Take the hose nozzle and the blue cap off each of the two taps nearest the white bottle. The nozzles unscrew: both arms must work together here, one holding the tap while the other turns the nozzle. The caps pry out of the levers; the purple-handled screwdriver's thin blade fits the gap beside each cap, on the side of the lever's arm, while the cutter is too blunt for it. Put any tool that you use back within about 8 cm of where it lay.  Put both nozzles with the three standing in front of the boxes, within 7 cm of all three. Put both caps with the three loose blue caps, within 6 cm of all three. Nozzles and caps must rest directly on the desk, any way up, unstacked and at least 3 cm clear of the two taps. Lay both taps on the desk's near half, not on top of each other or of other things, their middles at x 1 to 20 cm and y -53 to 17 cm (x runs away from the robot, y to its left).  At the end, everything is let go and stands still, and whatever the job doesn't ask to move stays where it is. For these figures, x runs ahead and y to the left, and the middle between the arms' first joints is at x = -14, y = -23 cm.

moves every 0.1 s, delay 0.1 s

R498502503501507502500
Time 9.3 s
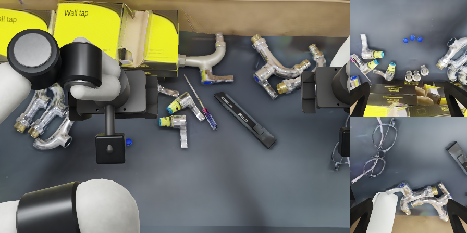C574 R567736326500600504400500500089e627679264 L477729320502600498400502498089e416663263

R496503506501513503500
R493505505501517505500e504488496
R492505506502517505500e505483497
R496504507502517504500
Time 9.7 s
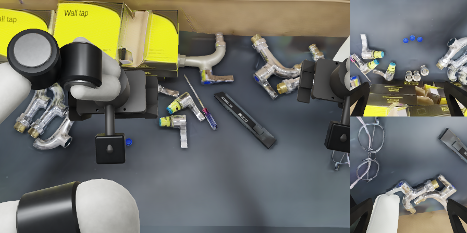C574 R565738328495600505402494520089e628678263 L477729320502600498400502498089e416663263

R495504508502518505500
R493505506502518505500
R492505505501518505500
R493505507502518505500
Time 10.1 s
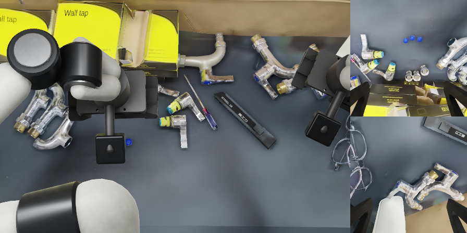C574 R563740331491599509412488545089e629676261 L477729320502600498400502498089e416663263

R494504508503518505500e501474507
R496500510503517504500
R497495517505517503500
R493500512504518505500
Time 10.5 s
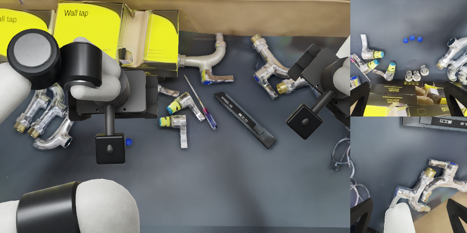C574 R561743333487599512426483564089e629671262 L477729320502600498400502498089e416663263

R492501510504518506500e497498505
R494498513504518505500
R494498514504518504500
R492501511504518505500
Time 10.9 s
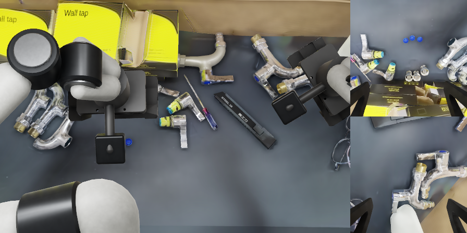C574 R559745336485597519450476583089e628673264 L477729320502600498400502498089e416663263

R491501510504517505500
R492499512504517505500
R491500511503518506500
R492501511503518505500e491513510
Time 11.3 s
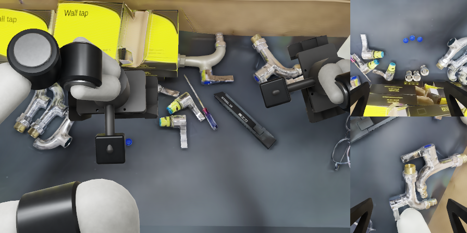C574 R557746339485596525471472592089e626678266 L477729320502600498400502498089e416663263

R492503509503518505500e490511511
R494501512503518505500
R496499515504519504500
R492503509503518505500
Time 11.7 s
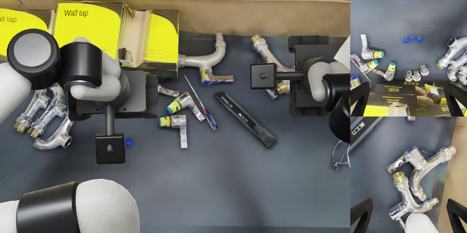C574 R553747343485593533502467595089e621686269 L477729320502600498400502498089e416663263

R493505508503518505500
R494506508502518505500e484523507
R494505509502518505500e482524508
R493504508502518505500
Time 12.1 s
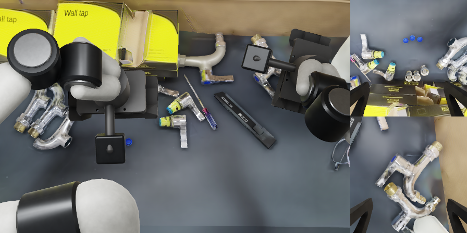C574 R551749346488591539529466589089e614697271 L477729320502600498400502498089e416663263

R492504508502519505500
R494506508502519505500
R494504509502519505500
R495505509503517506500
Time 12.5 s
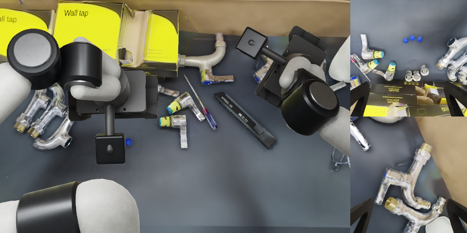C574 R548751350492590543554467578089e605708273 L477729320502600498400502498089e416663263

R496503504501511502500
R496505501499511501500e495497514
R501501503499510500500e497495514
R503496510502513500500e489504510
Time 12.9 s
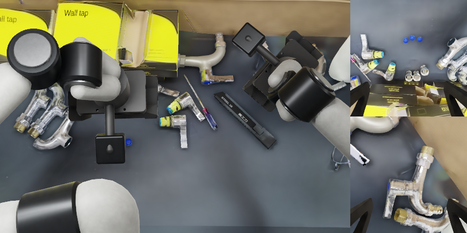C574 R545754349492589544565471570089e600713272 L477729320502600498400502498089e416663263

R497497508502511501500
R496501505501509502500
R498503502500508502500
R500504503502507503500
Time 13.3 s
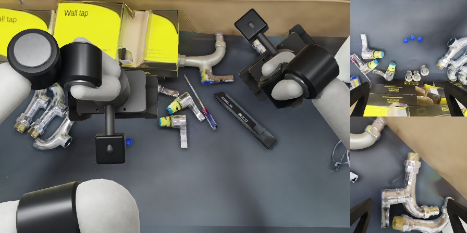C574 R545753353497588548577472557089e594717274 L477729320502600498400502498089e416663263

R500502502501504501500
hold
hold
R502499500
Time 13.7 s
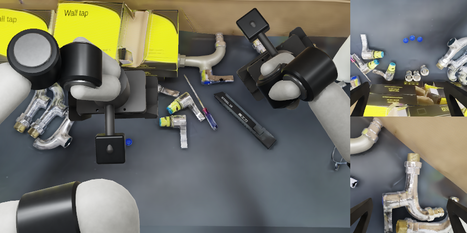C574 R545754354497587548580474553089e591720272 L477729320502600498400502498089e416663263

R502499500
R502499501
hold
hold
R501505504500501499460
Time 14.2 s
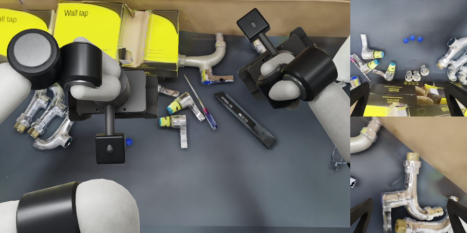C574 R545754354497587548580473553089e591720272 L477729320502600498400502498089e416663263

R500510507500503500460
R498514509500503500460
R497513510500503501478
R498511507500502500494e488506499
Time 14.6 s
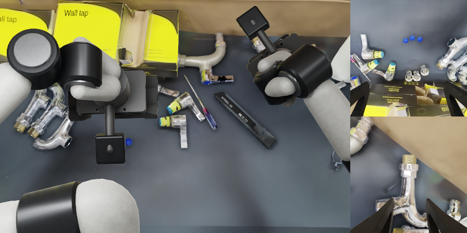C574 R546758356500588548582472550035e589720273 L477729320502600498400502498089e416663263

R498507507e488507498
R494509502499501502500
R494510500498500502500
R496508502
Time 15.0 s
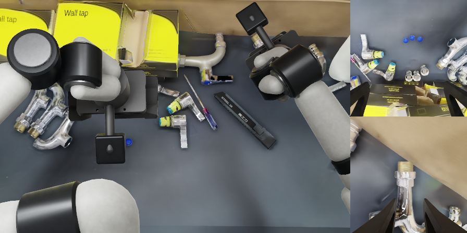C574 R546761359503587549583470547032e585722273 L477729320502600498400502498089e416663263

R497505501
R497506500499500502500e493504497
R497508501e492505497
R495508500
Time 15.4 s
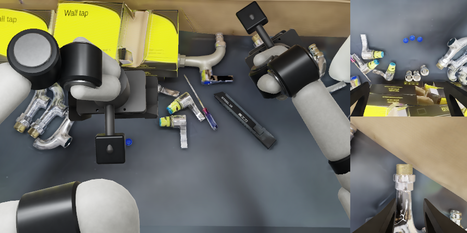C574 R547762361503587550583470547032e584722273 L477729320502600498400502498089e416663263

R497507500499501501500
R497506499
R497506498
R499504498
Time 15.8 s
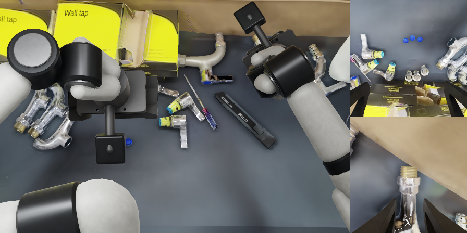C574 R545763361503587549584471546032e582724272 L477729320502600498400502498089e416663263

R499504498
R499504498
R499504498
R499504499
R500503498
R500502498
hold
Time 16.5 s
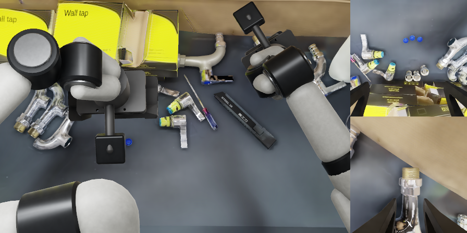C574 R545764361502587549584472546032e582724272 L477729320502600498400502498089e416663263

hold
R500501500499500501468 L500500500500500500460
R500501500499500500468 L500500500500500500460
R499500500500499500480 L500500500500500500464
R500500500500499500480 L500500500500500500485
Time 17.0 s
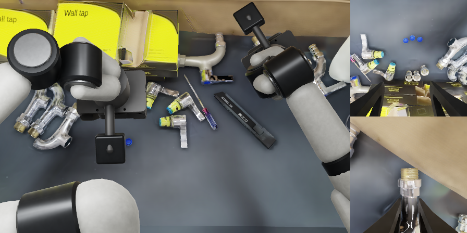C574 R545764361502587549584472546020e582724272 L477729320502600498400502498047e416663263

R501500501500500500480
R500500500
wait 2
R500493500500498500490 L501500500501501499500
R500488499501497500490 L502499500502502499500
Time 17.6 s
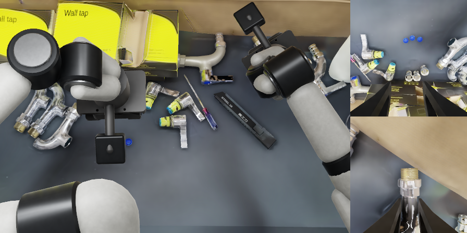C574 R545764361502587549584472547020e582723272 L477729320502600498400502498038e416663263

R500484498502496500490 L503500499502503499500
R498480500503495500490 L502500498502503499500
R497480502503496500490 L502500499502503499500e500489499
R498478503504494500490 L502500499503504498500e501487499
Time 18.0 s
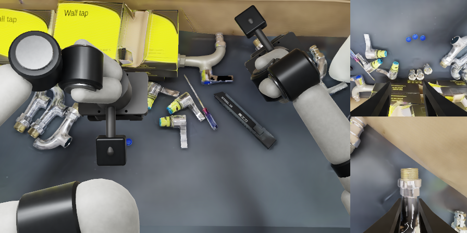C574 R546761359501588548581471551020e587722272 L478729320504600500400504501038e416662262

R497478502505490500490 L502497501504505498500
R497477501506489499490 L501495503505504499500
R498480503506492499490 L504498498503504498500
R495485502507489500490 L504498499505505497500
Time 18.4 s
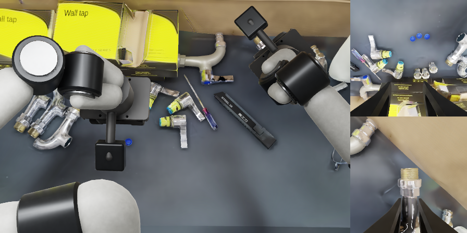C574 R546756358496586551575468558020e594717273 L480729320507600504400507506038e416659262

R494489500508484500490 L505498498506507497500
R496491498509482499490 L507499496506509496500
R498490499509482498490 L506500496506509496500
R497489499510482498490 L506500496505508496500e503479495
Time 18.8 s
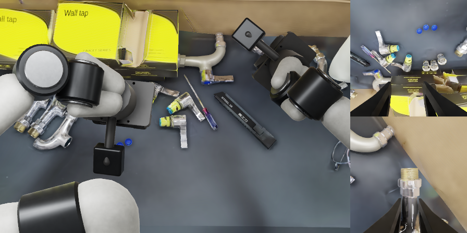C574 R544754357486582556563464569020e604711272 L482727320512599512402510515038e415656260

R497488501510483498490 L506496498506507497500
R497488500510483498490 L506491505509507497500
R495488499509482499490e521466501 L506493503509507496500
R495489498509482498490e518466501 L508495500507508495500
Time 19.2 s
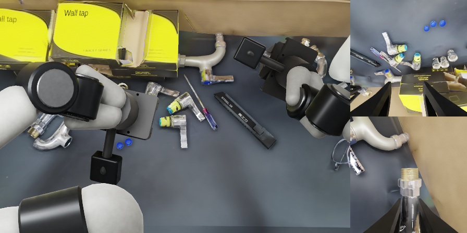C574 R542753355471575559541454579020e614699270 L485728317520596517405515529038e417648258

R498488501510482498490 L506493504508508496500
R499491499510483498490 L507494502508508496500
R497492494509483498490 L507495499507508496500
R493493489507483498490 L506494502508507496500
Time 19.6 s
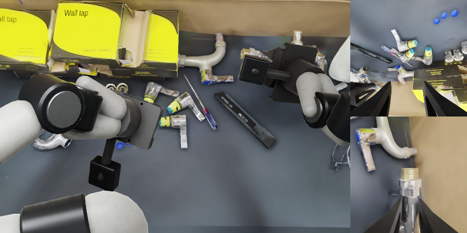C574 R540751353456568559520444580020e620688269 L489728316529593523410518541038e418644255

R494492489507484498490 L506494502507506497500
R496492493506489499490e505483501 L505496500505505498500
R496493492506489499490e504483502 L505495502505505497500
R494490493509487500490 L506496500505506496500
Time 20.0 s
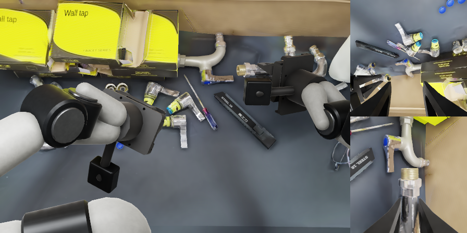C574 R538751346447566552503440580020e623682267 L491726316535590528415518549038e419641253

R495488497509489500490 L505496500505505497500
R495491494507489500490 L505496500505505497500
R493490491508486500490 L506496500506506497500
R494492492507489499490 L504497499504505498500
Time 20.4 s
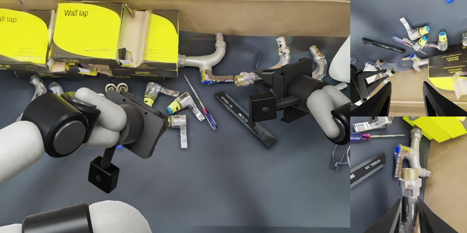C574 R537749343438562548489433573020e624679267 L493726316541586531420518557038e419640252

R495493492506489499490 L505496500504505497500
R493491489507486500490 L506496500506506496500
R494492492506488500490 L505497498505505497500e505493496
R495493492506489500490 L504497499504505498500e505493497
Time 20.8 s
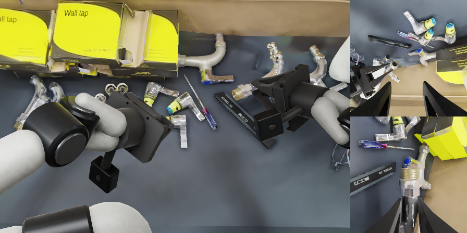C574 R536749338432560541477428566020e625677266 L495725314547582532425519563038e420640251

R493492489508486500490 L505493507507507498500
R493491492507488500490 L506492506507506497500
R494491494507489500490e499493504 L505498499505505497500
R493490492508487500490 L505499498505506496500
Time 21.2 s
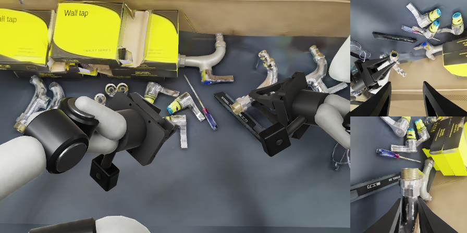C574 R534749333427559533465425556020e625675266 L497723315552578534431515570038e421638250

R493490493507489501490 L504498498504505497500
R492490492507488501490 L504499497503505497500e505495500
R491490490508486501490 L505499497504506497500e505494501
R493490494507489501490 L504494504506506499500
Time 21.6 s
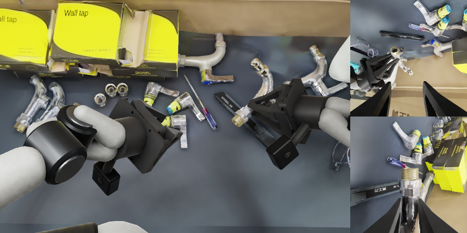C574 R534748327423559524455422544020e625674267 L499725312558574533436517575038e421638249

R491489493506488502490 L508490506507506497500
R491489491507486501490 L506497499506506496500
R492490493507489501490 L505498499505505497500
R491490492507488502490 L504501497503505498500e505495504
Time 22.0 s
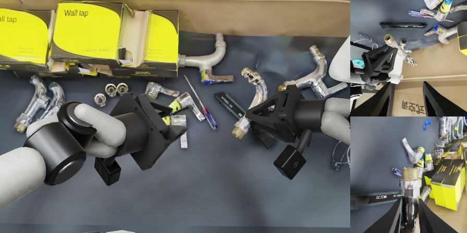C574 R532747323420558515448421531020e625674267 L501721314563569536443511581038e422637250

R491490490507486501490 L505499497504507497500e506494506
R492490493506489501490 L505494502505506498500
R492490493506489502490 L507491506507506497500
R491490491506487502490 L506498499505506497500
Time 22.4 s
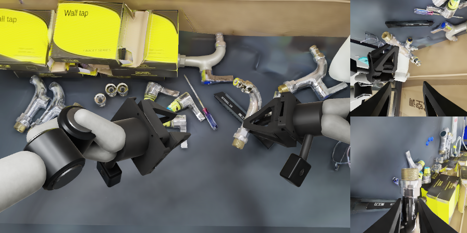C574 R531746318419558506443420517020e624674268 L503722313568565534449509585038e423636251

R491491491506488502490 L504499498504506497500
R492491493506489501490 L505501497503505497500e506495509
R493491493505490501490 L506503498503504498500e507494512
R493490494505490502490 L507498504504504499500
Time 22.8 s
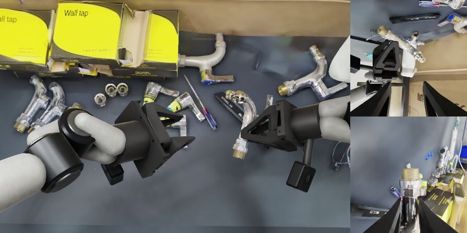C574 R530746315419559498441420505020e624675269 L505722311573560532455508589038e424636253

R493491495505491502490 L509493507505504498500
R493492497504494502490 L504500502502502499500
R493492497503494502490 L503502501
R494491496503493502490 L504503502502501500500e507495511
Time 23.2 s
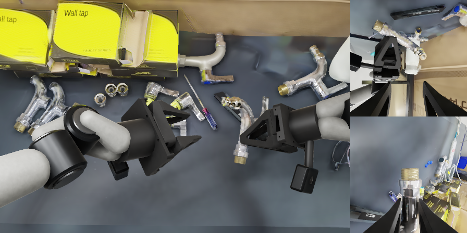C574 R530746312421560492440420495020e623676270 L508722312575558531459505591038e425636257

R493491497503494502490 L504503503e508494512
R494492497504495502490 L504501504
R494492496503494502490 L505497507
R493491495503494502490 L504500504
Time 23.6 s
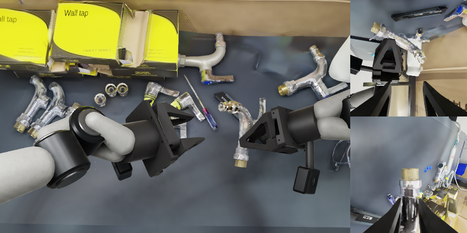C574 R529746310422561489440421489020e623676271 L509724312576558530460504592038e427635260

R493491496503494502490 L503501504
R493490497503495503490e499506500 L502502503500500499500
R492490497503495503490e499506500 L502502503e505497509
R492492495502494502490 L503502503e506497509
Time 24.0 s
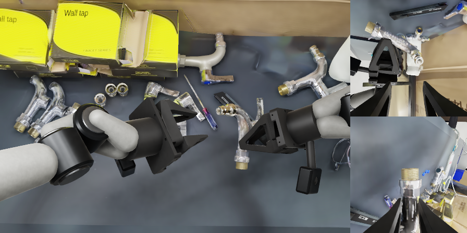C574 R529745310422562487440421484020e623677271 L510724313576557531461503592038e427635261

R493495491501493502490 L504502502
R493494494502494502490 L504500505
R494493494502495502490 L503501505
R494493495502496502490 L503500504
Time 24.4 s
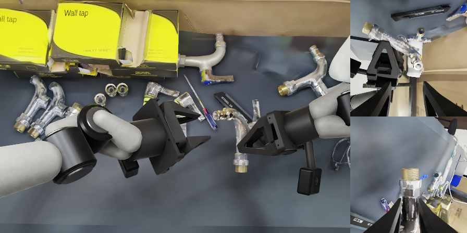C574 R528745308424562483441422478020e622678272 L512725313576557530461504592038e429635264

R493492496501497503490 L502500503
R494492497500498503490
R494493497500498503490
R495493498501498502490
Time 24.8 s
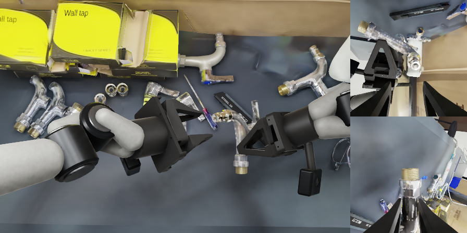C574 R528745308424563482442422476020e622678272 L512725313576557530461504592038e429635265

R495493498501498502490
R496495498
R498497499
R499498500
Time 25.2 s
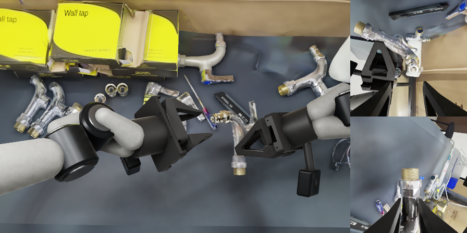C574 R527744307423561482443421476020e622678272 L512725314576557530461504592038e429635265

hold
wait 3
L503503502
L506506504
L507507503
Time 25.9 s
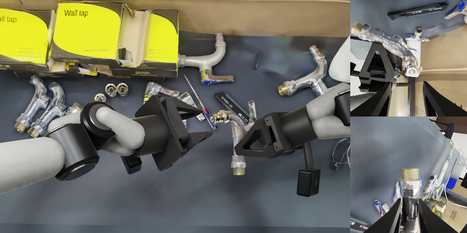C574 R527743307423561481444421475020e622678272 L513726315576557531460503592038e429636266

L507506502
L506506503
L506506503
L505506502500500499500
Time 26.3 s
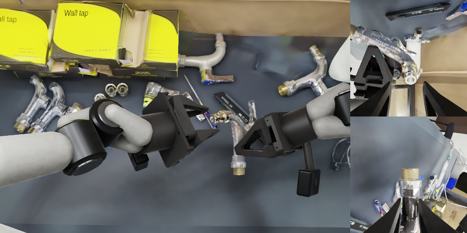C574 R527743307423561481444421475020e622678272 L515728316576557531460503592038e430638270

L505505502
L503504501e506499508
L503503501e507497508
L502503500
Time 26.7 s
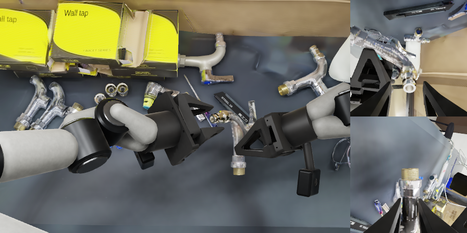C574 R527743307423561481444421475020e622678272 L517731317577556531460505591038e431640274

L503501503
L503501503
L503502503
L503503502
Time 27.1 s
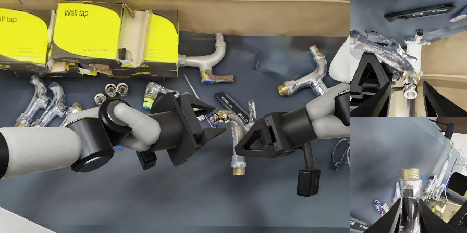C574 R527743307423561481444421475020e622678272 L518731318577556531460504592038e433640275

L503503502
L502502500
L501502501
L502503502
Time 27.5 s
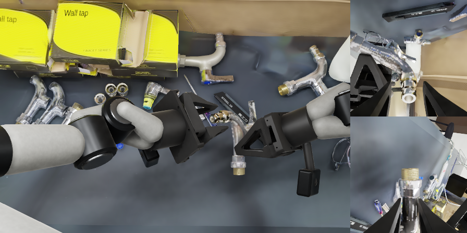C574 R527743307423561481444421475020e622678272 L519732319577556531460504592038e433641277

L503503502
L503503501
L502503501500501499500
L501502500
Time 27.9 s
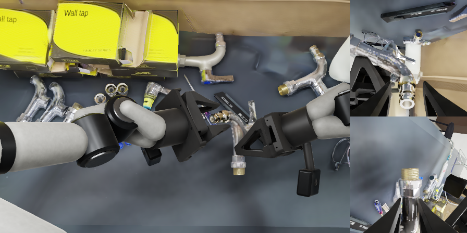C574 R527743307423561481444421475020e622678272 L520733320577556531460504592038e434642278

hold
L501500498
L501500498
L501500498
hold
L500500499500500500463
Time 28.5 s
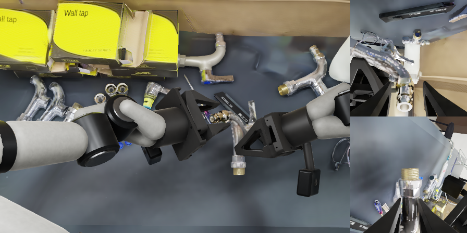C574 R527743307423561481444421475020e622678272 L520733320577555531460504592038e434642279

L500500499500500500463
L500500500500500500478
L500500500500500500481
L500500500500500500481
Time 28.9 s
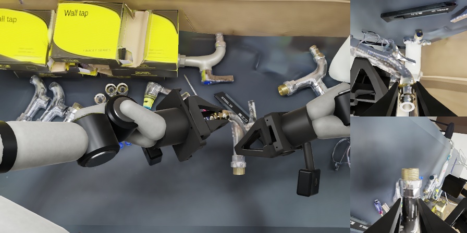C574 R527743307423561482444421475020e622678272 L521733320578555531461504592021e433643278

L500500500500500500481
L500500500482487493490
L500500500463474486490
L500500500456468483490
L499500499457469483490
L499500499457469483490
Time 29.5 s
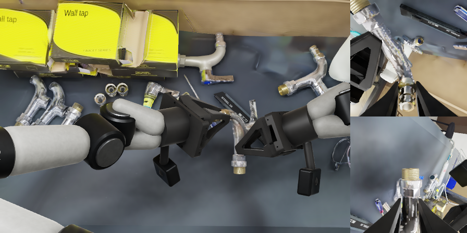C574 R527743308423561482443422475020e622678272 L521733320577555531439553559021e431647277

L499500500457469483490e485518486
L499500500457469484490e485519485
L499500499457468483490
L498502498456469484490
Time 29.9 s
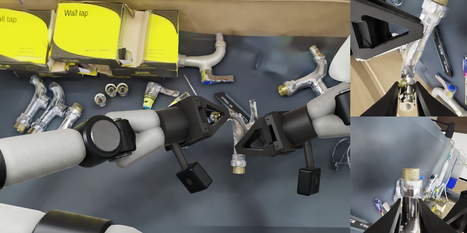C574 R527743308423561482443422475020e622678272 L521733320577555531447583485021e425653272

L499501500457469483490
L499501500457469483490
L499501500457468484490
L495498499475482491490
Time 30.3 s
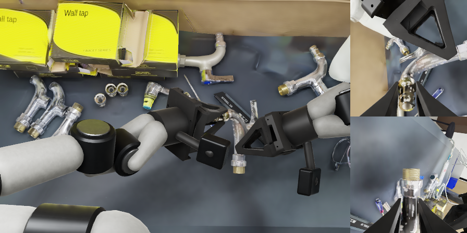C574 R527743308423562482443422475020e622678272 L521733320577555532489561421021e423656269

L490495497494495498490
L489493497
R502502502 L489493498
R503502502 L493495499
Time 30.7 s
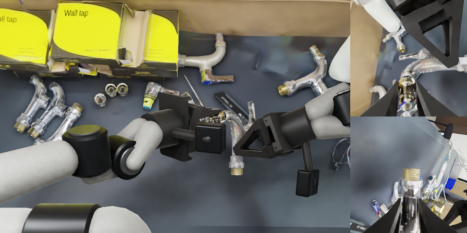C574 R526743307423561481444421474020e622678272 L518732319577555532501549413021e422655266

R502502502 L499496499
R502502502 L502497498
R502502502 L502497498
L502498498
L502498499
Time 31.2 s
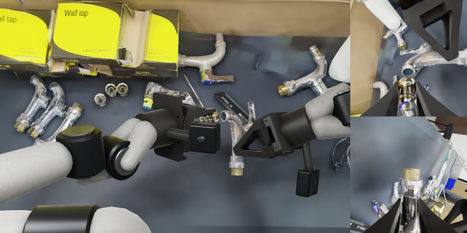C574 R526743307423561481444421474020e622678272 L516732319576556533501549413021e421653264

L502498499
L501499499
hold
hold
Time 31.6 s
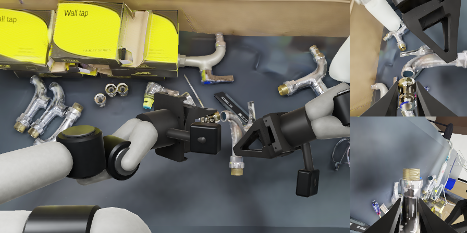C574 R526743307423561481444421474020e622678272 L517731319577555532501550413021e421653264

hold
L501501500501503501490e500500501
L502503499504510503490e502501505
L501508499507518507490e504501509
L497516499510526512490e506501514
L491521500513533517490e508501517
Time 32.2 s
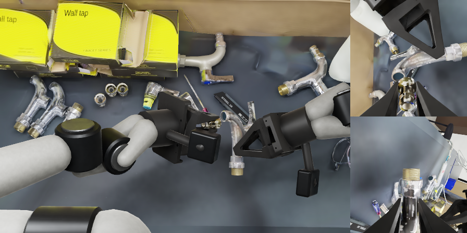C574 R527743307423561481444421474020e622678272 L517734317578560520480554418021e422653267

L481528502514536523490e509500519
L468533507514537528490e511499520
L454534515514536533490e512498521
L443529525513532535490e513497520
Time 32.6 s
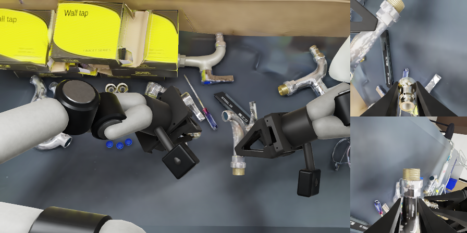C574 R527743307423561481444422475020e622678272 L506747316555583496425548454021e426653274

L440521532512527534490e512496518
L444512535511522530490e511496515
L456504530508516523490e509497512
L474500520505509514490e506498508
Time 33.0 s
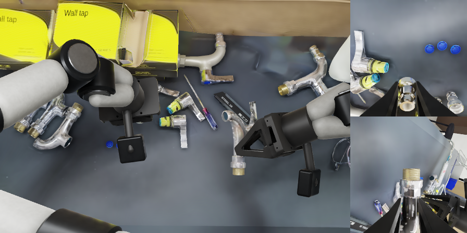C574 R527743307423561481444422475020e622678272 L482756327510599497401509493021e430652280

L491499510502503505490e503499503
L500499503
L500499502
L500499502
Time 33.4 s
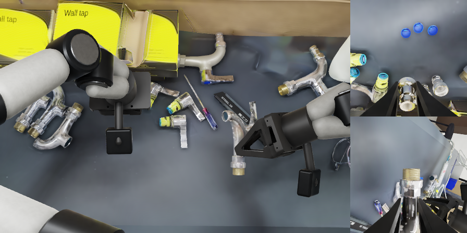C574 R527743307423561481444422475020e622678272 L477756330501600499400501499021e431652282

L500499502
L500499502
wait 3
L500504502
L500508502
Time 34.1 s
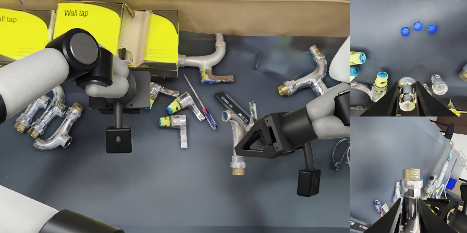C574 R527743307423561481444421475020e622678272 L477756331501600500400501499021e431652282

L500510501
L500510500
L501509499
L501508499
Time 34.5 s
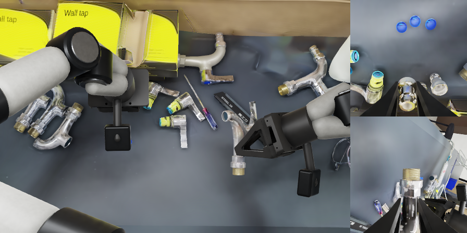C574 R527743307423561481444421475020e622678272 L476757332500600500400500499021e432653283

L502508499
L501508498
L502507499
L501507500
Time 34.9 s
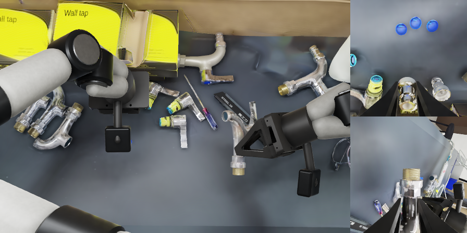C574 R527743307423561481444421475020e622678272 L476760332500600500400500499021e432654284

L501507500
L502507499
L502507500
L502507499
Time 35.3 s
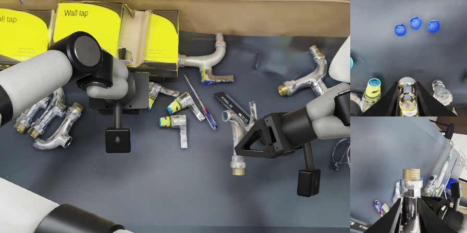C574 R527743307423561481444421474020e622678272 L476762332500600500400500499021e432656284

L501507499
L502507499
L501507499
L502507499
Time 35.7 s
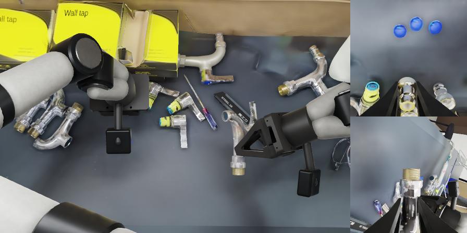C574 R527743307423561481444421474020e622678272 L476763332500600500400500499021e433657285

L501506499
L502505499
L501503500
L501502500
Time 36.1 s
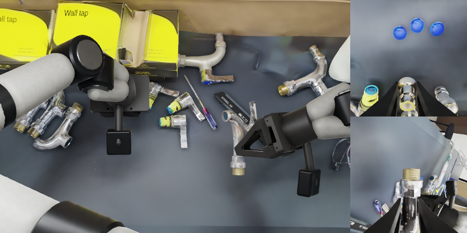C574 R527743307423561481444421474020e622678272 L476765332500600500400500499021e433658285

L501502500
L502502499
L501502499
hold
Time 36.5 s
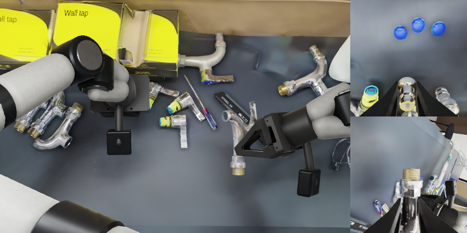C574 R527743307423561481444421474020e622678272 L476765332500600500400500499021e433658285

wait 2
L501500500500500500514
L500500500500500500509
L500500500500500500507
hold
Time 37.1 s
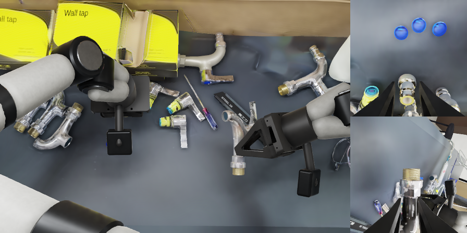C574 R527743307423561481444421475020e622678272 L476765332501600500400501499029e433658285

hold
hold
R494501498498501499490 L500496500
R488502496497502497490 L500492500
R485504495497503495490 L500489500
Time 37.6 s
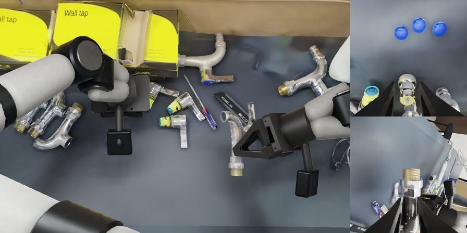C574 R525743306423561480443421477020e622679272 L477765332501600500400501499029e433658285

R487503499498503495490 L500488499
R488501500498503495490 L498488500
R488502498498503495490 L498489499
R488503498498503495490 L498488498
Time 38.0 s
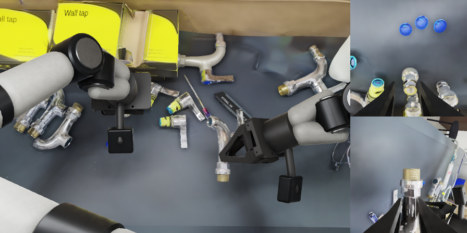C574 R520745304427565481437424483020e620680274 L477762332502600501400502499029e432656284

R486501496498502496490 L497488498
R485500496498502496490 L496487499
R485501496498502495490 L496487498
R488500497498502496490 L497489498
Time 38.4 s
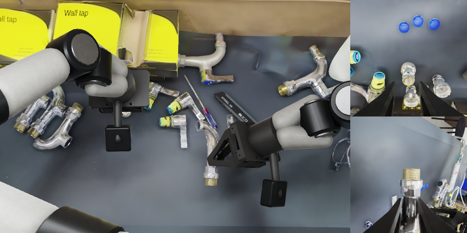C574 R515746302430569481432428488020e618682275 L477758332502600501400502499029e432653283

R488500497498502496490 L495491498499502501500
R487501497498502495490 L492493496
R485501495497502496490 L490492497500502500500
R485500496497502496490 L489492497
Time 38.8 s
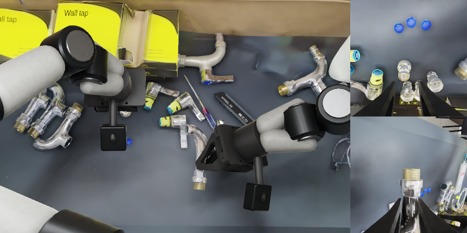C574 R510747301433572481428431493020e616684277 L475755332501600500400501500029e431651282

R486501496498503495490 L490493497500502501500
R489501497498502496490 L492494497
R488501496498501496490 L492495497500503500500
R487502497498502495490 L490496496
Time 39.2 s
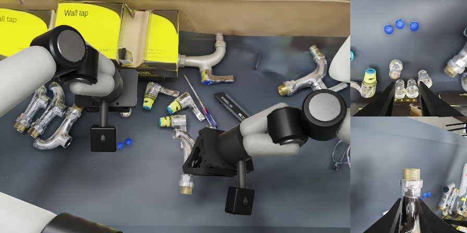C574 R505748299436574480424435498020e614687279 L471753331501600500400501502029e430649279

R487503496497503495490 L488496496500502500500
R488503496497503495490 L489495496499503500500
R487503495497502495490 L489496496
R489502495497502496490 L491496498500502501500
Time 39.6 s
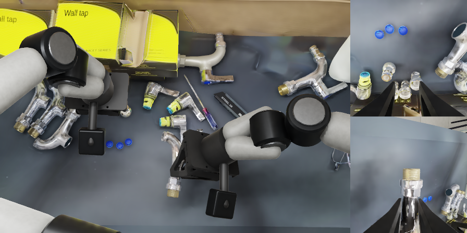C574 R500749298440577480421439503020e611690281 L468752329502600500400502505029e429648278

R489502495497502496490 L489496498
R489504495497502495490 L489496497500502500500
R487503494496502495490 L488496495500503500500
R487504494496503495490 L489496496
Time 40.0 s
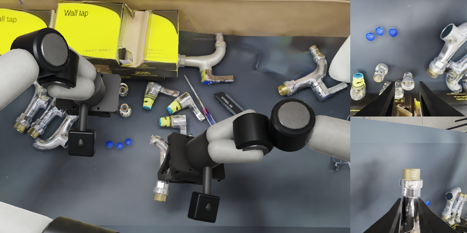C574 R494749296443580479418443507020e607693283 L464751329501600500400501508029e428647276

R488505495496503494490 L489495496500502501500
R490504494497501495490 L491496496
R489503495497501496490 L491496496499502500500
R489504494497502495490 L490496495499503500500
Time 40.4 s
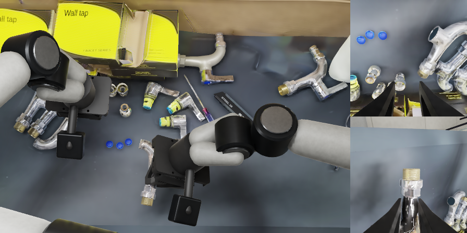C574 R489750295447582478415449512020e602697285 L460751327501600501401501510029e427646274

R488504493496503495490 L488496496
R487503493496502495490 L488496497500502501500
R487504494496502494490 L489496497500503500500
R490503494497502495490 L491496497
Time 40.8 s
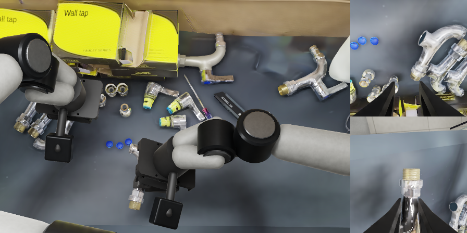C574 R484751293451584477413453517020e598700286 L457750326501600500401501513029e426645272

R489503494497502496490 L491496496500502500500
R489505494496502495490 L491496496
R488505494496502495490 L489495496499502501500
R487503492496502495490 L488495496499503501500
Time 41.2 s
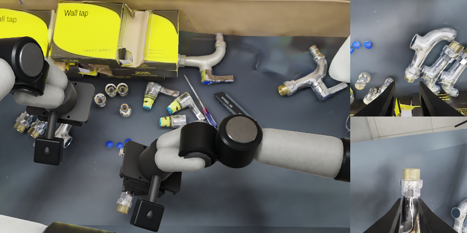C574 R479752291455586475411460523020e591704287 L453749325501600500401501516029e426644270

R488503492496502495490 L488495497
R490502494497501496490 L490496497
R493506495497501496490 L491496497500502501500
R494509496498501496490 L491496498
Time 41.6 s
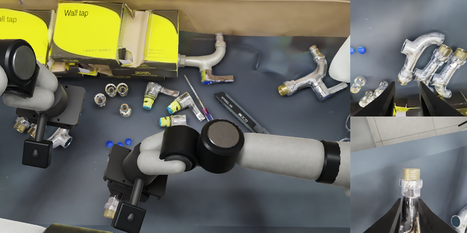C574 R474753289458587473410465527020e586706288 L450749323501600500402501519029e425643269

R496510495498501496490 L491496497
R496508496498501497490 L492496497500501500500
R496508497498501497490 L493496497
R497508497499500497490 L494497497500502500500
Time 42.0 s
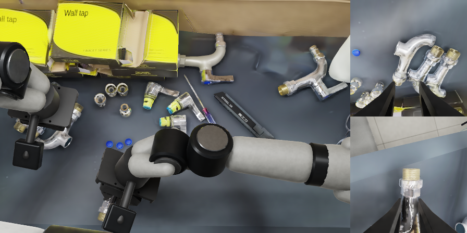C574 R471756288460587471410469530020e582708288 L447748323501600500402501520029e425643268

R497507497499500497490 L494497498
R498506498499500497490 L495497498
R499506498 L496497498
R501506498 L496497498499501501500
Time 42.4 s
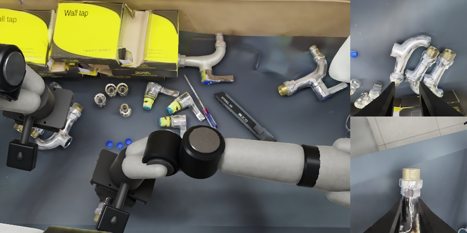C574 R469758288462588471410471531020e580709288 L445748322501600501402501522029e424642267

R502506498 L495497498
R502506499 L495497498
R501506498 L495497498
R501506498 L495497499500501500500
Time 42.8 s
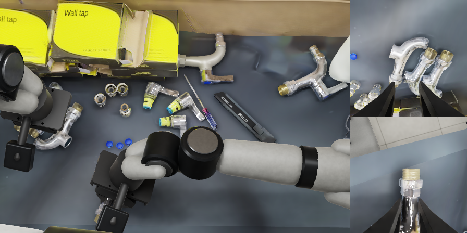C574 R470760288463588471409472531020e579710288 L444747322501600500403501523029e424642266

R500506498 L496497499
R500505499 L495498498
R500505499 L495498498
R500505499 L495498498
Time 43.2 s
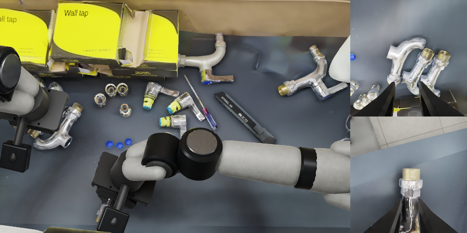C574 R470762288463588470409473531020e579710287 L443747322501600501403501524029e424642266

R500505499 L496498498499501501500
R500505499e499505495 L496498498
R499503499e499505496 L497498499
R500502498 L498498499
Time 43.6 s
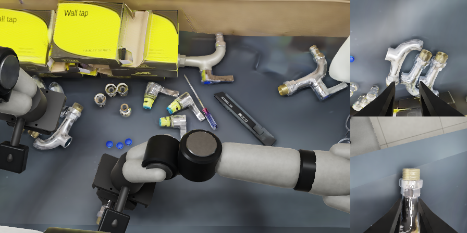C574 R470764287463588470409472531020e579711287 L442747321501600500403501524029e424642265

L498498499
L498498499
L499498500
hold
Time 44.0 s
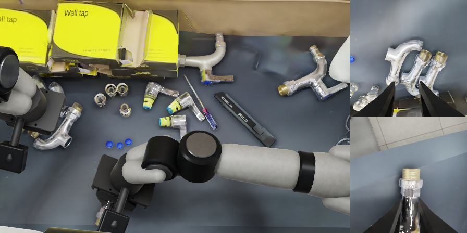C574 R470764287463588470409472531020e579712286 L442747321501600500403501525029e424642265

R501501500500500499515
R501500500500500499515
R501500500499500499513
hold
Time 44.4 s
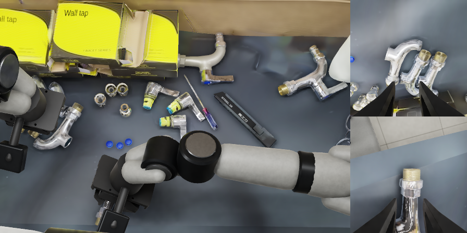C574 R470764287463588470409472531032e578712286 L442746321501600500403501525029e424641265

hold
hold
hold
R505492502
R508483505
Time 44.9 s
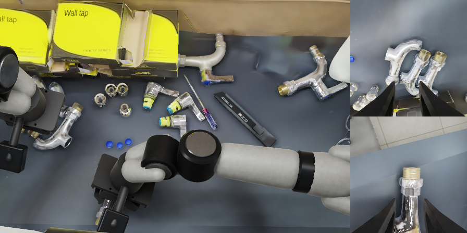C574 R470764287464588470409473531032e579712286 L442746321501600500403501525029e424641265

R506473506
R502467505
R500478502
R500492502
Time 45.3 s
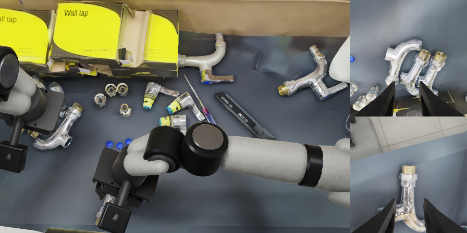C574 R471754288463588469409473531032e580710288 L442746321501600500403501525029e424641265

hold
R502501501
hold
hold
hold
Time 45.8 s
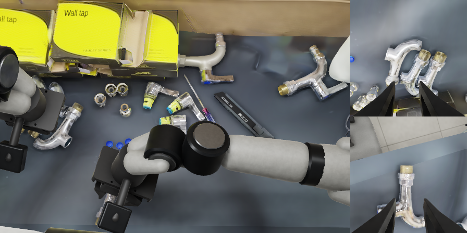C574 R471753288463588469409473531032e581709288 L442746321501600500403501525029e424641265

hold
R512499508501504498500
R525499516501508496500
R532500521502509495500
R532501520502509495500
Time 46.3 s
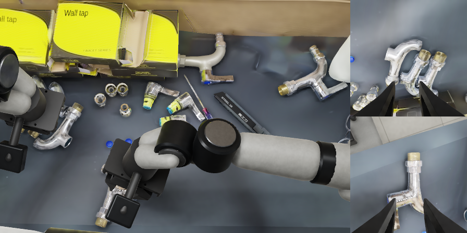C574 R478753292465589473410476537032e585707288 L442746321501600500403501525029e424641265

R523501512501506496500
R523500513501506496500
R527499516501507496500
R523499515501506497500
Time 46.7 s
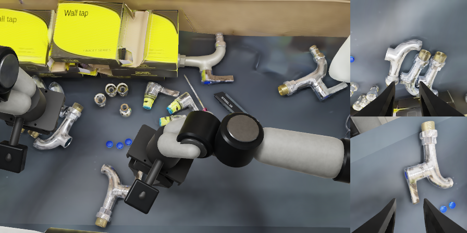C574 R488754299467592478414480546032e593704287 L442746321501600500403501525029e424641265

R524501514501507496500e516485500
R527499515501508496500e517482500
R521497514502506497500
R522500515501506497500
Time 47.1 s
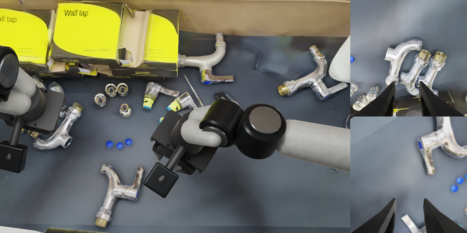C574 R499754305472594482417486555032e600698286 L442746321501600500403501525029e424641265

R525499517501508497500
R521498515502507498500
R522500514502506497500
R525498516501508497500e513483499
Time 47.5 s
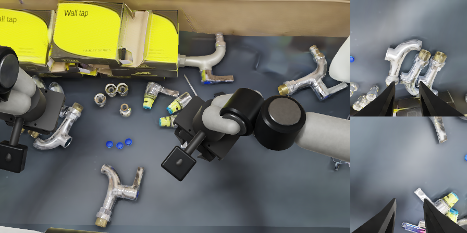C574 R507754311475596485422489562032e604694285 L442746321501600500403501525029e424641265

R520497516502507498500e510483500
R522498518503506497500
R525499518502507497500
R521499515502507497500
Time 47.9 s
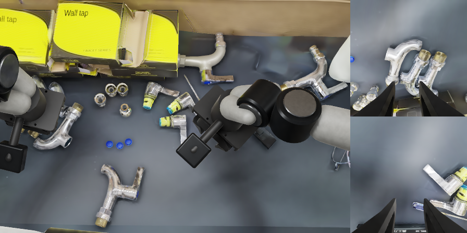C574 R516754315478597488427492568032e608689284 L442746321501600500403501525029e424641265

R522499515502507497500
R523498516502507497500
R520498516502506497500
R522499516502507497500
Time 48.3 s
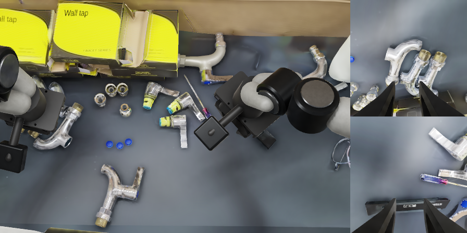C574 R527754323483598492435495576032e612684283 L442746321501600500403501525029e424641265

R526500517501508497500e507485498
R523500515502507497500e506486499
R524500518503507496500
R526500519502508496500
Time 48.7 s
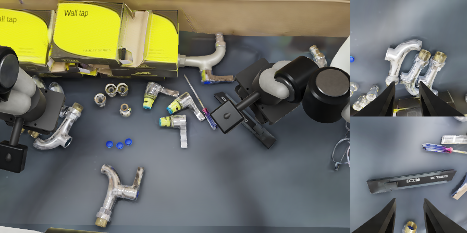C574 R536753329487599494442497581032e615680282 L442746321501600500403501525029e424641265

R523501516501507497500
R525500516502507496500
R526500516501508496500
R523500515501507496500
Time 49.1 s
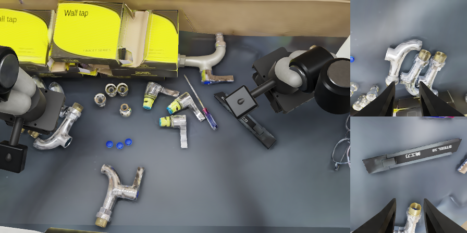C574 R544753334491600497450499587032e616677281 L442746321501600500403501525029e424641265

R522501514501506497500
R519501511501505497500
R519501511501505497500
R516501508501504497500
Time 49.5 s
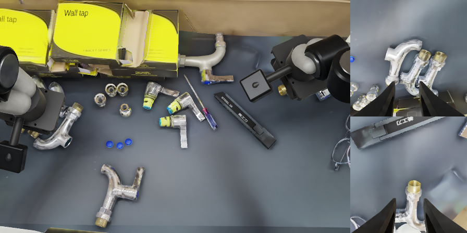C574 R553753340495600499458499591032e617676281 L442746321501600500403501525029e424641265

R510500506
R509500505500502498500
R509500506
R509500506500502499500
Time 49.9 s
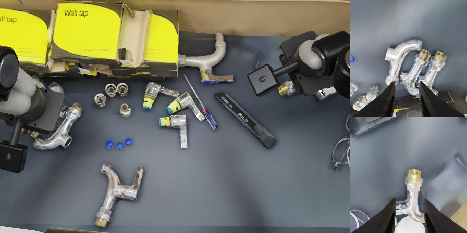C574 R557753342498600499461500592032e617675281 L442746321501600500403501525029e424641265

R507500504500502499500
R505501502
R505501503500501499500
R506501503500502499500
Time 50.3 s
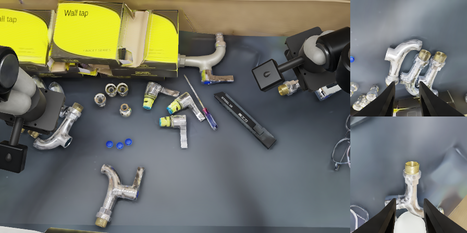C574 R559753344499600500463500593032e617675281 L442746321501600500403501525029e424641265

R506500503
R504500503
R503501502
hold
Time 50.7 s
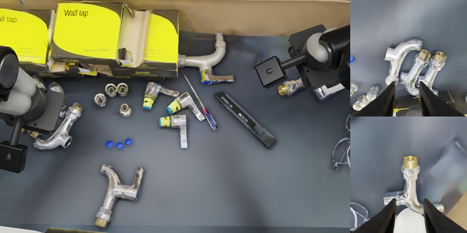C574 R560753345499600500465500594032e617674281 L442746321501600500403501525029e424641265

hold
hold
R501507500
R501513500
R501518501501501500500
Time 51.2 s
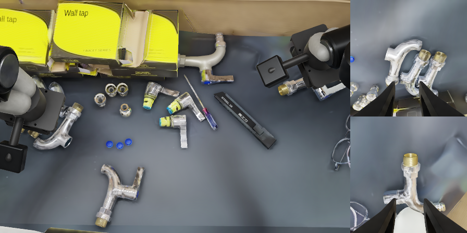C574 R562754345500600499465501594032e617675281 L442746321501600500403501525029e424641265

R499519501
R499514501
R499512501
R497511501
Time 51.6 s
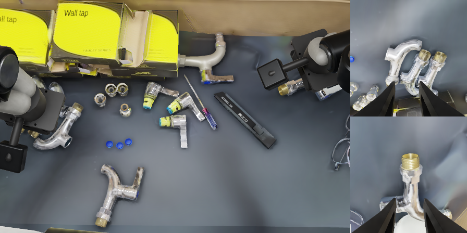C574 R562759345500600499467501594032e617677281 L442746321501600500403501525029e424641265

R497511500
R498509500
R498506501
R498505501
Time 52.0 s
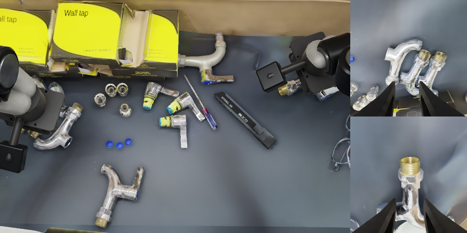C574 R562762346500600499467501594032e616679281 L442746321501600500403501525029e424641265

R498506501
R498508501
R498508501
R497506500
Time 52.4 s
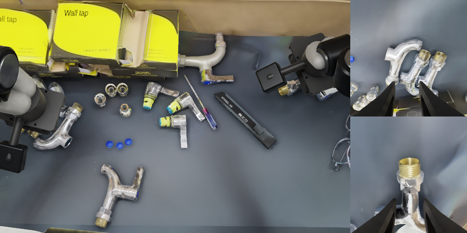C574 R562764346500600500467501594032e616680281 L442746321501600500403501525029e424641265

R498503500
R498502501
R498502501
R498502501
R498502501
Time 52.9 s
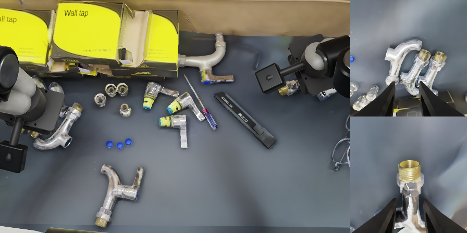C574 R562765346500600499467501594032e615681281 L442746321501600500403501525029e424641265

R499502500
hold
hold
hold
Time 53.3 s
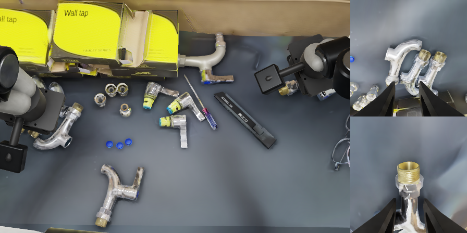C574 R562765346500600500466500594032e615681281 L442746321501600500403501525029e424641265

hold
R500500500500500500467 L500500500500500500510
R500500500500500500467 L499500500500500500510
R500500500500500500480 L500500500500500500506
R500500500500500500481
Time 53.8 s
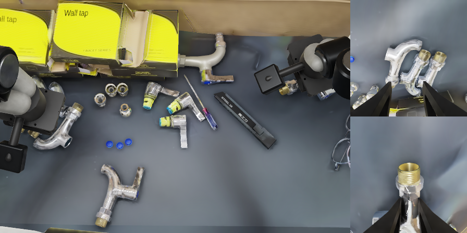C574 R562765346500600501466499594020e615681281 L442746321501600500403501525037e424641265

R500500500500500500481
hold
R499494499 L504498500502502499500
R498488498 L508497499503503497500
R499485496 L510496499504504496500
R498481498 L510497499504504497500
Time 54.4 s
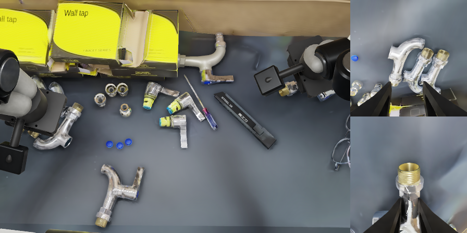C574 R561765345500600500466500594020e616680281 L443745321503600502404502527037e424641264

R500482499 L509497499503503498500
R498483497500499500490 L510496499503503497500
R496484495501497500490 L511496499504504496500
R495483495502496501490 L512496498504505496500
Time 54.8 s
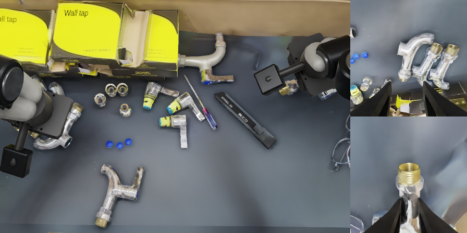C574 R560759344500600501464499593020e617677280 L447744320507600506405505532037e423639261

R495483494502496501490 L512496498504505497500
R496484495502497501490 L512495500504504497500
R493488495503495502490 L512495499504504496500
R492492495505493503490 L513495499504505496500
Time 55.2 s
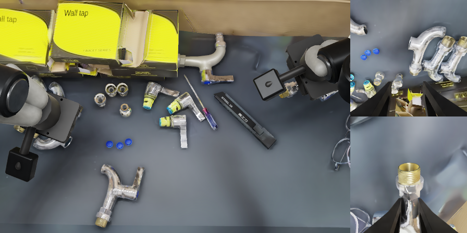C574 R559754341498600504460496591020e619674278 L452742320512599511408507538037e423638259

R492494493505492503490 L514495498505505496500
R493495493505492502490 L515495499505505496500
R493495494505492502490 L515495497504505496500
R492496493505492503490 L515494498505506495500
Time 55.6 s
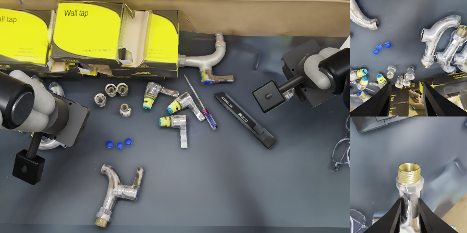C574 R556753339494599510450488586020e621671276 L457740319518597516411510544037e423637256

R492495493505493503490 L515494498505506495500
R492495493505493502490 L513494498505505496500
R492495493505492502490e502487497 L515494498505505496500
R492495493505492503490e501485497 L515494498505505496500
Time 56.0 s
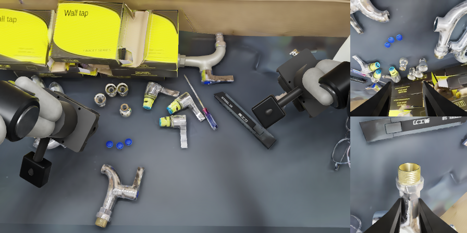C574 R553752335489598515442481579020e622669273 L463738318525595521415511551037e423636253

R494492496505492503490 L515495498505506495500
R495490501507493502490 L515495498504506495500
R492493496506492502490 L515494498504505496500
R490494493505492503490 L516494498505505496500
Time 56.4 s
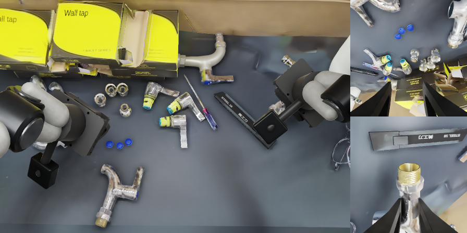C574 R550752332483597519434474571020e623666272 L469736318532591525420513558037e423636251

R492494494505493503490 L516494498505506495500
R492494493505493503490e499487498 L514495497504506495500
R491494492505492503490e499486499 L515495497504505496500
R492492498506492502490 L516495497505505496500
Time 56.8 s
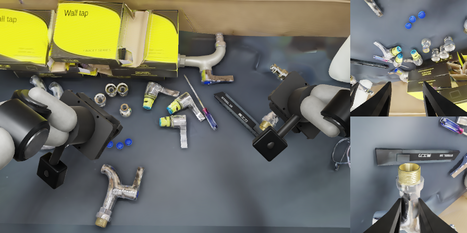C574 R547751328477595522429468563020e623663270 L474734317539588527424513564037e423635250

R495490503508493502490 L516494497505506495500
R493494496506492502490 L515494497504506495500
R493496493505492502490 L515495497504505496500
R490493494505492503490 L516495496505505495500
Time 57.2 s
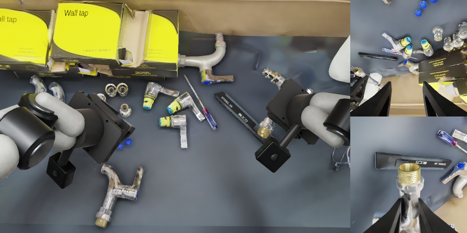C574 R544750326472592526423462552020e624661269 L479731316546584530430513570037e423635249

R490493493505493503490e498489500 L516495496505506495500
R491494493505493503490e497488501 L515495496504506496500
R492492499506492503490 L516494496504505496500
R494491503508492502490 L517495495504505495500
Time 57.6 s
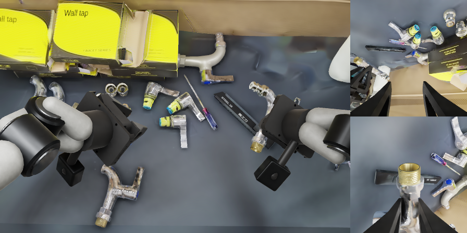C574 R540750320465590526420456541020e623658269 L485729316552579533436511576037e423635248

R493494496506492502490 L516495496504506495500e504496504
R492495494505493503490 L515495496504506495500e505496505
R493495495505493503490 L515491502505506496500
R493495494505493502490e497493502 L517489504507506495500
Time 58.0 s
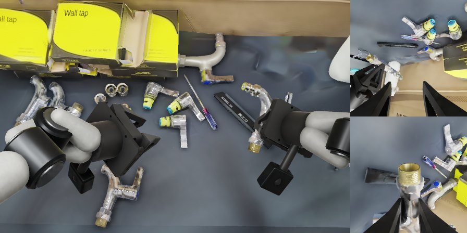C574 R537748320458586530418450527020e623657268 L491728313560573532442512581037e424635249

R492495493505492502490e497492502 L516494497505506496500
R491493499506492503490 L516495496504506496500
R492492502507493503490 L517495495504506495500e505496509
R492495496505493503490 L517495495504506495500e506495511
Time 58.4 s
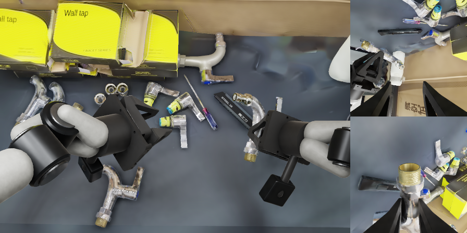C574 R534747316451582530417446514020e623656268 L497724314566567534449508585037e424634250

R492495494505493502490 L514494500505505497500
R493496495505493502490 L514490505506505496500
R494496497503495502490 L511496499503504497500
R494495498503496502490e497494504 L510499500502503498500
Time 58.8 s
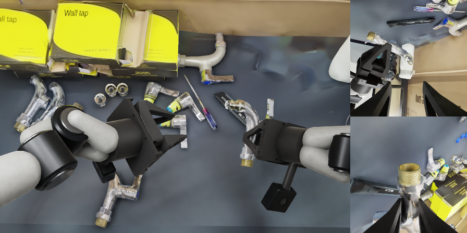C574 R532746313446579530418443503020e622656268 L502723312572562532455506589037e426634254

R494496498504496502490e496494505 L510501501502503498500e505498512
R495494502505496502490 L510502501502502498500e506498513
R495492505505496502490 L508502501502501499500
R496495501503497501490 L509498504502501499500
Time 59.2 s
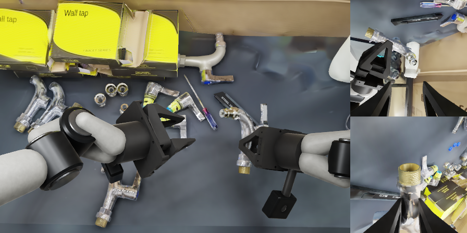C574 R530746310443577528419441497020e622655269 L505724311574560530458506591037e427634257

R496496500503497501490 L507500502502502499500
R496496499503497501490 L506501502
R496496500502497502490 L506501502
R496496500502497502490 L506500501501501499500
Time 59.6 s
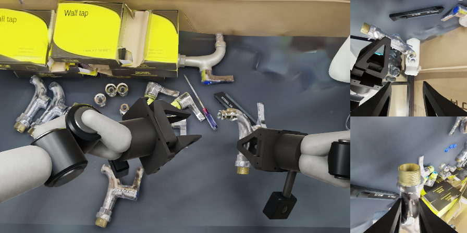C574 R529745310440575528421440492020e621655269 L508723313575558531459504591037e427634259

R496497500503498501490 L505502501e505498509
R496496501503498501490e497495504 L505503501e506498510
R496496500502498501490e496494505 L504504501
R497494505503498501490 L505500504
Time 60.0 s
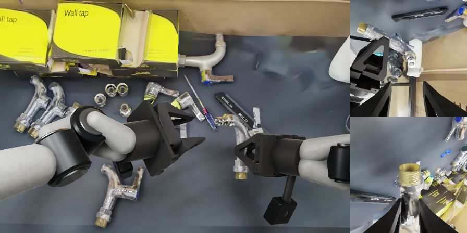C574 R528745308438574527422439488020e621654270 L510724312576558530461505592037e428634262

R496494505503499502490 L504501504
R497496502502499501490 L504502504
R497496502503498501490 L504503503
R496496501503498501490 L505503502
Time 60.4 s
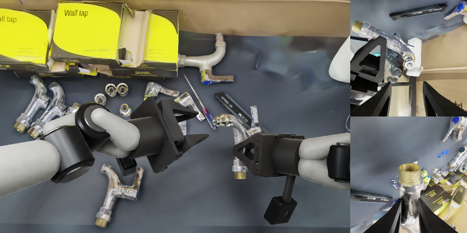C574 R527745308437573527423439484020e620654271 L511724313576558530461503592037e429634264

R497496501 L504503502
R498496503 L502502502
R499496504
R499496504
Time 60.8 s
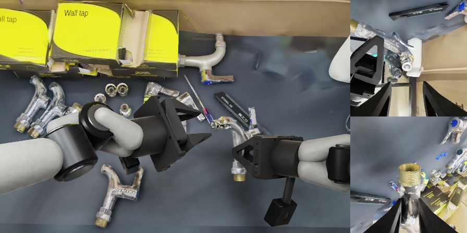C574 R526745307436573526423439483020e620654271 L512725314576558530461503592037e429635265

R498496504
R498496504
R499497503
R500498502
hold
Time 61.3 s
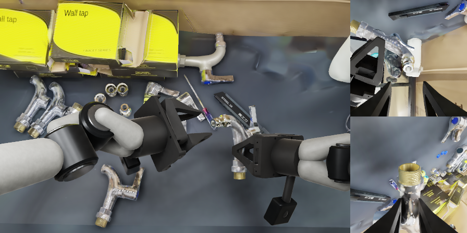C574 R526744308437572527423439482020e620654271 L512725314576557531461504592037e429635266

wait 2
L503503501
L506506503
L507507502
L506507501500500499500
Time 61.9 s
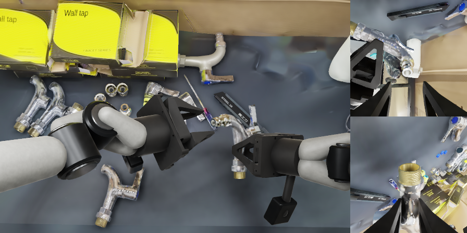C574 R526744308436572527423439482020e620654271 L513727315576557531460503592037e430636267

L506507501
L505507501
L505505501
L504505501e506501509
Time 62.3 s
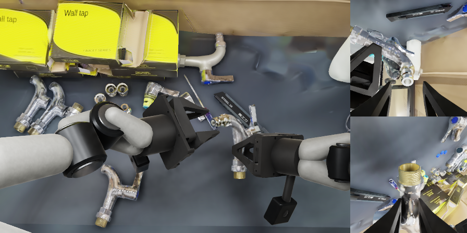C574 R526744308436572527423439482020e620654271 L515729316576557531460504591037e430638270

L504503501e506499508
L503504499500501500500
L503502502
L502503501
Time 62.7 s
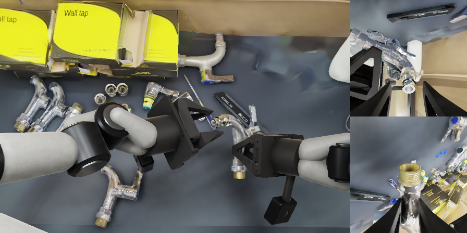C574 R526744308436572527423439482020e620654271 L517731316577556531460504592037e432639274

L503503500
L503503501
L503504501
L503503501
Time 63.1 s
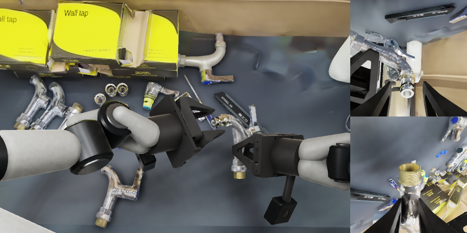C574 R526744308436572527423439482019e620654271 L518732317577556531460504592037e432640275

L503503500
L503503500500501499500
L502504500
L503504500
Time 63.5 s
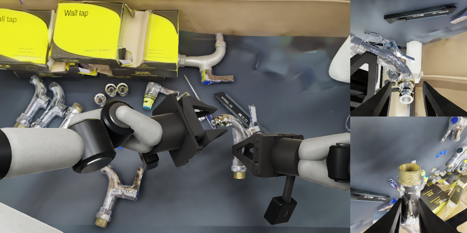C574 R526744308436572527423439482019e620654271 L519733318577555531460504592037e433642277

L503502500e505499506
Le504498504
L500502498
hold
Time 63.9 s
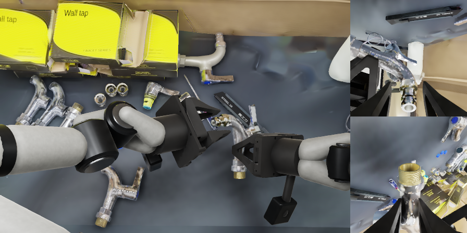C574 R526744308436572527423439482019e620654271 L520734317578555530461505592037e434642279

hold
L499499500500500501463
L499499500500500500463
L500499500500500500478
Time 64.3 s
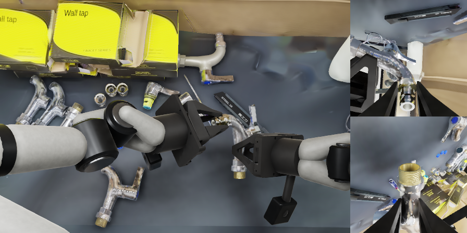C574 R526744308436572527423439482019e620654271 L520734318578555530461505592021e434642278

L500501499500500500481
L500500499500500500481
L500501499500500500481
L500501499482487493490
L500501499463474486490
L499500500457469483490
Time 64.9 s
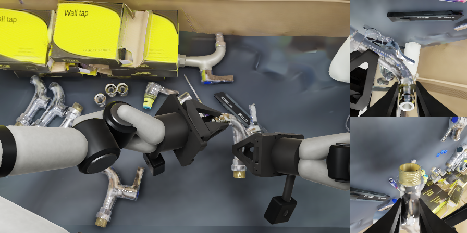C574 R526744308436572528423439482019e620653271 L520734318578555531450523584021e433643278

L499500500457469483490
L498500500457469483490
L498500500457469483490e486517487
L498500500457468483490e486517486
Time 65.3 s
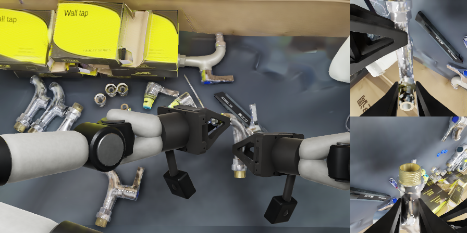C574 R527744308436572528423439482019e620653271 L521734318578555530438574524021e429648275

L498502500457468483490
L497503499457469484490
L498502499457469484490
R498500498 L497503499457469484490
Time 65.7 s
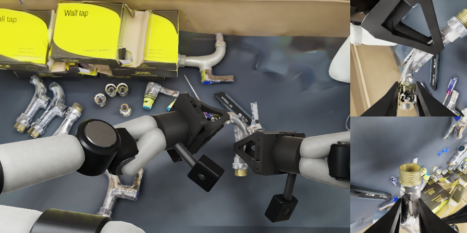C574 R527744309437572528423439482019e620653271 L521733318578554531465579450021e425653270

R498500499 L497503499457469484490
R498499499 L493500498475482491490
R498499500 L488497497493495498490
L487496497
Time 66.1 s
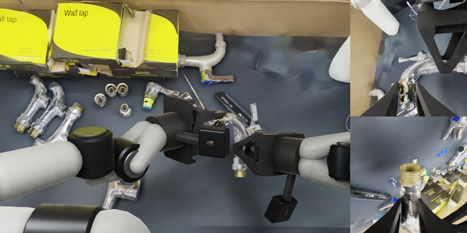C574 R527744309437572528423439482019e620653271 L520733318578554531500550413021e422655267

L489495497
L496495497
L499497499
hold
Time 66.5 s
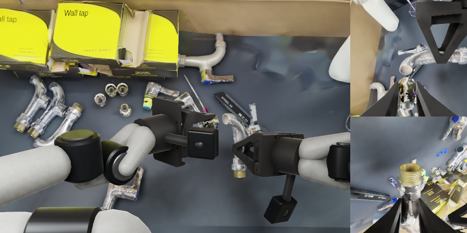C574 R527744308436572528423439482019e620654271 L516732317577555532501549413021e422652264

hold
L499501499501502502490e500499500
L496509498502508506490e502498503
L490519499503515513490e504496508
L480530501504521520490e507495512
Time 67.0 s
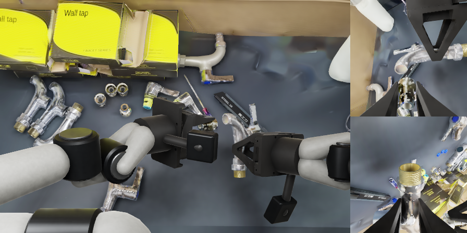C574 R526744308436572528423439482019e620654271 L514735316576560526491550414021e422652265

L471533503504525525490e508493515
L458535508504526530490e510491516
L446532516504525533490e511490516
L438525523504523534490e512489516
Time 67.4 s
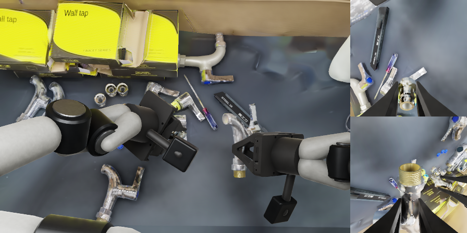C574 R526744308436572528423439482019e620654271 L500749317553585505445539426021e425649270

L434516527504520534490e513488515
L438507528503516531490e512489512
L452499525503511524490e509491510
L471497517502506515490e506494506
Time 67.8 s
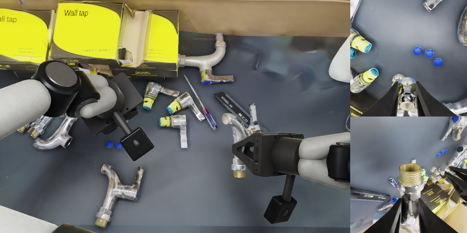C574 R526744308436572528423439482019e620654271 L474756326510599499417508445021e429645275

L489499506501503506490e503498503
L498500501
hold
hold
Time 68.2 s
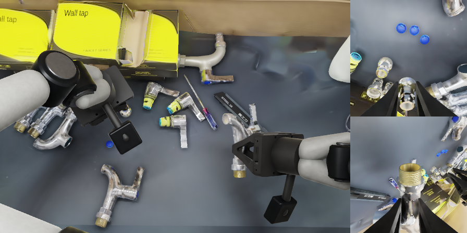C574 R526744308436572528423439482019e620654271 L469755328501600500415501448021e431644277

hold
L500504501
L500508501
L500510500
L500510499
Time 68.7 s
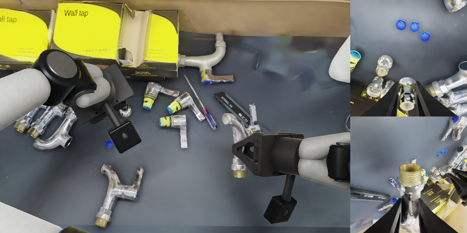C574 R526744308436572528423439482019e620654271 L468756329500600501414501449021e431644277

L500508499
L500508500
L500508501
L500508500
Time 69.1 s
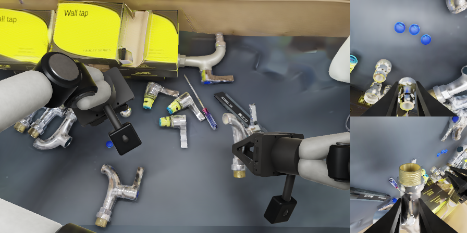C574 R526744308436572528423439482019e620654271 L468758329501600501414501449021e431645278

L500507500
L500507501
L500507500
L500507500
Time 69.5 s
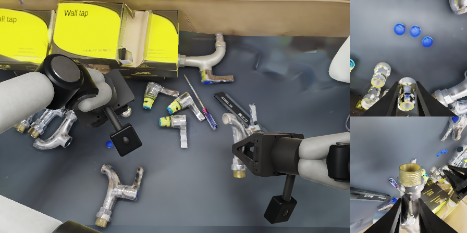C574 R526744308436572528423439482019e620654271 L468760329501600500414501449021e431647279

L500506501
L499507501
L500507501
L500507500
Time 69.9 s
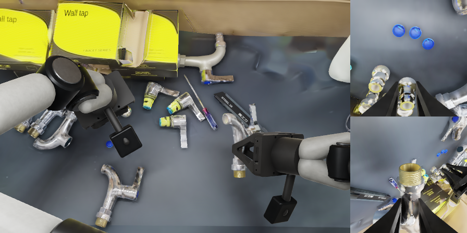C574 R526744308436572528423439482019e620654271 L468762329501600500414501449021e431648280

L500506501
L500506501
L500506501
L501504501
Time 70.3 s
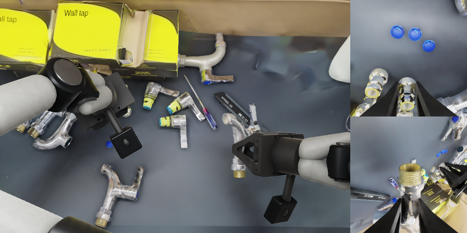C574 R526744308436572528423439482019e620654271 L468764329501600500414501449021e432649280

L500502501
L500502501
L499502501
hold
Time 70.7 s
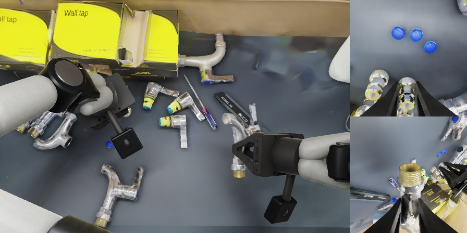C574 R526744308436572528423439482019e620654271 L468765329501600500414501449021e432649280

hold
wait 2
L500500500500500500514
L500500500500500500509
L500500500500500500507
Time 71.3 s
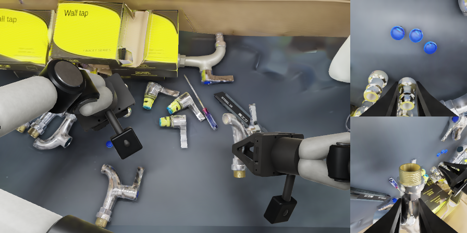C574 R526744308436572528423439482019e620654271 L468765329501600501414501449021e432650280

hold
hold
hold
R496501498498501498490 L500494500
R492503497497503496490 L500488500
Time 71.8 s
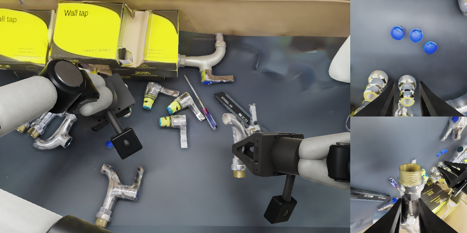C574 R527744308437573528422439483019e620654271 L468765329501600501414501449028e432649280

R488502495496503496490 L501484500
R487500495496503497490 L500483500
R488502495496504496490 L500483498499501500500
R488502495496505495490 L499483496499503500500
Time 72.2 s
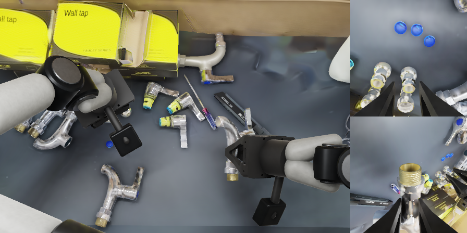C574 R523746307444578527418445489019e619656274 L468760329501600502414502449028e431647279

R486502494495504496490 L498483497499504500500
R486502494495504496490e491505514 L497484497499504500500
R490501495497503497490e492501512 L498488497
R490501497497503496490 L497493497499505500500
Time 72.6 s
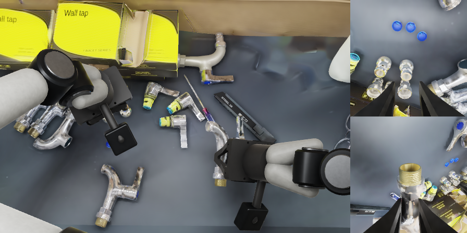C574 R519748305450583525414449497019e617659277 L468755329501600501412502453028e431643277

R490503499496505494490 L495496495499508501500
R485502496496505494490 L493496496500509501500
R486500494496504496490 L493495498500507500500
R486501493495503496490 L493496498500507500500
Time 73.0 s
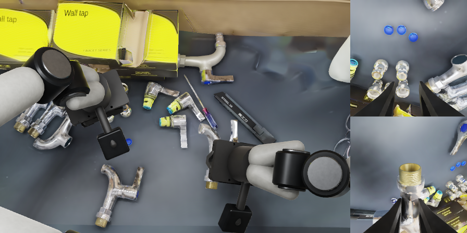C574 R516749304459588524410457504019e614661282 L467754327501600500408501461028e431642276

R487502496495505495490 L493497497500508500500
R484502495495505495490e483511519 L492497497500509500500
R487502494496504496490e484507516 L492497498500507501500
R487502494496503495490 L493497497500507501500
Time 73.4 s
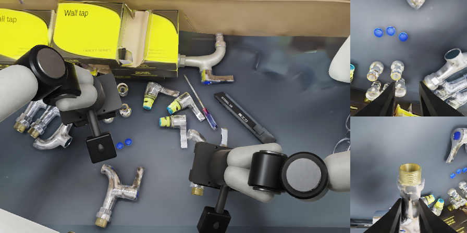C574 R509750301467592519408464514019e608667288 L464753326501600500404501473028e431641275

R490505497495505493490 L493497496499508500500
R488505496495505493490 L492497497499509500500
R488503495496504495490 L492497498500507500500
R489504495496504495490 L494497498500507500500
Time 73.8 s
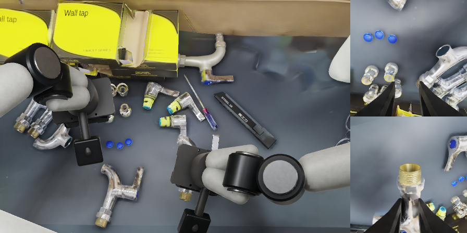C574 R505751299477596515406474521019e601671294 L462753325501600500401501484028e431641275

R488504496495505494490 L493497497500508500500
R486504495495506494490 L492497496500509500500
R488503495496504496490 L493497497500507501500
R489504495495504495490 L493497497500506501500
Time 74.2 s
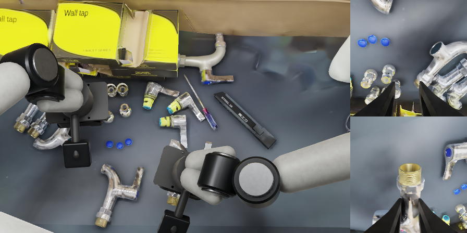C574 R501753297485598511406483529019e594677298 L460752324501600500400501495028e430640274

R489505496495505494490 L493496497500508500500
R486504495495505494490 L492497496499509500500
R488503493495504495490 L492497497499507501500
R491506496497503497490 L494497498500505501500
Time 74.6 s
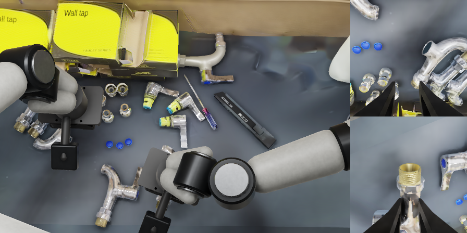C574 R497755295494600505407493535019e586682301 L457752323501600500400501506028e430640274

R495508498498502498490 L496497498500505500500
R497510498498502497490e489501504 L496498497499505500500
R498509498498502497490e489500504 L496498496499504500500
R497507498499501499490 L497498497500503500500
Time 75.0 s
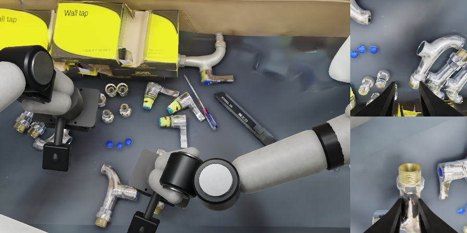C574 R495758293498600502408498538019e581684302 L456751323501600500401501513028e430639274

R496505500499502499490 L496497498500503501500
R497506500 L497497498500503501500
R497506498 L498498498499503500500
R498505498499501499490 L499498497
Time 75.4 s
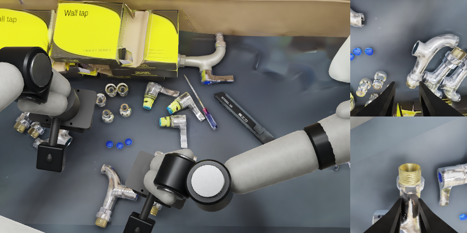C574 R494760294500600502408499539019e579685302 L454751323501600501401501517028e430639273

R499505499e495498502 L499498497499502500500
R500505499e496497502 L498498498500503500500
R500505500 L498498498
R499504503 L498498498500502501500
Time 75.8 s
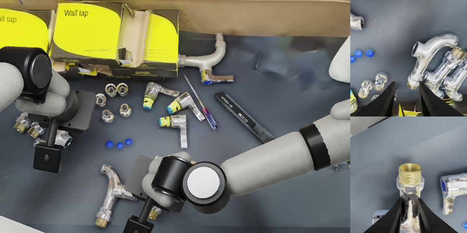C574 R494762292501600500408501540019e577686303 L454751322501600501402501519028e430639273

R499504502 L498498498
R499505501 L499498498499502500500
R499505501 L499498497499503500500
R498505501 L498498498
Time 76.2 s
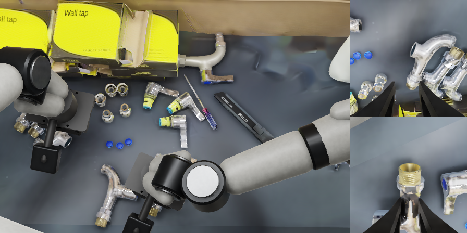C574 R494764293501600501409501541019e577686303 L453751322501600501402501522028e430639273

R498505500 L498498498500502500500
R498504499 L498498498
R499503499 L499498498
R498501500 L500498499
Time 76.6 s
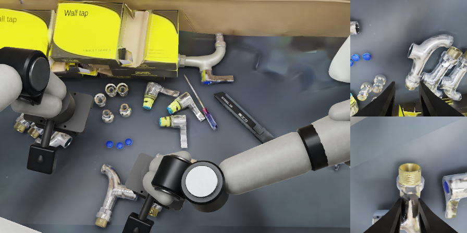C574 R494765293501600500409501541019e577686302 L453751322501600501403501524028e430639273

L501498499
L501498499
L500498498
hold
hold
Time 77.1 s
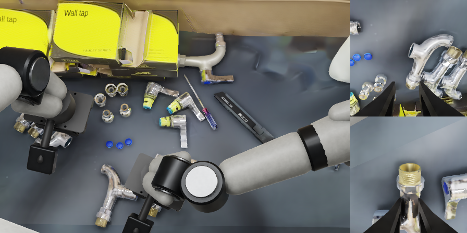C574 R493765293501600501409501541019e577687302 L453751322501600501403501524028e430638272

hold
R500501500500500500515
R500501500500500500515
R500500500500500500513
hold
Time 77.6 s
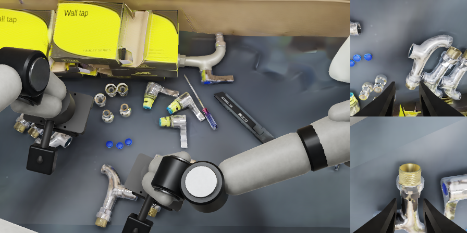C574 R493765293501600501409500541031e577687302 L453750321501600501403501524028e430638272

hold
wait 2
R501490500
R501480500
R501471499
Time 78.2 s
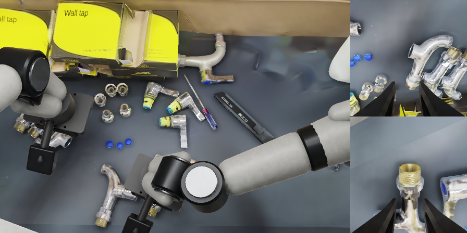C574 R493764293500600501408500540032e577686303 L453750321501600501403501524028e430638272

R502467501
R504480501
R504494501
R505501500
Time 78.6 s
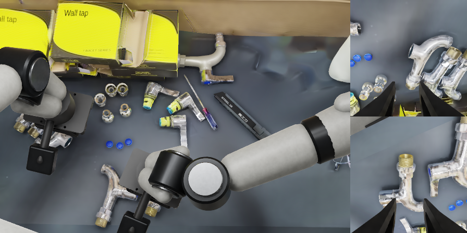C574 R492753293499600501408498539032e577681304 L453750321501600501403501524028e430638272

R504502499
R503501499
R503501500
hold
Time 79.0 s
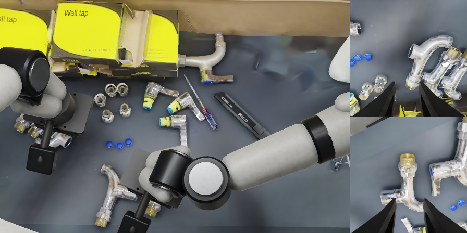C574 R492753293499600501408499540032e578681304 L453750321501600501403501524028e430638272

hold
R501501504501499500500e501498500
R502503515507495502500e504492501
R504505529513488503500e508484501
R506505542519482504500e511476501
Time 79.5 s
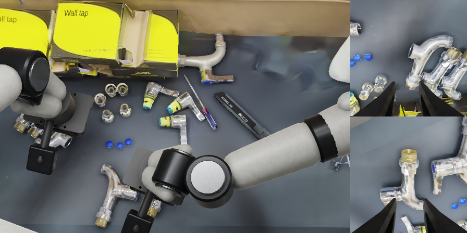C574 R493754296499600505406497535032e579679304 L453750321501600501403501524028e430638272

R509503548521478504500e512469501
R514502546521474503500e514465499
R520501543519471501500e514462497
R527500537515471498500e514461495
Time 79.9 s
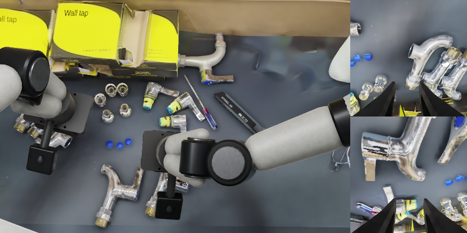C574 R497757313487595530401487500032e583667304 L453750321501600501403501524028e430638272

R533499531511472496500e512462493
R535498524508475495500e511466491
R535499517505480494500e509471491
R529498511502485494500e506478493
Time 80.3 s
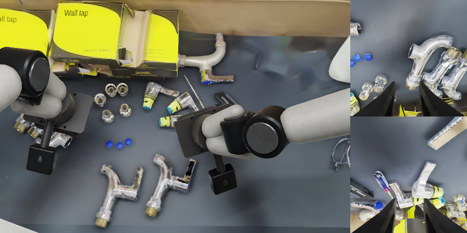C574 R509757323480591537406494465032e588654302 L453750321501600501403501524028e430638272

R518498506500490496500e503486495
R506498503500495499500e501494498
hold
hold
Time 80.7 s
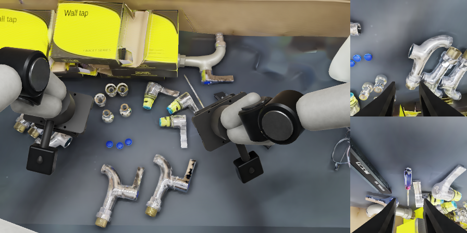C574 R517757326481591536412500453032e590649300 L453750321501600501403501524028e430638272

hold
hold
hold
hold
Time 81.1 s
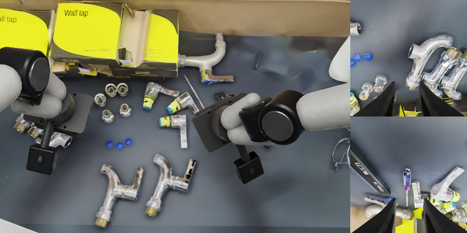C574 R517757326480591535412500452032e590649300 L453750321501600501403501524028e430638272

hold
L504503499501502501500e501501501
L515509493503505501500e501501501
L530516485507509501500e502500500
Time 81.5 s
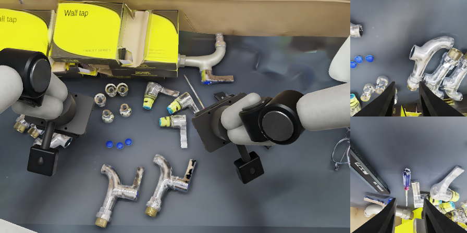C574 R516757326480591535413500452032e590648300 L453751321501600500403501525028e430638272

L544517477511512500500e502500500
L556513470512512498500e503499500
L561505464512509496500e503499500
L560498462512506494500e502499500
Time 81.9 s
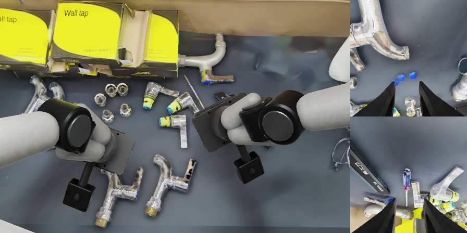C574 R516757326480591535413500451032e590648300 L473757308503599514408497539028e431638272

L554491463509502492500e502499499
L541488471507500493500e502498500
L524490484505500496500e502498500
L509495496e501500501
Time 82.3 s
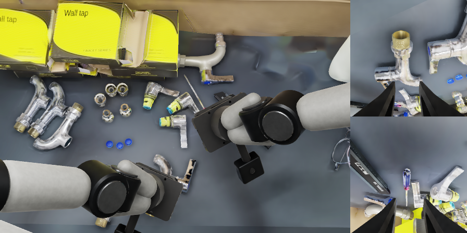C574 R516757326480591535413500451032e590648300 L492755294512596524409501541028e431638271

L501499504
L500500504
L500500504
L500500504
L500500503
L500500503
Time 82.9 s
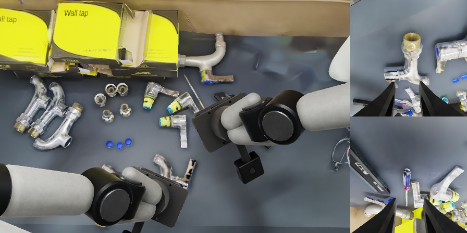C574 R516757326480591535413500451032e590648300 L494754292513596525409502541028e432637271

hold
hold
hold
hold
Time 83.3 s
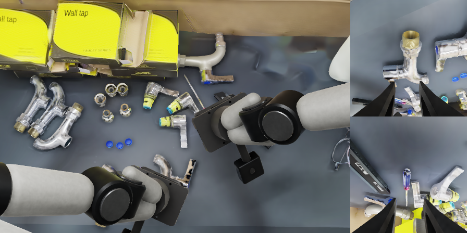C574 R516757326480591535413500451032e590649300 L494754293513596526409501541028e432637271

hold
R502504500500501500495 L499505500500500500508
R503507499500501500495 L499509501500500500508
R503508499 L498509500500500500505
R501508498 L500509498e490516495
R500508499 L499509498e488518493
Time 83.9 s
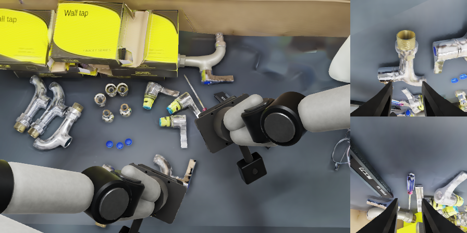C574 R518759326481591536412501452028e590649300 L494756295513595528409500542035e432639273

R500508499 L496510493
R499507499 L497510490496500501500
R498506498 L498507496
R498504499 L498506496e493511494
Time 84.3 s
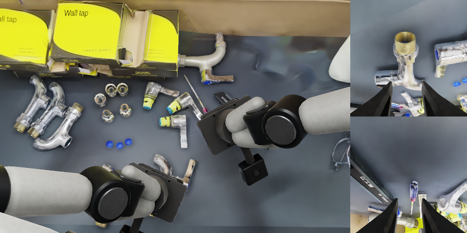C574 R519761326481591536412501452028e590651300 L493759295513595528409501541035e429644272

R498504499 L500505496e491513493
R498504500 L498507493
R498505499 L499507490
R498505499 L500505495
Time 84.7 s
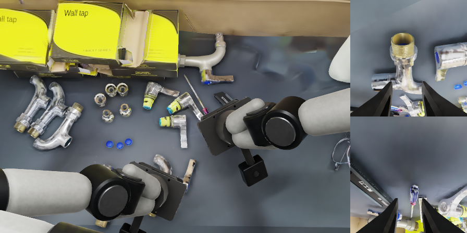C574 R519763326481591536412501452028e590652301 L493760296513595528409501541035e427648271

R497505499 L499506497
R498505499 L499506497e496509496
R498504499 L500505496e495509495
R498504500 L499505494
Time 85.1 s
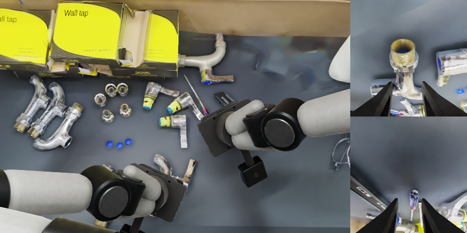C574 R519764326481592536412501452028e589654301 L493762296513595528409500542035e427650271

R497504500 L499505493
R497505499 L500506492
R497505499 L499508492
R498504499 L498509492
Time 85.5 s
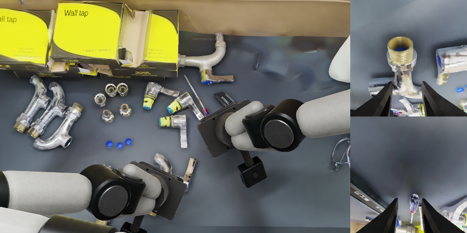C574 R519766326481592536412501452028e589655301 L494762297513595529409500541035e426651271

R498502500e503506499 L497508492
R500500500 L500500500500500500500
R500500500 L500500500500500500500
L499502497
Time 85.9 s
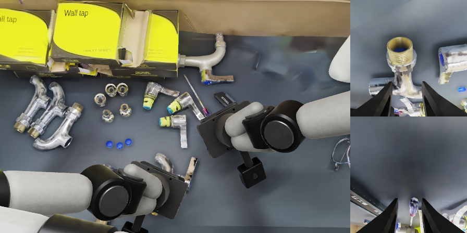C574 R519767326481591536412500452028e590656301 L494762297514595529409501541035e426651271

L499502496
R498499500 L499501497
R497499499 L498500495
R497499499 L498499494498500501500
R498499499 L499499492
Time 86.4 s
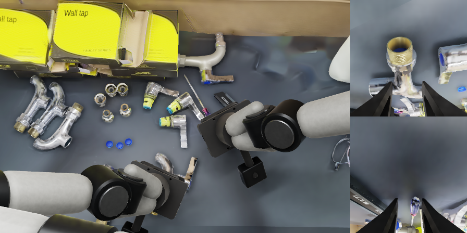C574 R519767326481591536412500452028e590656301 L494762297514595530409500542035e426651271

L499499492
R498500500 L500500490497499500500
R498500499 L499501491497499500500
R498500499 L499502490497499500500
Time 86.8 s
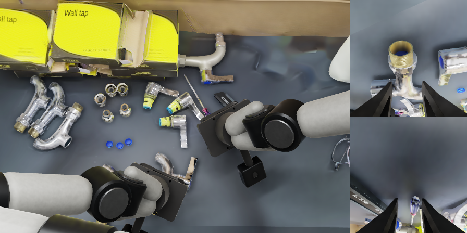C574 R519766326481591536412500452028e590656301 L494762296513595529409500541035e426651271

R498501499 L499502489497499500500
R498501499 L500502492
L501503494e497506497
L501504495e497507497
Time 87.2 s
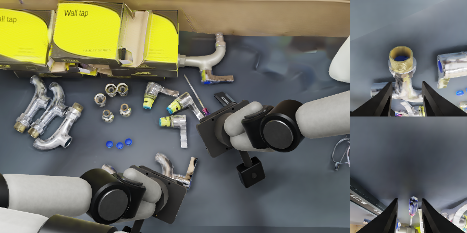C574 R519767326481591536412500452028e590656301 L493763295513595528409500541035e426651270

L500505494
L500505494
L500505496
L499503497
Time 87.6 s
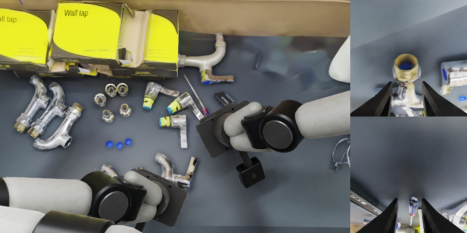C574 R519767326481591536412501452028e590656301 L494764294513595527408501540035e425653270

L500501497
L501500498
L501500498
L501500498
L501500498
hold
R500500500501500500472 L500501499499500500465
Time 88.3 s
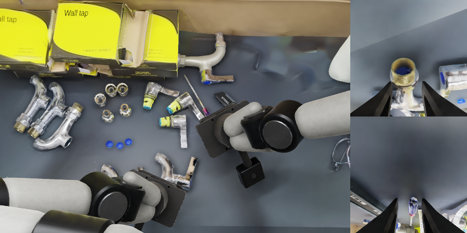C574 R519767326481591536412501452028e589656301 L493765293512596527408501540035e425654270

R500500500501500500472 L500501499500500500465
R500500499500500500486 L501500499500500500480
R499500499500500500491 L500500499500500500480
R500500499500500500491 L499501499500500500480
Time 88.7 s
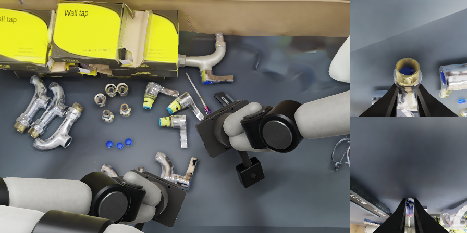C574 R519767326481591536412501453009e590656301 L493765293512596527408501540021e425654270

R500500499500500500491
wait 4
R504489492
R508478484
R516476478500495499491
R522478480501491498491
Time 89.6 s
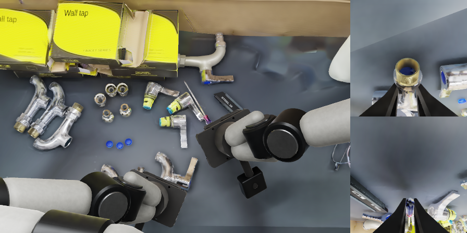C574 R519762320480591535413500451009e592653299 L493765293513596527408501540021e425654270

R522488479500485499491
R518495480499482499491e514487486
R518499482499481498491e514492487
R518499479498482499491
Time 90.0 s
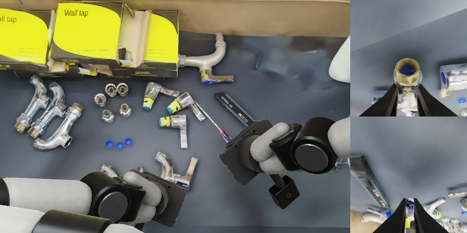C574 R528758312476592531425502434009e597644294 L493765293513596527408501540021e425654270

R519499477498482499491
R519499479498481499491
R518499480499481499491e513496486
R518499480499481498491e516499484
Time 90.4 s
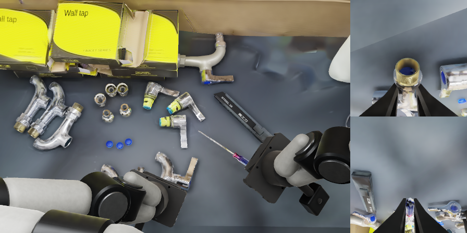C574 R534758304470593523442501418009e600640290 L493765293513596527408501540021e425654270

R519500478497482498491
R519500477497482498491
R517502478498481498491e505496492
R511503482499482499491e503500496
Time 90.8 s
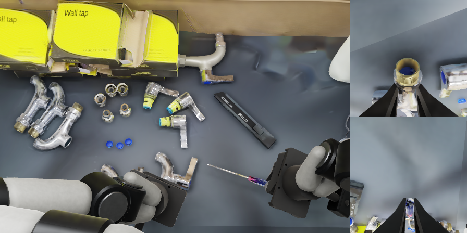C574 R542758294468594512470502405009e604639286 L493765293513596527408501540021e425654270

R507504487499490499491
R500508492498496499491
R492509499
R490510500
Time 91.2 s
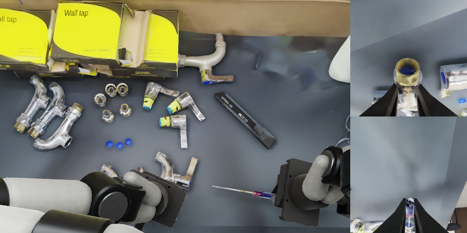C574 R543759289467594506482500402009e604640285 L493765293513596527408501540021e425654270

R496509502
R498505502
R497503504
R498502504
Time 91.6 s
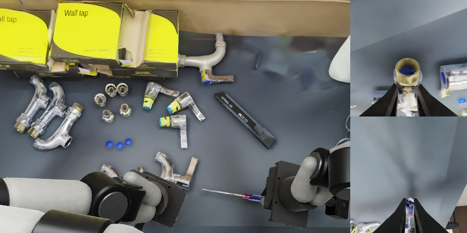C574 R539761289466594506483500401009e603643288 L493765293513596527408501540021e425654270

R498502503
R499502503
R498502503
R499502503
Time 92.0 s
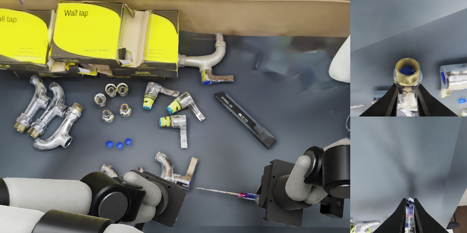C574 R537762290466594506483500401009e602644290 L493765293513596527408501540021e425654270

R500502503
R501502503
R502502503e503503499
R503502502e503503498
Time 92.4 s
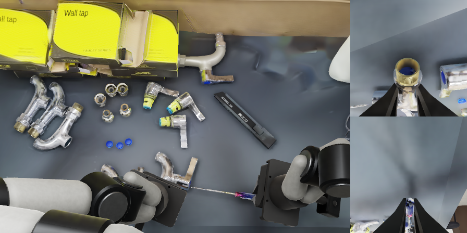C574 R536762290466594506483500401009e601644290 L493765293513596527408501540021e425654270

R503501501
R504501501
R504501502
R503501502
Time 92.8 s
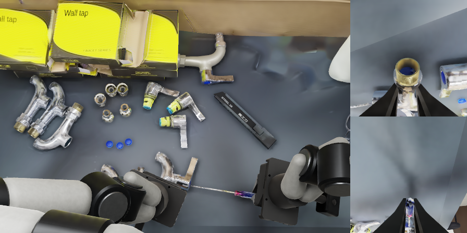C574 R536762290466594506483500401009e602645290 L493765293513596527408501540021e425654270

R502501500
R501500500
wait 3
R500501502
R499501504
R499501504
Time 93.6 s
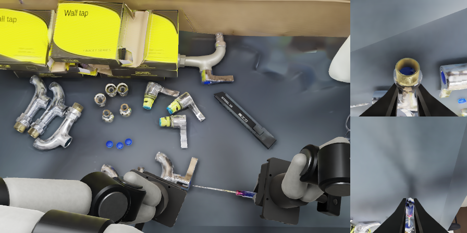C574 R536762291467594506483500401009e602645290 L493765293513596527408501540021e425654270

R497500502
R495500500
R494500500
R495500499
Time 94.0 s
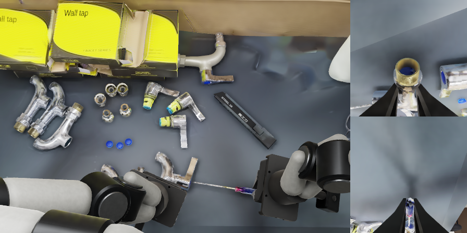C574 R536762292467594507483501401009e601645291 L493765293513596527408501540021e425654270

R497501499
R497500500
R498500500
R498500500
R498500500
R498500500
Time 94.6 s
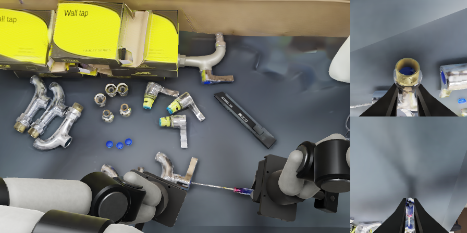C574 R535762292467594506483501401009e601646291 L493765293513596527408501540021e425654270

hold
R499500501
R498500502
R499500503
R499500503
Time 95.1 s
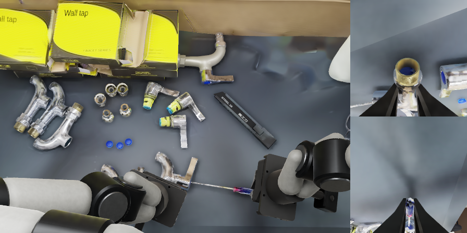C574 R535763292468594506483501402009e601646291 L493765293513596527408501540021e425654270

R499499503
R499499503
R501500503
R501500504
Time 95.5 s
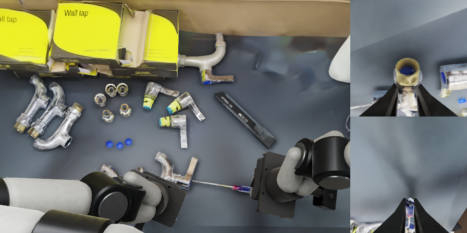C574 R535763293467594506483500401009e601646292 L493765293513595527408501540021e425654270

R500500504
R499500504
R499499504
R499499504
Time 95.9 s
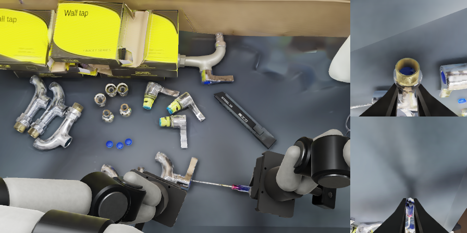C574 R535763293467594505483500401009e600646292 L493765293513595527408501540021e425654270

R499499504
R499499504
R499499504
R499499504
R499500503
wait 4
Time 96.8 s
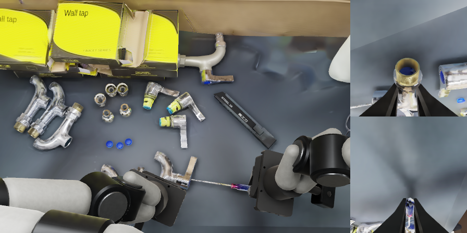C574 R534763294467594505483500401009e600646292 L493765294512595527408500540021e425654270

R498499499
R495499498
R497499505500492500491
R498499513501484500491
R496498517501480500491
R495497516500480500491
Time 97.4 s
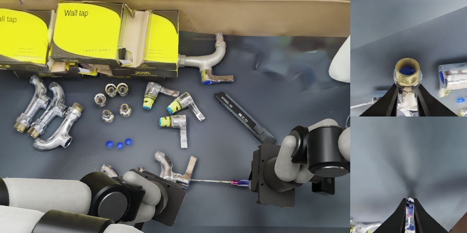C574 R535763297468595501496500400009e597645294 L493765294512595527408500540021e425654270

R494497516500480500491e470487514
R493497516500479501491e466486514
R492497513501481500491
R492498510500484500491
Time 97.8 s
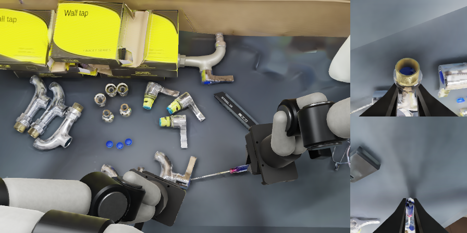C574 R534763305469595493522500403009e587642299 L493765294512595527408500540021e425654270

R493499509500486500491
R492499507500487501491
R493499503500490501491
R495499498499495501491e480493503
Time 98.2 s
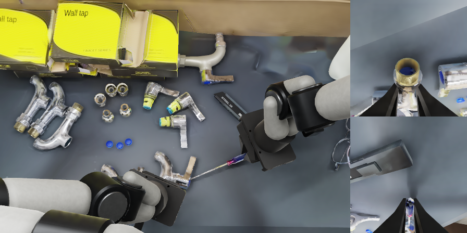C574 R532762309471595488539500408009e578640301 L493765294512595527408500540021e425654270

R497499496e483492501
R499499496
R500500496
R501500495
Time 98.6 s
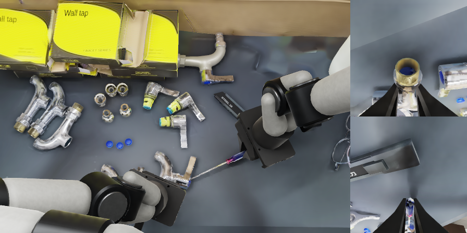C574 R532762310472595487542500409009e573638302 L493765294512595527408500540021e425654270

R501500494e496497499
R502500494e497497499
R502501494
R502501493
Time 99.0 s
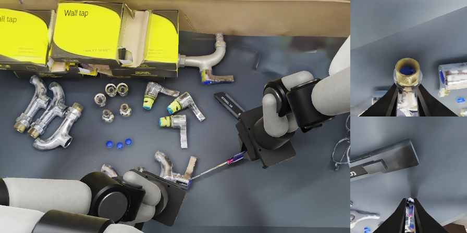C574 R532762310471595488541501409009e573637301 L493765294512595527408500540021e425654270

R503501492
R503501492
R504501492
R504501492
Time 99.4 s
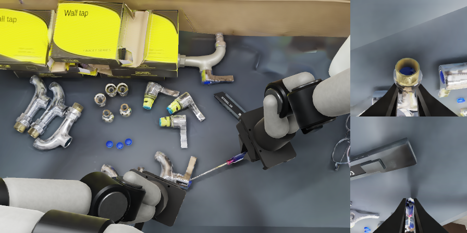C574 R532762309471595487541501409009e573637301 L493765294512595527408500540021e425654270

R505501493
R506501495
R506501495
R505502496
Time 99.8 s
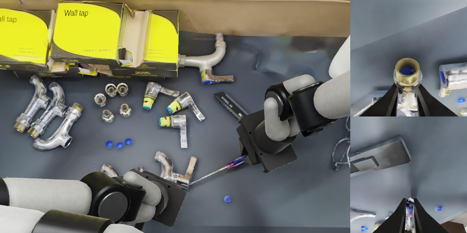C574 R532762308470595487542500409009e574637301 L493765294512595527408501540021e425654270

R505502496
R504502497
R504501496
R504501497
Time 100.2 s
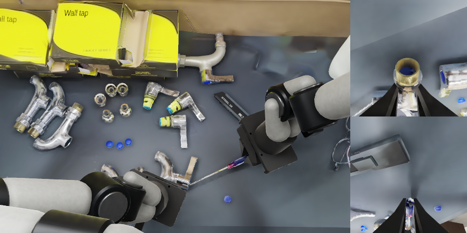C574 R532762308470594487542501409009e574637301 L493765294512595527408501540021e425654270

R502501498
R502501498
R502501498
hold
hold
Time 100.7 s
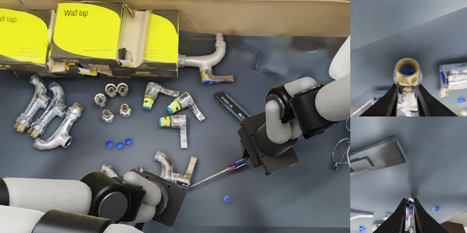C574 R533762307470595487542500409009e574637301 L493765294512595527408501540021e425654270

hold
R502500500501501500491 L500494500
R504499500500503500491 L500487500
R505498499500504500491 L501483501
R506498500500504500491 L500482506
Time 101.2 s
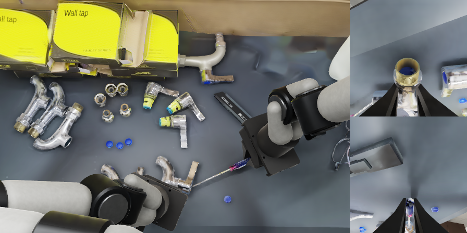C574 R534762306470595487540500409009e575637301 L494763291513596525409501541021e425653269

R504499500500504500491 L500485506
R505499501501504500491 L495487505
R505498500500504501491 L490489503
R506498500500505501491 L488488504501498500490
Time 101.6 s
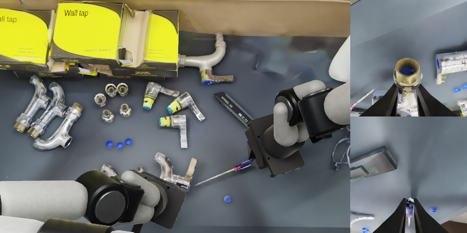C574 R536762306470595489536500407009e578637300 L492759292513596526408501540021e424648265

R506498500500505501491 L488488503
R504498498500505501491 L490488505
R503499498500505500491 L488492504
R501499498500505500491 L486495504
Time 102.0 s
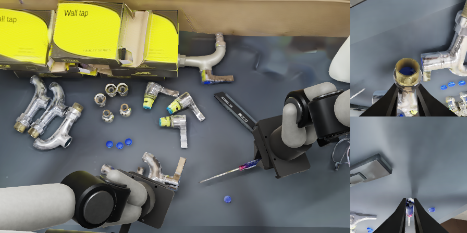C574 R538761306468594490531500405009e581636299 L488756291512596525408502539021e424644260

R499498498500505500491 L485497504
R500498498500505500491 L484497505502499501490
R499498498501504501491 L482497505
R500499499501503501491 L487498504
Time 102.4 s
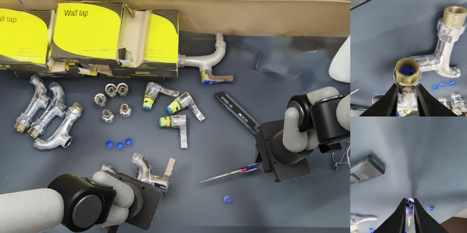C574 R538761304468594491526500403009e582636298 L483755291513596525408502538021e423641255

R499499498500504500491 L487498505
R497500497500505500491 L486497505
R495499495500505500491 L482497504502499501490
R495499496500505500491 L482498504
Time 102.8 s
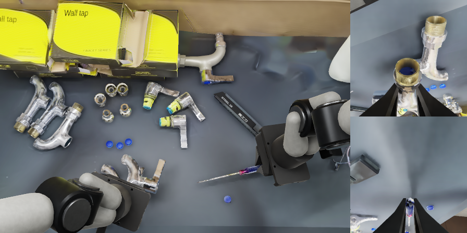C574 R538761303468594493521500402009e583635297 L478755290513596525408502538021e423639252

R495499496500504501491 L483498504
R495499499501503501491 L487497506
R495499498501504500491 L487497505501499501490
R493499496500504500491 L486497504
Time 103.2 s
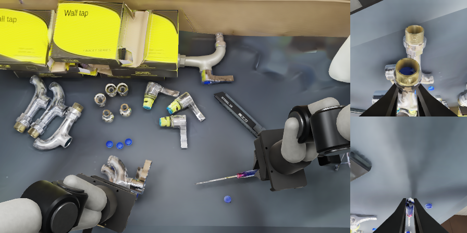C574 R537761301468595495517500401009e583635297 L473755290512596525407502537021e423637248

R492499495500504501491e509505499 L482498504
R492500496500504501491e510506498 L482498504502499501490
R493501494500505501491 L482497504e499498486
R495500495500503500491 L487497505
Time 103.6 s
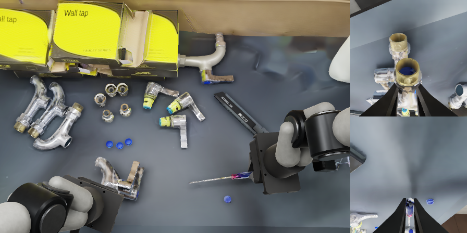C574 R534760300467594497512501401009e585636297 L467755289511596526407501536021e423636245

R494499496500503500491 L489499501
R493499497500504501491 L490500497
R492500494500504501491e509507499 L485498502501499500490
R492500494500504501491e510508499 L481498503
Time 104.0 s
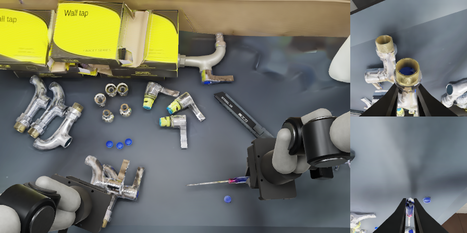C574 R533760298467595498508501400009e586637297 L462754289512596526407502536021e423635241

R493500494500504501491 L483498503
R496500496500503500491 L487498504
R494500496500504500491 L487498504
R493500496500504500491 L486497505502499501490
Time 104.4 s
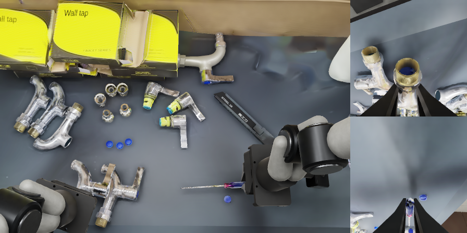C574 R531761295467595500504501400009e588639297 L457755288511596525406502535021e424634239

R491499494499504501491e508509499 L482497505502499501490
R492499494499504501491e510510499 L483497506
R494500494500504501491 L483497506503499501490
R496501496500503500491 L488497506503499501490
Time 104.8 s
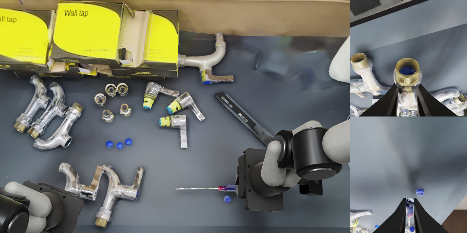C574 R528760293467594501499501400009e590641297 L451755287511596524406502534021e424634238

R496500496500503500491 L491501507
R495500497500503500491 L493504507
R494499496e507508499 L493507505
R495500497500503500491e508509498 L496506504
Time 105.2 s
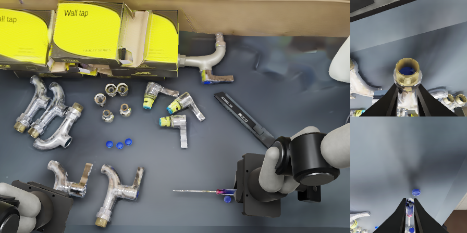C574 R528761292467594503496501400009e591642297 L447756288509596527405500532021e424634237

R496500496500503501491 L496505504
R497500497 L496505504
R497499498499502500491 L497505504
R497499498 L497504504
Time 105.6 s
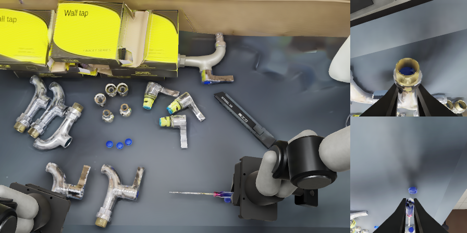C574 R526761291467594503494501400009e593645297 L446759287509596526405500532021e423635240

R496499498500502501491 L497502505
R497500498e506507499 L498502505
R497500498e506507499 L499503505
R497500499500502500491 L500503505
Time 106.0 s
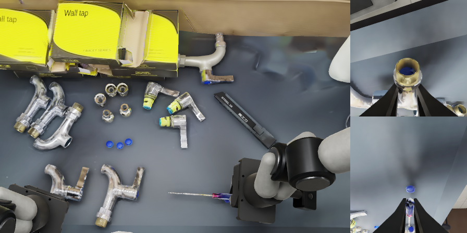C574 R526761290467594503492501400009e593646297 L445761287509596526405501532021e423636241

R497499499 L500503505
R496499498 L499503505
R497500498 L499503505
R497500498500502500491 L498503505
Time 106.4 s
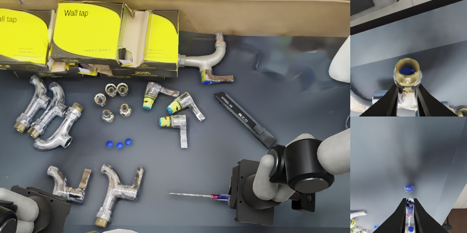C574 R525761289467594504491501400009e594647297 L445763287510596526406501533021e423637243

R497499499 L498503506
R497499498e505506498 L498503506
R497499499500502501491e506507498 L499503506
R498500499 L499502507
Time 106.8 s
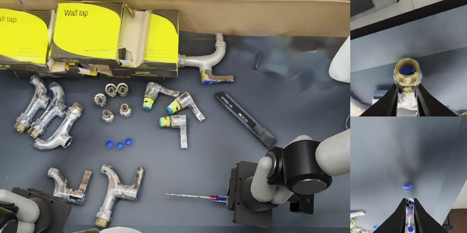C574 R524761289467594504490501401009e594648297 L445764286510596526406501533021e422638244

L498500506
L498499506
L498499506
L498499506
L498499506
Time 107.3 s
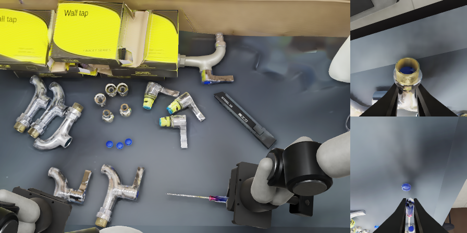C574 R524761288467594505489501401009e595649296 L445765287510596526406501533021e422639245

L499499505
L500499503
L500499502
hold
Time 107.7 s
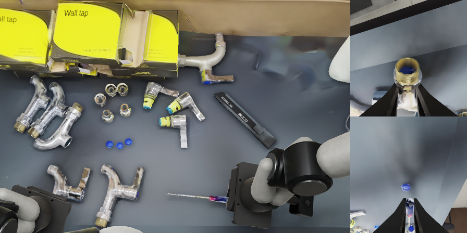C574 R524761288467594505488501401009e595649296 L445765288510596527406500533021e422639245

hold
L500500501500499500518
L500500501500499499518
L501500500500500499516
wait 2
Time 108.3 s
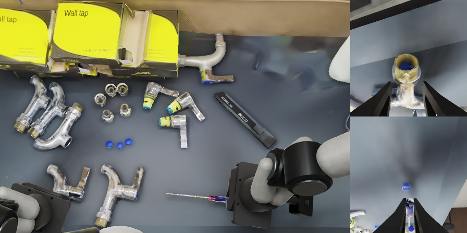C574 R524761288467594505488501401009e595649296 L445765289510596528405500533037e422638245

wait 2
L500494499
L500488499
L500484500
L500488501
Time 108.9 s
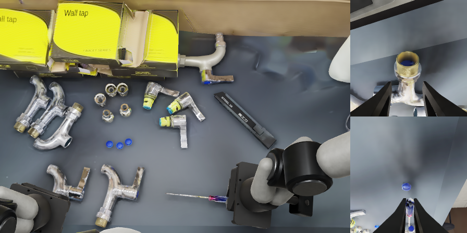C574 R524761288467594505488501401009e595649296 L445762288510596527405501532037e423637243

L502489500
L504487499
L504484500
L502488501
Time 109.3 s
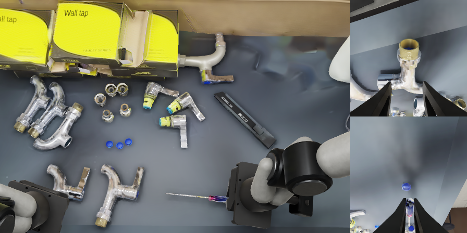C574 R524761288467594505488501401009e595649296 L445758288510596527405501532037e424635239

L507494500
L513497499
L516497499
L511498500
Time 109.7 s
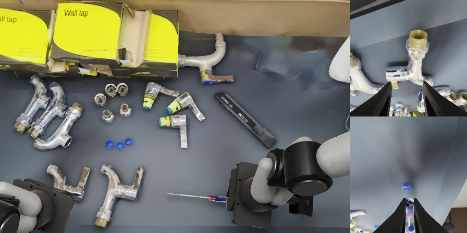C574 R524761288467594505488501401009e595649296 L448755288511596527406501533037e424634237

L511499500
L513500500
L517500499
L514501498
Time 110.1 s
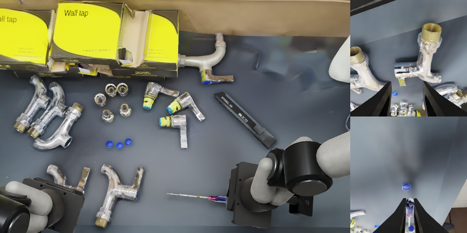C574 R524761288467594505488501401009e595649296 L453755289510595528406500533037e424634238

L513501498499501500500
L514501498
L516500499
L514501497
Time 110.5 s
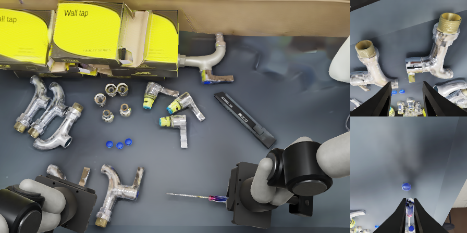C574 R524761288467594505488501401009e595649296 L458754290510595529406500534037e424635239

L509501497
L508501497
L509501497
L511501497
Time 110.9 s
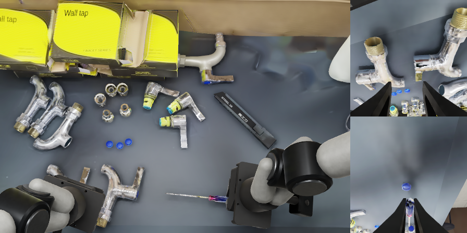C574 R524761288467594505488501401009e595649296 L460755290510595528406500534037e423635241

L510501497
L509501497
L509501498
L508501498
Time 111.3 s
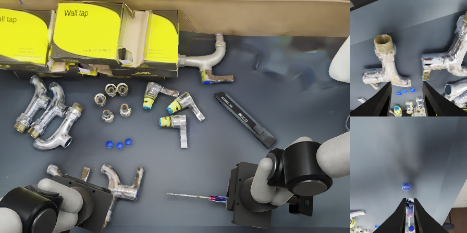C574 R524761288467594505488501401009e595649296 L463755290510595528406500534037e423636242

L507500498
L506500498
L506500498
L507500498500501500500
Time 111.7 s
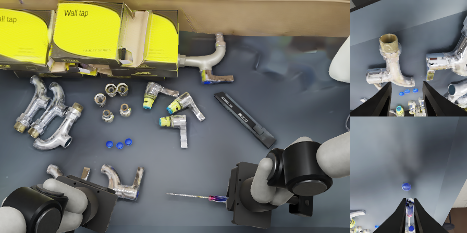C574 R524761288467594505488501401009e595649296 L465755290510595528406500534037e423636243

L508500498
L507501498
L507500498
L507500499
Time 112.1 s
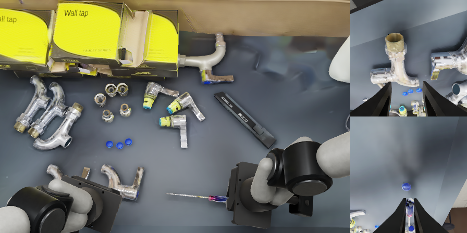C574 R524761288467594505488501401009e595649296 L467755290510596528406500535037e423637244

L508500499
L507500498
L507500499
L505500499
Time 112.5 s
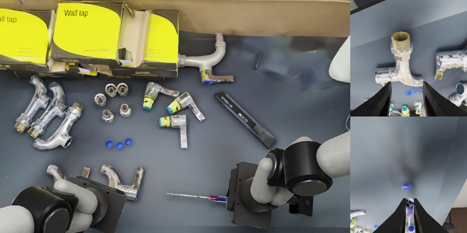C574 R524761288467594505488501401009e595649296 L469755289510596528406500535037e423637245

L504500499
L502499500
L502499500
L502499500
L502499499
hold
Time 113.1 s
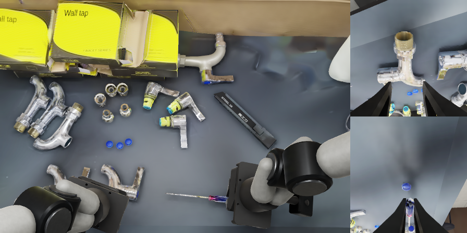C574 R524761288467594505488501401009e595649296 L470755289510596528406500535037e423638245

hold
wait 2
R499501499 L500504499
R497502499 L500508498
R496502498 L500510497
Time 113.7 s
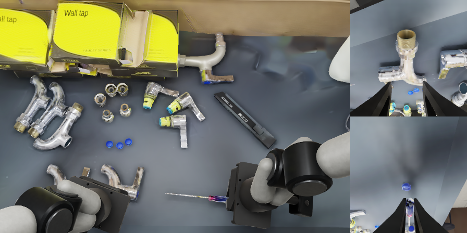C574 R524761288467594505488501401009e595649296 L471756289511595528406501534037e423638246

R496502499 L497509497
R498502499 L498506498
R498502499 L497506498
R499502500 L497507499
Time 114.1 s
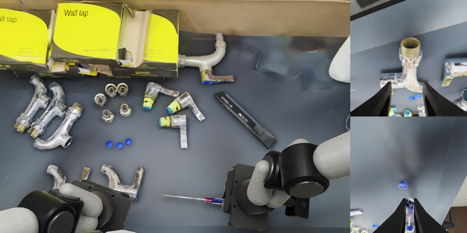C574 R522761288466594505488501401009e595650297 L471758288511596527406501534037e422639248

R498502500 L497508500
R499502499 L498507500
R499502499 L498506500
R499502500 L497505501
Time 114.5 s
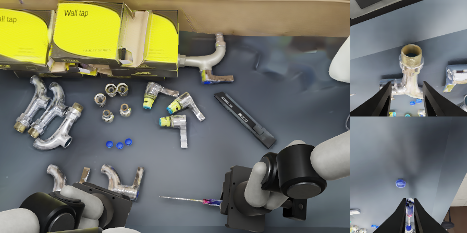C574 R521762287466594505488501401009e594651297 L471761288511596527406502534037e422641250

R499502500 L497505501
R499502500 L498505501
R499502499e502506500 L498505501
R499502500e502507500 L498506501
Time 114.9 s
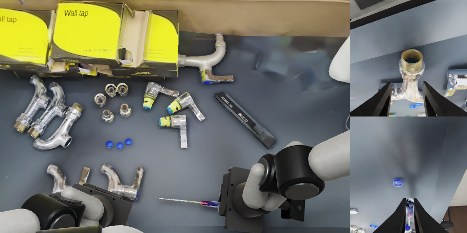C574 R520762286466594505488501401009e594652298 L471762287511596527406501534037e422642251

R499502500 L497506501
R501503501 L497506501
R499503501 L497506502
R499502501 L498504502e497506499
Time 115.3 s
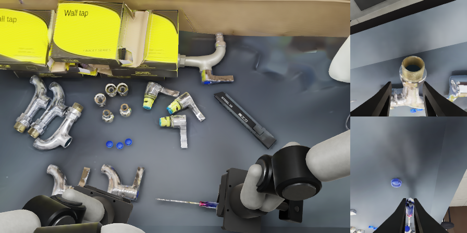C574 R520762286466594504488500401009e594654298 L471764287511596527406502534037e422643252

L498502502e497504497
L498501497
L497502494
L498501499
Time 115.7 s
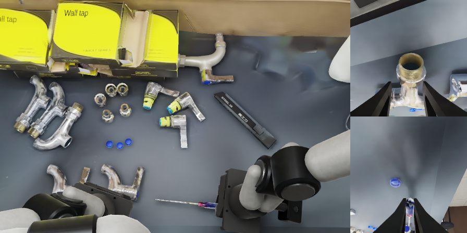C574 R519762286466594505488501401009e594654298 L471765289511595528406501534037e421645252

L498501499
L498501499
hold
L499500500500501500463
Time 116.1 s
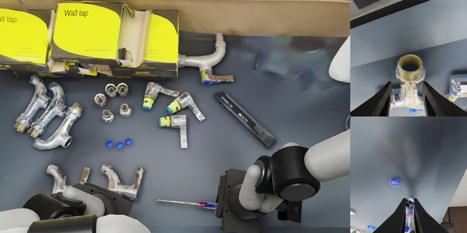C574 R519762286466594505488501401009e594654298 L471765288511595528406501534037e421645252

L500500500500500500463
L500500500500500500478
L500500500499500500482
L500500500500500500482
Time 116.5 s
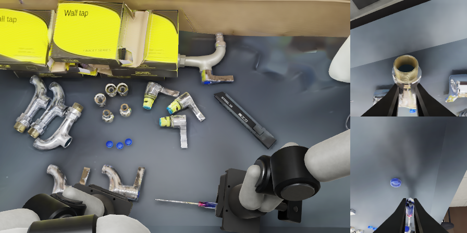C574 R519763286466594505488501401009e594654298 L471765288511595528406501535019e421645252

L500500499500500500482
R499500500
R497500500
R496500501
R495500500
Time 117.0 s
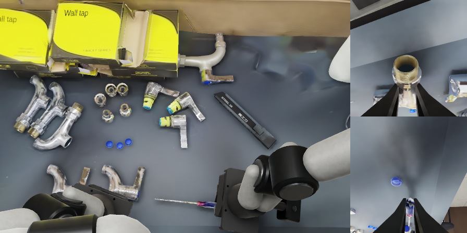C574 R519763286466594505489501401009e594654299 L471765288511595528406500535019e421645252

R496500500
R496500499
R496500500
R495500500
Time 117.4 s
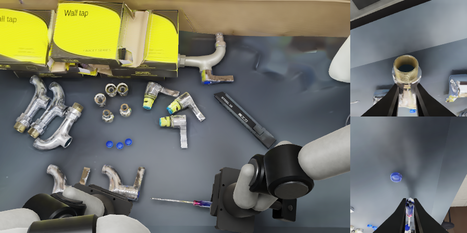C574 R517763287466594505489501401009e593655299 L471765288511595528406500535019e421645252

R495500500
R498501499
hold
hold
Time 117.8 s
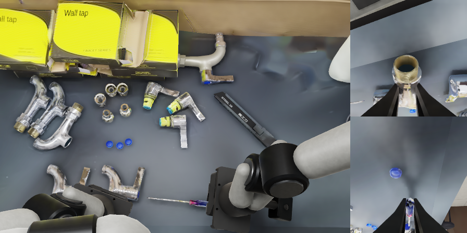C574 R515763287466594505489501401009e592656300 L470765288511595528406500535019e421645252

hold
R498500502
R495500504
R495500505
R495500502
R496500500
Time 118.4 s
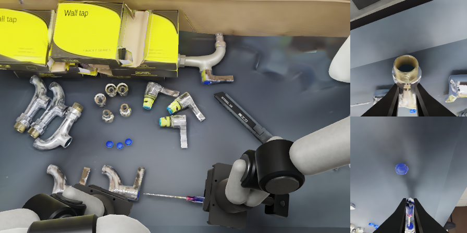C574 R514763289466594506488502401009e591656301 L470765288511595528406500535019e421645252

R495499500
R496499499
R496500500
R495500500
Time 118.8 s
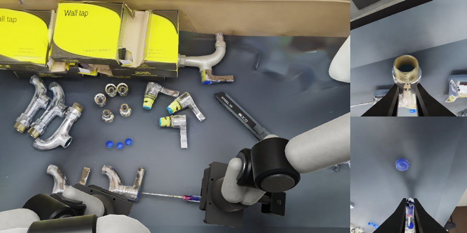C574 R512763289466594505488501401009e590657301 L470765288511595528406500535019e421645252

R497500500
R497499500
R497499500
R497498500
R498498501
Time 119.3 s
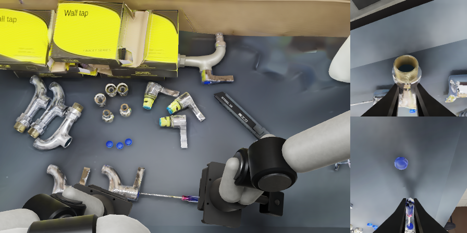C574 R512763289467594505488501401009e589658302 L470765288511595528406500535019e421645252

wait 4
R499499501
R499499502
R499500503
R499500502
R500500502
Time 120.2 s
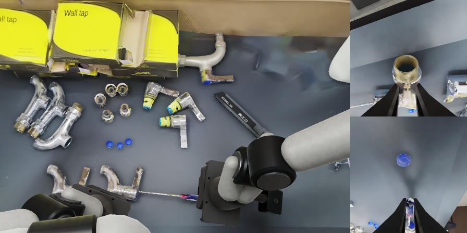C574 R511763290467594505488501401009e589658302 L470765288510595528406500534019e421645252

R501500502
R502501503
R501502503
R501502503
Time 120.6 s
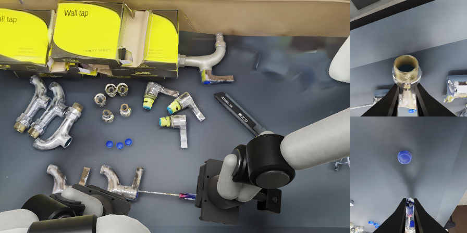C574 R511762290466594504488500401009e589657302 L470765288510595528406500534019e421645252

R500501503
R500501503
R500501503
R501501502
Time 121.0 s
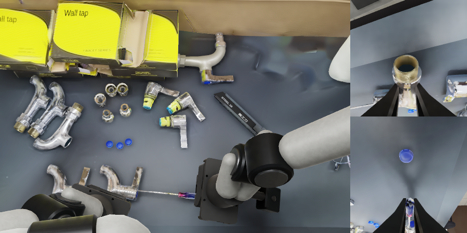C574 R510762290466594504489500401009e588658302 L470765288510595528406500534019e421645252

R501501502
R501501502
R501501502
R501501502
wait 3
R498500499
R496500498
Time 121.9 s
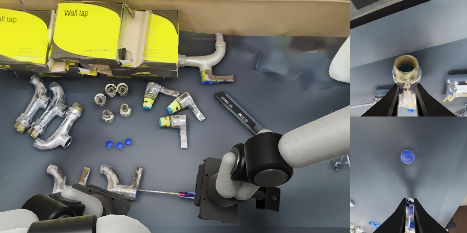C574 R510763291467594504488500401009e588658302 L470765288510595528406500534019e421645252

R496499505500492500491
R497499513500484500491
R496497517500480500491
R494497516501480500491
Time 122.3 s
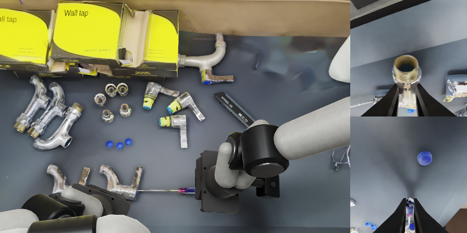C574 R511763294468595499502499400009e585656303 L470765288510595528406500534019e421645252

R493497515501480501491e469478507
R493498515500479501491e465477506
R491496515501479500491
R489497512501480500491
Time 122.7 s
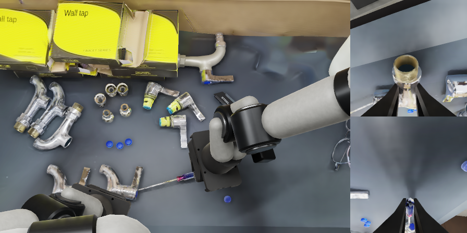C574 R509763302470595490529500404009e575649305 L470765288510595528406500534019e421645252

R492499504500488501491e475490501
R492499503499490501491e473488500
R492499505500488500491
R491499505500487500491
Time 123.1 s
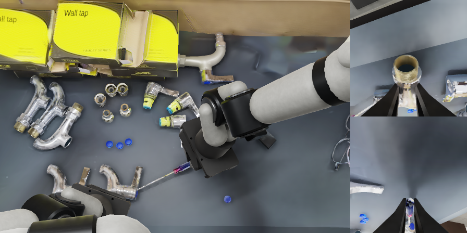C574 R507762306472595486545500411009e566646306 L470765288510595528406500534019e421645252

R494499500500492501491
R497500495499497501491e481490497
R498500493e479487496
R497499494
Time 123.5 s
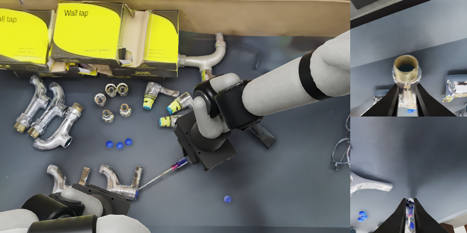C574 R506762308473595483552500415009e561644306 L470765288510595528406500534019e421645252

R499500494
R501501494
R502501494e488493497
R502501494e487493496
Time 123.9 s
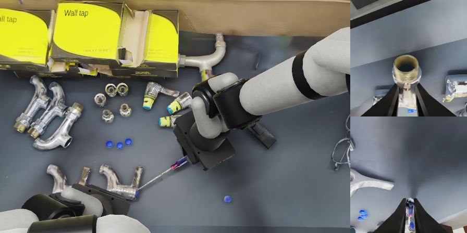C574 R506762308473595484552500415009e558642305 L470765288510595528406500534019e421645252

R500501494
R503501495
R504502495
R504501496
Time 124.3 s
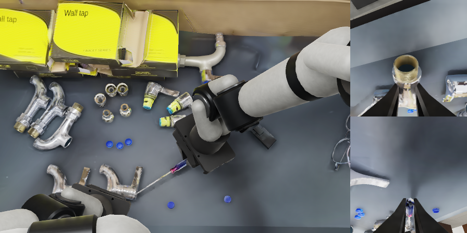C574 R506762307473595483553500415009e555641304 L470765288510595528406500534019e421645252

R504501496
R505502495
R505502494
R505502494e496497498
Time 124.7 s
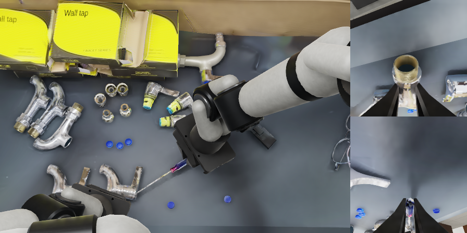C574 R506762307472595484553501415009e555640304 L470765288510595528406500534019e421645252

R506502494e496497498
R505502495
R503501495
R503501495
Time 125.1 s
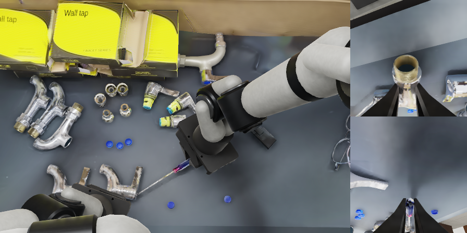C574 R507762307472595484553501415009e554640304 L470765288510595528406500534019e421645252

R503501495
R503502495
R502502496
R502501498
R501500498
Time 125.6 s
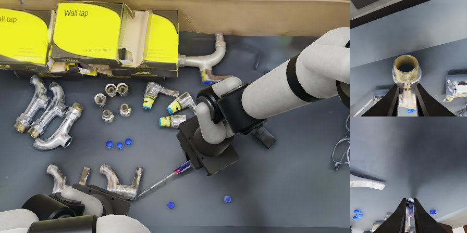C574 R507762306472595484553501415009e554639303 L470765288510595528406500534019e421645252

hold
hold
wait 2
L500500500500500500516
L500500500499500500516
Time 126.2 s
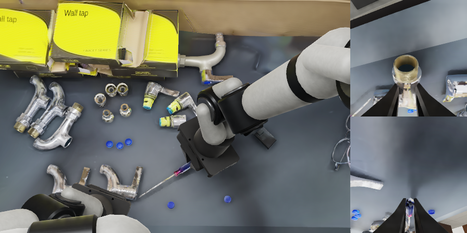C574 R507762305473595483553500415009e554639303 L470765288510595528406500534019e421645252

L500500500500500500514
hold
L499500502
hold
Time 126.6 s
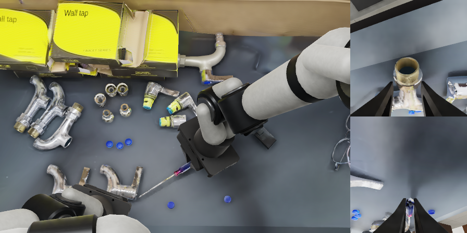C574 R507762305473595483553500415009e554639303 L470765288510596527406500535033e421645252

hold
R502495501 L500498501
R505490503 L500496501
R507487504 L500496501
R508486505 L500495500
R506488502 L500496500
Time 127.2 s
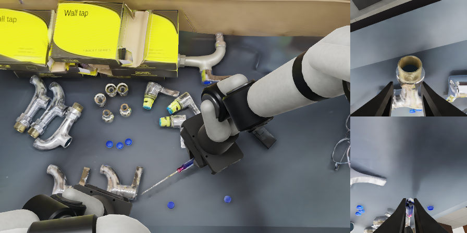C574 R509759306472595484553501415009e555636302 L470765288511596527406501534033e421644251

R508490503499508500491 L500491500
R509490503500515501491 L500487500
R508494504501511500491 L499491501
R505497505501511500491 L498491502
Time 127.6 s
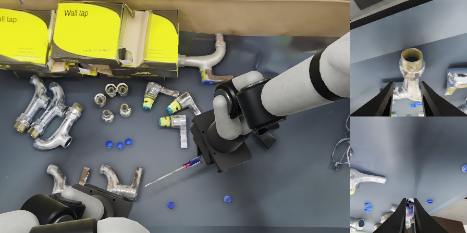C574 R512755307470594487542501409009e560632301 L471761288511596527406501535033e421642249

R504499505501515501491e523504501 L499488500
R506500503500518501491e531506501 L502485501499499500500
R508502503500519501491 L504486501498498501500
R508502501500519501491 L507489501497497501500
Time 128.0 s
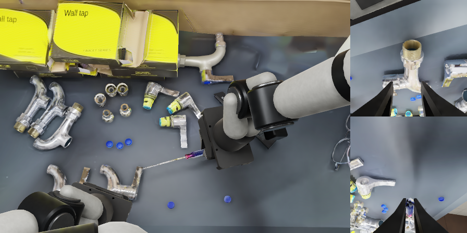C574 R514754309467594495522503403009e567633300 L471757287511596526406502534033e422640246

R507501502500518502491e529509498 L509491503498496501500
R507501503500518502491e533512498 L510495503497496501500
R508502502500519501491 L512498501496496501500
R509502501499519500491 L514500502497496502500
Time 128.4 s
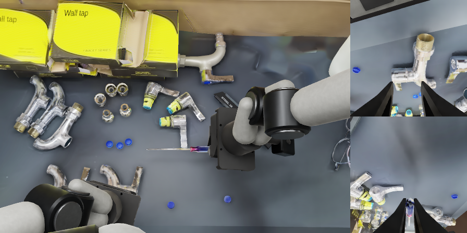C574 R517754310464593505496504400009e578635300 L475754287508597522404502528033e422640247

R506501501500518501491e525511495 L515501499496496501500
R506501503500518502491e527513495 L515502499495495501500
R509503500499519502491 L514502500496495501500e504505520
R509503501499519501491 L516502499496496500500e505504520
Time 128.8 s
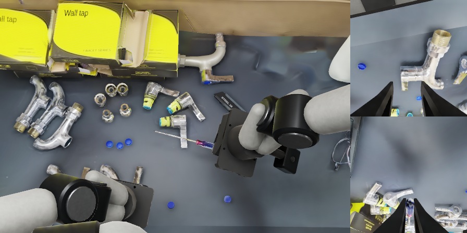C574 R518754311464592514473504404009e585638298 L479755288505598518402501521033e421642252

R506501501500518501491 L512501504497496502500
R505500501500518502491e521513493 L511500509498495502500
R505500502500518502491e523514492 L513502502497496501500
R508502501499519501491 L512503500496496501500
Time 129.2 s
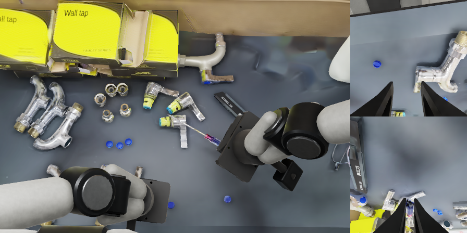C574 R522754312468592525446504416009e593641296 L486755288504599512401502514033e423645260

R508503500499519501491 L513503500496495501500
R506501501500518502491 L512503502496495502500e507505519
R506501501500518502491 L512503499496495501500e508505519
R505502503500518502491 L511501503497496501500
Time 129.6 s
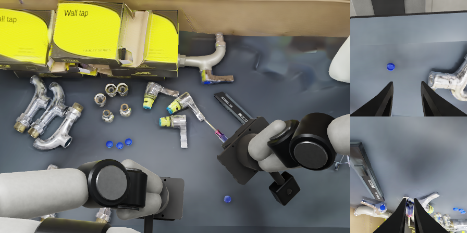C574 R525755313475591532426503433009e598645293 L492757287503600505400503507033e424649266

R504503504500518502491e513517495 L510501503498496502500
R501506506500512501491e509517498 L506501504499498502500
R499509505499505501491 L504501499
R498510506 L501501500499499501500
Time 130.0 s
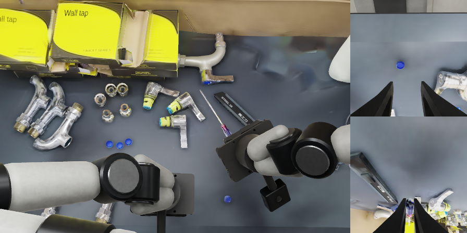C574 R526756314480591537414502449009e602650292 L495757288502600503400501503033e425651270

R497508509501502501491
R496507507 L500501502499498501500e505496506
R497507506 L500501501e505495507
R498506508500501500491 L501499503
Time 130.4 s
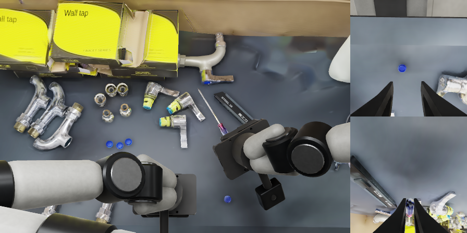C574 R525759316479591537413500451009e601653294 L496757287501600500400501501033e426651271

R498506506 L502499504
R497506505500501500491 L501500502
R499504503
R499503504 L499500502
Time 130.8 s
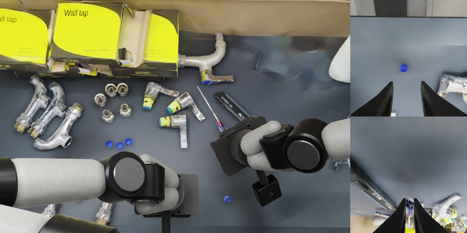C574 R524761317480591537413501451009e600655295 L497757287501600501400501501033e427651273

R499504504 L500500502499499500500
R499506504
R499506504 Le505496505
R499505504 L501500500e505495506
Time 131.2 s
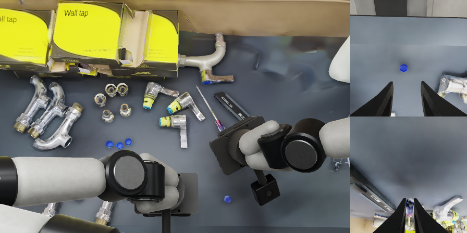C574 R524762318480591537412501452009e600656295 L497757287501600500400501500033e427651273

R498505504 L502500501
R498505504 L502500502500499500500
R499505505
R498505505 L501501500
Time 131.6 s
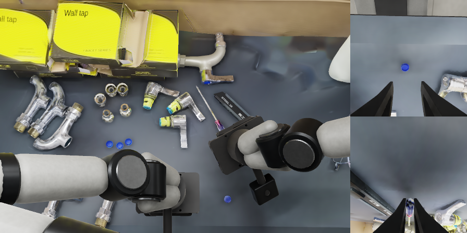C574 R524764318481591537412501452009e599657296 L497757287501600500400501500033e428650274

R498505504 L501501500499499500500
R498504503
R498502503
R498501503
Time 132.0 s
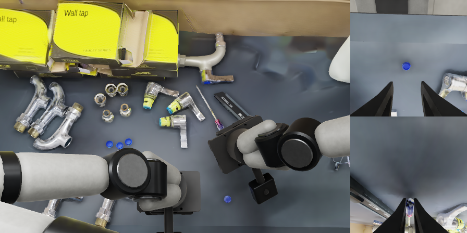C574 R524765319481591537412501453009e599658296 L498757288501600500400501500033e428650274

R498500503
R498500503
hold
hold
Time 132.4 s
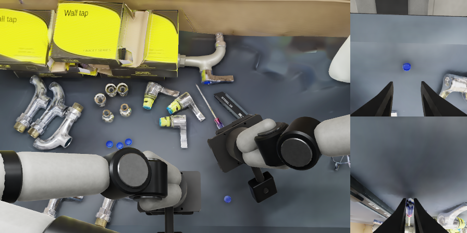C574 R524765320481591538412501453009e598659296 L498757288501600499400501499033e428650275

hold
hold
hold
R500501500500500500518
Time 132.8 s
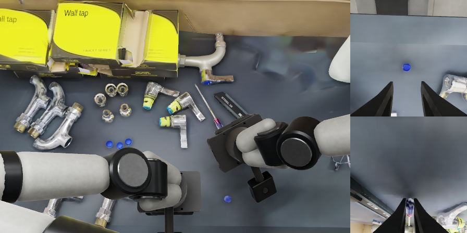C574 R523765320480591538412501452009e598659296 L498757288501600499400501499033e428650275

R500500500500500500518
R500500500500500500515
hold
hold
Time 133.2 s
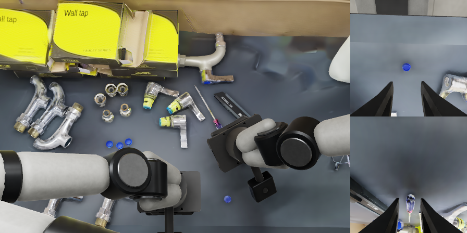C574 R523766320481591538412501452025e598659296 L498757288501600499400501499033e428650275

hold
hold
R500494500 L500503499
R500489500 L500506499
R501486500 L501508499
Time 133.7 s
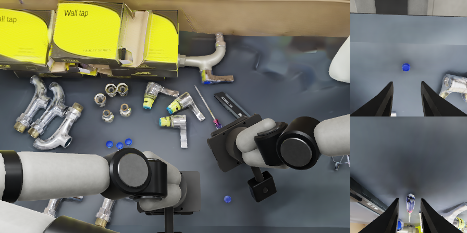C574 R523765320480591538412501452025e598658296 L497758288500600499400500499033e429650275

R501487499 L501507499
R502489499 L502507497
R502493499 L502505498
R502493500 L502504499
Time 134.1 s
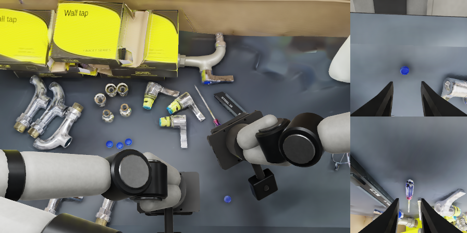C574 R523760320480590538412500452025e599655295 L497760288500600499400500498033e429652276

R502493499 L502505499
R502492499 L501505499
R502492499 L501505499
R502493499 L501505500
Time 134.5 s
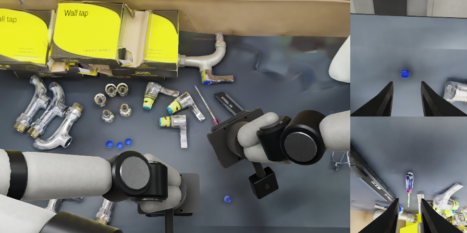C574 R523758320479590538412500452025e600653295 L497762288500600499400500498033e429653277

R502494499 L502504500
R502495499 L503503499
R503495498 L502503499
R502495499 L501504499
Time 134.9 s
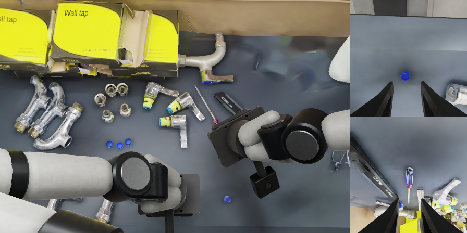C574 R523756320479590538412500452025e600652294 L497763288500600499400500498033e429654277

R502495500 L501504499
R502495499 L502504499
R503497499 L502504499
R503499499 L502505500
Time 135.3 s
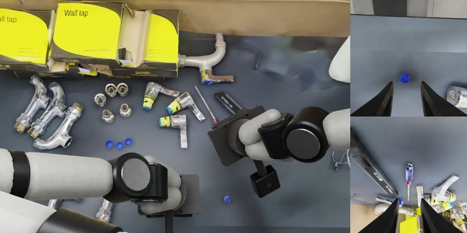C574 R523754320479590538412500452025e601650294 L497764288500600499400500498033e430655278

R503500499 L501506500
R502500499 L502506500
R502500499 L502505500
R502500499 L502503499
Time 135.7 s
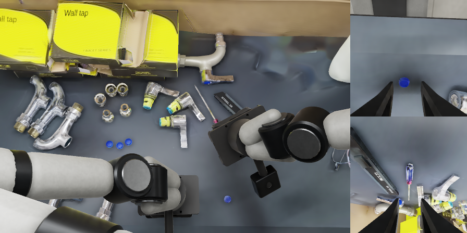C574 R523754320480590538412500452025e601650294 L497766288500600499400500498033e430656278

L502502500
hold
hold
hold
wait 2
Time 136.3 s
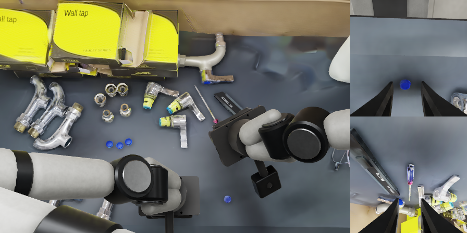C574 R523754320480591538412501452025e601650294 L497767287500600499400500499033e430657279

hold
hold
L500500500500500500467
L500500500500499500467
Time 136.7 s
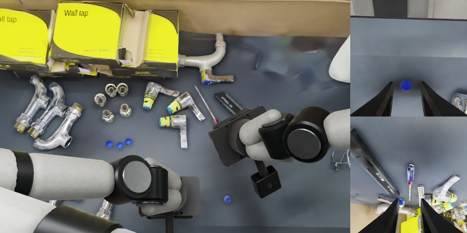C574 R523754320480591538412501452025e601650294 L498767287500600499400500499026e430657279

L500500500500500500482
L500500499500500500490
L500499499500500500490
L500499500500500500490
L500494500
L500488500
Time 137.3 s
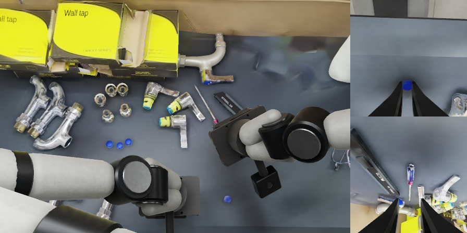C574 R523754320480591538412501452025e601650294 L498767287501600500400501499011e430657278

L501484499
L498483500
L498488500
L498489500
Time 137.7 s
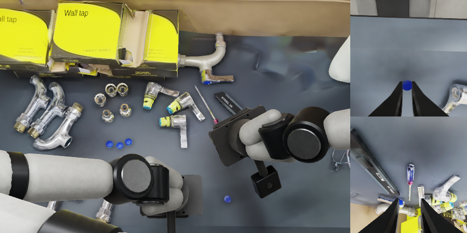C574 R523754320480591538412501452025e601650294 L499762287502600500400502499011e429654277

L498487498
L499483498
L498483499
L498489500
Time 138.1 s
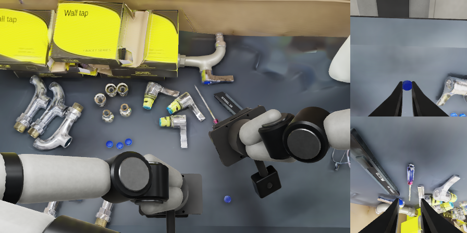C574 R523754320480591538412501452025e601650294 L498757287502600500400502499011e429650275

L499495500e503492501
L499498499e503494502
hold
hold
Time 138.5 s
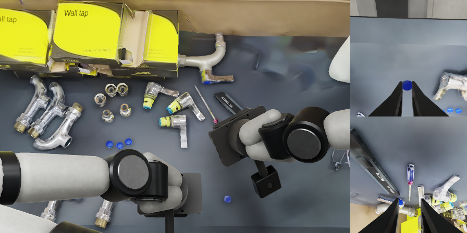C574 R523754320480591538412501452025e601650294 L498755287501600499400501499011e429647274

hold
L494502513502499500490e500498499
L479506542506500499490e498497496
L458506571510501499490e495495493
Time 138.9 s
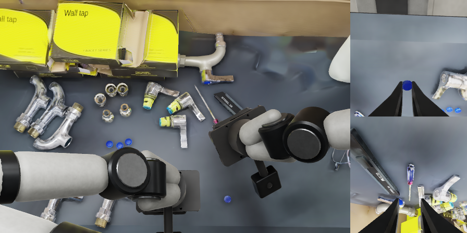C574 R523754320480591538412501452025e601650294 L496756290502600501400502499011e429647274

L439502582512500501490e494493490
L434498567509499502490e494494490
L453496540504499502490e496496493
L480499513e498499497
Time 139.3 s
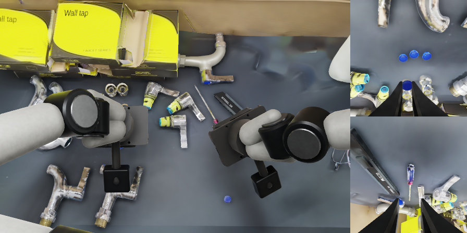C574 R523754320480591538412501452025e601650294 L474755321500599517400501498011e427644271

L498502497
L503503493
L502502495
L502502496
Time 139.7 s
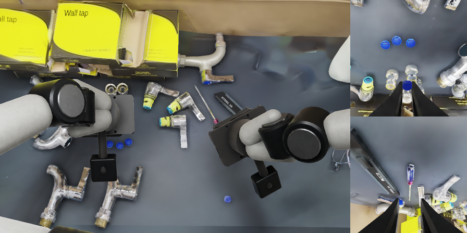C574 R523754320480591538412501452025e601650294 L470754324499599517400500497011e426644270

L502502496
L501501497
hold
hold
hold
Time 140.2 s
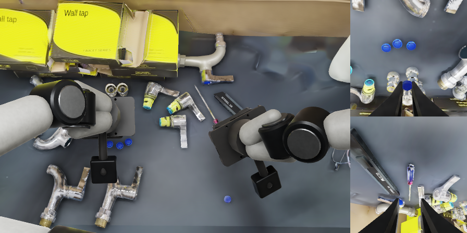C574 R523754320480591538412501452025e601650294 L470755323500599516400500498011e426644270

R499501495498504500500e501503500
R496505482492512501500e503512501
R492509465485521501500e505523501
R494513447478526498500e506532500
R497511438474526495500e507534498
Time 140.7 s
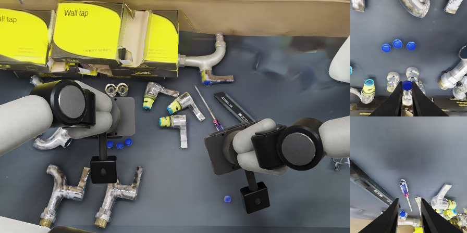C574 R523756310489596527404497472025e602655294 L470755323500599516400500498011e426644270

R499506443476521494500e506530497
R500502462483513495500e504520497
R500501484493505498500e502509498
hold
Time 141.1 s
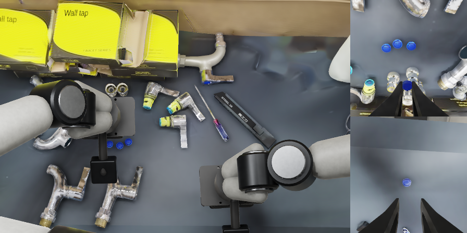C574 R523758291500600500400500496025e604665293 L470755323500599516400500498011e426644270

hold
hold
hold
R501504500 L501504498
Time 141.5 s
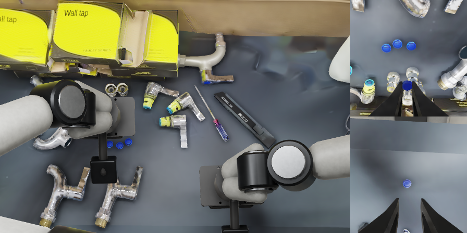C574 R523758290501600500400501497025e604665293 L470755323500599516400500498011e426644270

R502507499 L501508497
R502509499 L502510496
R501509498 L501508499
R501507501 L500505501
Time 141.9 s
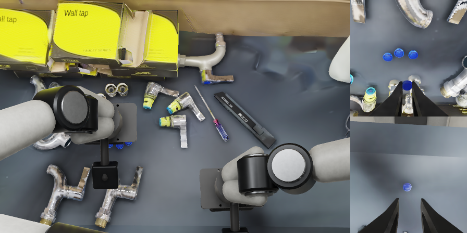C574 R523759290501600500400501497025e604667292 L471757321500599515400500499011e426646271

R500507501 L499505501
R499507500 L499506502
R500508500 L498506502
R499506500 L498506502
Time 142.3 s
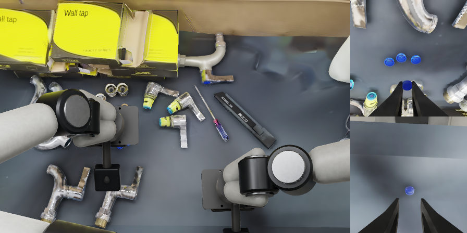C574 R524761290501600500400501498025e604668292 L472759320500599515400501499011e426647272

R499506501 L498505502
R499506500 L498505502
R499506500 L498505502
R499506500 L498505503
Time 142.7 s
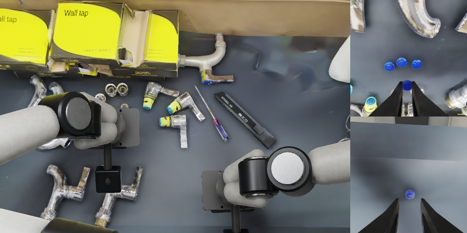C574 R524763290501600500400501498025e604669292 L472761320500599515400501499011e427648272

R499505501 L498504502
R499505501 L498504503
R499506501 L497504503
R498506501 L497505503
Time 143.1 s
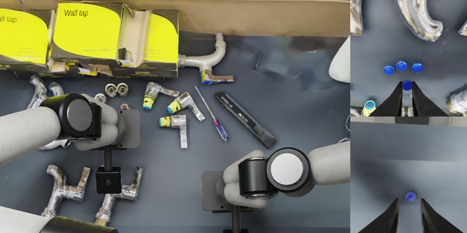C574 R524764290501600500400501498025e603669293 L472763320500599515400501499011e427649273

R498506500 L498505503
R498506500 L498505503
R499505501 L498504503
R499504501 L497503503
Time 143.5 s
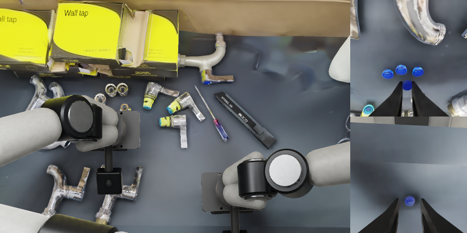C574 R524766289501600500400501498025e603670293 L472764319500599515400501499011e427650273

R499503501 L497501504
R498502501 L498501503
R499502501 L498500503
R499502501 L498500503
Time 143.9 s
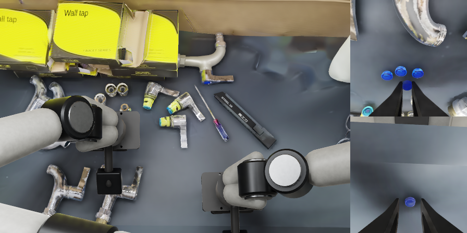C574 R524766290501600500400501498025e603671293 L472765320500599515400501499011e427650274

L498500503
L499500502
hold
hold
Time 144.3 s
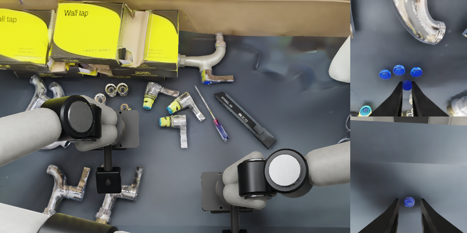C574 R524767290500600500400500498025e603671293 L472765320500599516400500499011e427651274

hold
R500500499500500500474 L500500501500500500514
R500500500500500500474 L500500501500500500511
R500500500500500500488 L499500500500500500508
R499499500500501500490
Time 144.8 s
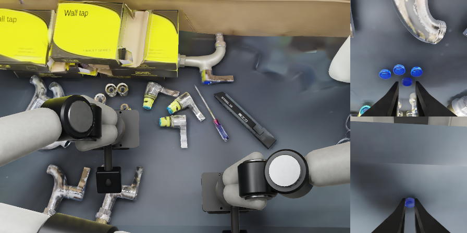C574 R524767290500600500400500498011e603671293 L472765320500599516400500499020e427651274

R499499500500501500490
R500500500500500500490
R500494500 L500495500
R500487500 L500491500
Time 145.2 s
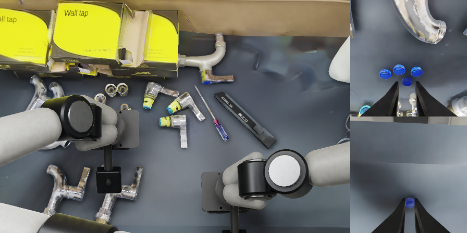C574 R524767290500600501400500498011e603671293 L472765320500599516400500499020e427650274

R501484500 L501488499
R502483500 L501486499
R503484501 L501486499
R503488501 L500490499
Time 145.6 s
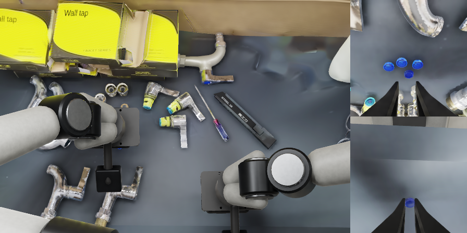C574 R523762289499600500400499498011e604668292 L472761320501599516400501499020e427648272

R503488501 L500490499
R503486500 L500489498
R502483500 L500487498
R502483501 L500487499
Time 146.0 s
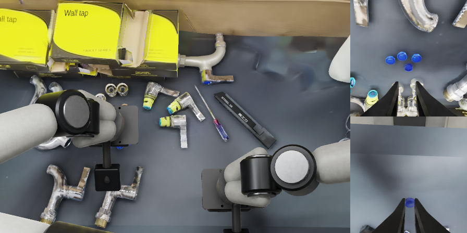C574 R523758289499600500400499498011e605665292 L472758320501599516400501499020e426646271

R503484501 L500486499
R503488500e499484501 L500490499
R503494500e498488502 L500494499
R501497501 L500497498
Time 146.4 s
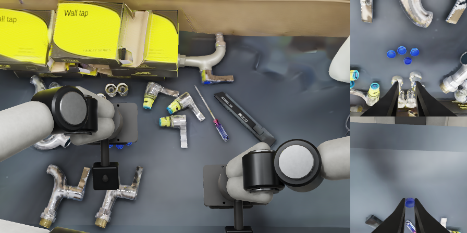C574 R524752290500600500400500498011e606661291 L472754320501599516400501499020e426643269

R499499500 L501498498
L501499499
L501499498
L501499498
L501499499
hold
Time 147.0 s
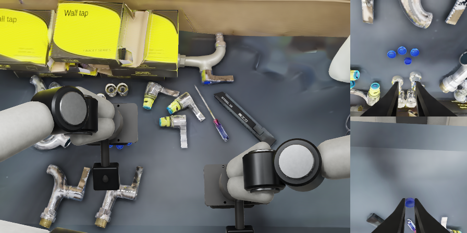C574 R524752290501600501400501498011e605659291 L472754320501599516400501499020e426643269

hold
L496499502500501500500e499499498
L485497506501504499500e498498495
L469494509501508498500e496496490
L450493507498510500500e495494487
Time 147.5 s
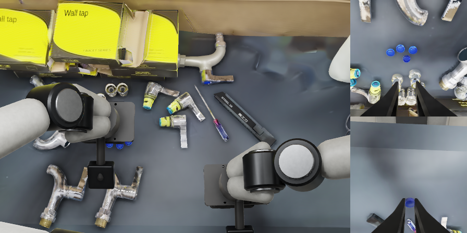C574 R524752290501600501400501498011e605659291 L471753320502599515400502502020e426643268

L438490501495509502500e495494485
L434488492492507503500e495493485
L435487485491503503500e496494485
L445489482491500502500e497495488
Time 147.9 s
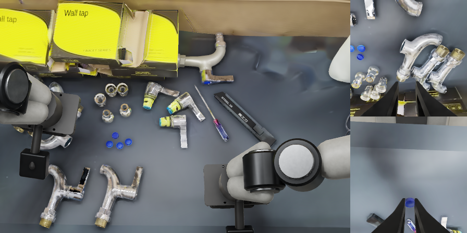C574 R524752290501600501400501498011e605659291 L446746321502600508401501516020e424639262

L466492486494500501500e498497493
L485498494497500501500e499500497
L497500499
L500502499
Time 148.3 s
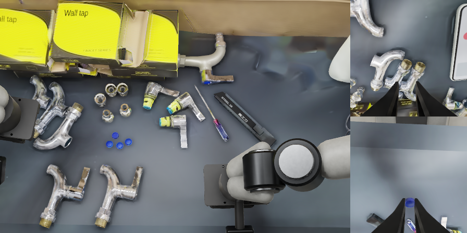C574 R524752290501600501400501498011e605659291 L433743316500600501401500515020e423638258

L500503498
L501503498
L500503497
L500502499
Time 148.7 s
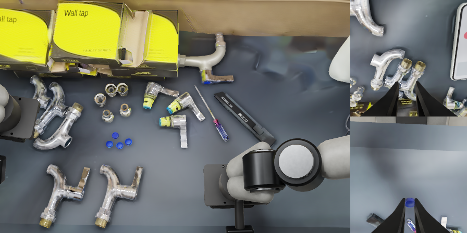C574 R524752290501600501400501498011e605659292 L433743317501600501401500515020e423638259

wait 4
R498501503e498501502
R493505512501502499490e491504509
R485509523503504498490e481508517
R478513537505506497490e470511524
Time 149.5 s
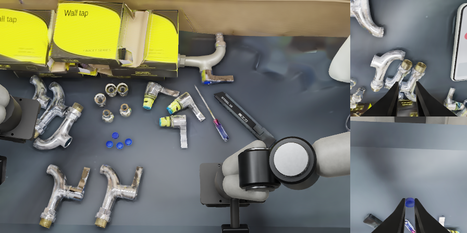C574 R522753292501600501400501500011e602660294 L433744316500600501401500516020e423638259

R467512541506506497490e461512527
R457508543507507497490e452513528
R449503541506509498490e446512525
R443497537505510499490e443509521
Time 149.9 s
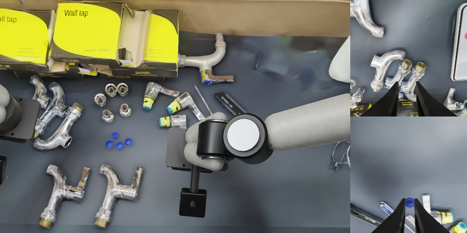C574 R510757307504600508401503510010e589664303 L433744316500600501401500516020e423638259

R441492531505510500490e443507516
R443489521503509501490e447504510
R450488513502508501490e454502506
R462489507501507500490e465501503
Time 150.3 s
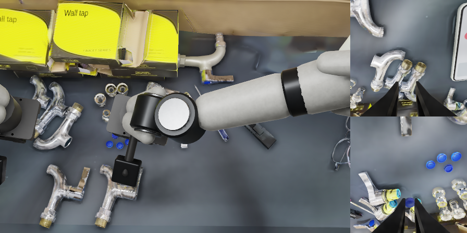C574 R484754322504599515404500527010e566667309 L433744316500600501401500516020e423638259

R477493502500504500490e478501501
R493499499e492501500
R502502500
R504502502
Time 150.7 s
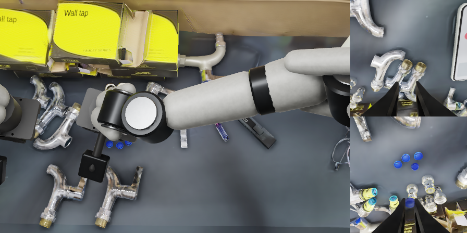C574 R475751322503599515405498531010e557667309 L433744316500600501401500516020e423638259

R504501501
R503502501
R503501501
R503501500
R502501499
hold
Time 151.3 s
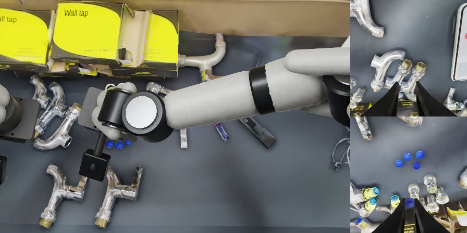C574 R475751322504599515405499532010e557667309 L433744316501600501401500516020e423638259

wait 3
R501505500
R502510500
R502516500
R501519501
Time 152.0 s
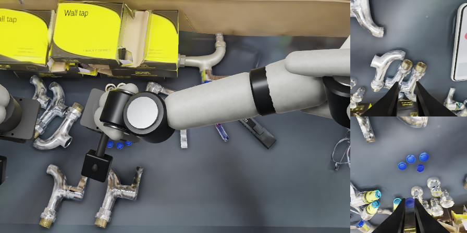C574 R477754322506599514406501533010e557668309 L433744316501600501401500516020e423638259

R498517501
R497514500
R496510500
R496508501
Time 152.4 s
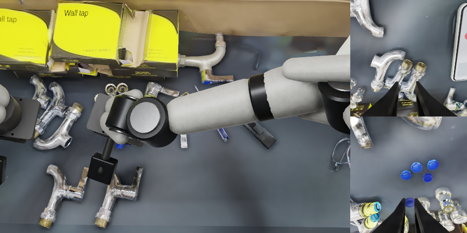C574 R478761322506599514406501534010e557672309 L433744316501600501401500516020e423638259

R496507502
R496506501
R496505500
R496503501
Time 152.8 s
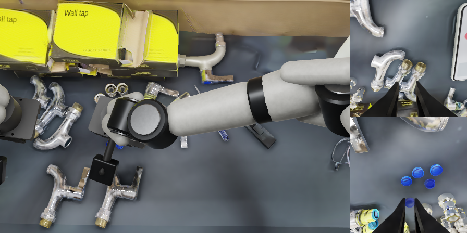C574 R479763322506599514406501534010e556674308 L433744316501600501401500516020e423638259

R495503501
R496504501
R496505501
R496504501
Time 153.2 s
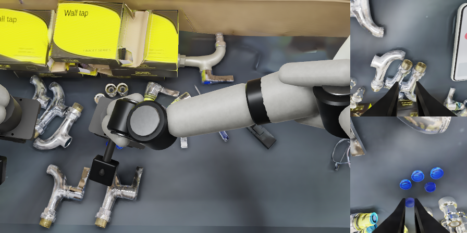C574 R478765322506599514406501534010e556675308 L433744316501600501401500516020e423638259

R496501501
R496500501
R496499501
R496499501
R496499501
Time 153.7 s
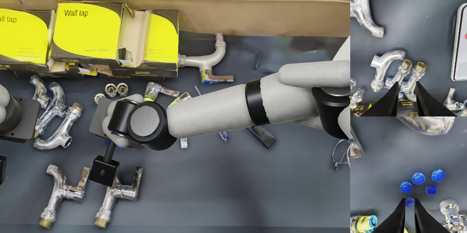C574 R478766322506599514406501534010e556675308 L433744316501600501401500516020e423638259

R497500500
R498500500
hold
hold
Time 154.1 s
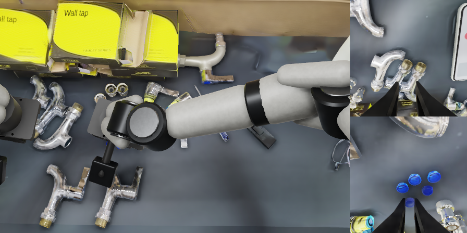C574 R477766322505599515405500533010e556675308 L433744316500600501401500516020e423638259

hold
R500500501500500500514
R500500500500500500510
R500500500500500500508
hold
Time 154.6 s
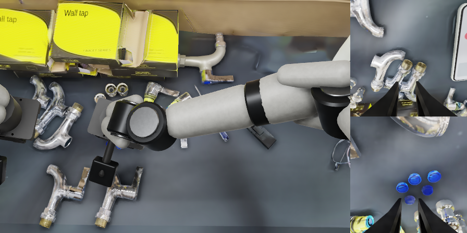C574 R477766322505599515405500532019e556675308 L433744316500600501401500516020e423638259

hold
hold
R500485500
R500471500
R500462500
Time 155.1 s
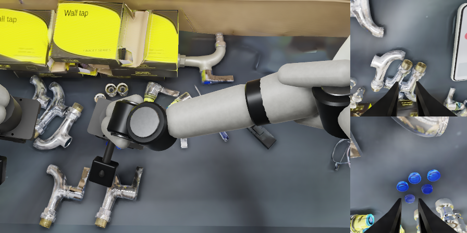C574 R477763322504599515405499532019e556674308 L433744316500600501401500516020e423638259

R503463502
R506479500
R505493500
R504500499
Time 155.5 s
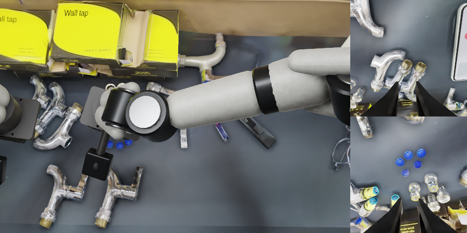C574 R476751323503599516405498531019e558667309 L433744316500600501401500516020e423638259

R504501498
R504501498
R502500499
hold
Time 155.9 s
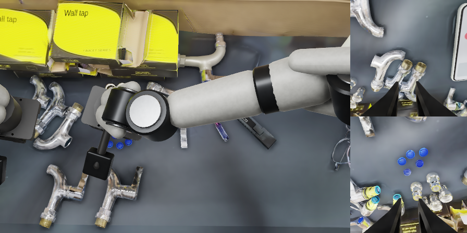C574 R477751323504599515405499532019e558667310 L433744316500600501401500516020e423638259

hold
hold
hold
hold
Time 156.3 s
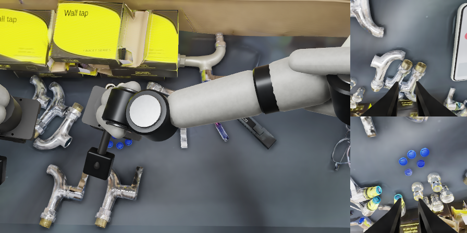C574 R477751323505599515405500532019e558667310 L433744316500600501401500516020e423638259

hold
hold
hold
hold
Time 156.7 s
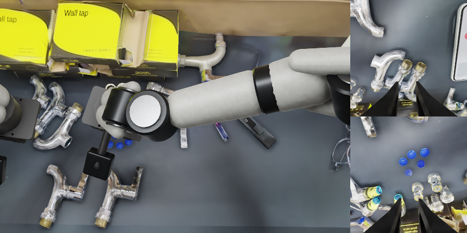C574 R477751323505599515405500532019e558667310 L433744316500600501401500516020e423638259

hold
hold
hold
hold
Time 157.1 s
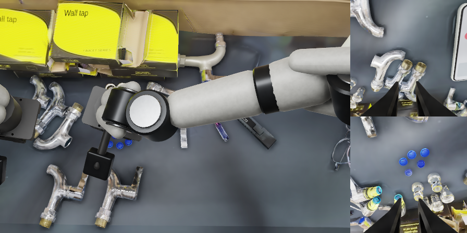C574 R477751323505599515405500532019e558667310 L433744316500600501401500516020e423638259

done
